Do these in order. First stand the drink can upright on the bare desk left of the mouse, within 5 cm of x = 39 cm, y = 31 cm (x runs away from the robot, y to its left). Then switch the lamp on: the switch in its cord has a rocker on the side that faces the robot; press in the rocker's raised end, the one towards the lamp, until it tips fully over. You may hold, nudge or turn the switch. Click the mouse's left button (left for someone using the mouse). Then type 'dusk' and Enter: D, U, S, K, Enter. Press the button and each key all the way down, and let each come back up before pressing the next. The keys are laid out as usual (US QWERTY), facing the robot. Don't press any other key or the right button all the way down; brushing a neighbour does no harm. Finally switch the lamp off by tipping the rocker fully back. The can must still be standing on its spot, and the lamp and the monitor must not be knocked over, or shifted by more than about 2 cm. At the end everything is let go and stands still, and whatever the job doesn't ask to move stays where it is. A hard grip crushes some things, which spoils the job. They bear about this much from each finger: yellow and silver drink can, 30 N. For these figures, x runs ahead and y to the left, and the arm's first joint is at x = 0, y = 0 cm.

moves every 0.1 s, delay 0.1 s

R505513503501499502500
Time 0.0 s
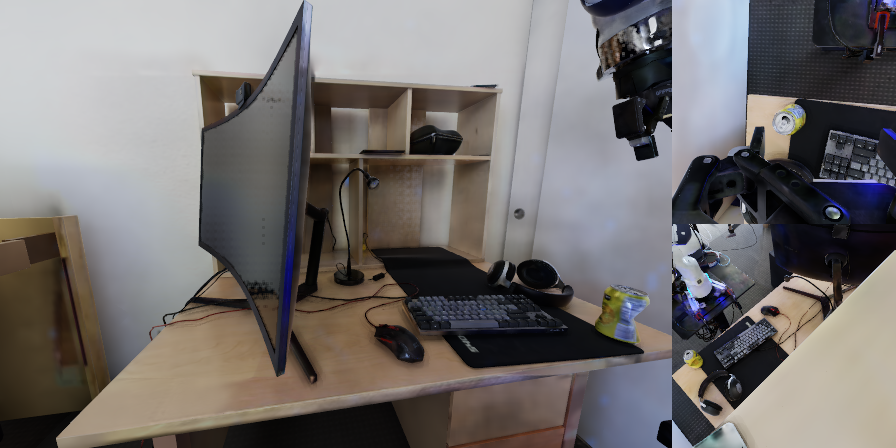C510 R642487346526596486405524482088e600416238

R510525506502498504500
R513535508503498506500
R512533508503498506500
R511530507503498506500
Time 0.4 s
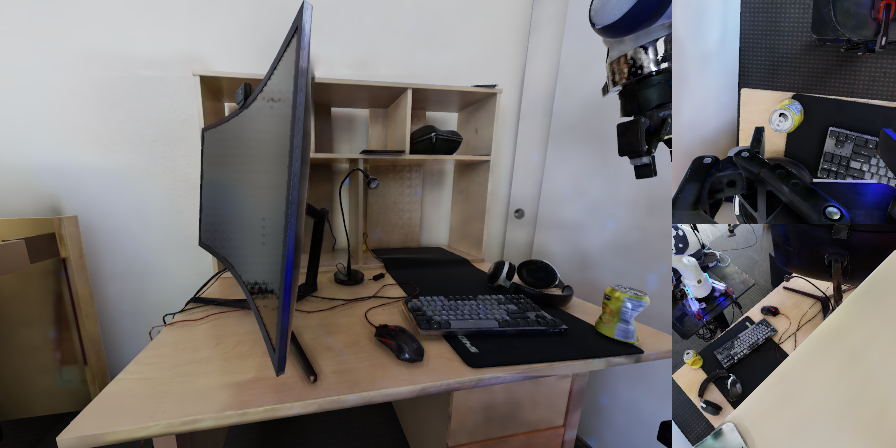C510 R645497348521597489404519480088e602416240

R512531507502498505500
R512531508502498505500
R512531509503498505500
R512531508503498506500
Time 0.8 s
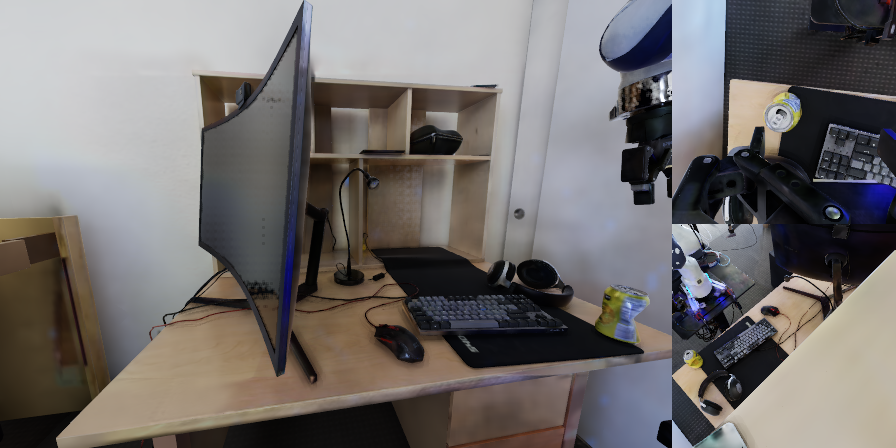C510 R651510352513599494403511478088e604415246

R512531507503497506500
R511531508503497506500
R511531509503498506500
R510532509502498506500
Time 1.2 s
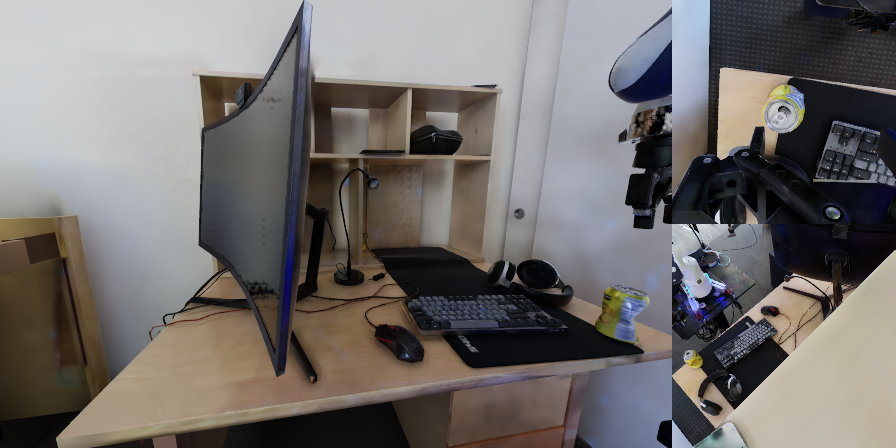C510 R656523354505600498403504475088e606414254

R510531510502498505500
R505518507502499503500
R505515506
R504515506
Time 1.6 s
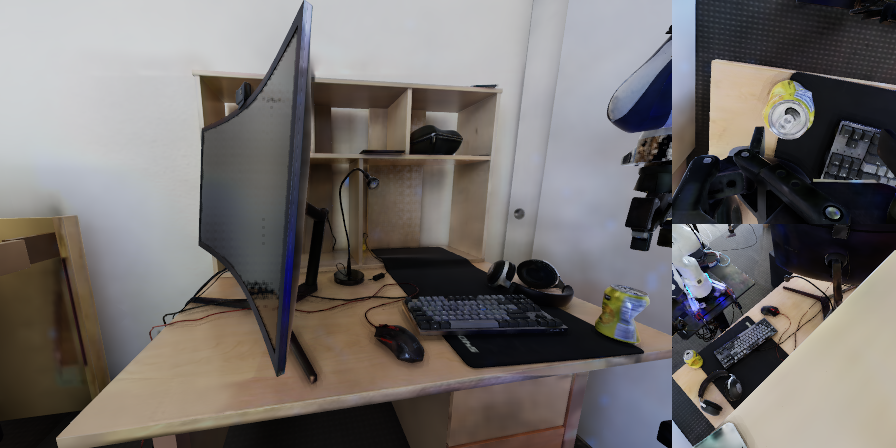C510 R659532357500600500404500474088e608414263

R506521507
R503513505
R502507504
R502506503
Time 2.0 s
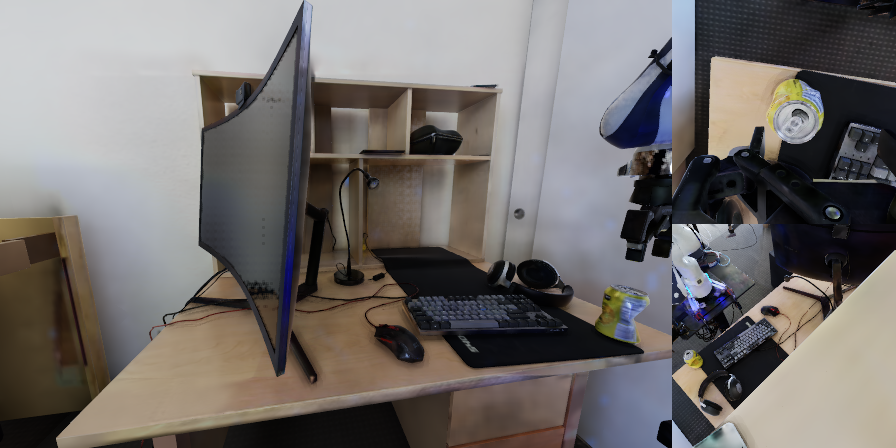C510 R660538359500600500404500474088e608415269

R503510503
R502509504
R502507503
R502507503
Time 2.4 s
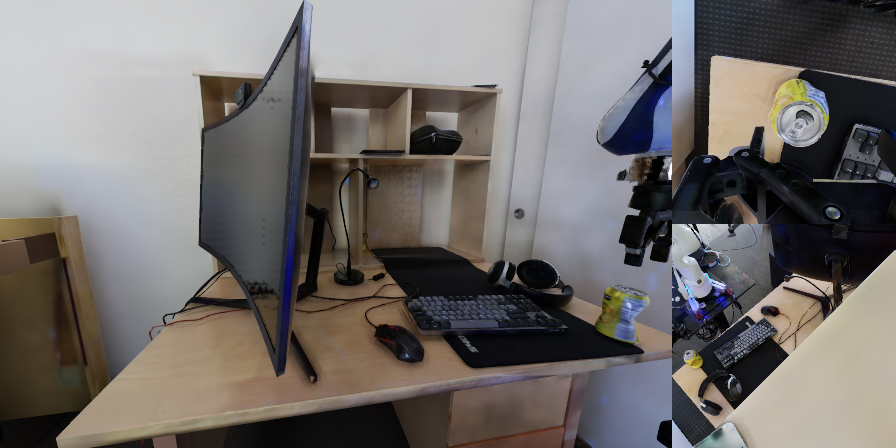C510 R661541359500600500404500474088e608415272

R502508504
R502507504
R501503502
hold
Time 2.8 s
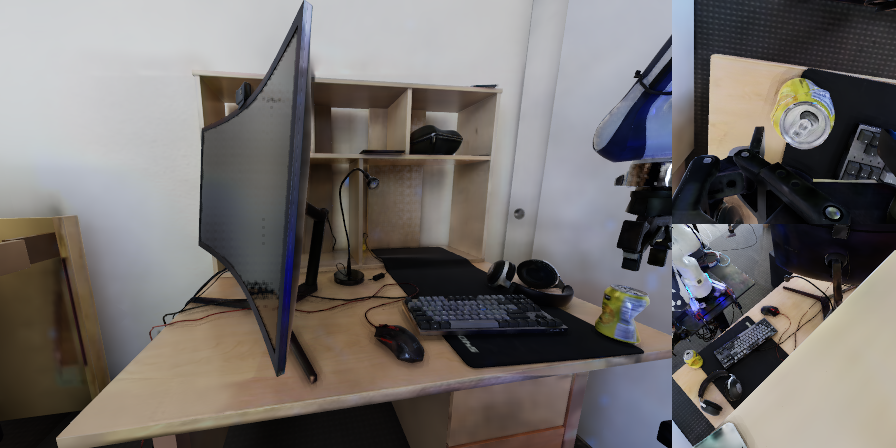C510 R662544360500600500404500474088e608415274

hold
hold
R500507504500492500500
R500515507500485500500
R501522509500484500500
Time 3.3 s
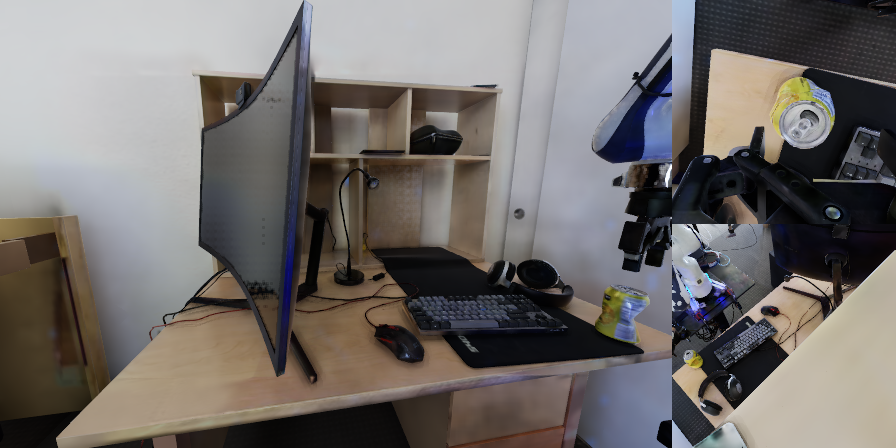C510 R662546361500600500407500463088e608416277

R501522509500484500500
R501521507500489500500
R501521504500495500500
R501520503
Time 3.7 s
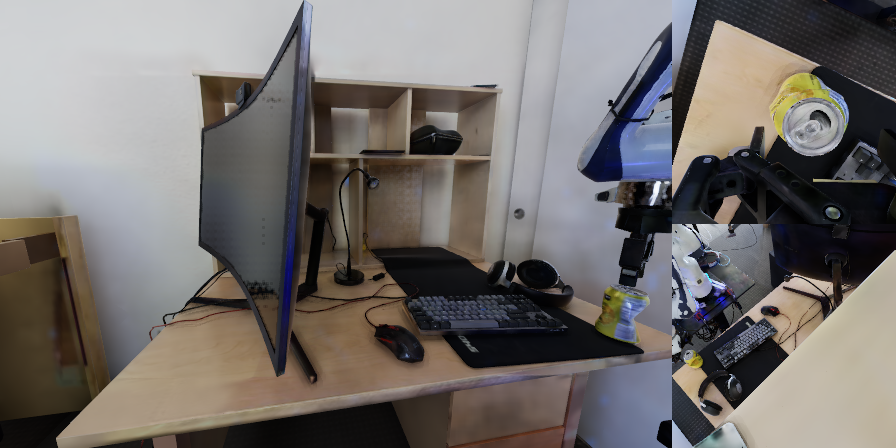C510 R662555364500600500414500448088e607418286

R500516502
R500512501
R501510500
R501509500
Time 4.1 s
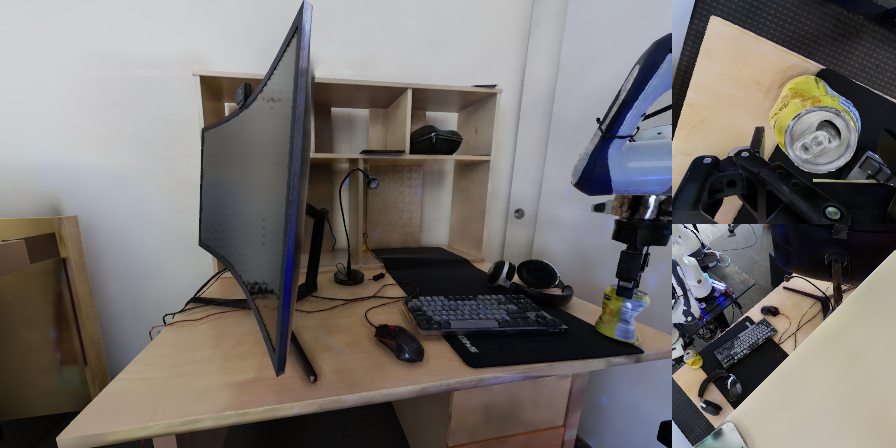C510 R662560364500600500415500448088e607420291

R500509501
R500509501
R500509501
R501507500
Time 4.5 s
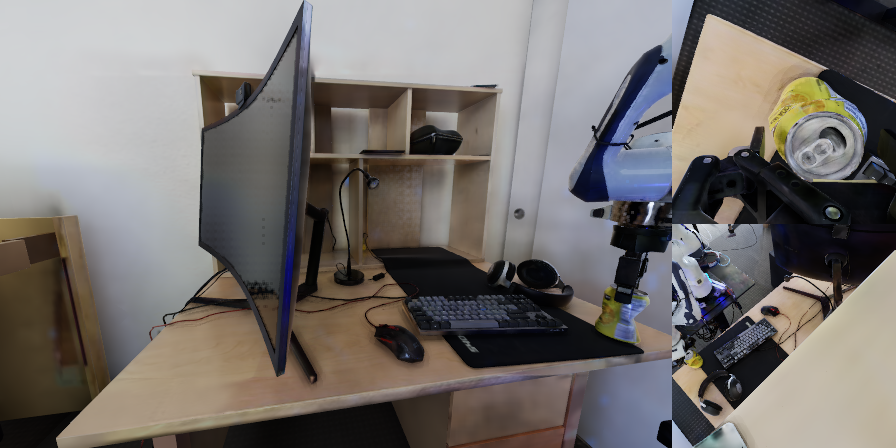C510 R662563364500600500415500448088e607421294

R501504500
hold
hold
hold
R500500500500499500476
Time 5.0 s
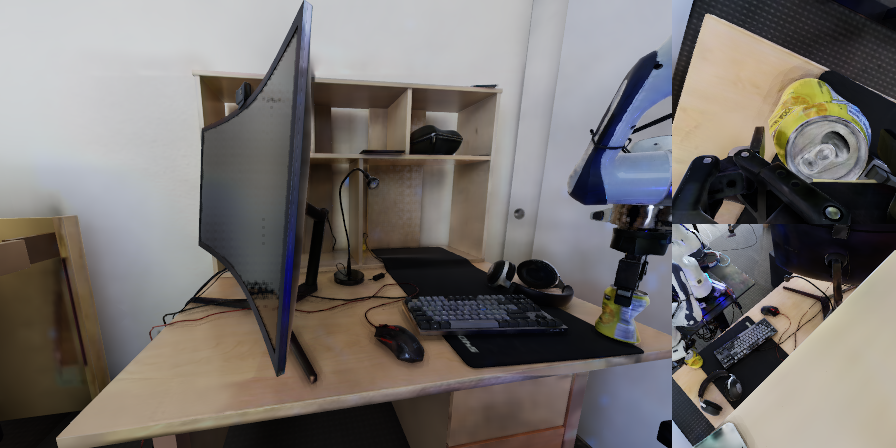C510 R662564364500600500415500448088e607422295

R500500500500499500476
R500500500500500500479
R500500500500500500489
R500484500
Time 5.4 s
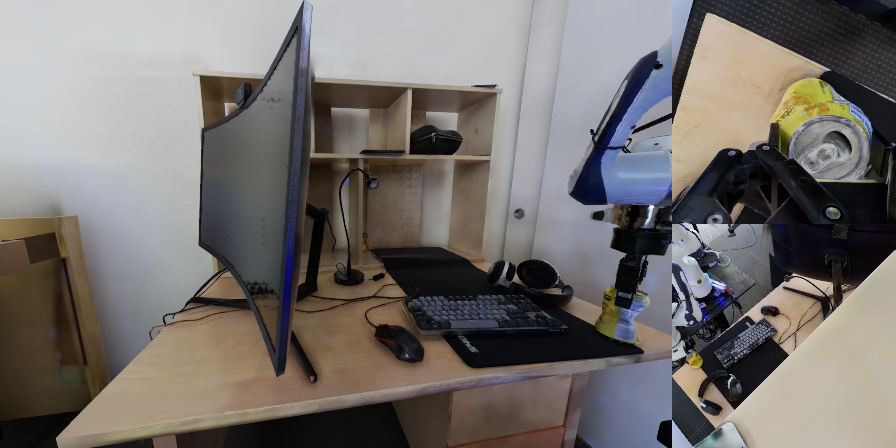C510 R662564365500600500415500448064e607421293

R499468500
R499455499
R499457497
R500478498
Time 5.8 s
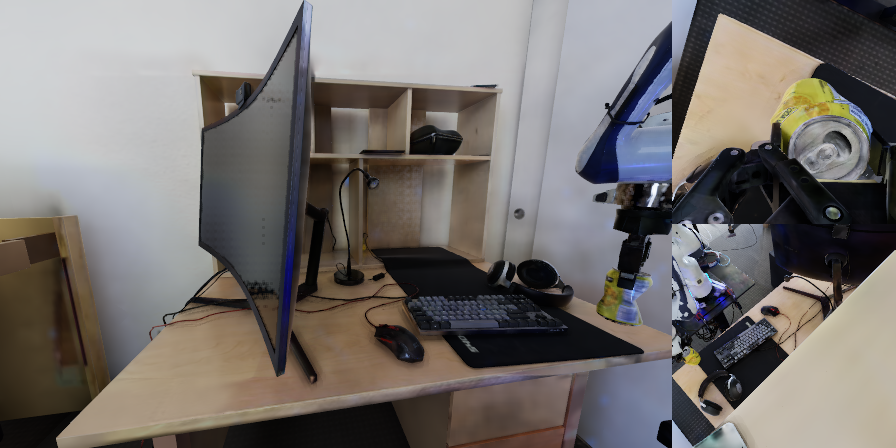C510 R662550365500600501415500447064e608418285

R500494499
R500503499
hold
hold
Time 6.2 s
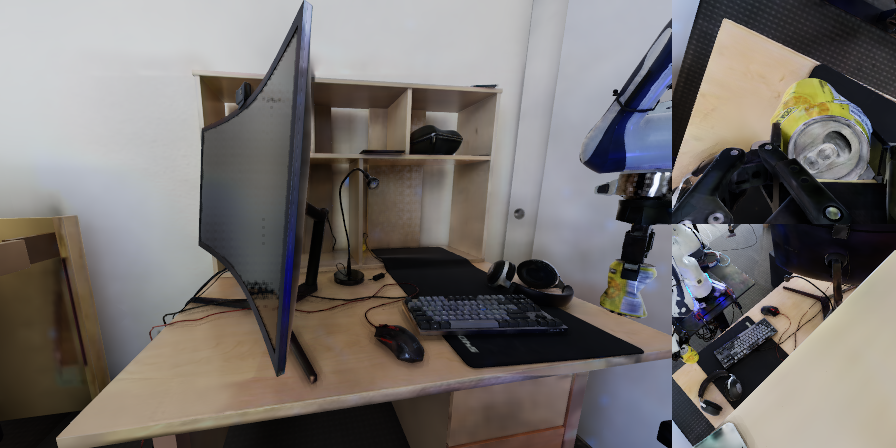C510 R662548365500600500415500447064e608417282

hold
hold
hold
hold
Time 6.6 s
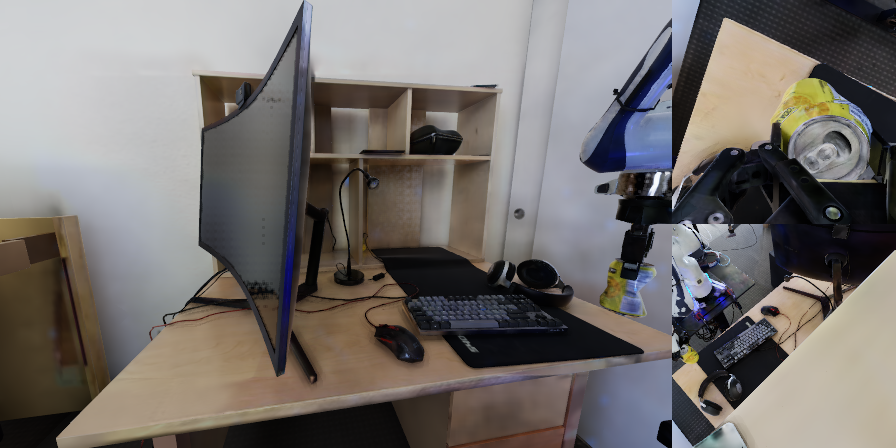C510 R662548365500600500415500447064e607417281

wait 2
R485500498500501500500
R471500496500502500500
R462500495500502500500
R466500495501503500500
R467501495500503500500
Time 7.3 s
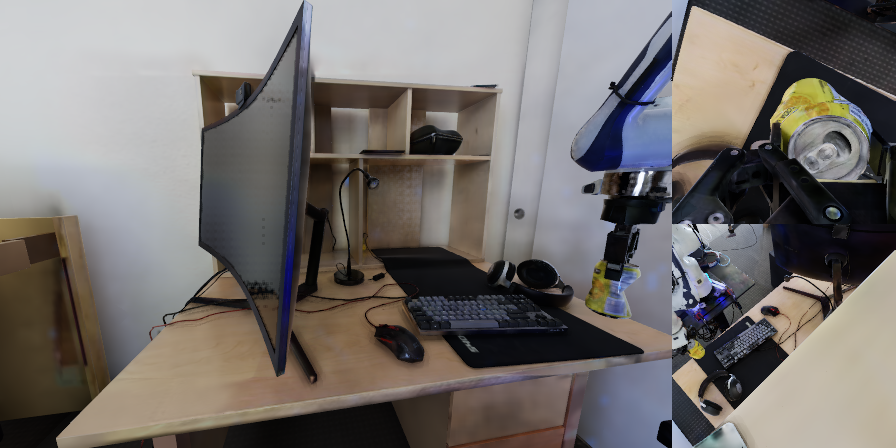C510 R649548363500600500413499451064e606415275

R465501496500502499500
R465500496500502499500
R466500496501503500500
R466500495501503500500
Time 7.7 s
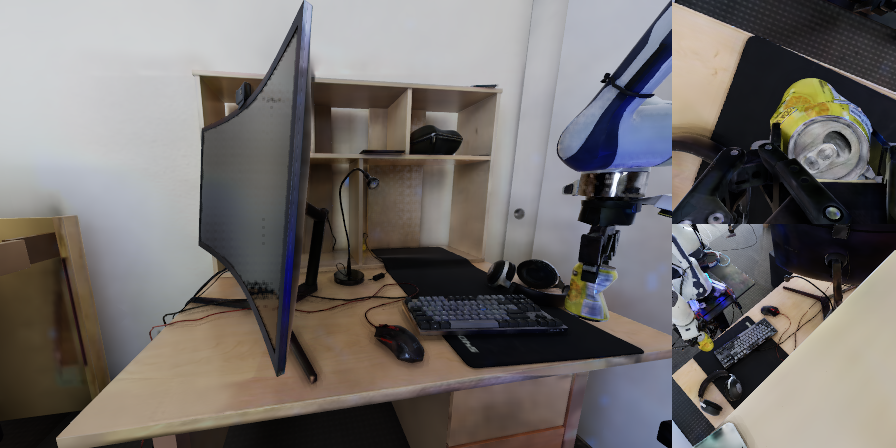C510 R634548361500600499411499454064e605414269

R466501496
R466501496500502499500
R466500496500503500500
R466500496500503500500
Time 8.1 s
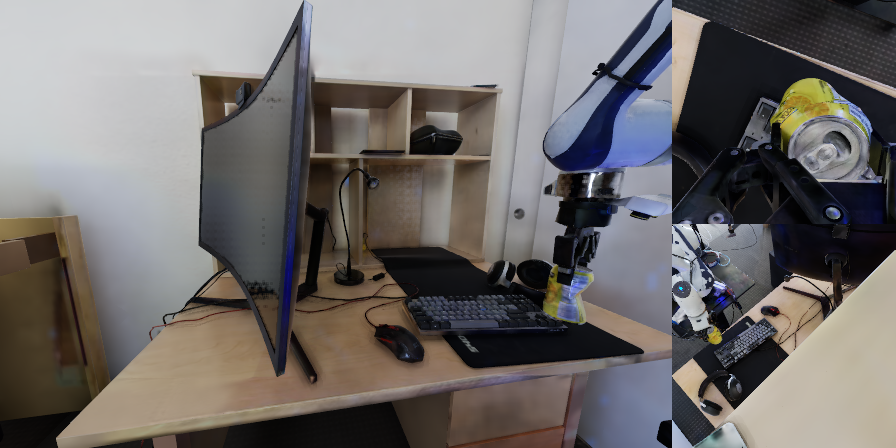C510 R622549359500600500410500456064e604414265

R465500496501503500500
R465500496
R465500496500502500500
R466500496500503500500
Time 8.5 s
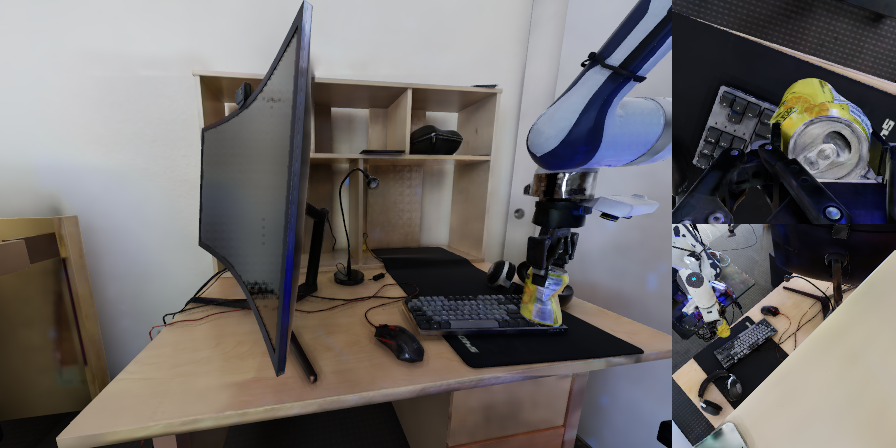C510 R605549357500600500409500460064e603413261

R465500496500503500500
R465500495500503500500
R465501495500503500500
R465501497500503500500
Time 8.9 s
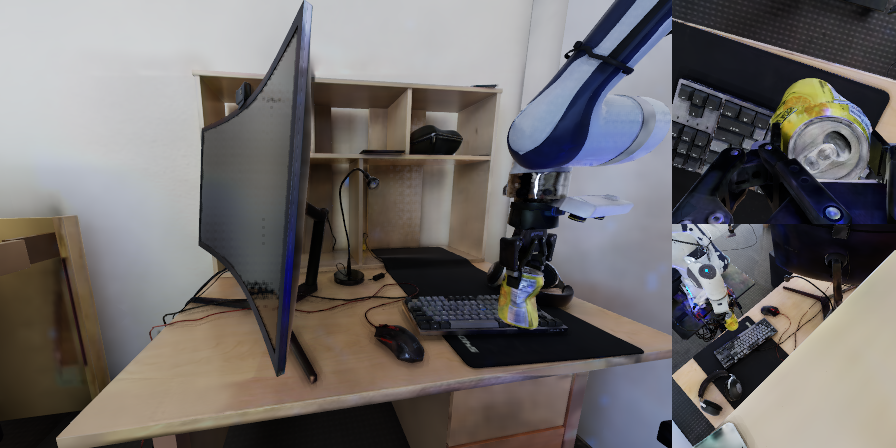C510 R591549355500600500407500463064e601413260

R464500497
R464500497501502501500
R465501496500503501500
R465502496500503500500
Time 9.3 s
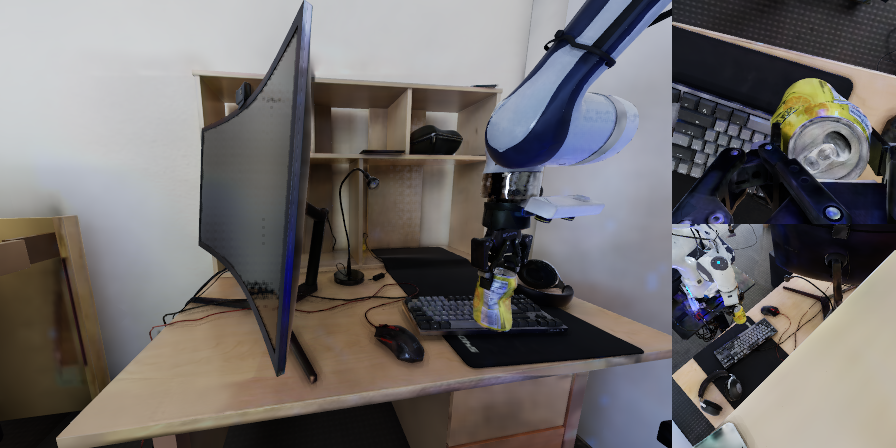C510 R576548353500600500406500467064e599413261

R465502496500503500500
R464501497
R465501497500503500500
R464501498500503500500
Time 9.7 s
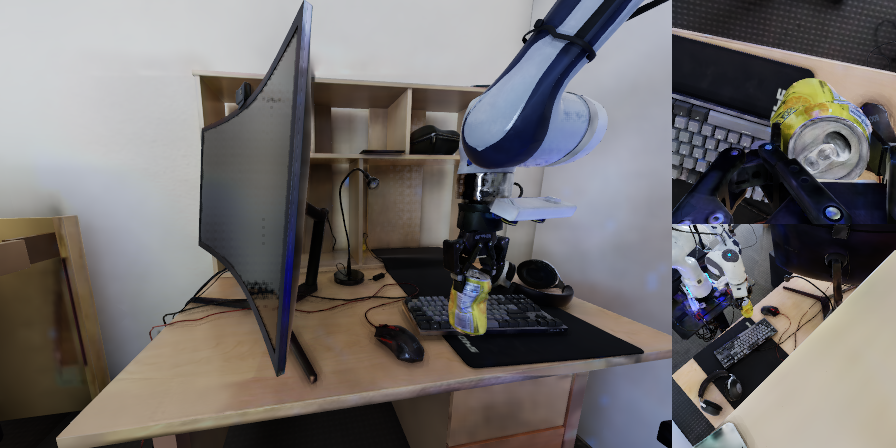C510 R562549351500600500405500470064e596413262

R464501497500503500500
R464501497
R464501497500503500500
R463501497500503500500
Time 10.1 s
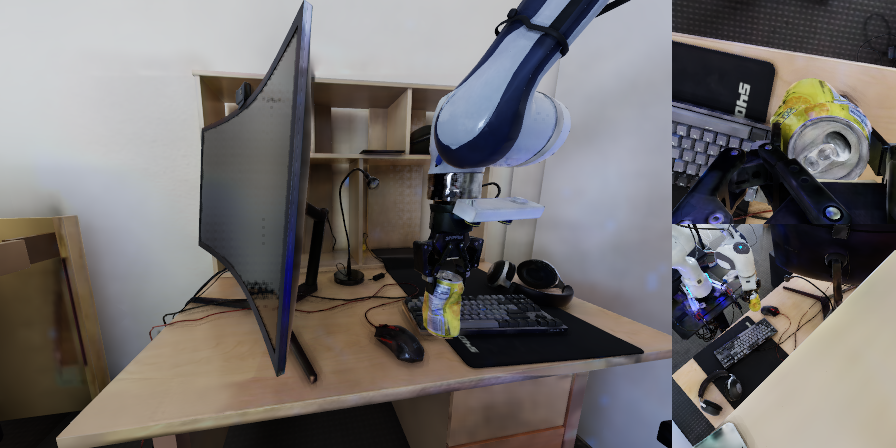C510 R548549350500600500403500474064e593413265

R464501497500503500500
R464501496
R464501496499502501500
R464501496499503500500
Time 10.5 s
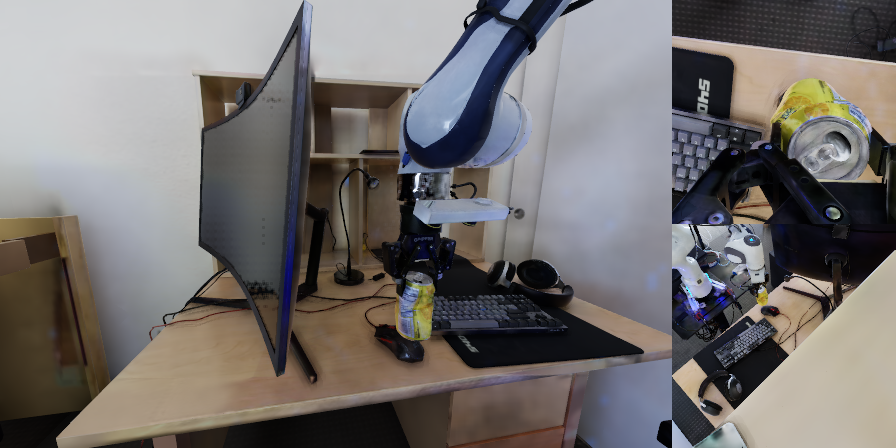C510 R533549348500600501403500477064e589414269

R464501497499503500500
R464501497500503500500
R464501497
R466505497500502500500
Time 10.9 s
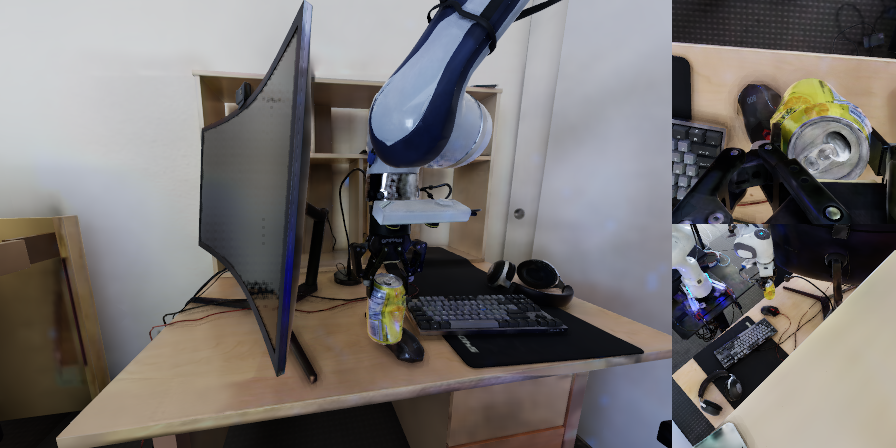C510 R520549346500600500402500480064e584415274

R466510497499503500500
R480509499
R487514501
R492517500
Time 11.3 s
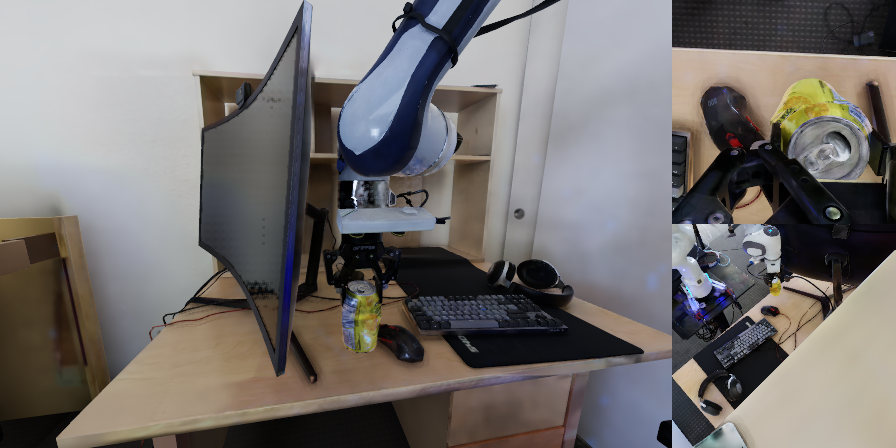C510 R510552345500600499401500483064e579418280

R489522499
R492513500
R497508502
R499508501
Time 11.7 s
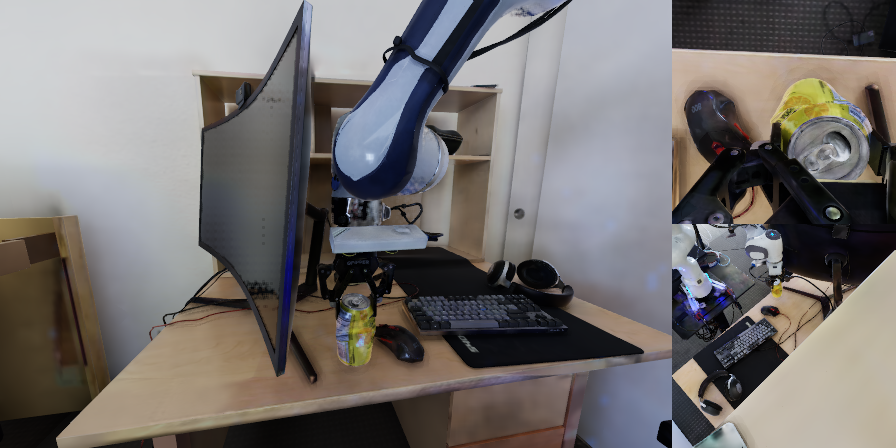C510 R507558345500600500401500483064e576420284

R499512501
R498511501
R499509501
R499508501
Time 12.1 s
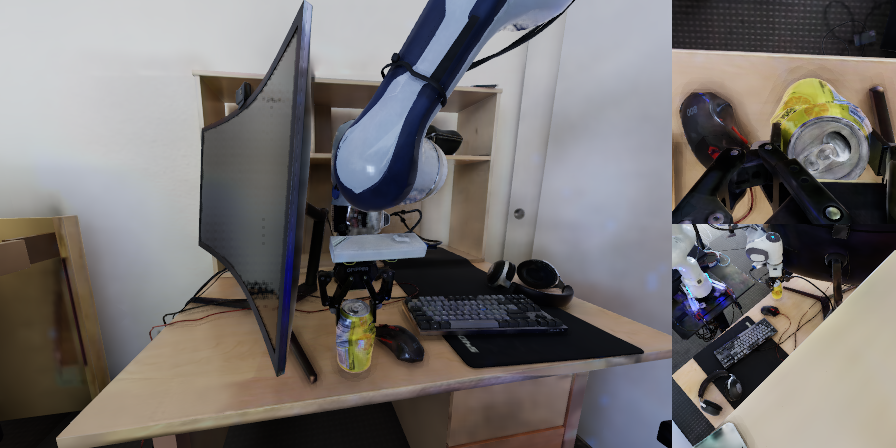C510 R507562345500600499401500483064e575421286

R499509501
R498508501
R498505500
R499502501
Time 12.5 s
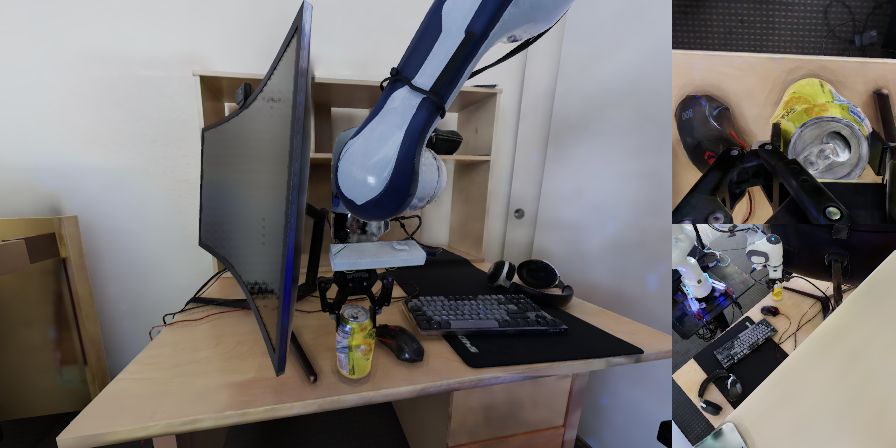C510 R507565345500600499401500483064e574421288

hold
hold
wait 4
R499501500500500500524
R499500500500500500524
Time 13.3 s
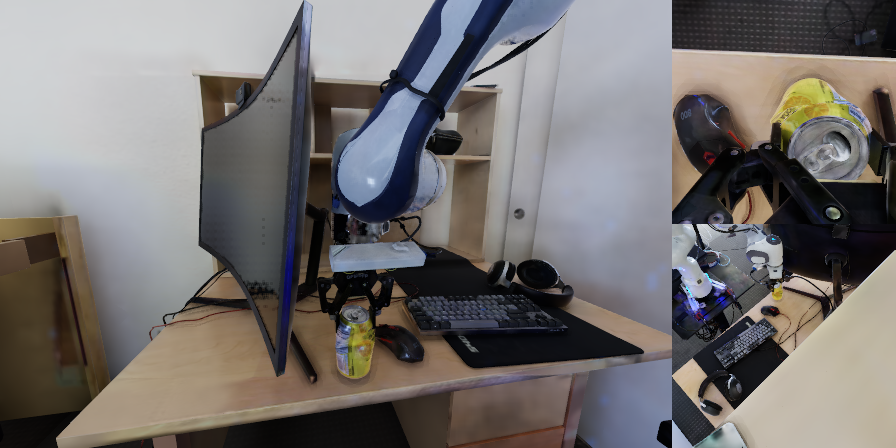C510 R507565345500600500401500483067e574421287

R499477500499504503521
R500455500498507506512
R514455502497507506500
R526474504497506505500
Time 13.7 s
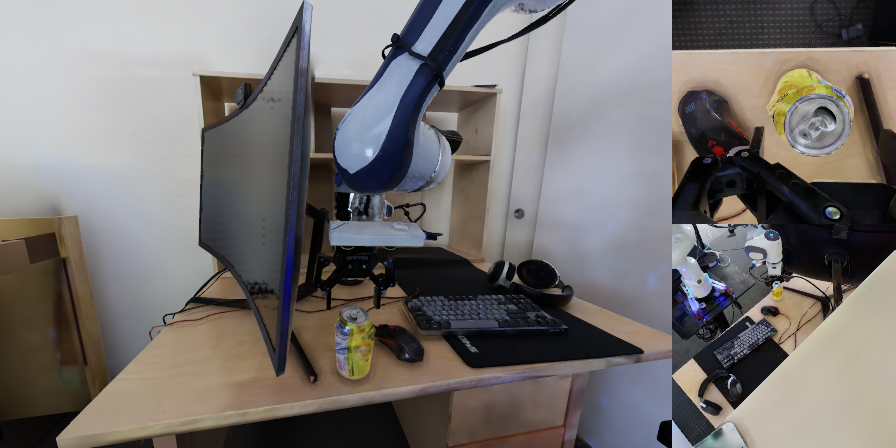C510 R507551346494600498401493491088e578418282

R532498511498505505500
R532501514498505506500
R531501513498505505500
R531501514498505505500
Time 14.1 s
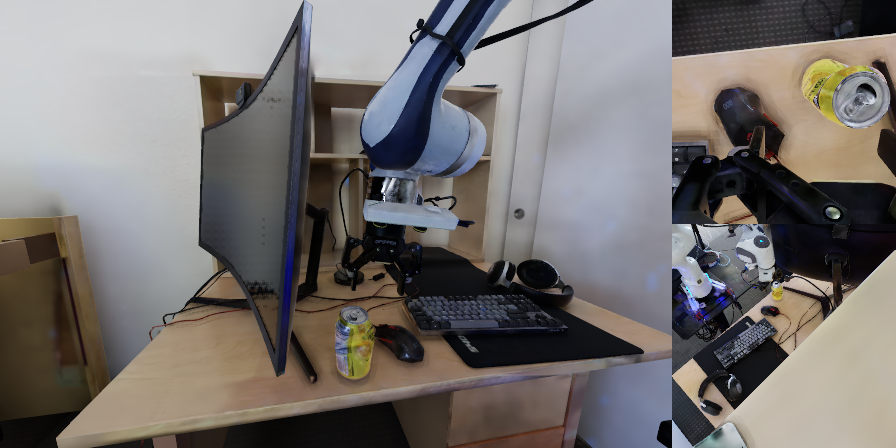C510 R521551351486599496401486500088e584416277

R529502516499505505500
R529502517499506506500
R528502519498506505500
R526502521498505505500
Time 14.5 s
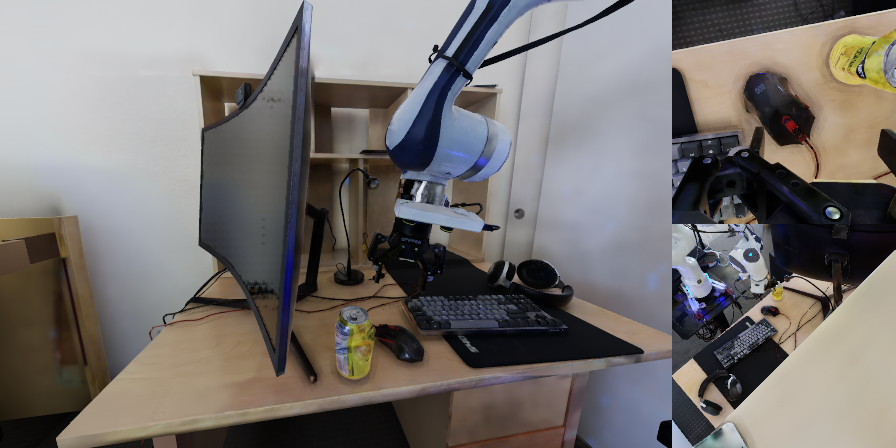C510 R533552359479598496402480509088e587416278

R524503524498505505500
R522504525498505506500
R520504526498505505500
R518504528498505505500
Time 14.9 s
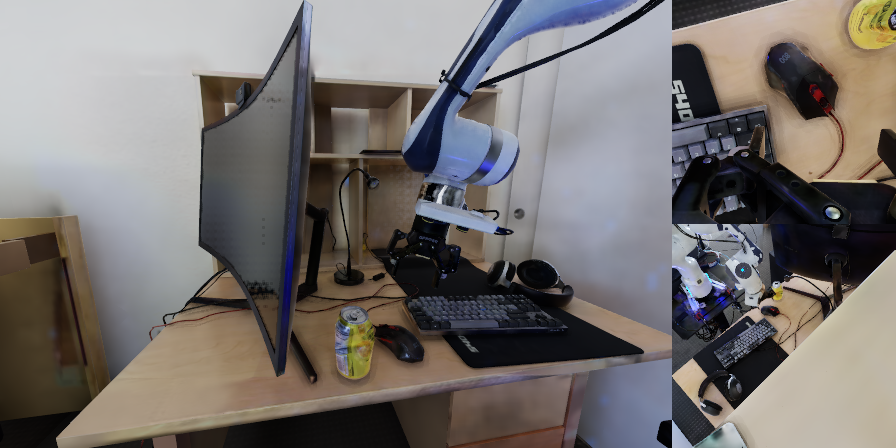C510 R542553368473596496405474516088e588417283

R515505529498506504500
R514505530498507503500
R511505532499507502500
R509504533498507501500
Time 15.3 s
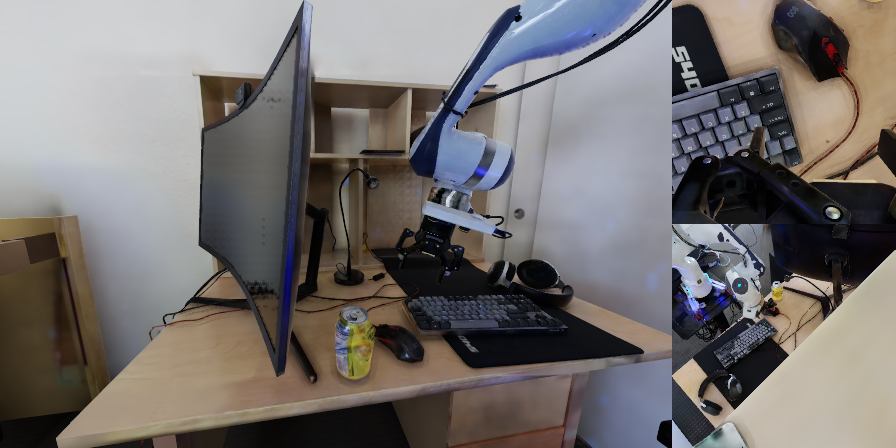C510 R549555380468595496408470525088e588420292

R507506534498508501500
R506505535498508502500
R503506534499507502500
R501505534499507502500
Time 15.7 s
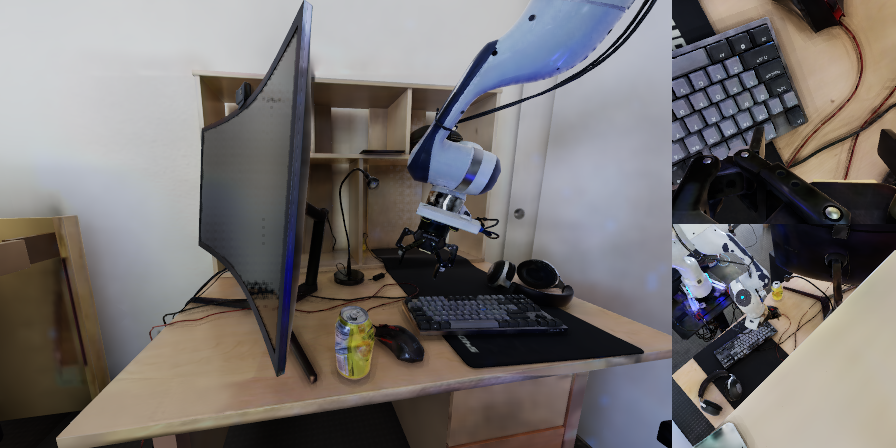C510 R552558396466594499412469537088e587426302

R499505535498508501500
R498506535498508502500
R497506535498508502500
R495506535499508502500
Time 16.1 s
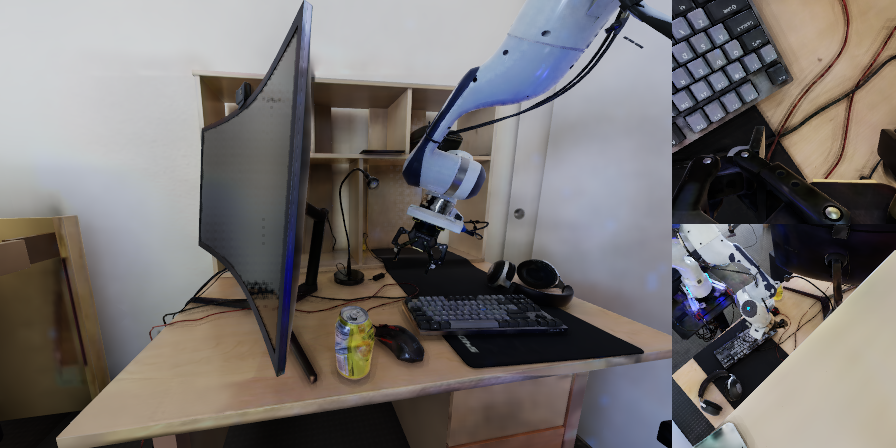C510 R552560409465594501417469547088e586432311

R493505534499507501500
R493505535498507501500
R494506535498508502500
R495506536498508502500
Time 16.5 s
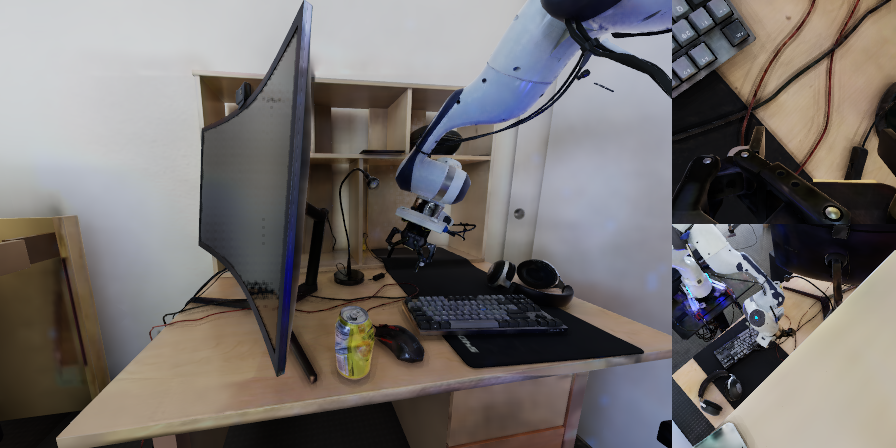C510 R550563423464593503424468556088e585440319

R494506534499508502500
R494505535499507501500
R494504532499507501500
R496504527498506501500
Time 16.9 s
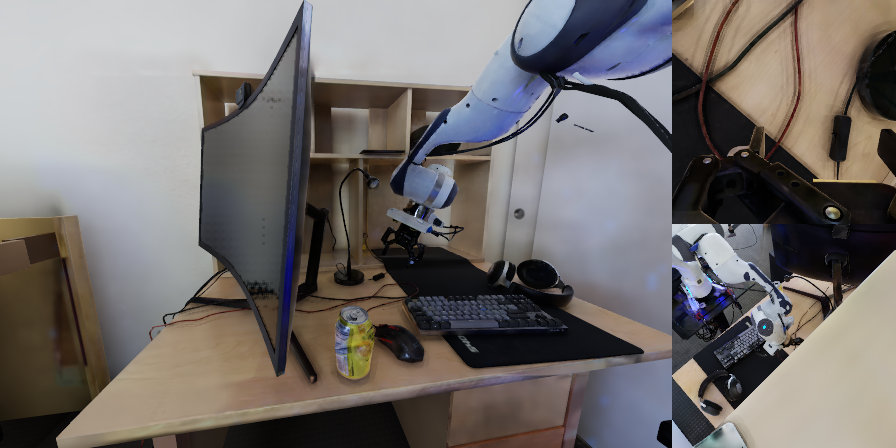C510 R548565437462592507431467565088e583450327

R497503521499505501500
R498501512
R498501510499502500500
R498500510
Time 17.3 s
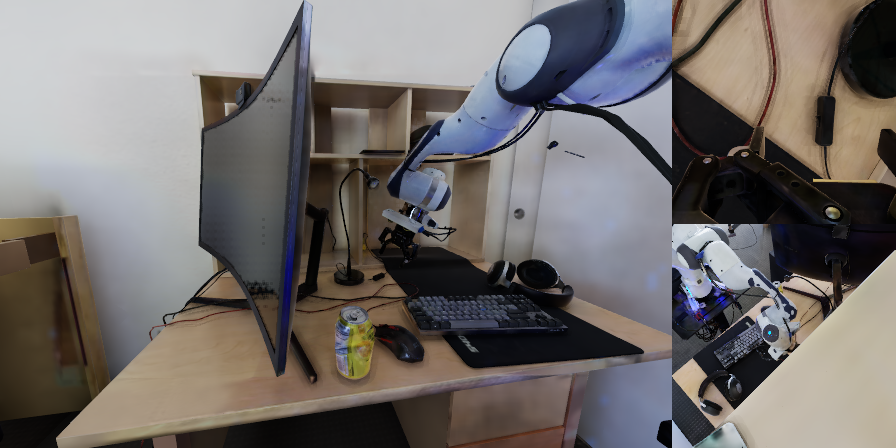C510 R547567444462592508436467569088e582457331

R498501512499502500500
R498502509
R499501507500502501500
R499500507
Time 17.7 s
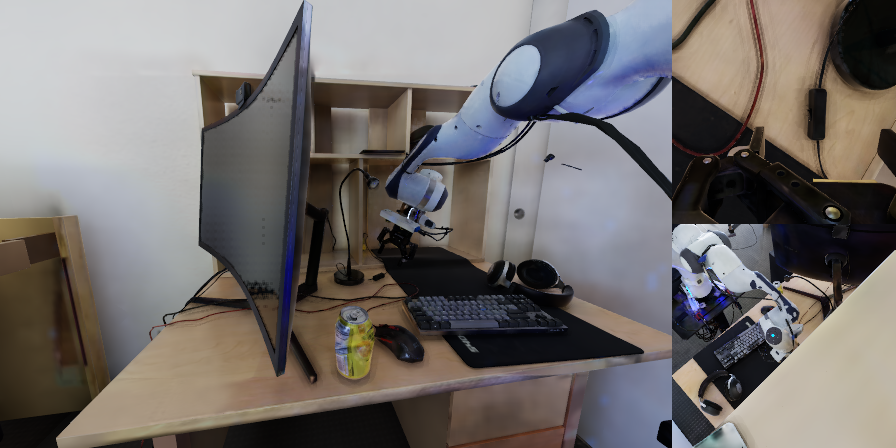C510 R546568449462592508438468571088e582461333

R499500507499502501500
R498500507
R499500505
hold
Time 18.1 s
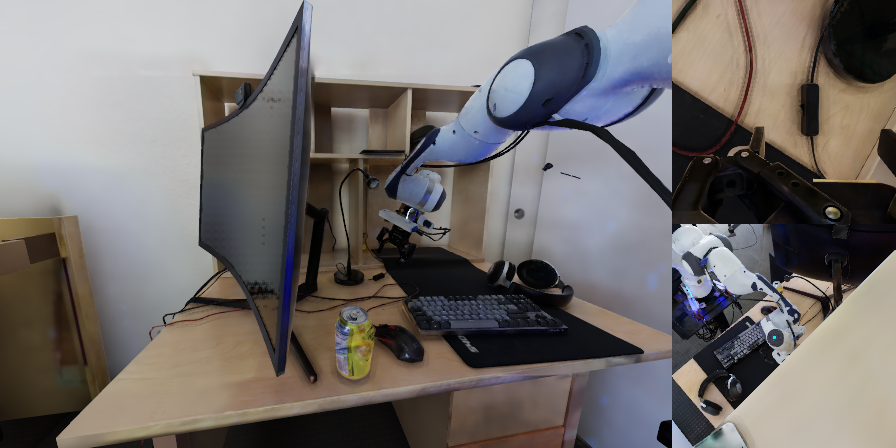C510 R546568451461592509439468573088e582464334

hold
hold
hold
R495509499500500500460
R489520498500499500460
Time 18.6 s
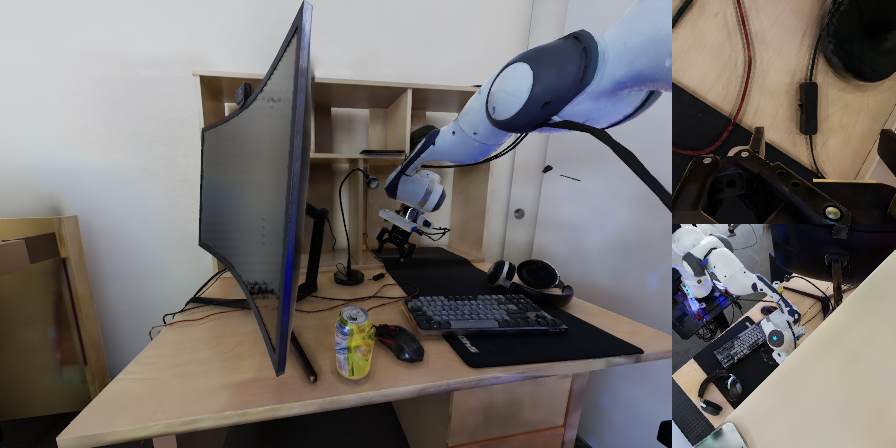C510 R546568451461592508439468573087e582465335

R486526499501499500460
R488521501501499500465
R492513501500499500474
R495506501500499500483
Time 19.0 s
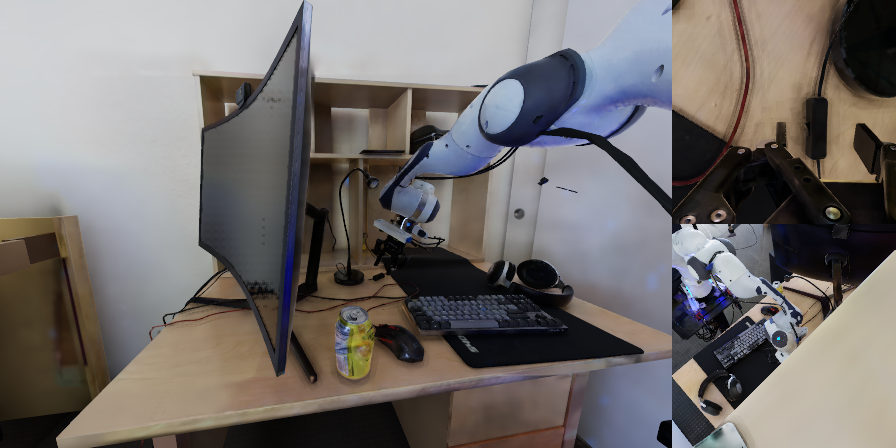C510 R541577450461592508438468572048e580470336

R496507501500499500492
R496507501
R496508501
R496508501
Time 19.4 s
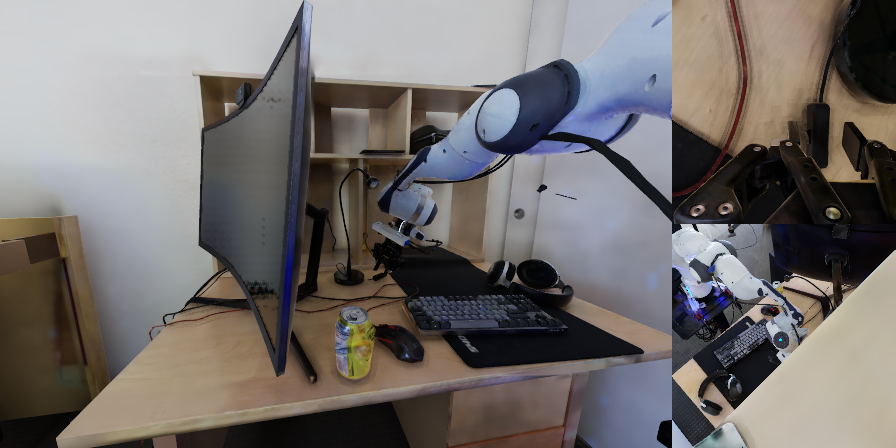C510 R539580450461592507437468571040e580472337

R496506501
R496507501
R496507502
R497504502
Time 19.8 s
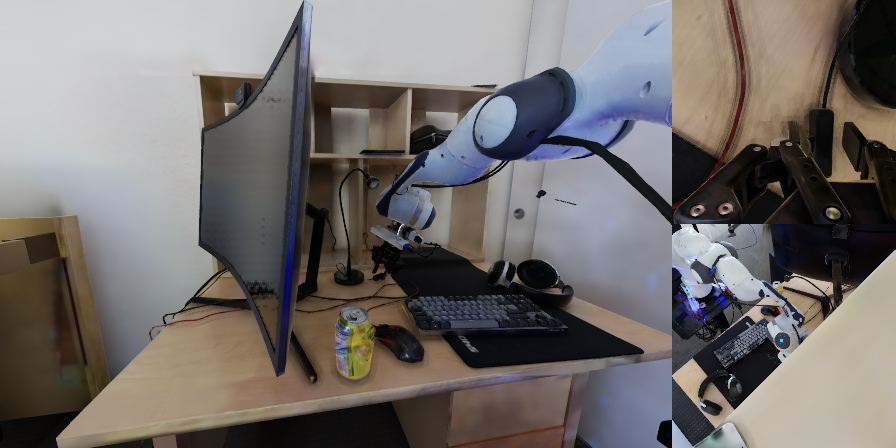C510 R538583450461592507437468571040e579474337

R498501501
hold
hold
hold
R500500500501500500469
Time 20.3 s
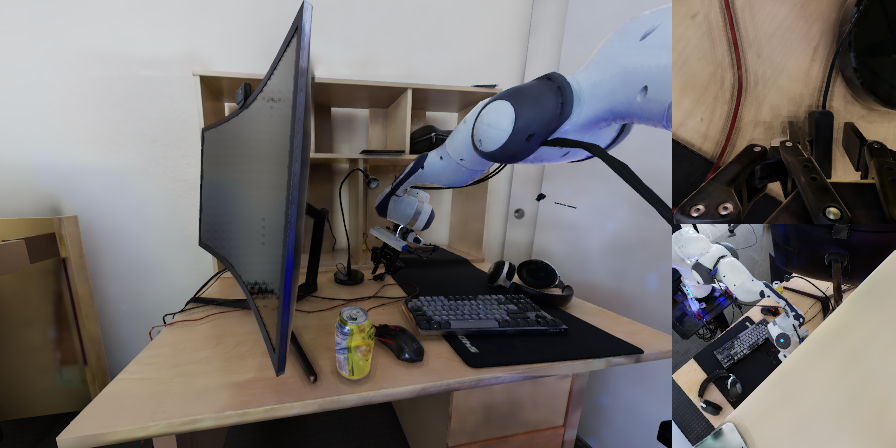C510 R538583451461592507437468571040e579475337

R500500500501500500469
R500500500500500500473
R500500500500500500482
R500500500500500500488
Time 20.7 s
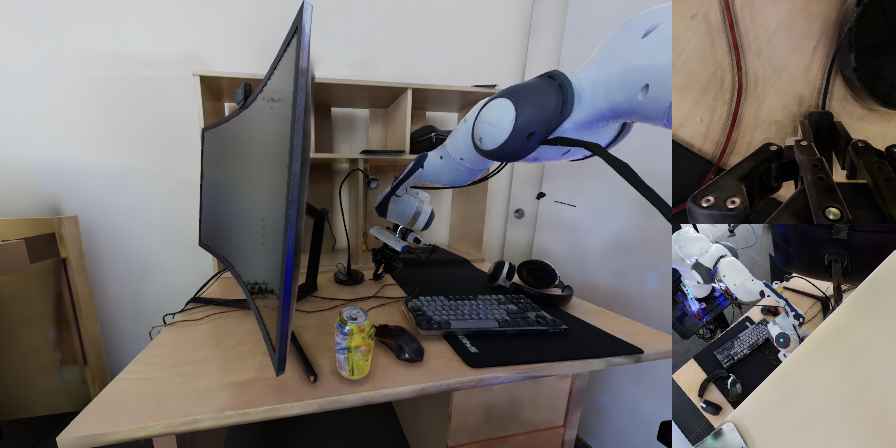C510 R538583451461592508437468571020e579475337

R500500500500500500491
R500500501500500500491
R500500501500500500522
R500500501500500500522
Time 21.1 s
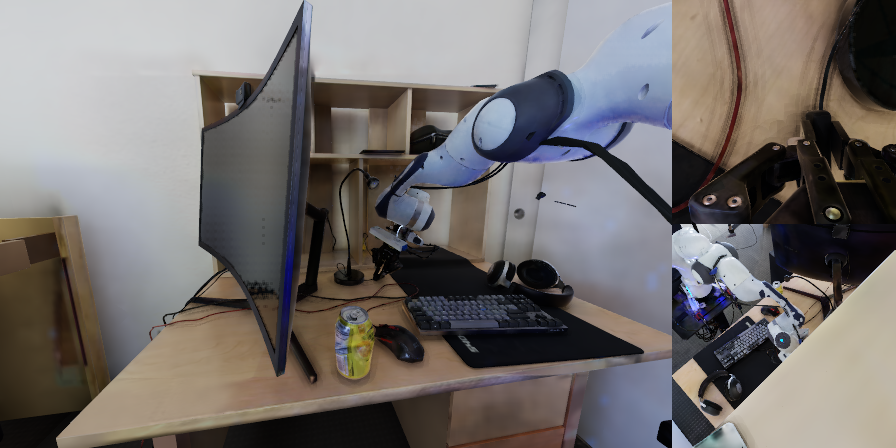C510 R538583451461592508438468571019e579474337

R506488499500500500521
R512475498500500500512
R516471499
R516477501
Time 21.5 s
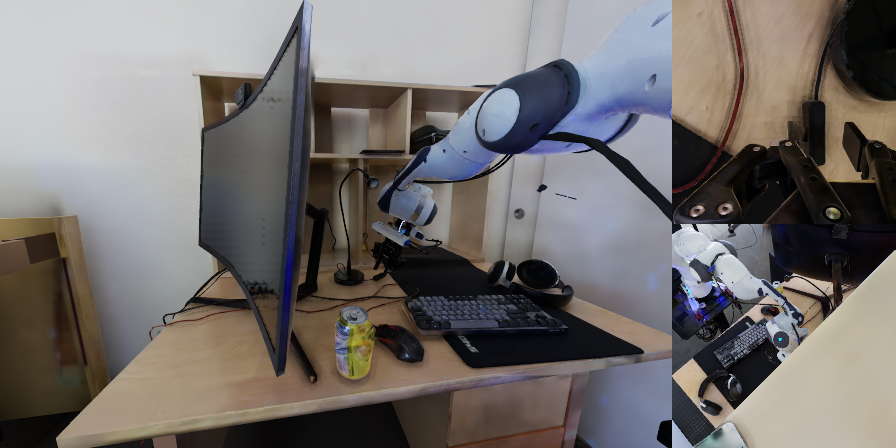C510 R542575451461592508438467571041e580471336

R516487506
R516486508
R510489505
R503497501
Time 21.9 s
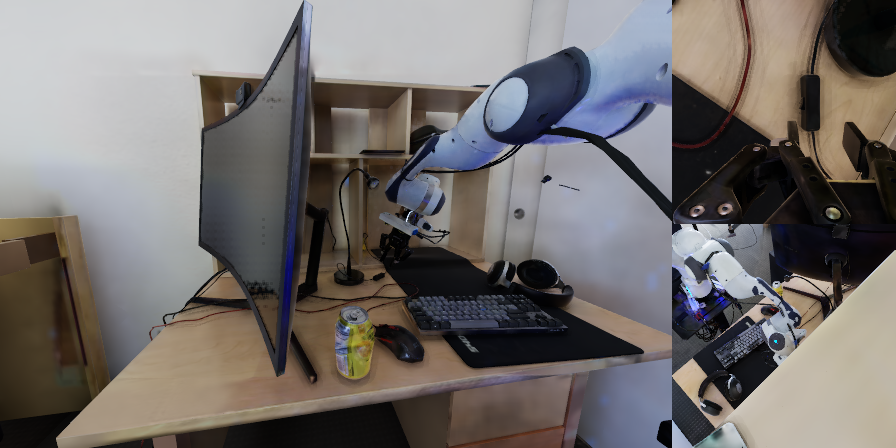C510 R548569454461592508438468571041e583468336

R498502499
R498501500
hold
hold
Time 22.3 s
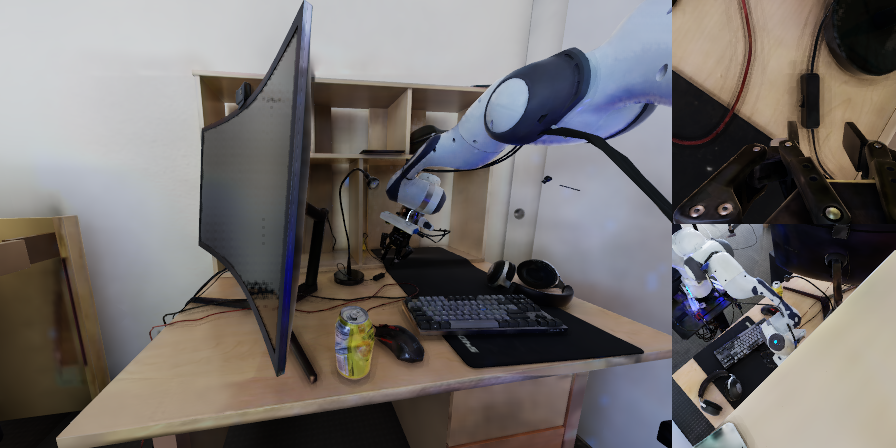C510 R547570453461592508437468571041e583467336

hold
R502498486501496500460
R504496472503491499460
R505494462504489499463
R504494463504489499473
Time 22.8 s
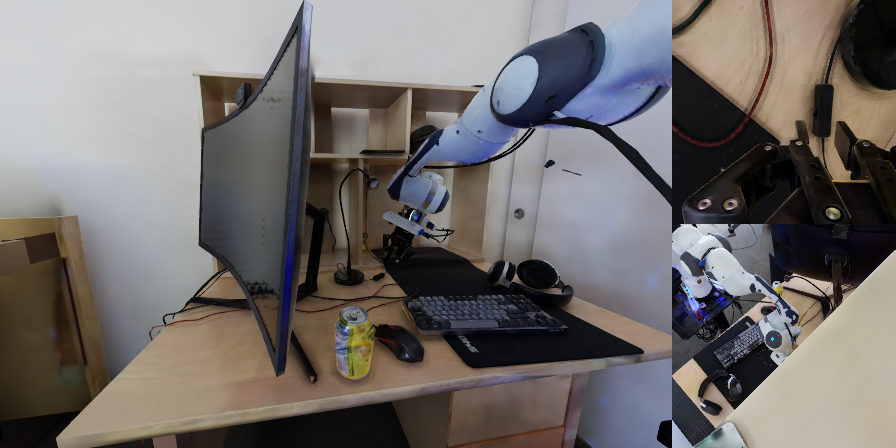C510 R548569447462592507431467565023e584461333

R504497465503489500482
R505497466504489500491
R505495466504489500500
R504495465504489499500
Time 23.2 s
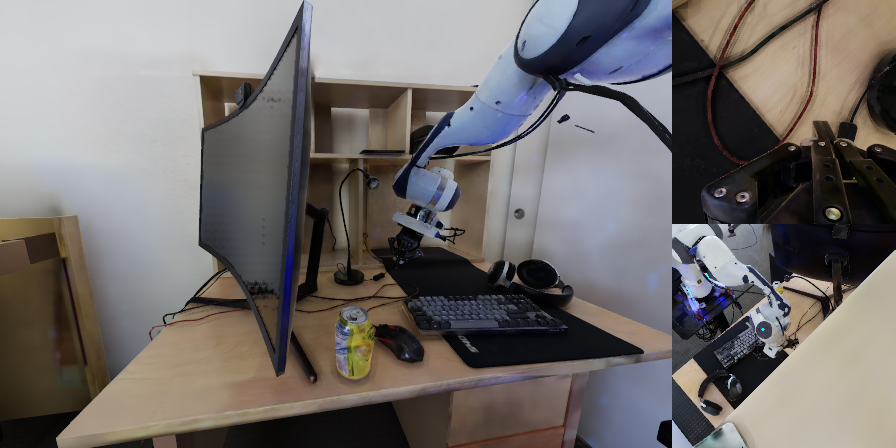C510 R550567432462592505421465550000e586448326

R504496465504489499500
R505496466504489499500
R505495466504489500500
R505495466503489500500
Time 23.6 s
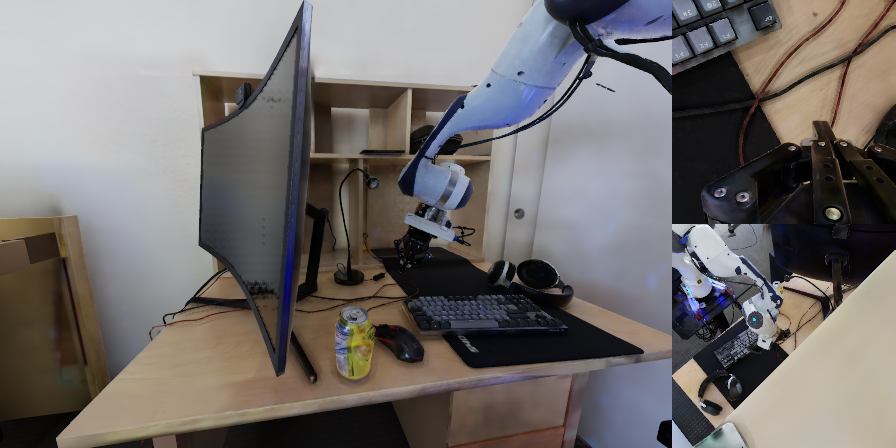C510 R552565417463593503413464532000e588437317

R505495466503489500500
R504496466504489499500
R502495466504490499500
R502496465504490499500
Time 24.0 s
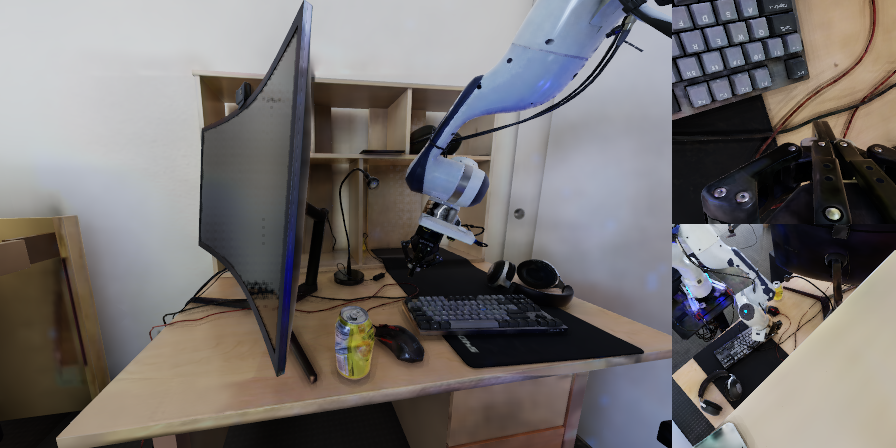C510 R553563403464593502408464516000e590430309

R500496466504489500500
R500497466504489500500
R497497466504489499500
R495497466504489499500
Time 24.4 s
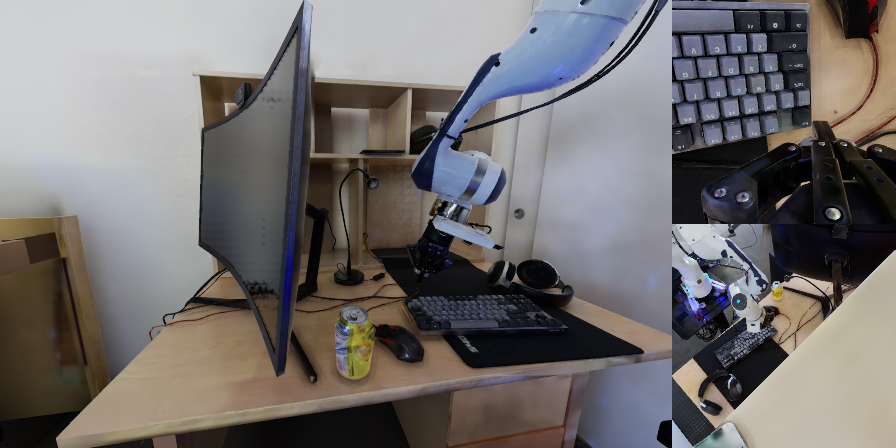C510 R553562389465594501406465498000e590424300

R490498467504489499500
R489500468504490500500
R484501471504489498500
R481501473505487497500
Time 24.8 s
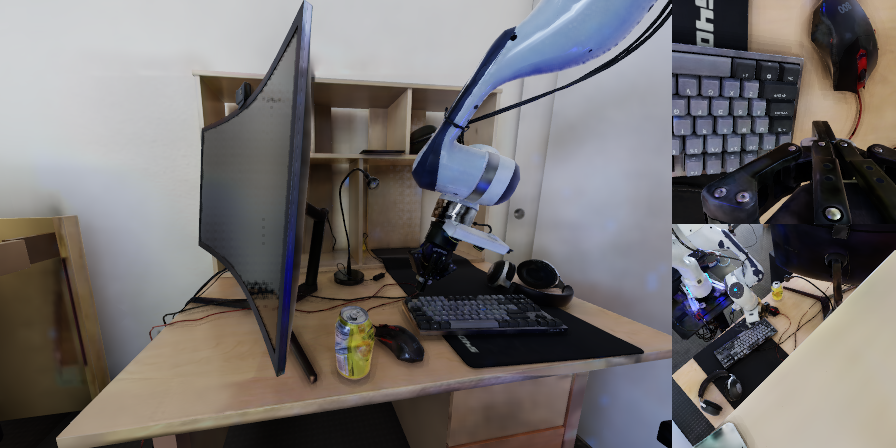C510 R548562375466594500408467481000e589420293

R475502478506486495500
R474504480506486495500
R475506486505487496500
R478505492504490497500
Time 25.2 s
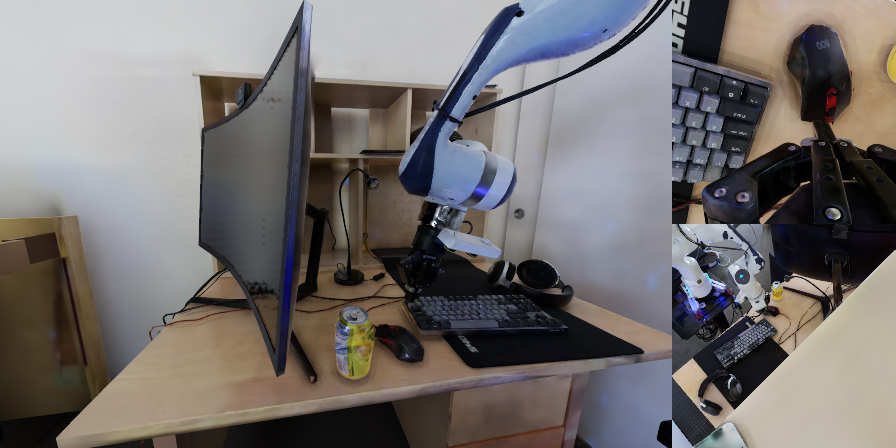C510 R537563367473596501412475459000e586419289

R482505496503492497500
R490503498501496498500
R491502500501497499500
R492502501502496499500
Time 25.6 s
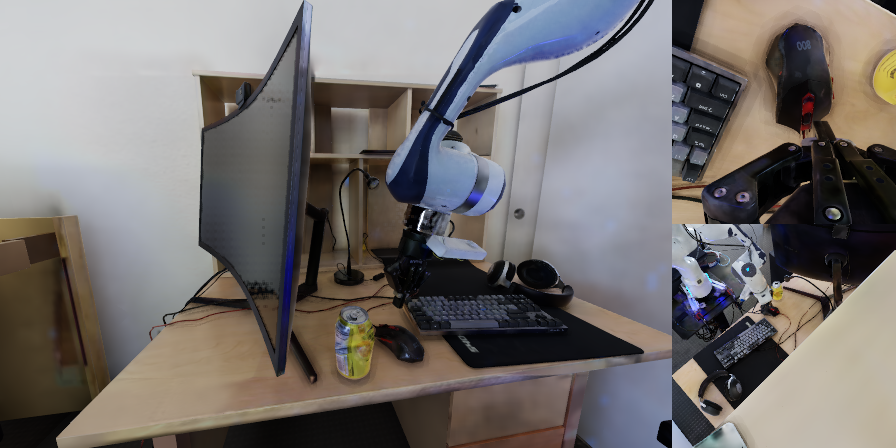C510 R532564365475597502415479451000e584420290

R489504500502496499500
R490503500501497499500
R492502501501497499500
R493502501501497499500
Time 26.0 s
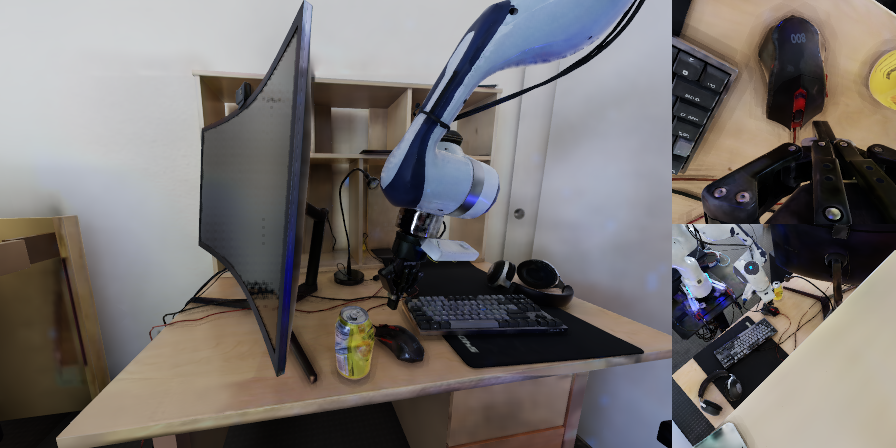C510 R529565365476597503418482446000e583421291

R492503500501497499500
R493503501501498499500
R496501501
hold
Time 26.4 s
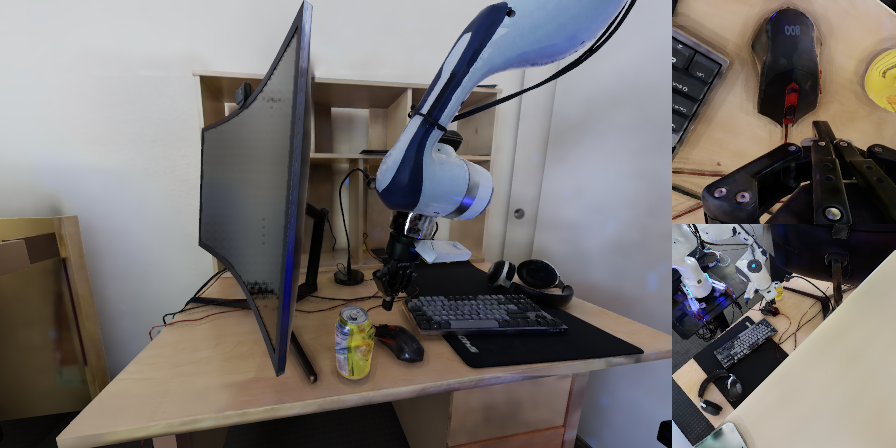C510 R526566365478597503419483443000e582421292

hold
hold
hold
R497511501500498500500
R494520501501497500500
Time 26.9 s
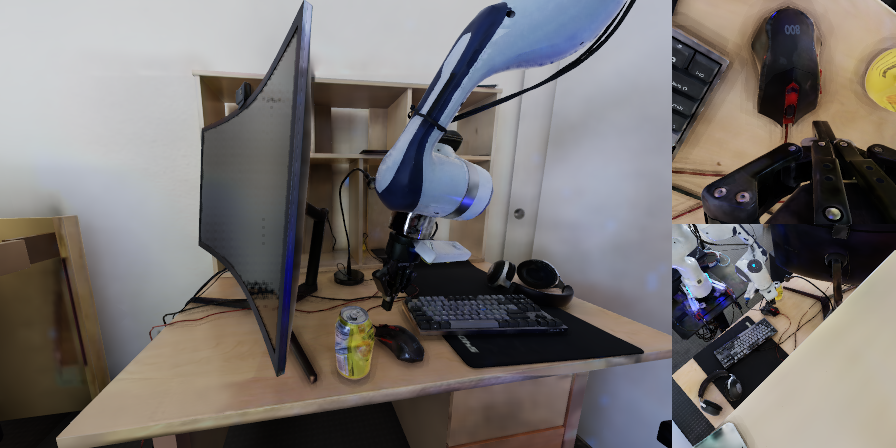C510 R526566365478597503420484442000e581422293

R494518502
R496514502
R498509501
R498514500500499500500
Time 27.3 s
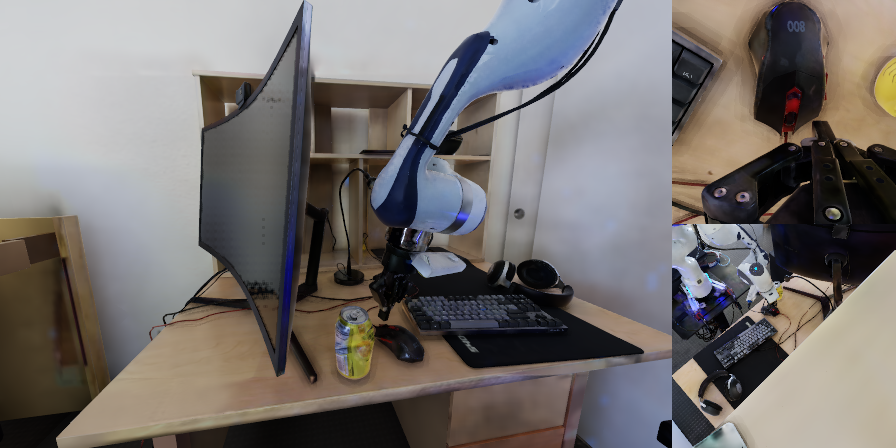C510 R524573365478597503421484441000e579425298

R497513501
R498506501
R499504501
R500506500
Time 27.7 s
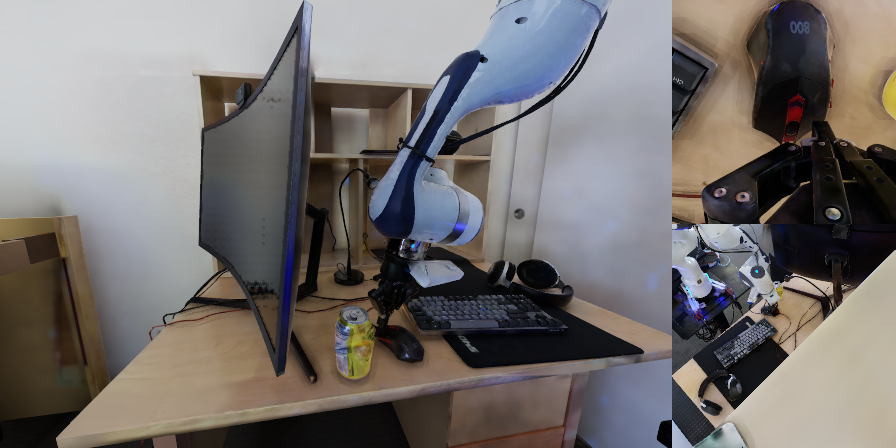C510 R524576365478597504421484440000e578427301

R500508500
R499505501
R499503501
R500503500
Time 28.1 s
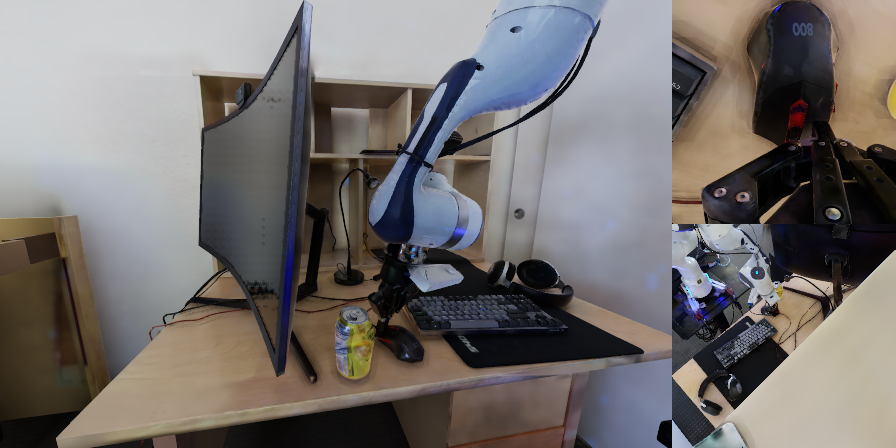C510 R524578365478597504421484440000e578428303

R500505500
R500505500
R501505500
R501504499
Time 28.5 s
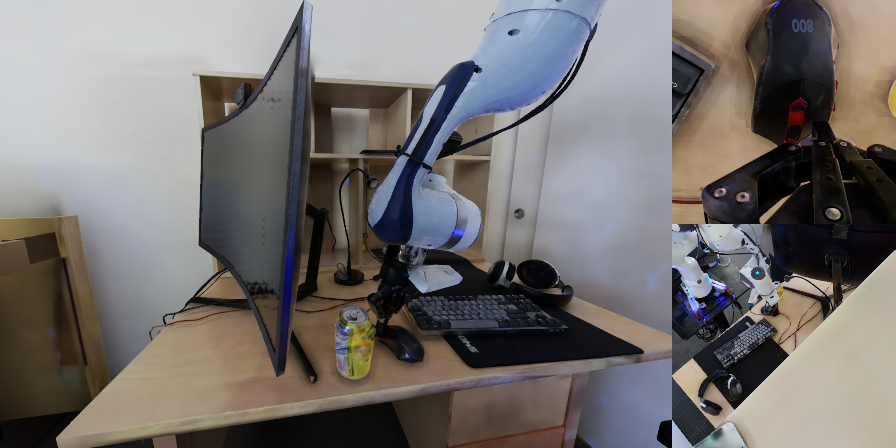C510 R523579365478597504421484440000e578428303

R502504499
R502504499
R502504499
R502504499
R502504499
R502504499
R502495499
R502486499
R513480502495504499500
R523482505490509497500
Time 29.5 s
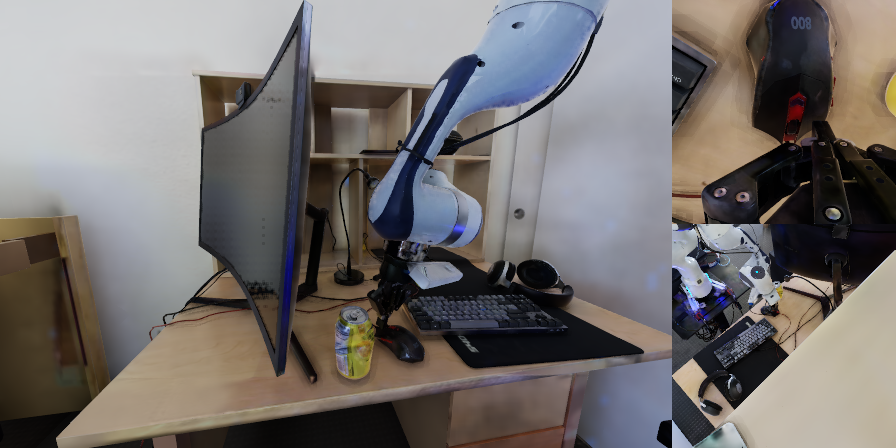C510 R524576366478597503421484441000e578427301

R531490510488510496500
R529494511489510497500
R528497509490511497500
R529499510489511497500
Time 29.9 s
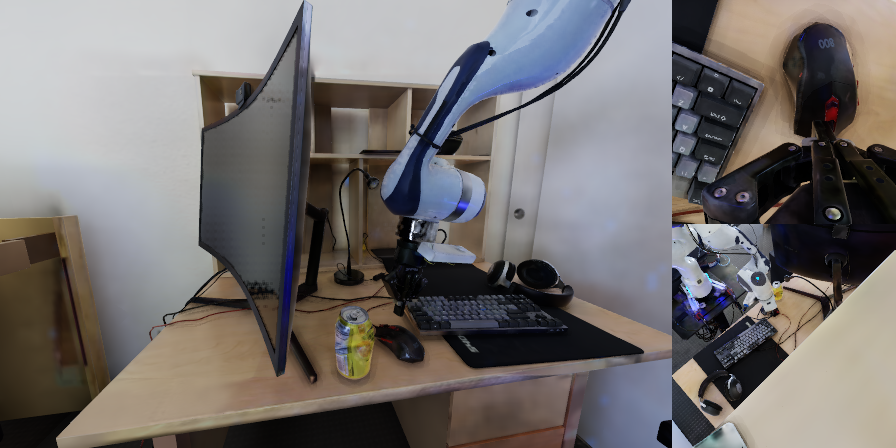C510 R537571369482598490411479459000e582425300

R529501511489510497500
R529502511489510497500
R529501510489510497500
R528500509489510497500
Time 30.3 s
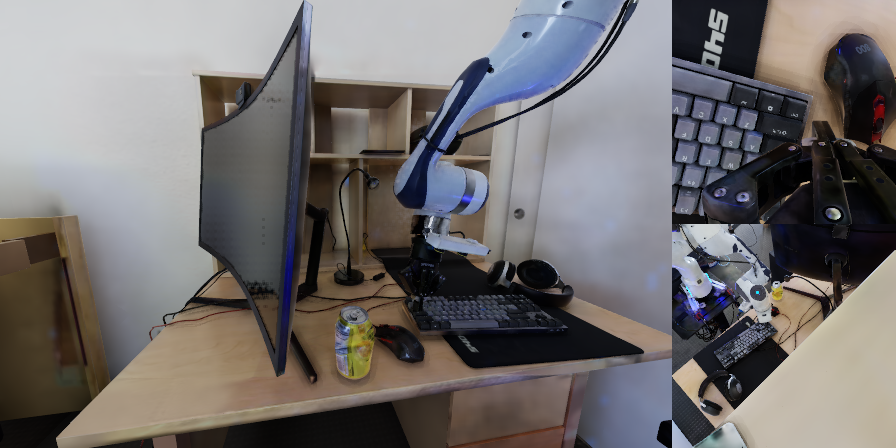C510 R550572373484596478405479477000e585427304

R516500507494506498500
R514501506495505498500
R513501504494506498500
R519500507492506498500
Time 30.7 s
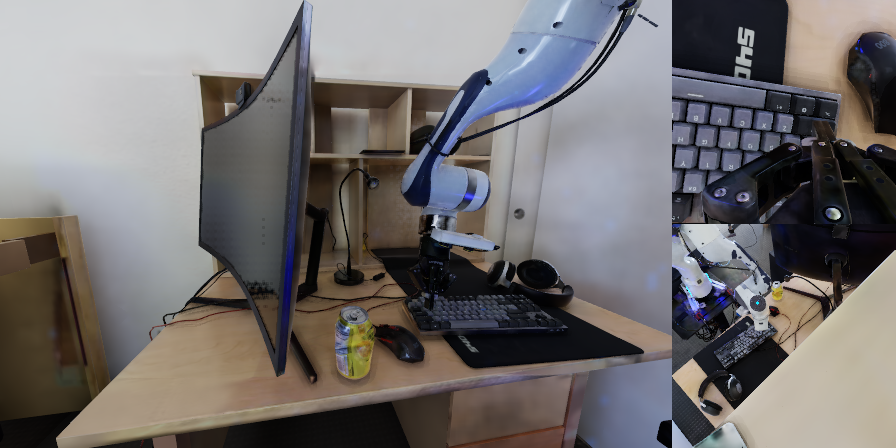C510 R557572375484594470403480488000e587429308

R512500506495503499500
R506500503497503499500
R506500502497504499500
R510501503497503499500
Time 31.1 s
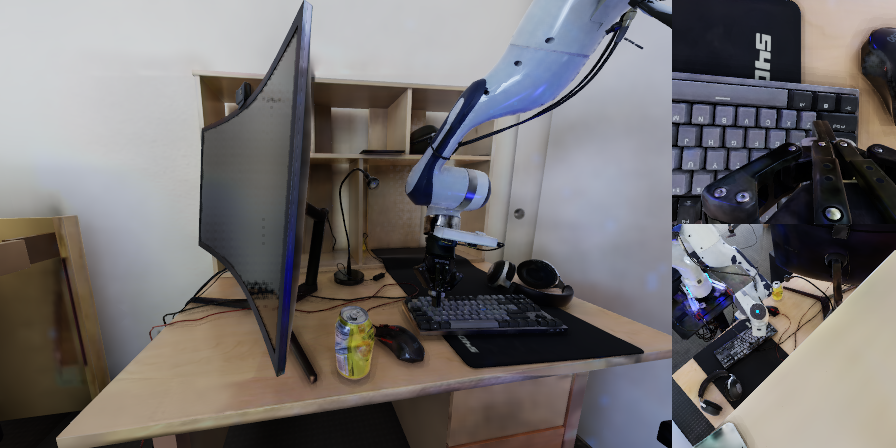C510 R562572377484593466402481495000e588431311

R508501504497502500500
R505501502497502500500
R506500502497503500500
R507500503497503499500
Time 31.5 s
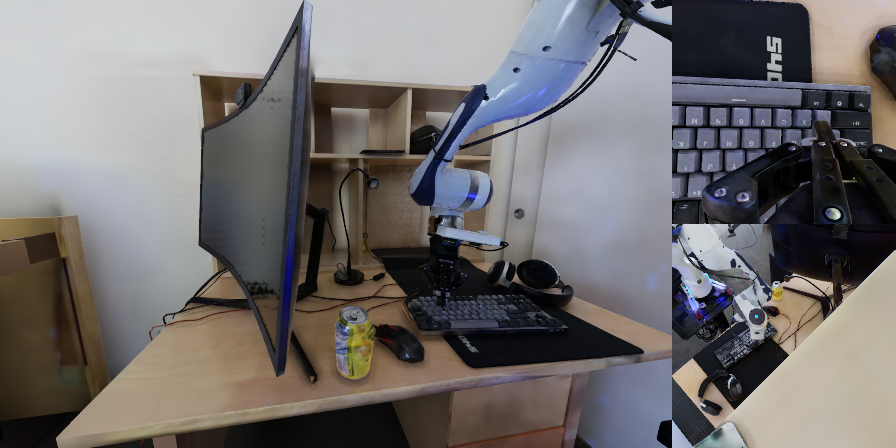C510 R565572378483591463402482499000e588433312

R505500502498502500500
hold
hold
hold
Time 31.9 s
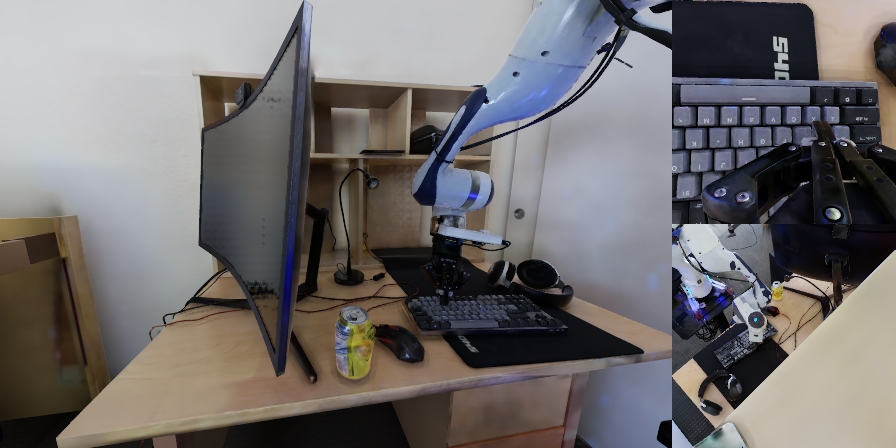C510 R567572379483591462402482501000e589434314

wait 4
R501505501
R503509501
R504511501500501500500
R502508501
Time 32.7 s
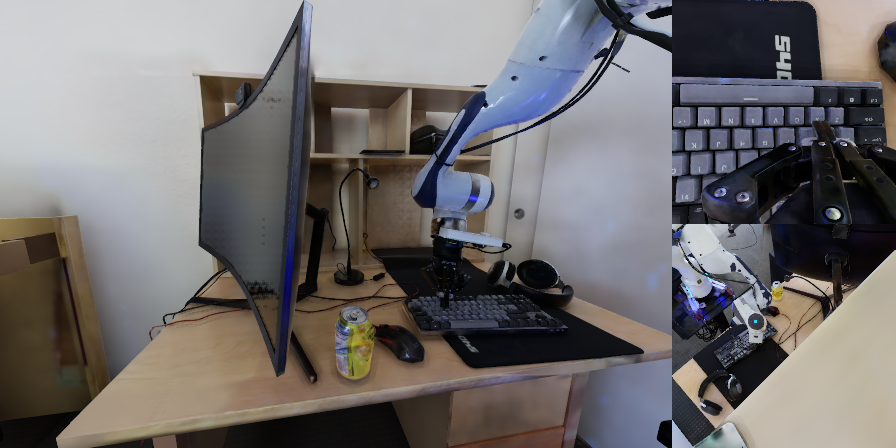C510 R567575379483590461402482502000e589435315

R500506501
R499507501
R500507501
R500505501
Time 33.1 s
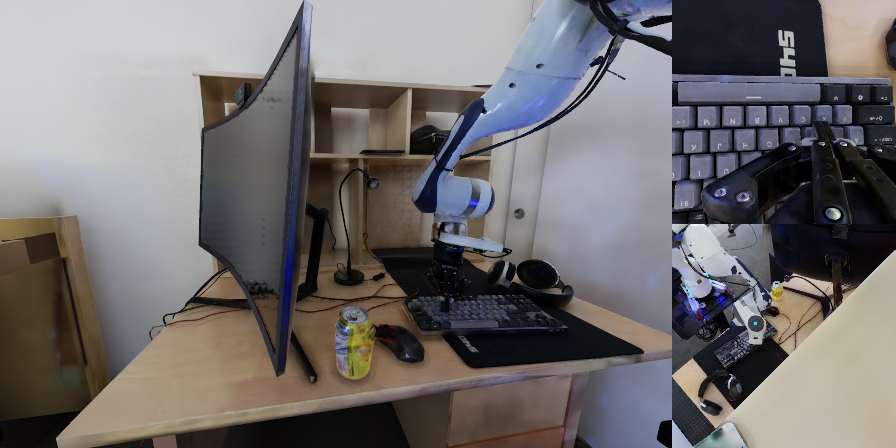C510 R567577379482590461402482502000e589436316

R500503500
R500504500
R500505500
R500505500
R500505500
R500505500
R500505500
R500505500
R500505500
R500505500
R500505500
R501495501
R501485501
R513483504
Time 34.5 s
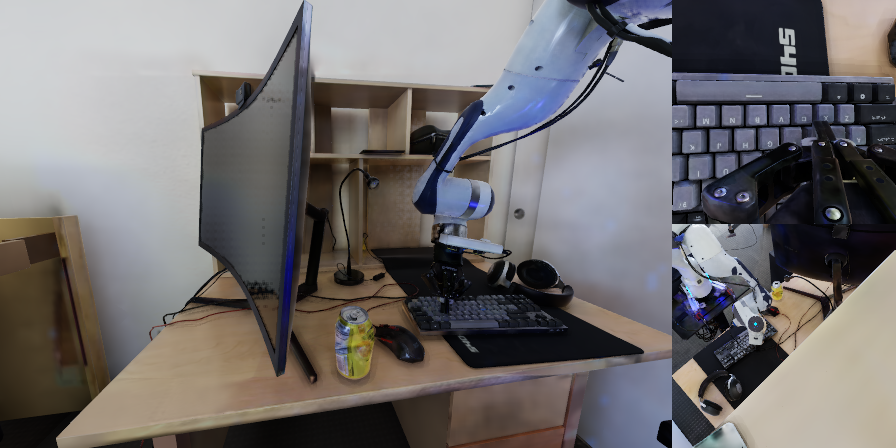C510 R567576379482591462402481502000e590436316

R524488505
R532500507
R527502507
R515500505
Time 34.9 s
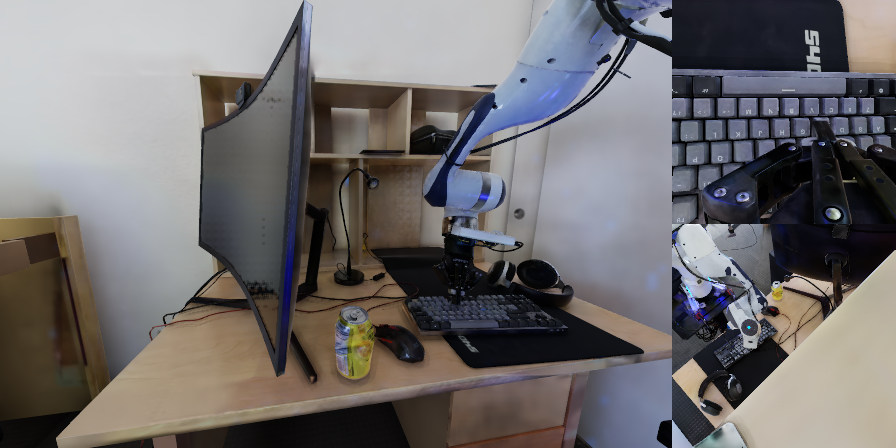C510 R577573381482591462402481502000e592435315

R512500504
R513503504
R516504504
R513502503
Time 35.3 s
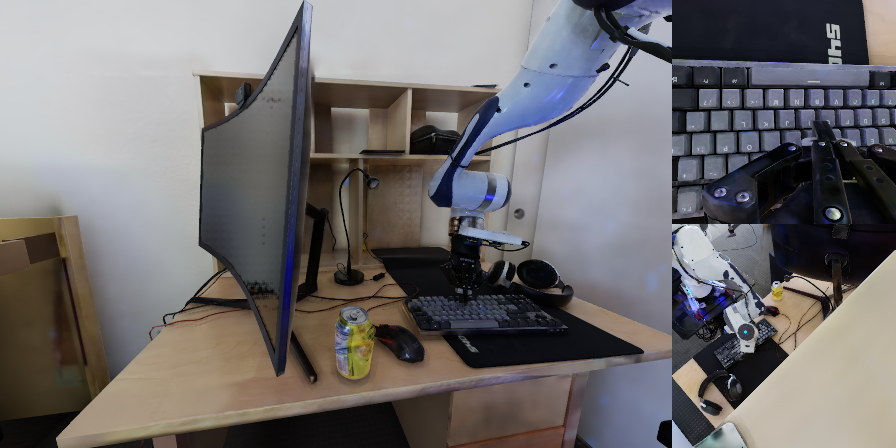C510 R583574383482591462402481502000e594436316

R507500502
R503503501
R502507500
R502509500
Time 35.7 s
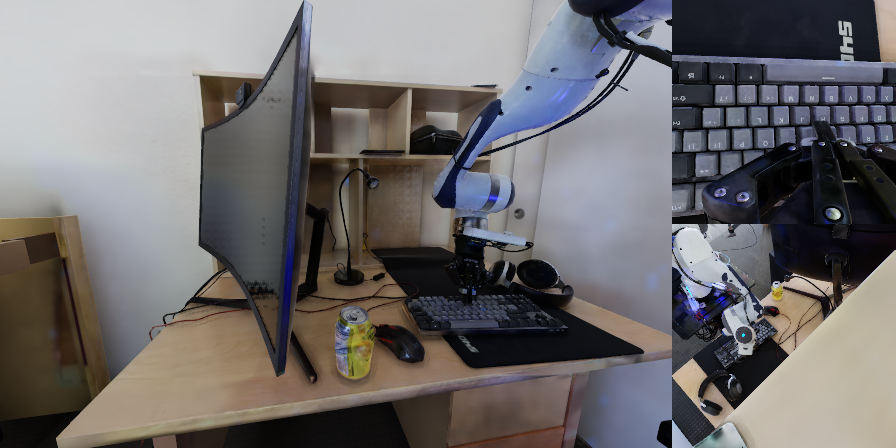C510 R585575384482590461402481502000e594437317

R502505501
R501503501
R501503501
R501504501
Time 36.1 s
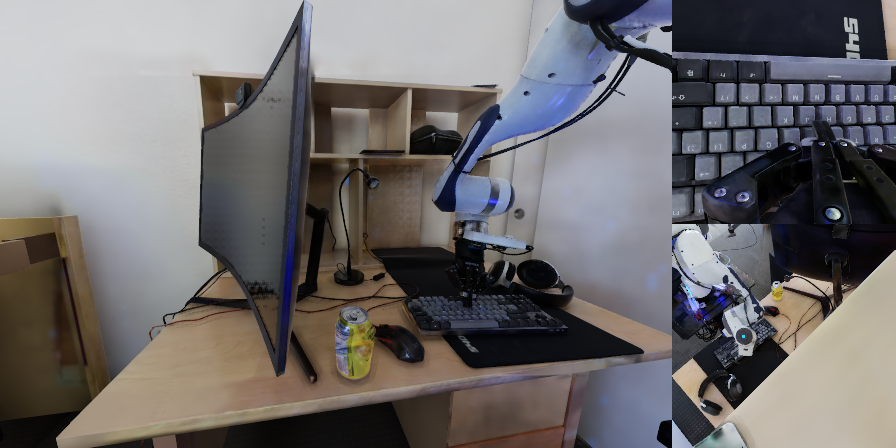C510 R585576384482590461402482502000e594438318

R501505501
R500503501
R500503501
R500503501
R500503501
R500503501
R500503501
R500503501
R500503501
R500495501
R499487500
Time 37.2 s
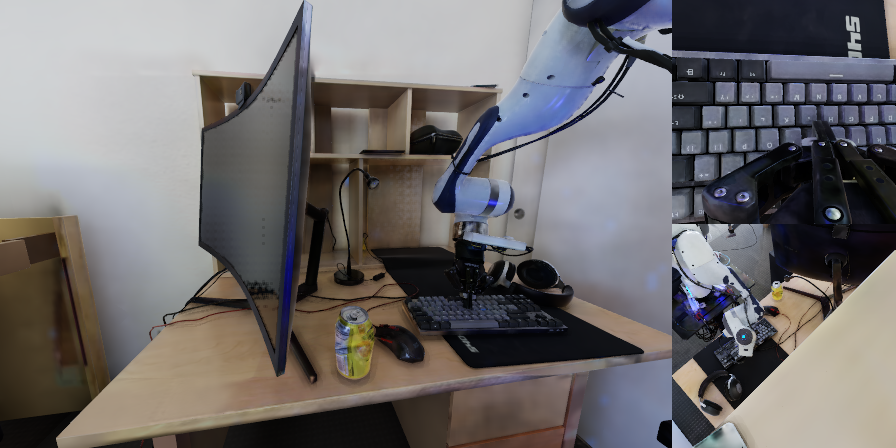C510 R585577384482591461402482502000e594437318

R488486497
R478491494
R471500492
R473501493
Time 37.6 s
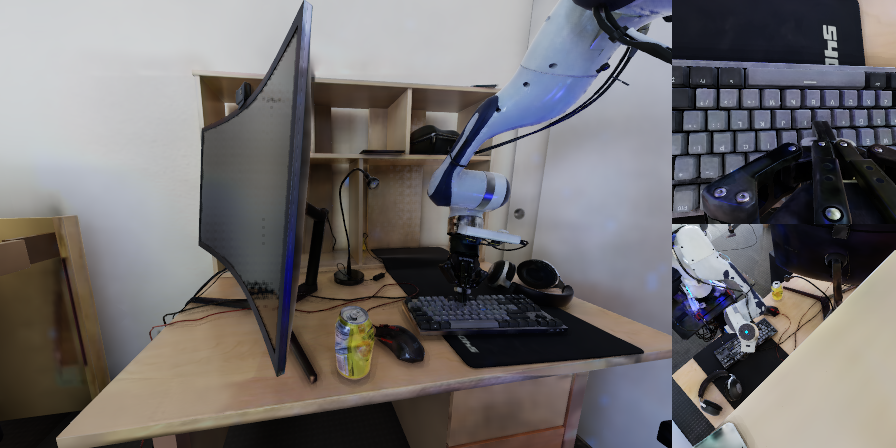C510 R577573382482590461402482502000e593435316

R475500494
R476501494
R485503496
R489503497
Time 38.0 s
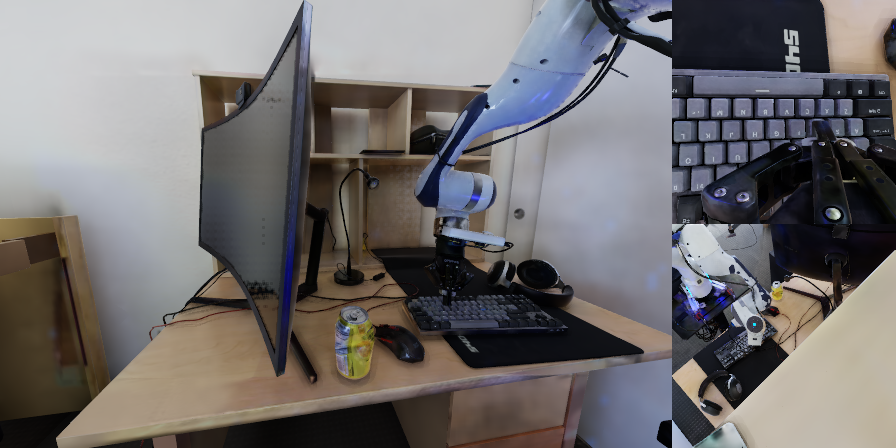C510 R569573380482590461402482502000e590435315

R489503497
R486503497
R488504497
R495502499
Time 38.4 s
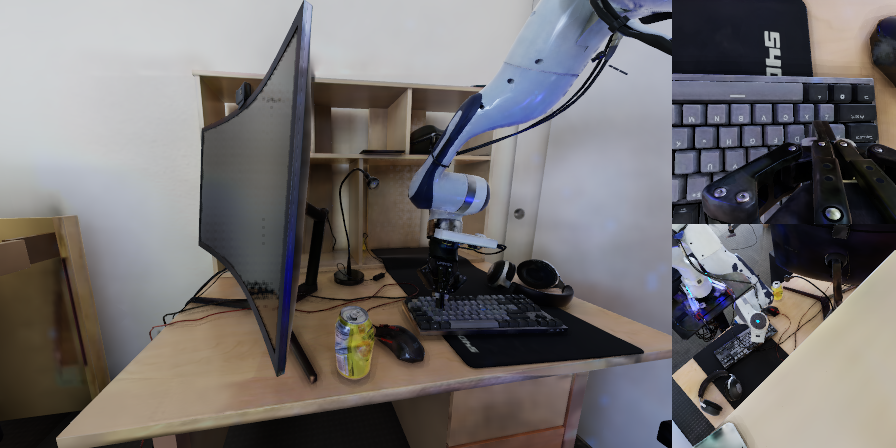C510 R564574379482590461402482502000e588435315

R498504499
R499506500
R499509500
R499506500
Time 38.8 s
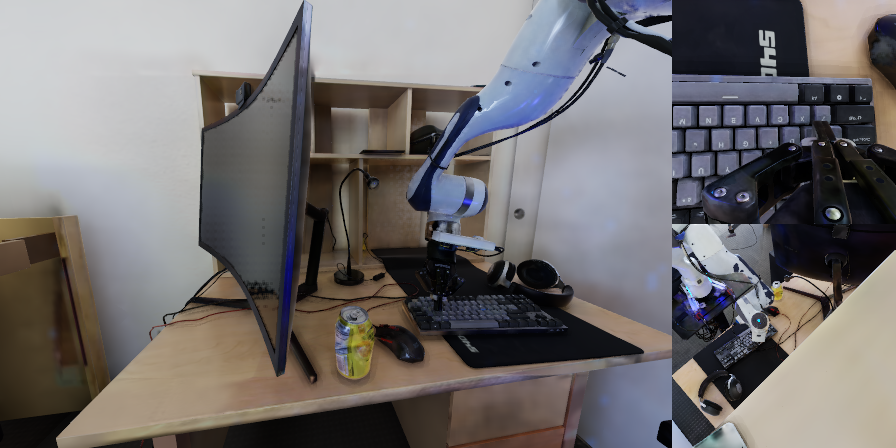C510 R563576379482590461402482502000e588436316

R499504500
R499503501
R500504501
R500505501
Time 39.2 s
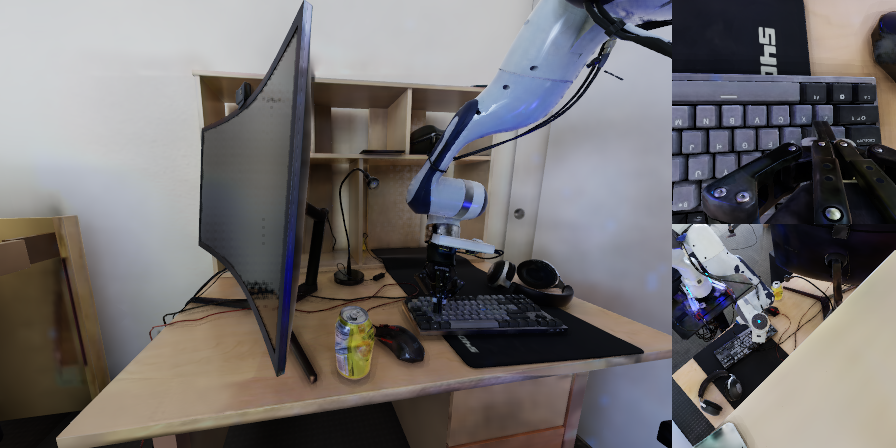C510 R563577379482590461402482502000e588436316

R500504501
R500504501
R500504501
R500504501
R500504501
R500504501
R500504501
R500504501
R501495501
R501487501
R515486500
R530491499
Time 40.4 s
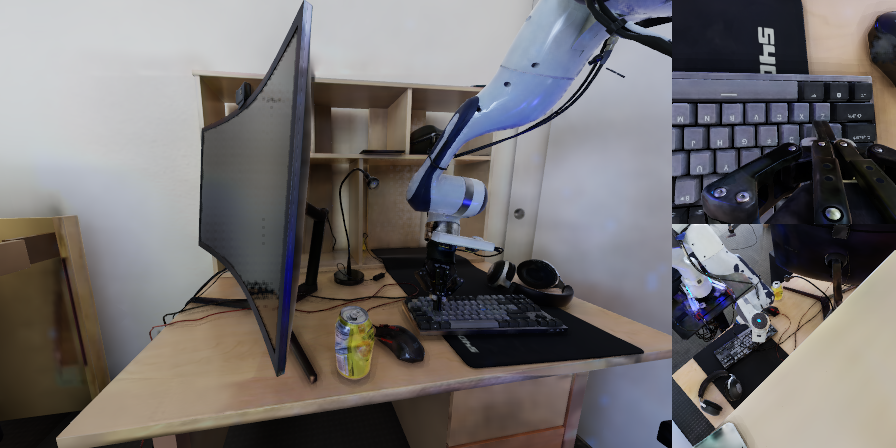C510 R563575379482591462402481502000e588436316

R539499499
R536500499
R531499500
R530500499
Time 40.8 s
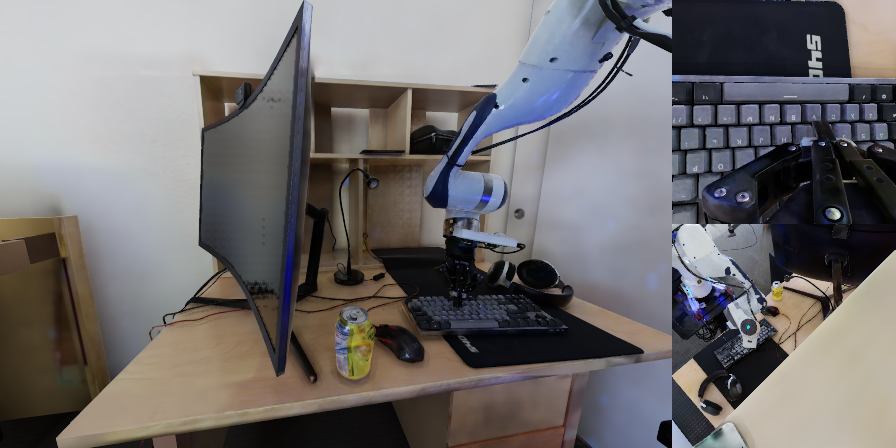C510 R577573379482591462402481502000e592434315

R521501499
R517501499
R515502500
R517502500
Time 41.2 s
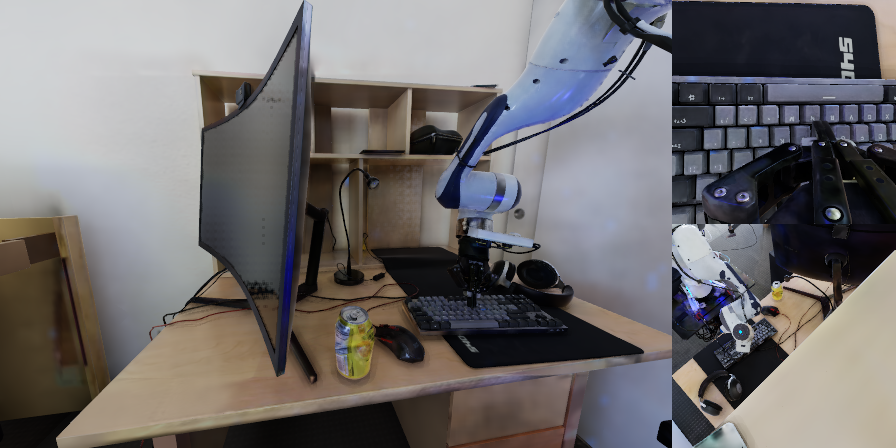C510 R587574379482591462402482502000e595434315

R515502500
R509501500
R505503500
R503506500
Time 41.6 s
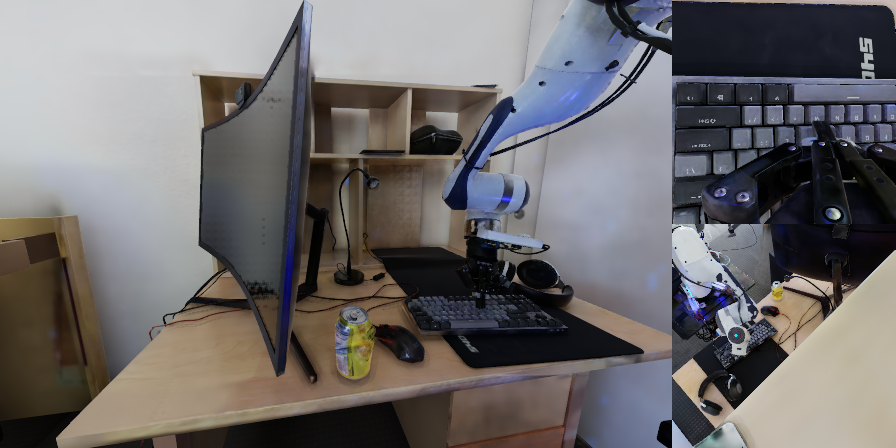C510 R591574379482591462402481502000e596434315

R502508500
R502506501
R501504501
R501503501
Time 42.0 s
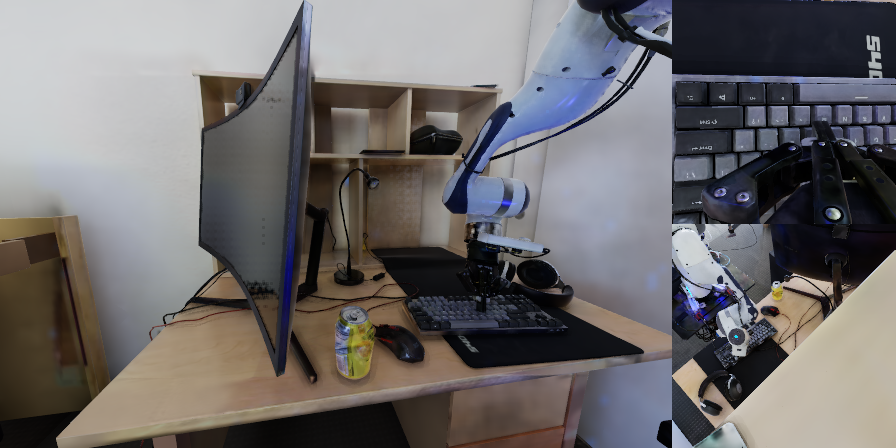C510 R591577379482590461402482502000e596436316

R501504500
R500505500
R500504500
R500504500
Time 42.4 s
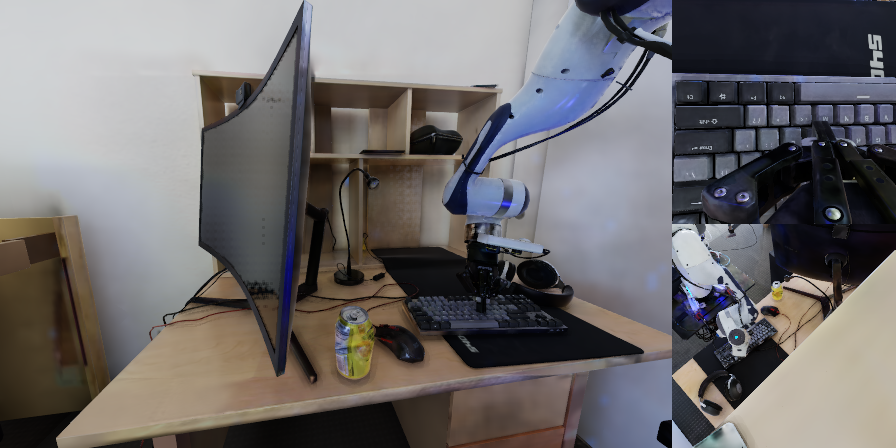C510 R591577379482590461402482502000e597435316

R500504500
R500504500
R500504500
R500504501
R500504500
R500504500
R501495501
R502487501
R516485500
R530490499
R539499499
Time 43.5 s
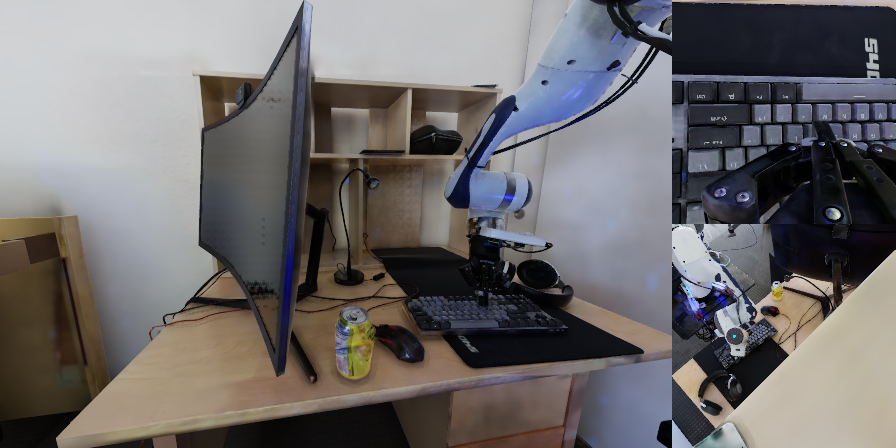C510 R597573379482591462402482502000e598434315

R533501500
R518500501
R515501501
R516503501
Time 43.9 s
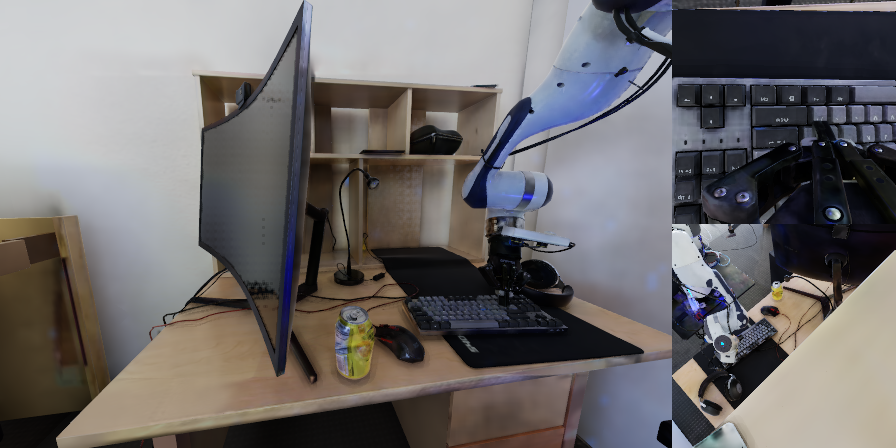C510 R606573379482591462402481502000e601435315

R519503500
R515502500
R509501500
R505503500
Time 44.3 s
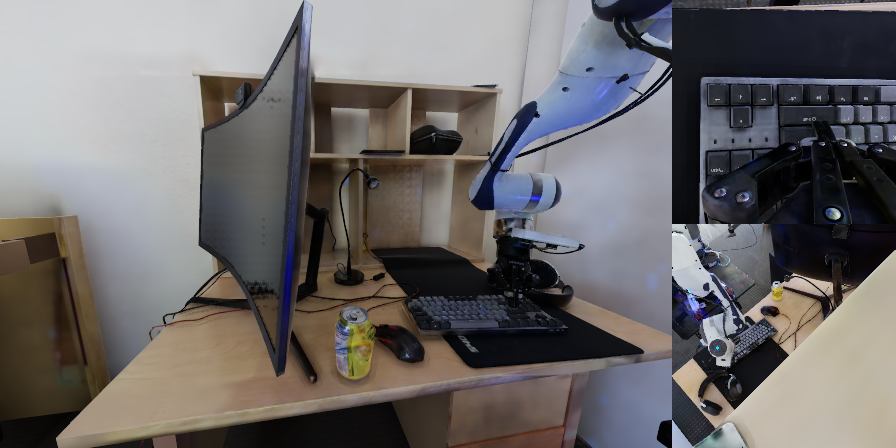C510 R612574380482591462402481502000e603436316

R503506500
R502508500
R501506501
R501504501
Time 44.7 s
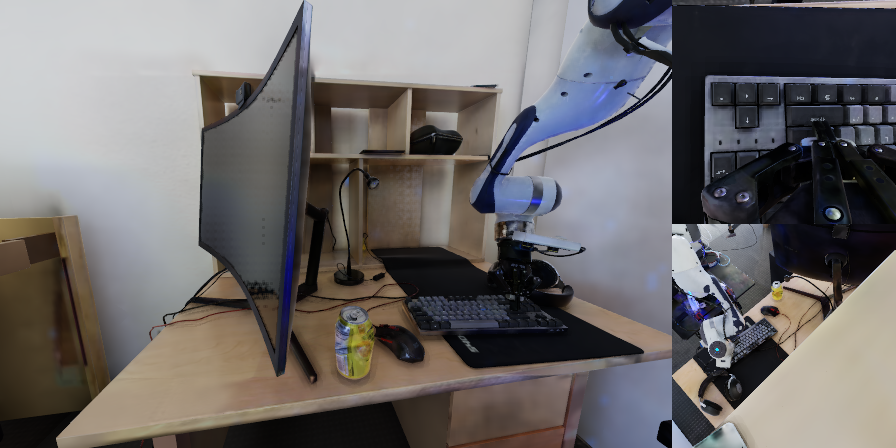C510 R613577379482590461402482502000e603437317

R501503501
R501504501
R500504501
R500503501
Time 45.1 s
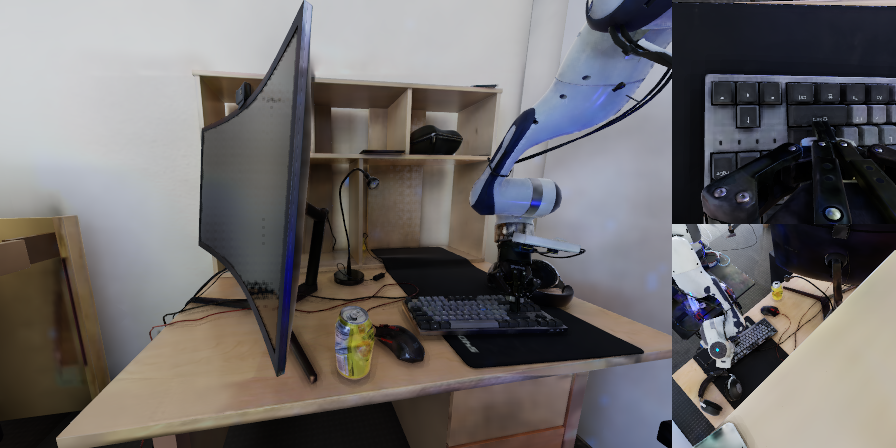C510 R613577379482590461402482502000e603437317

R500503501
R500503501
R500503501
R500503501
R500503501
R500503501
R500503501
R500493501
R500483501
R494474507501503500500
R488471513502507499500
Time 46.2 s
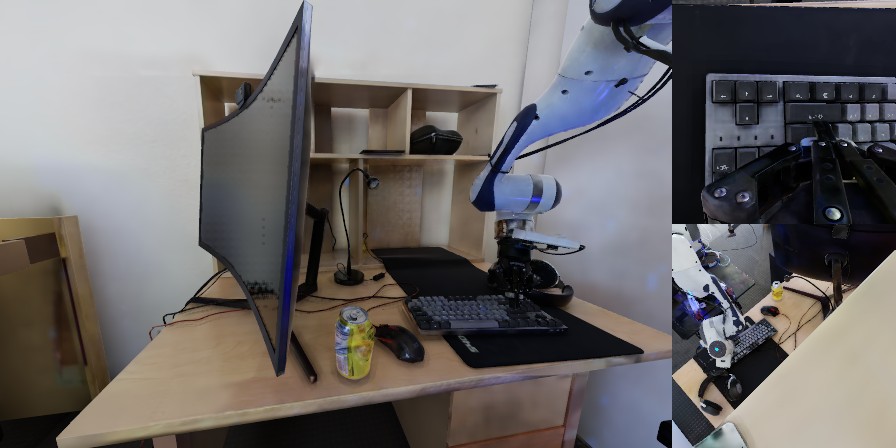C510 R613573380482591462402481503000e603436316

R481477519503509499500
R479481520504508500500
R478487522504508500500
R478492524503509500500
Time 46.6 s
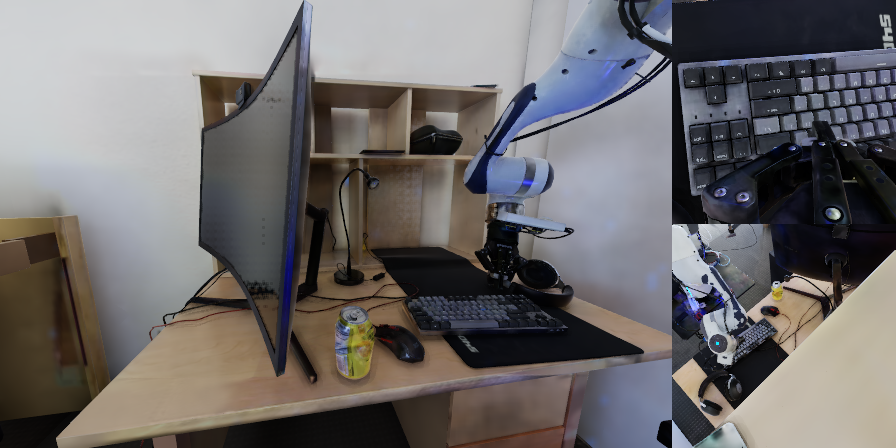C510 R605563389477593470403481515000e601433313

R476498526503509500500
R476502527503508500500
R478503526504508500500
R477503526504508500500
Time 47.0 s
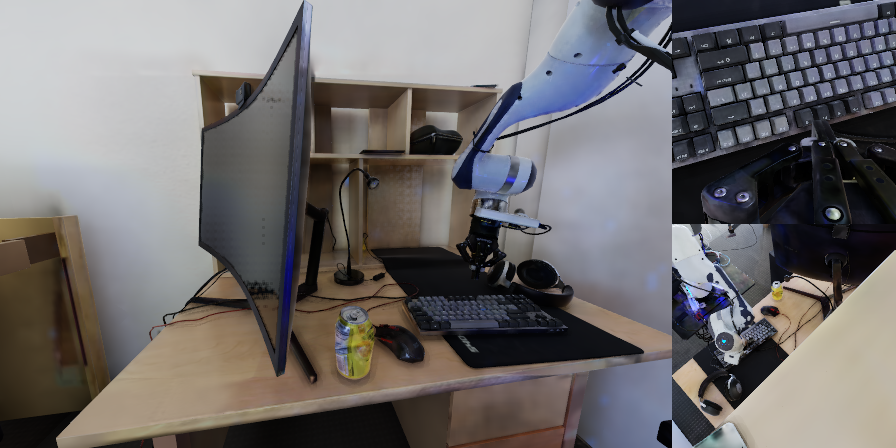C510 R595563400474594477405480525000e599435315

R476502527504509500500
R476503527503509499500
R476503527503508499500
R477503526503508500500
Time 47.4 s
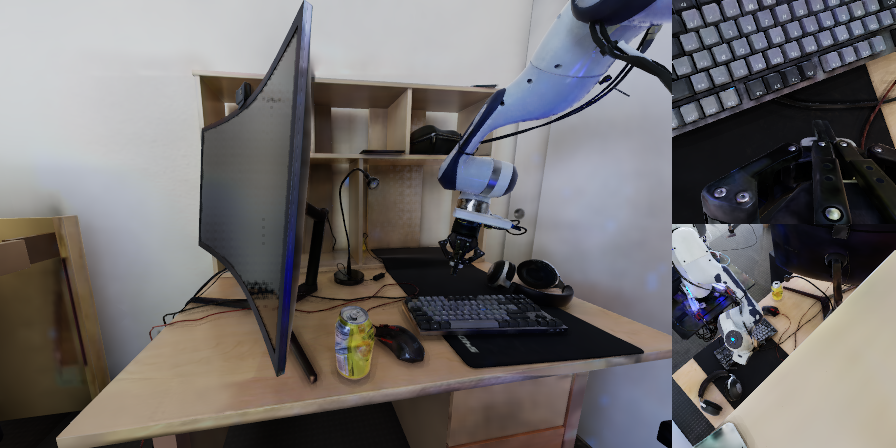C510 R585564411472595485409479536000e596438319

R477503527504509500500
R478503527504509500500
R476503527504508500500
R476502526503508500500
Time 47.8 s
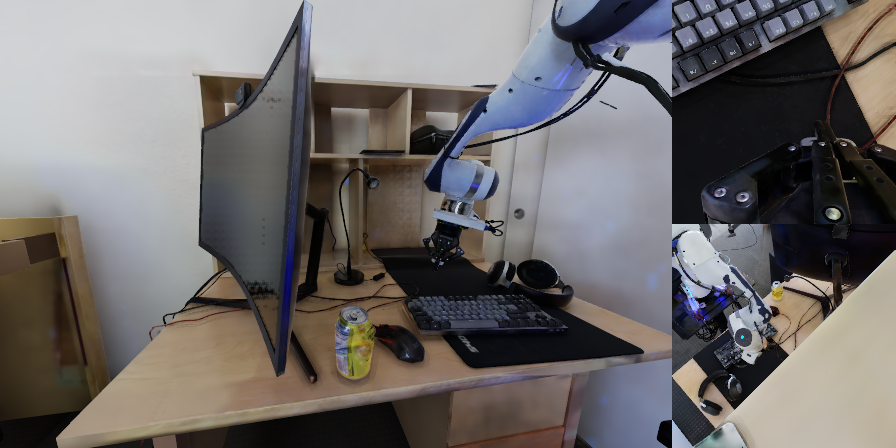C510 R575565422470595493414476546000e593442322

R477502527503509500500
R476502527504509500500
R477503527504508500500
R477503526504508499500
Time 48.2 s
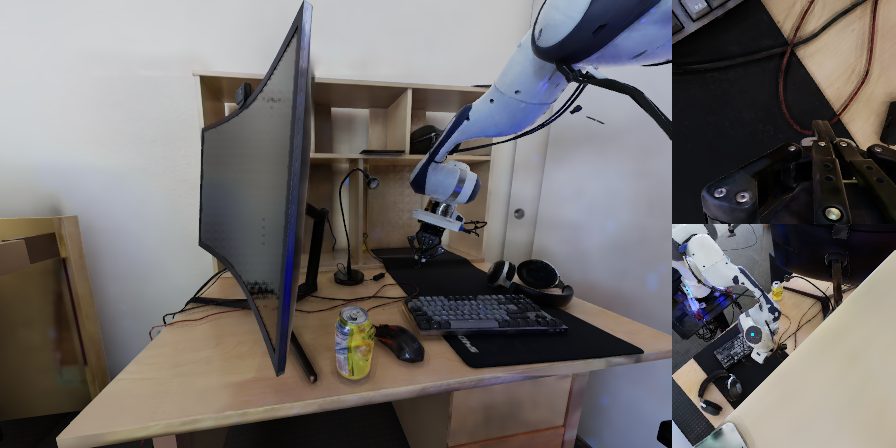C510 R566566432469595502421473555000e589447326

R477502527503509499500
R476502527504509500500
R479502525503508500500
R484502522503506500500
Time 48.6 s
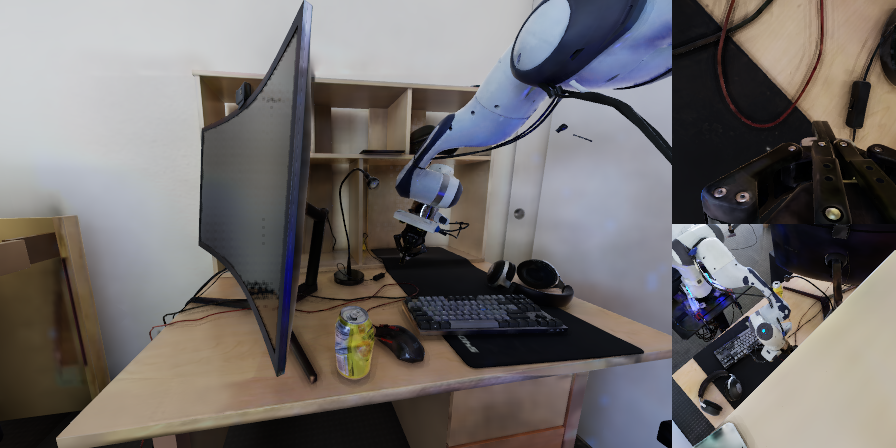C510 R556567443469595510428470563000e585452329

R487501517502505499500
R493501510501503499500
R494501508501502499500
R494500508501503499500
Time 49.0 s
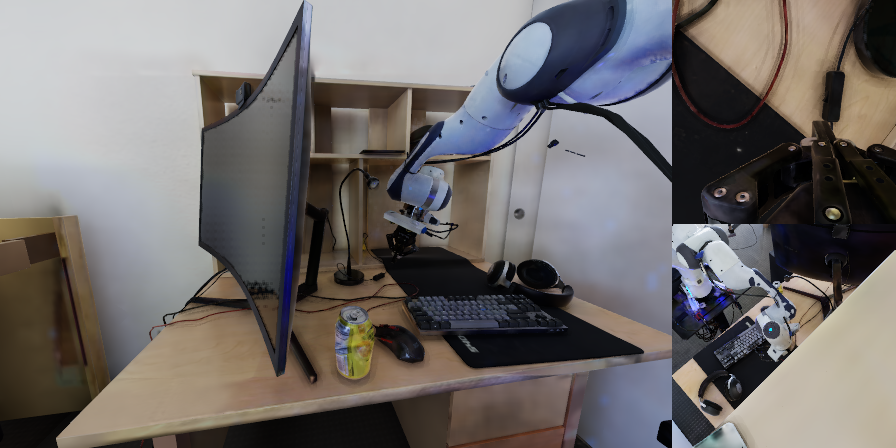C510 R552567448470595513431469566000e582456331

R493500509502503499500
R494501507
R496501507501502500500
R496500507
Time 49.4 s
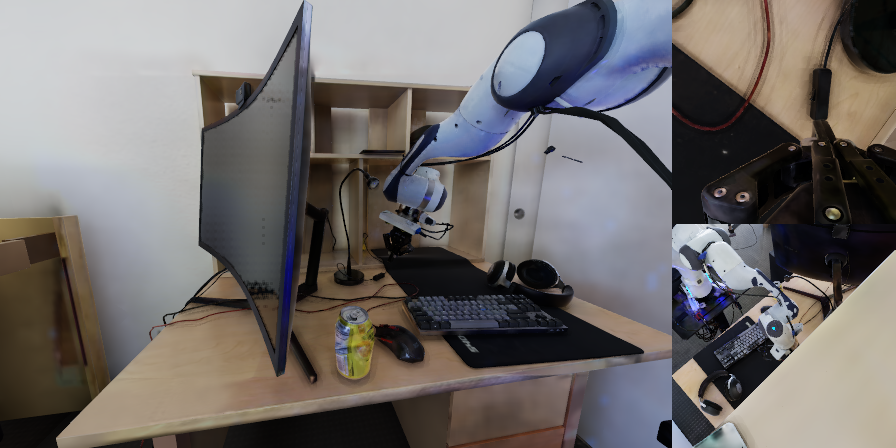C510 R549567451471594516433468567000e581458332

R495500506501502500500
R494500505
R497500503
R499500502
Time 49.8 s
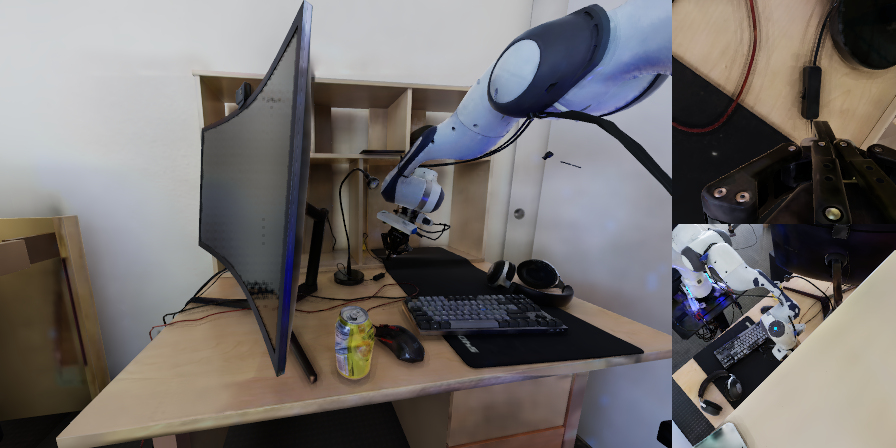C510 R547567452471594517434467568000e580460332

hold
hold
hold
R496511501500501499540
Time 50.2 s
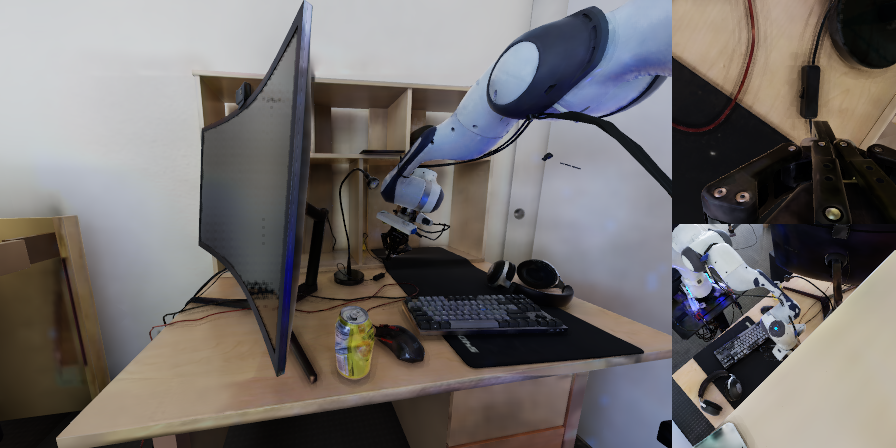C510 R548567453471594517434467568000e580461333

R492522503500501499540
R494519503500501499537
R496515504501500500528
R497510503500500500519
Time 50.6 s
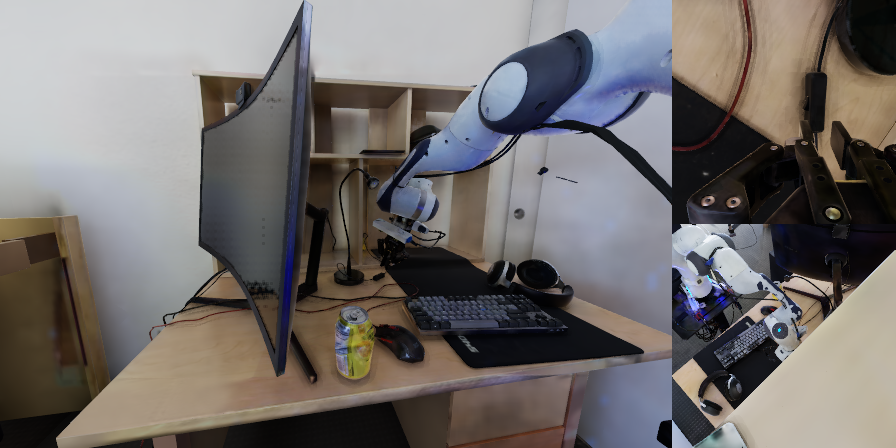C510 R545574453472594517435468569025e578465334

R494515502500500500511
R496511503
R497506503
R498505502
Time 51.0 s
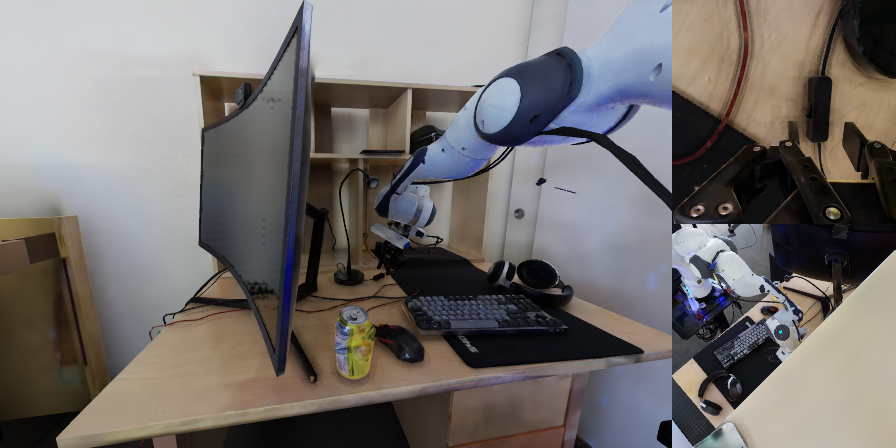C510 R544579454472594517435468569041e578469335

R497509501
R497508502
R497506503
R498506502
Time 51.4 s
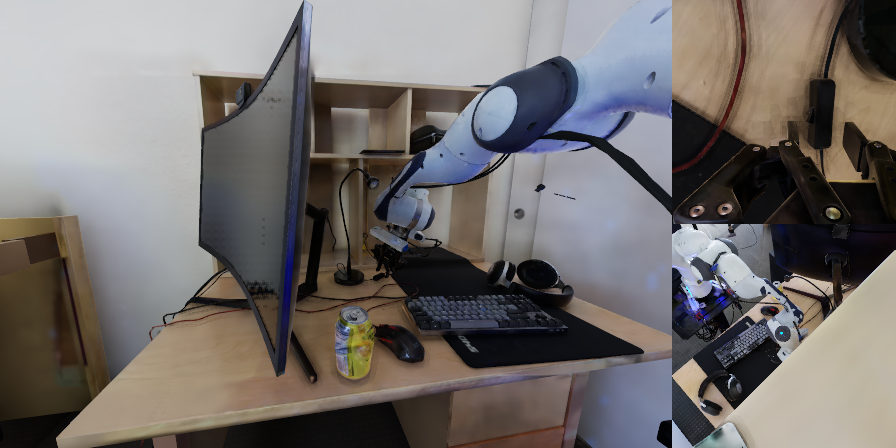C510 R543582454472594517435468569041e577472336

R498507502
R498504502
R499500501
hold
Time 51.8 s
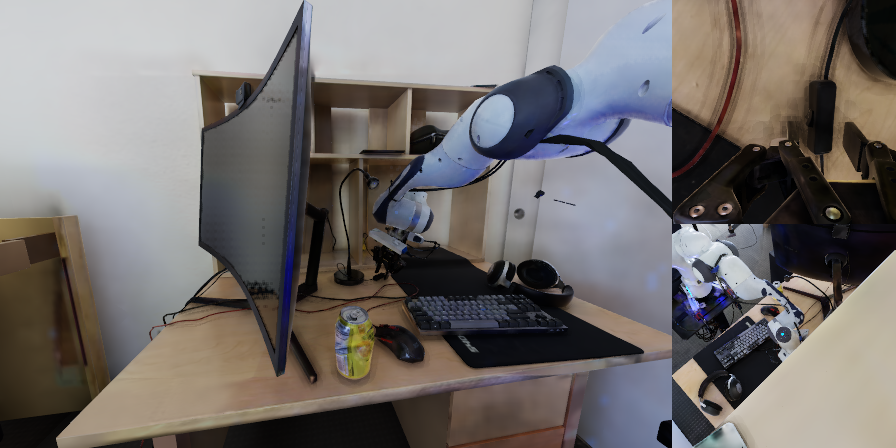C510 R542584455471594517435468569041e577474337

hold
hold
R500500499500500500469
R500500500500500500469
R500500500500500500472
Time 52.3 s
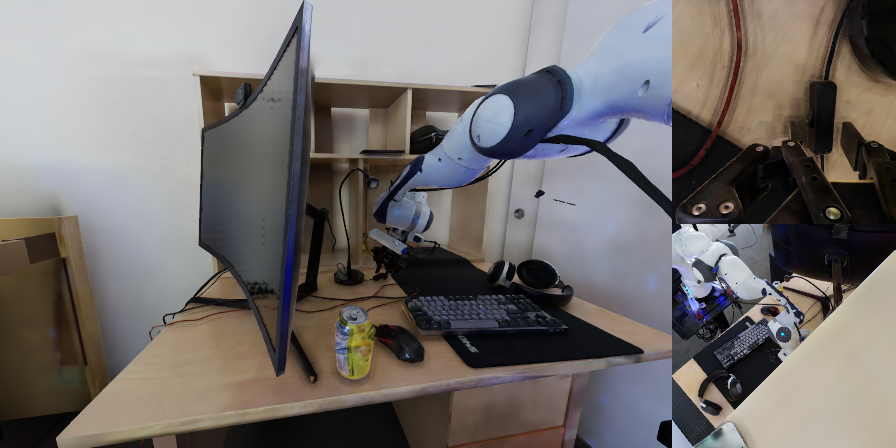C510 R542584455472594517435468569033e577474337

R500500501500500500481
R500500500500500500488
R500500500500500500491
R500500500500500500491
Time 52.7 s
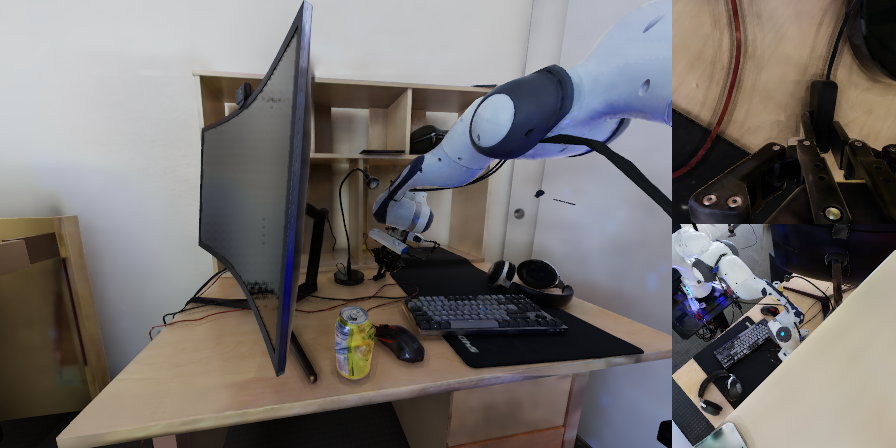C510 R542584455472594517435468569019e577473337

R500500500500500500540
R500500500500500500540
R505485497500500500540
R510469495500500500540
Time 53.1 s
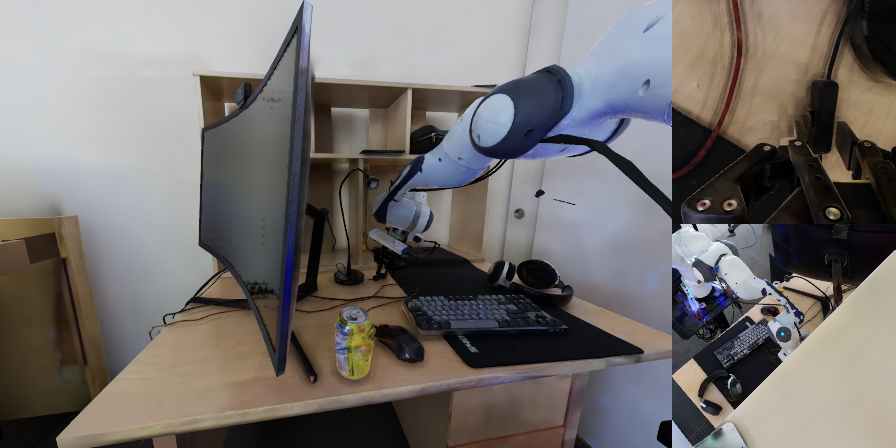C510 R543583455472594517435468569038e578470336

R513457492500500500540
R513459491500499500540
R513465492500500500533
R513465493500500500525
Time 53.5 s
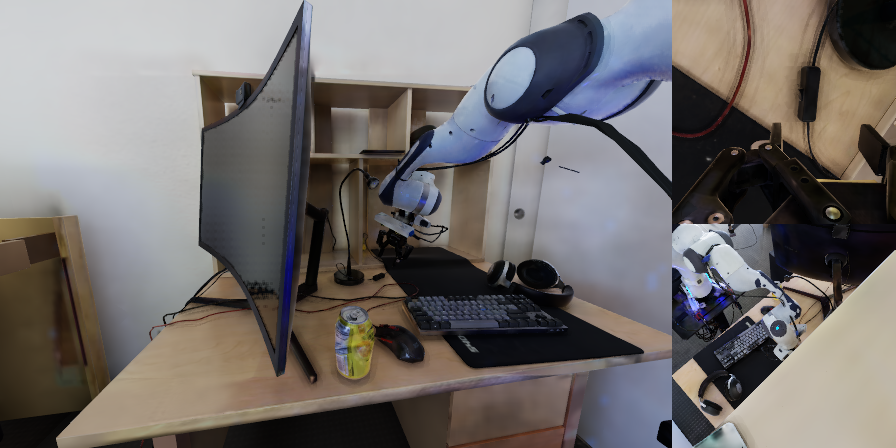C510 R548566452471594518435467569073e580460332

R508478495499500500516
R502493497499500500507
R500505500
R500502502
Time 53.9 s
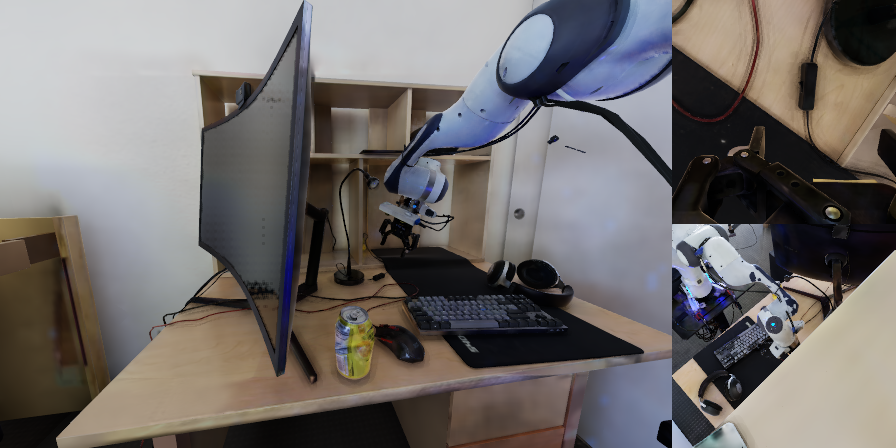C510 R550561451471594517435468569089e581455330

R499497501
hold
hold
hold
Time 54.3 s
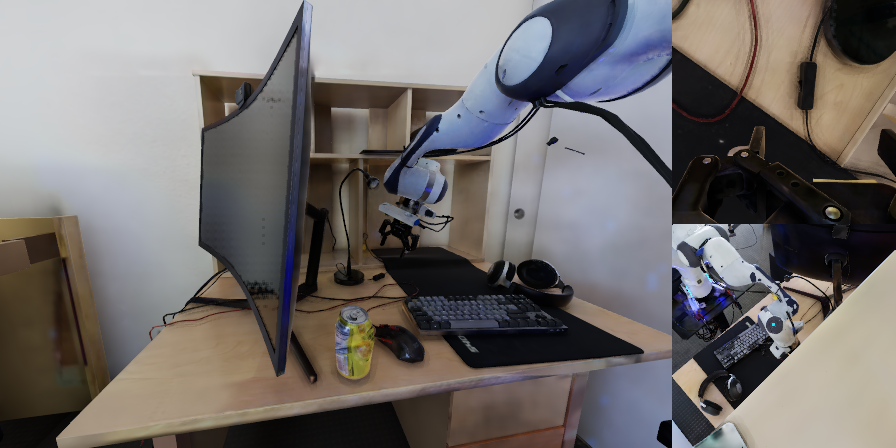C510 R550560451471594517435468569089e581455330

hold
hold
hold
hold
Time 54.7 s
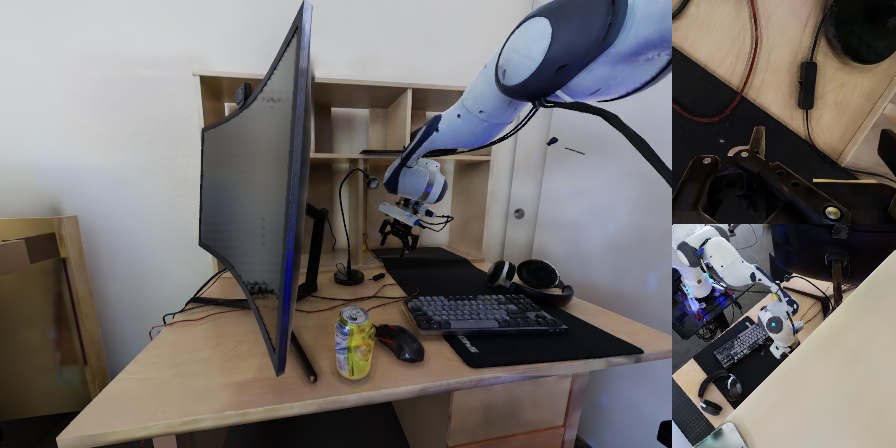C510 R550560451471594517435468569089e581455330

hold
hold
hold
hold
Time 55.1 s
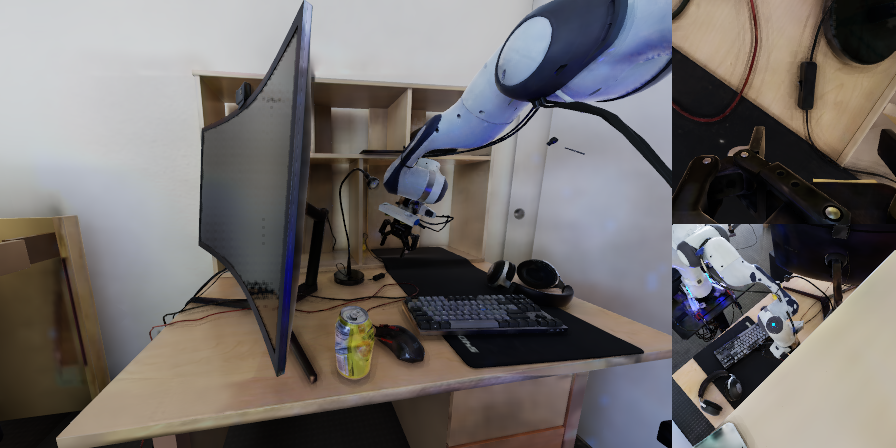C510 R550560451471594517435468569089e581455330

hold
hold
hold
hold
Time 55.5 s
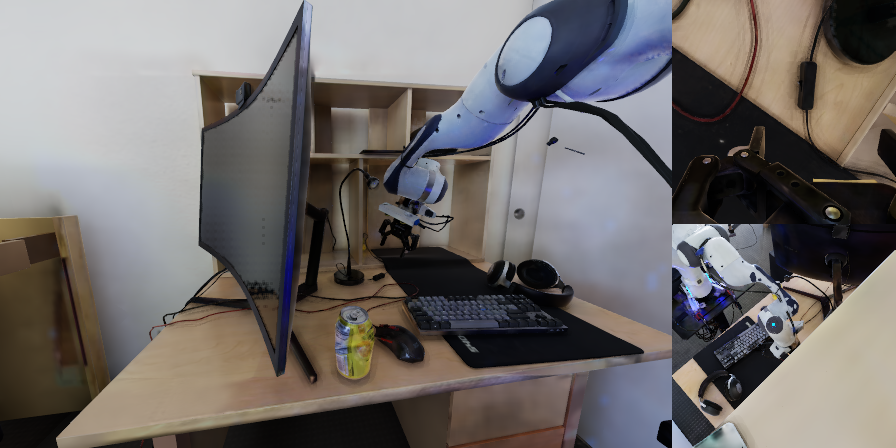C510 R550560451471594517435468569089e581455330

done
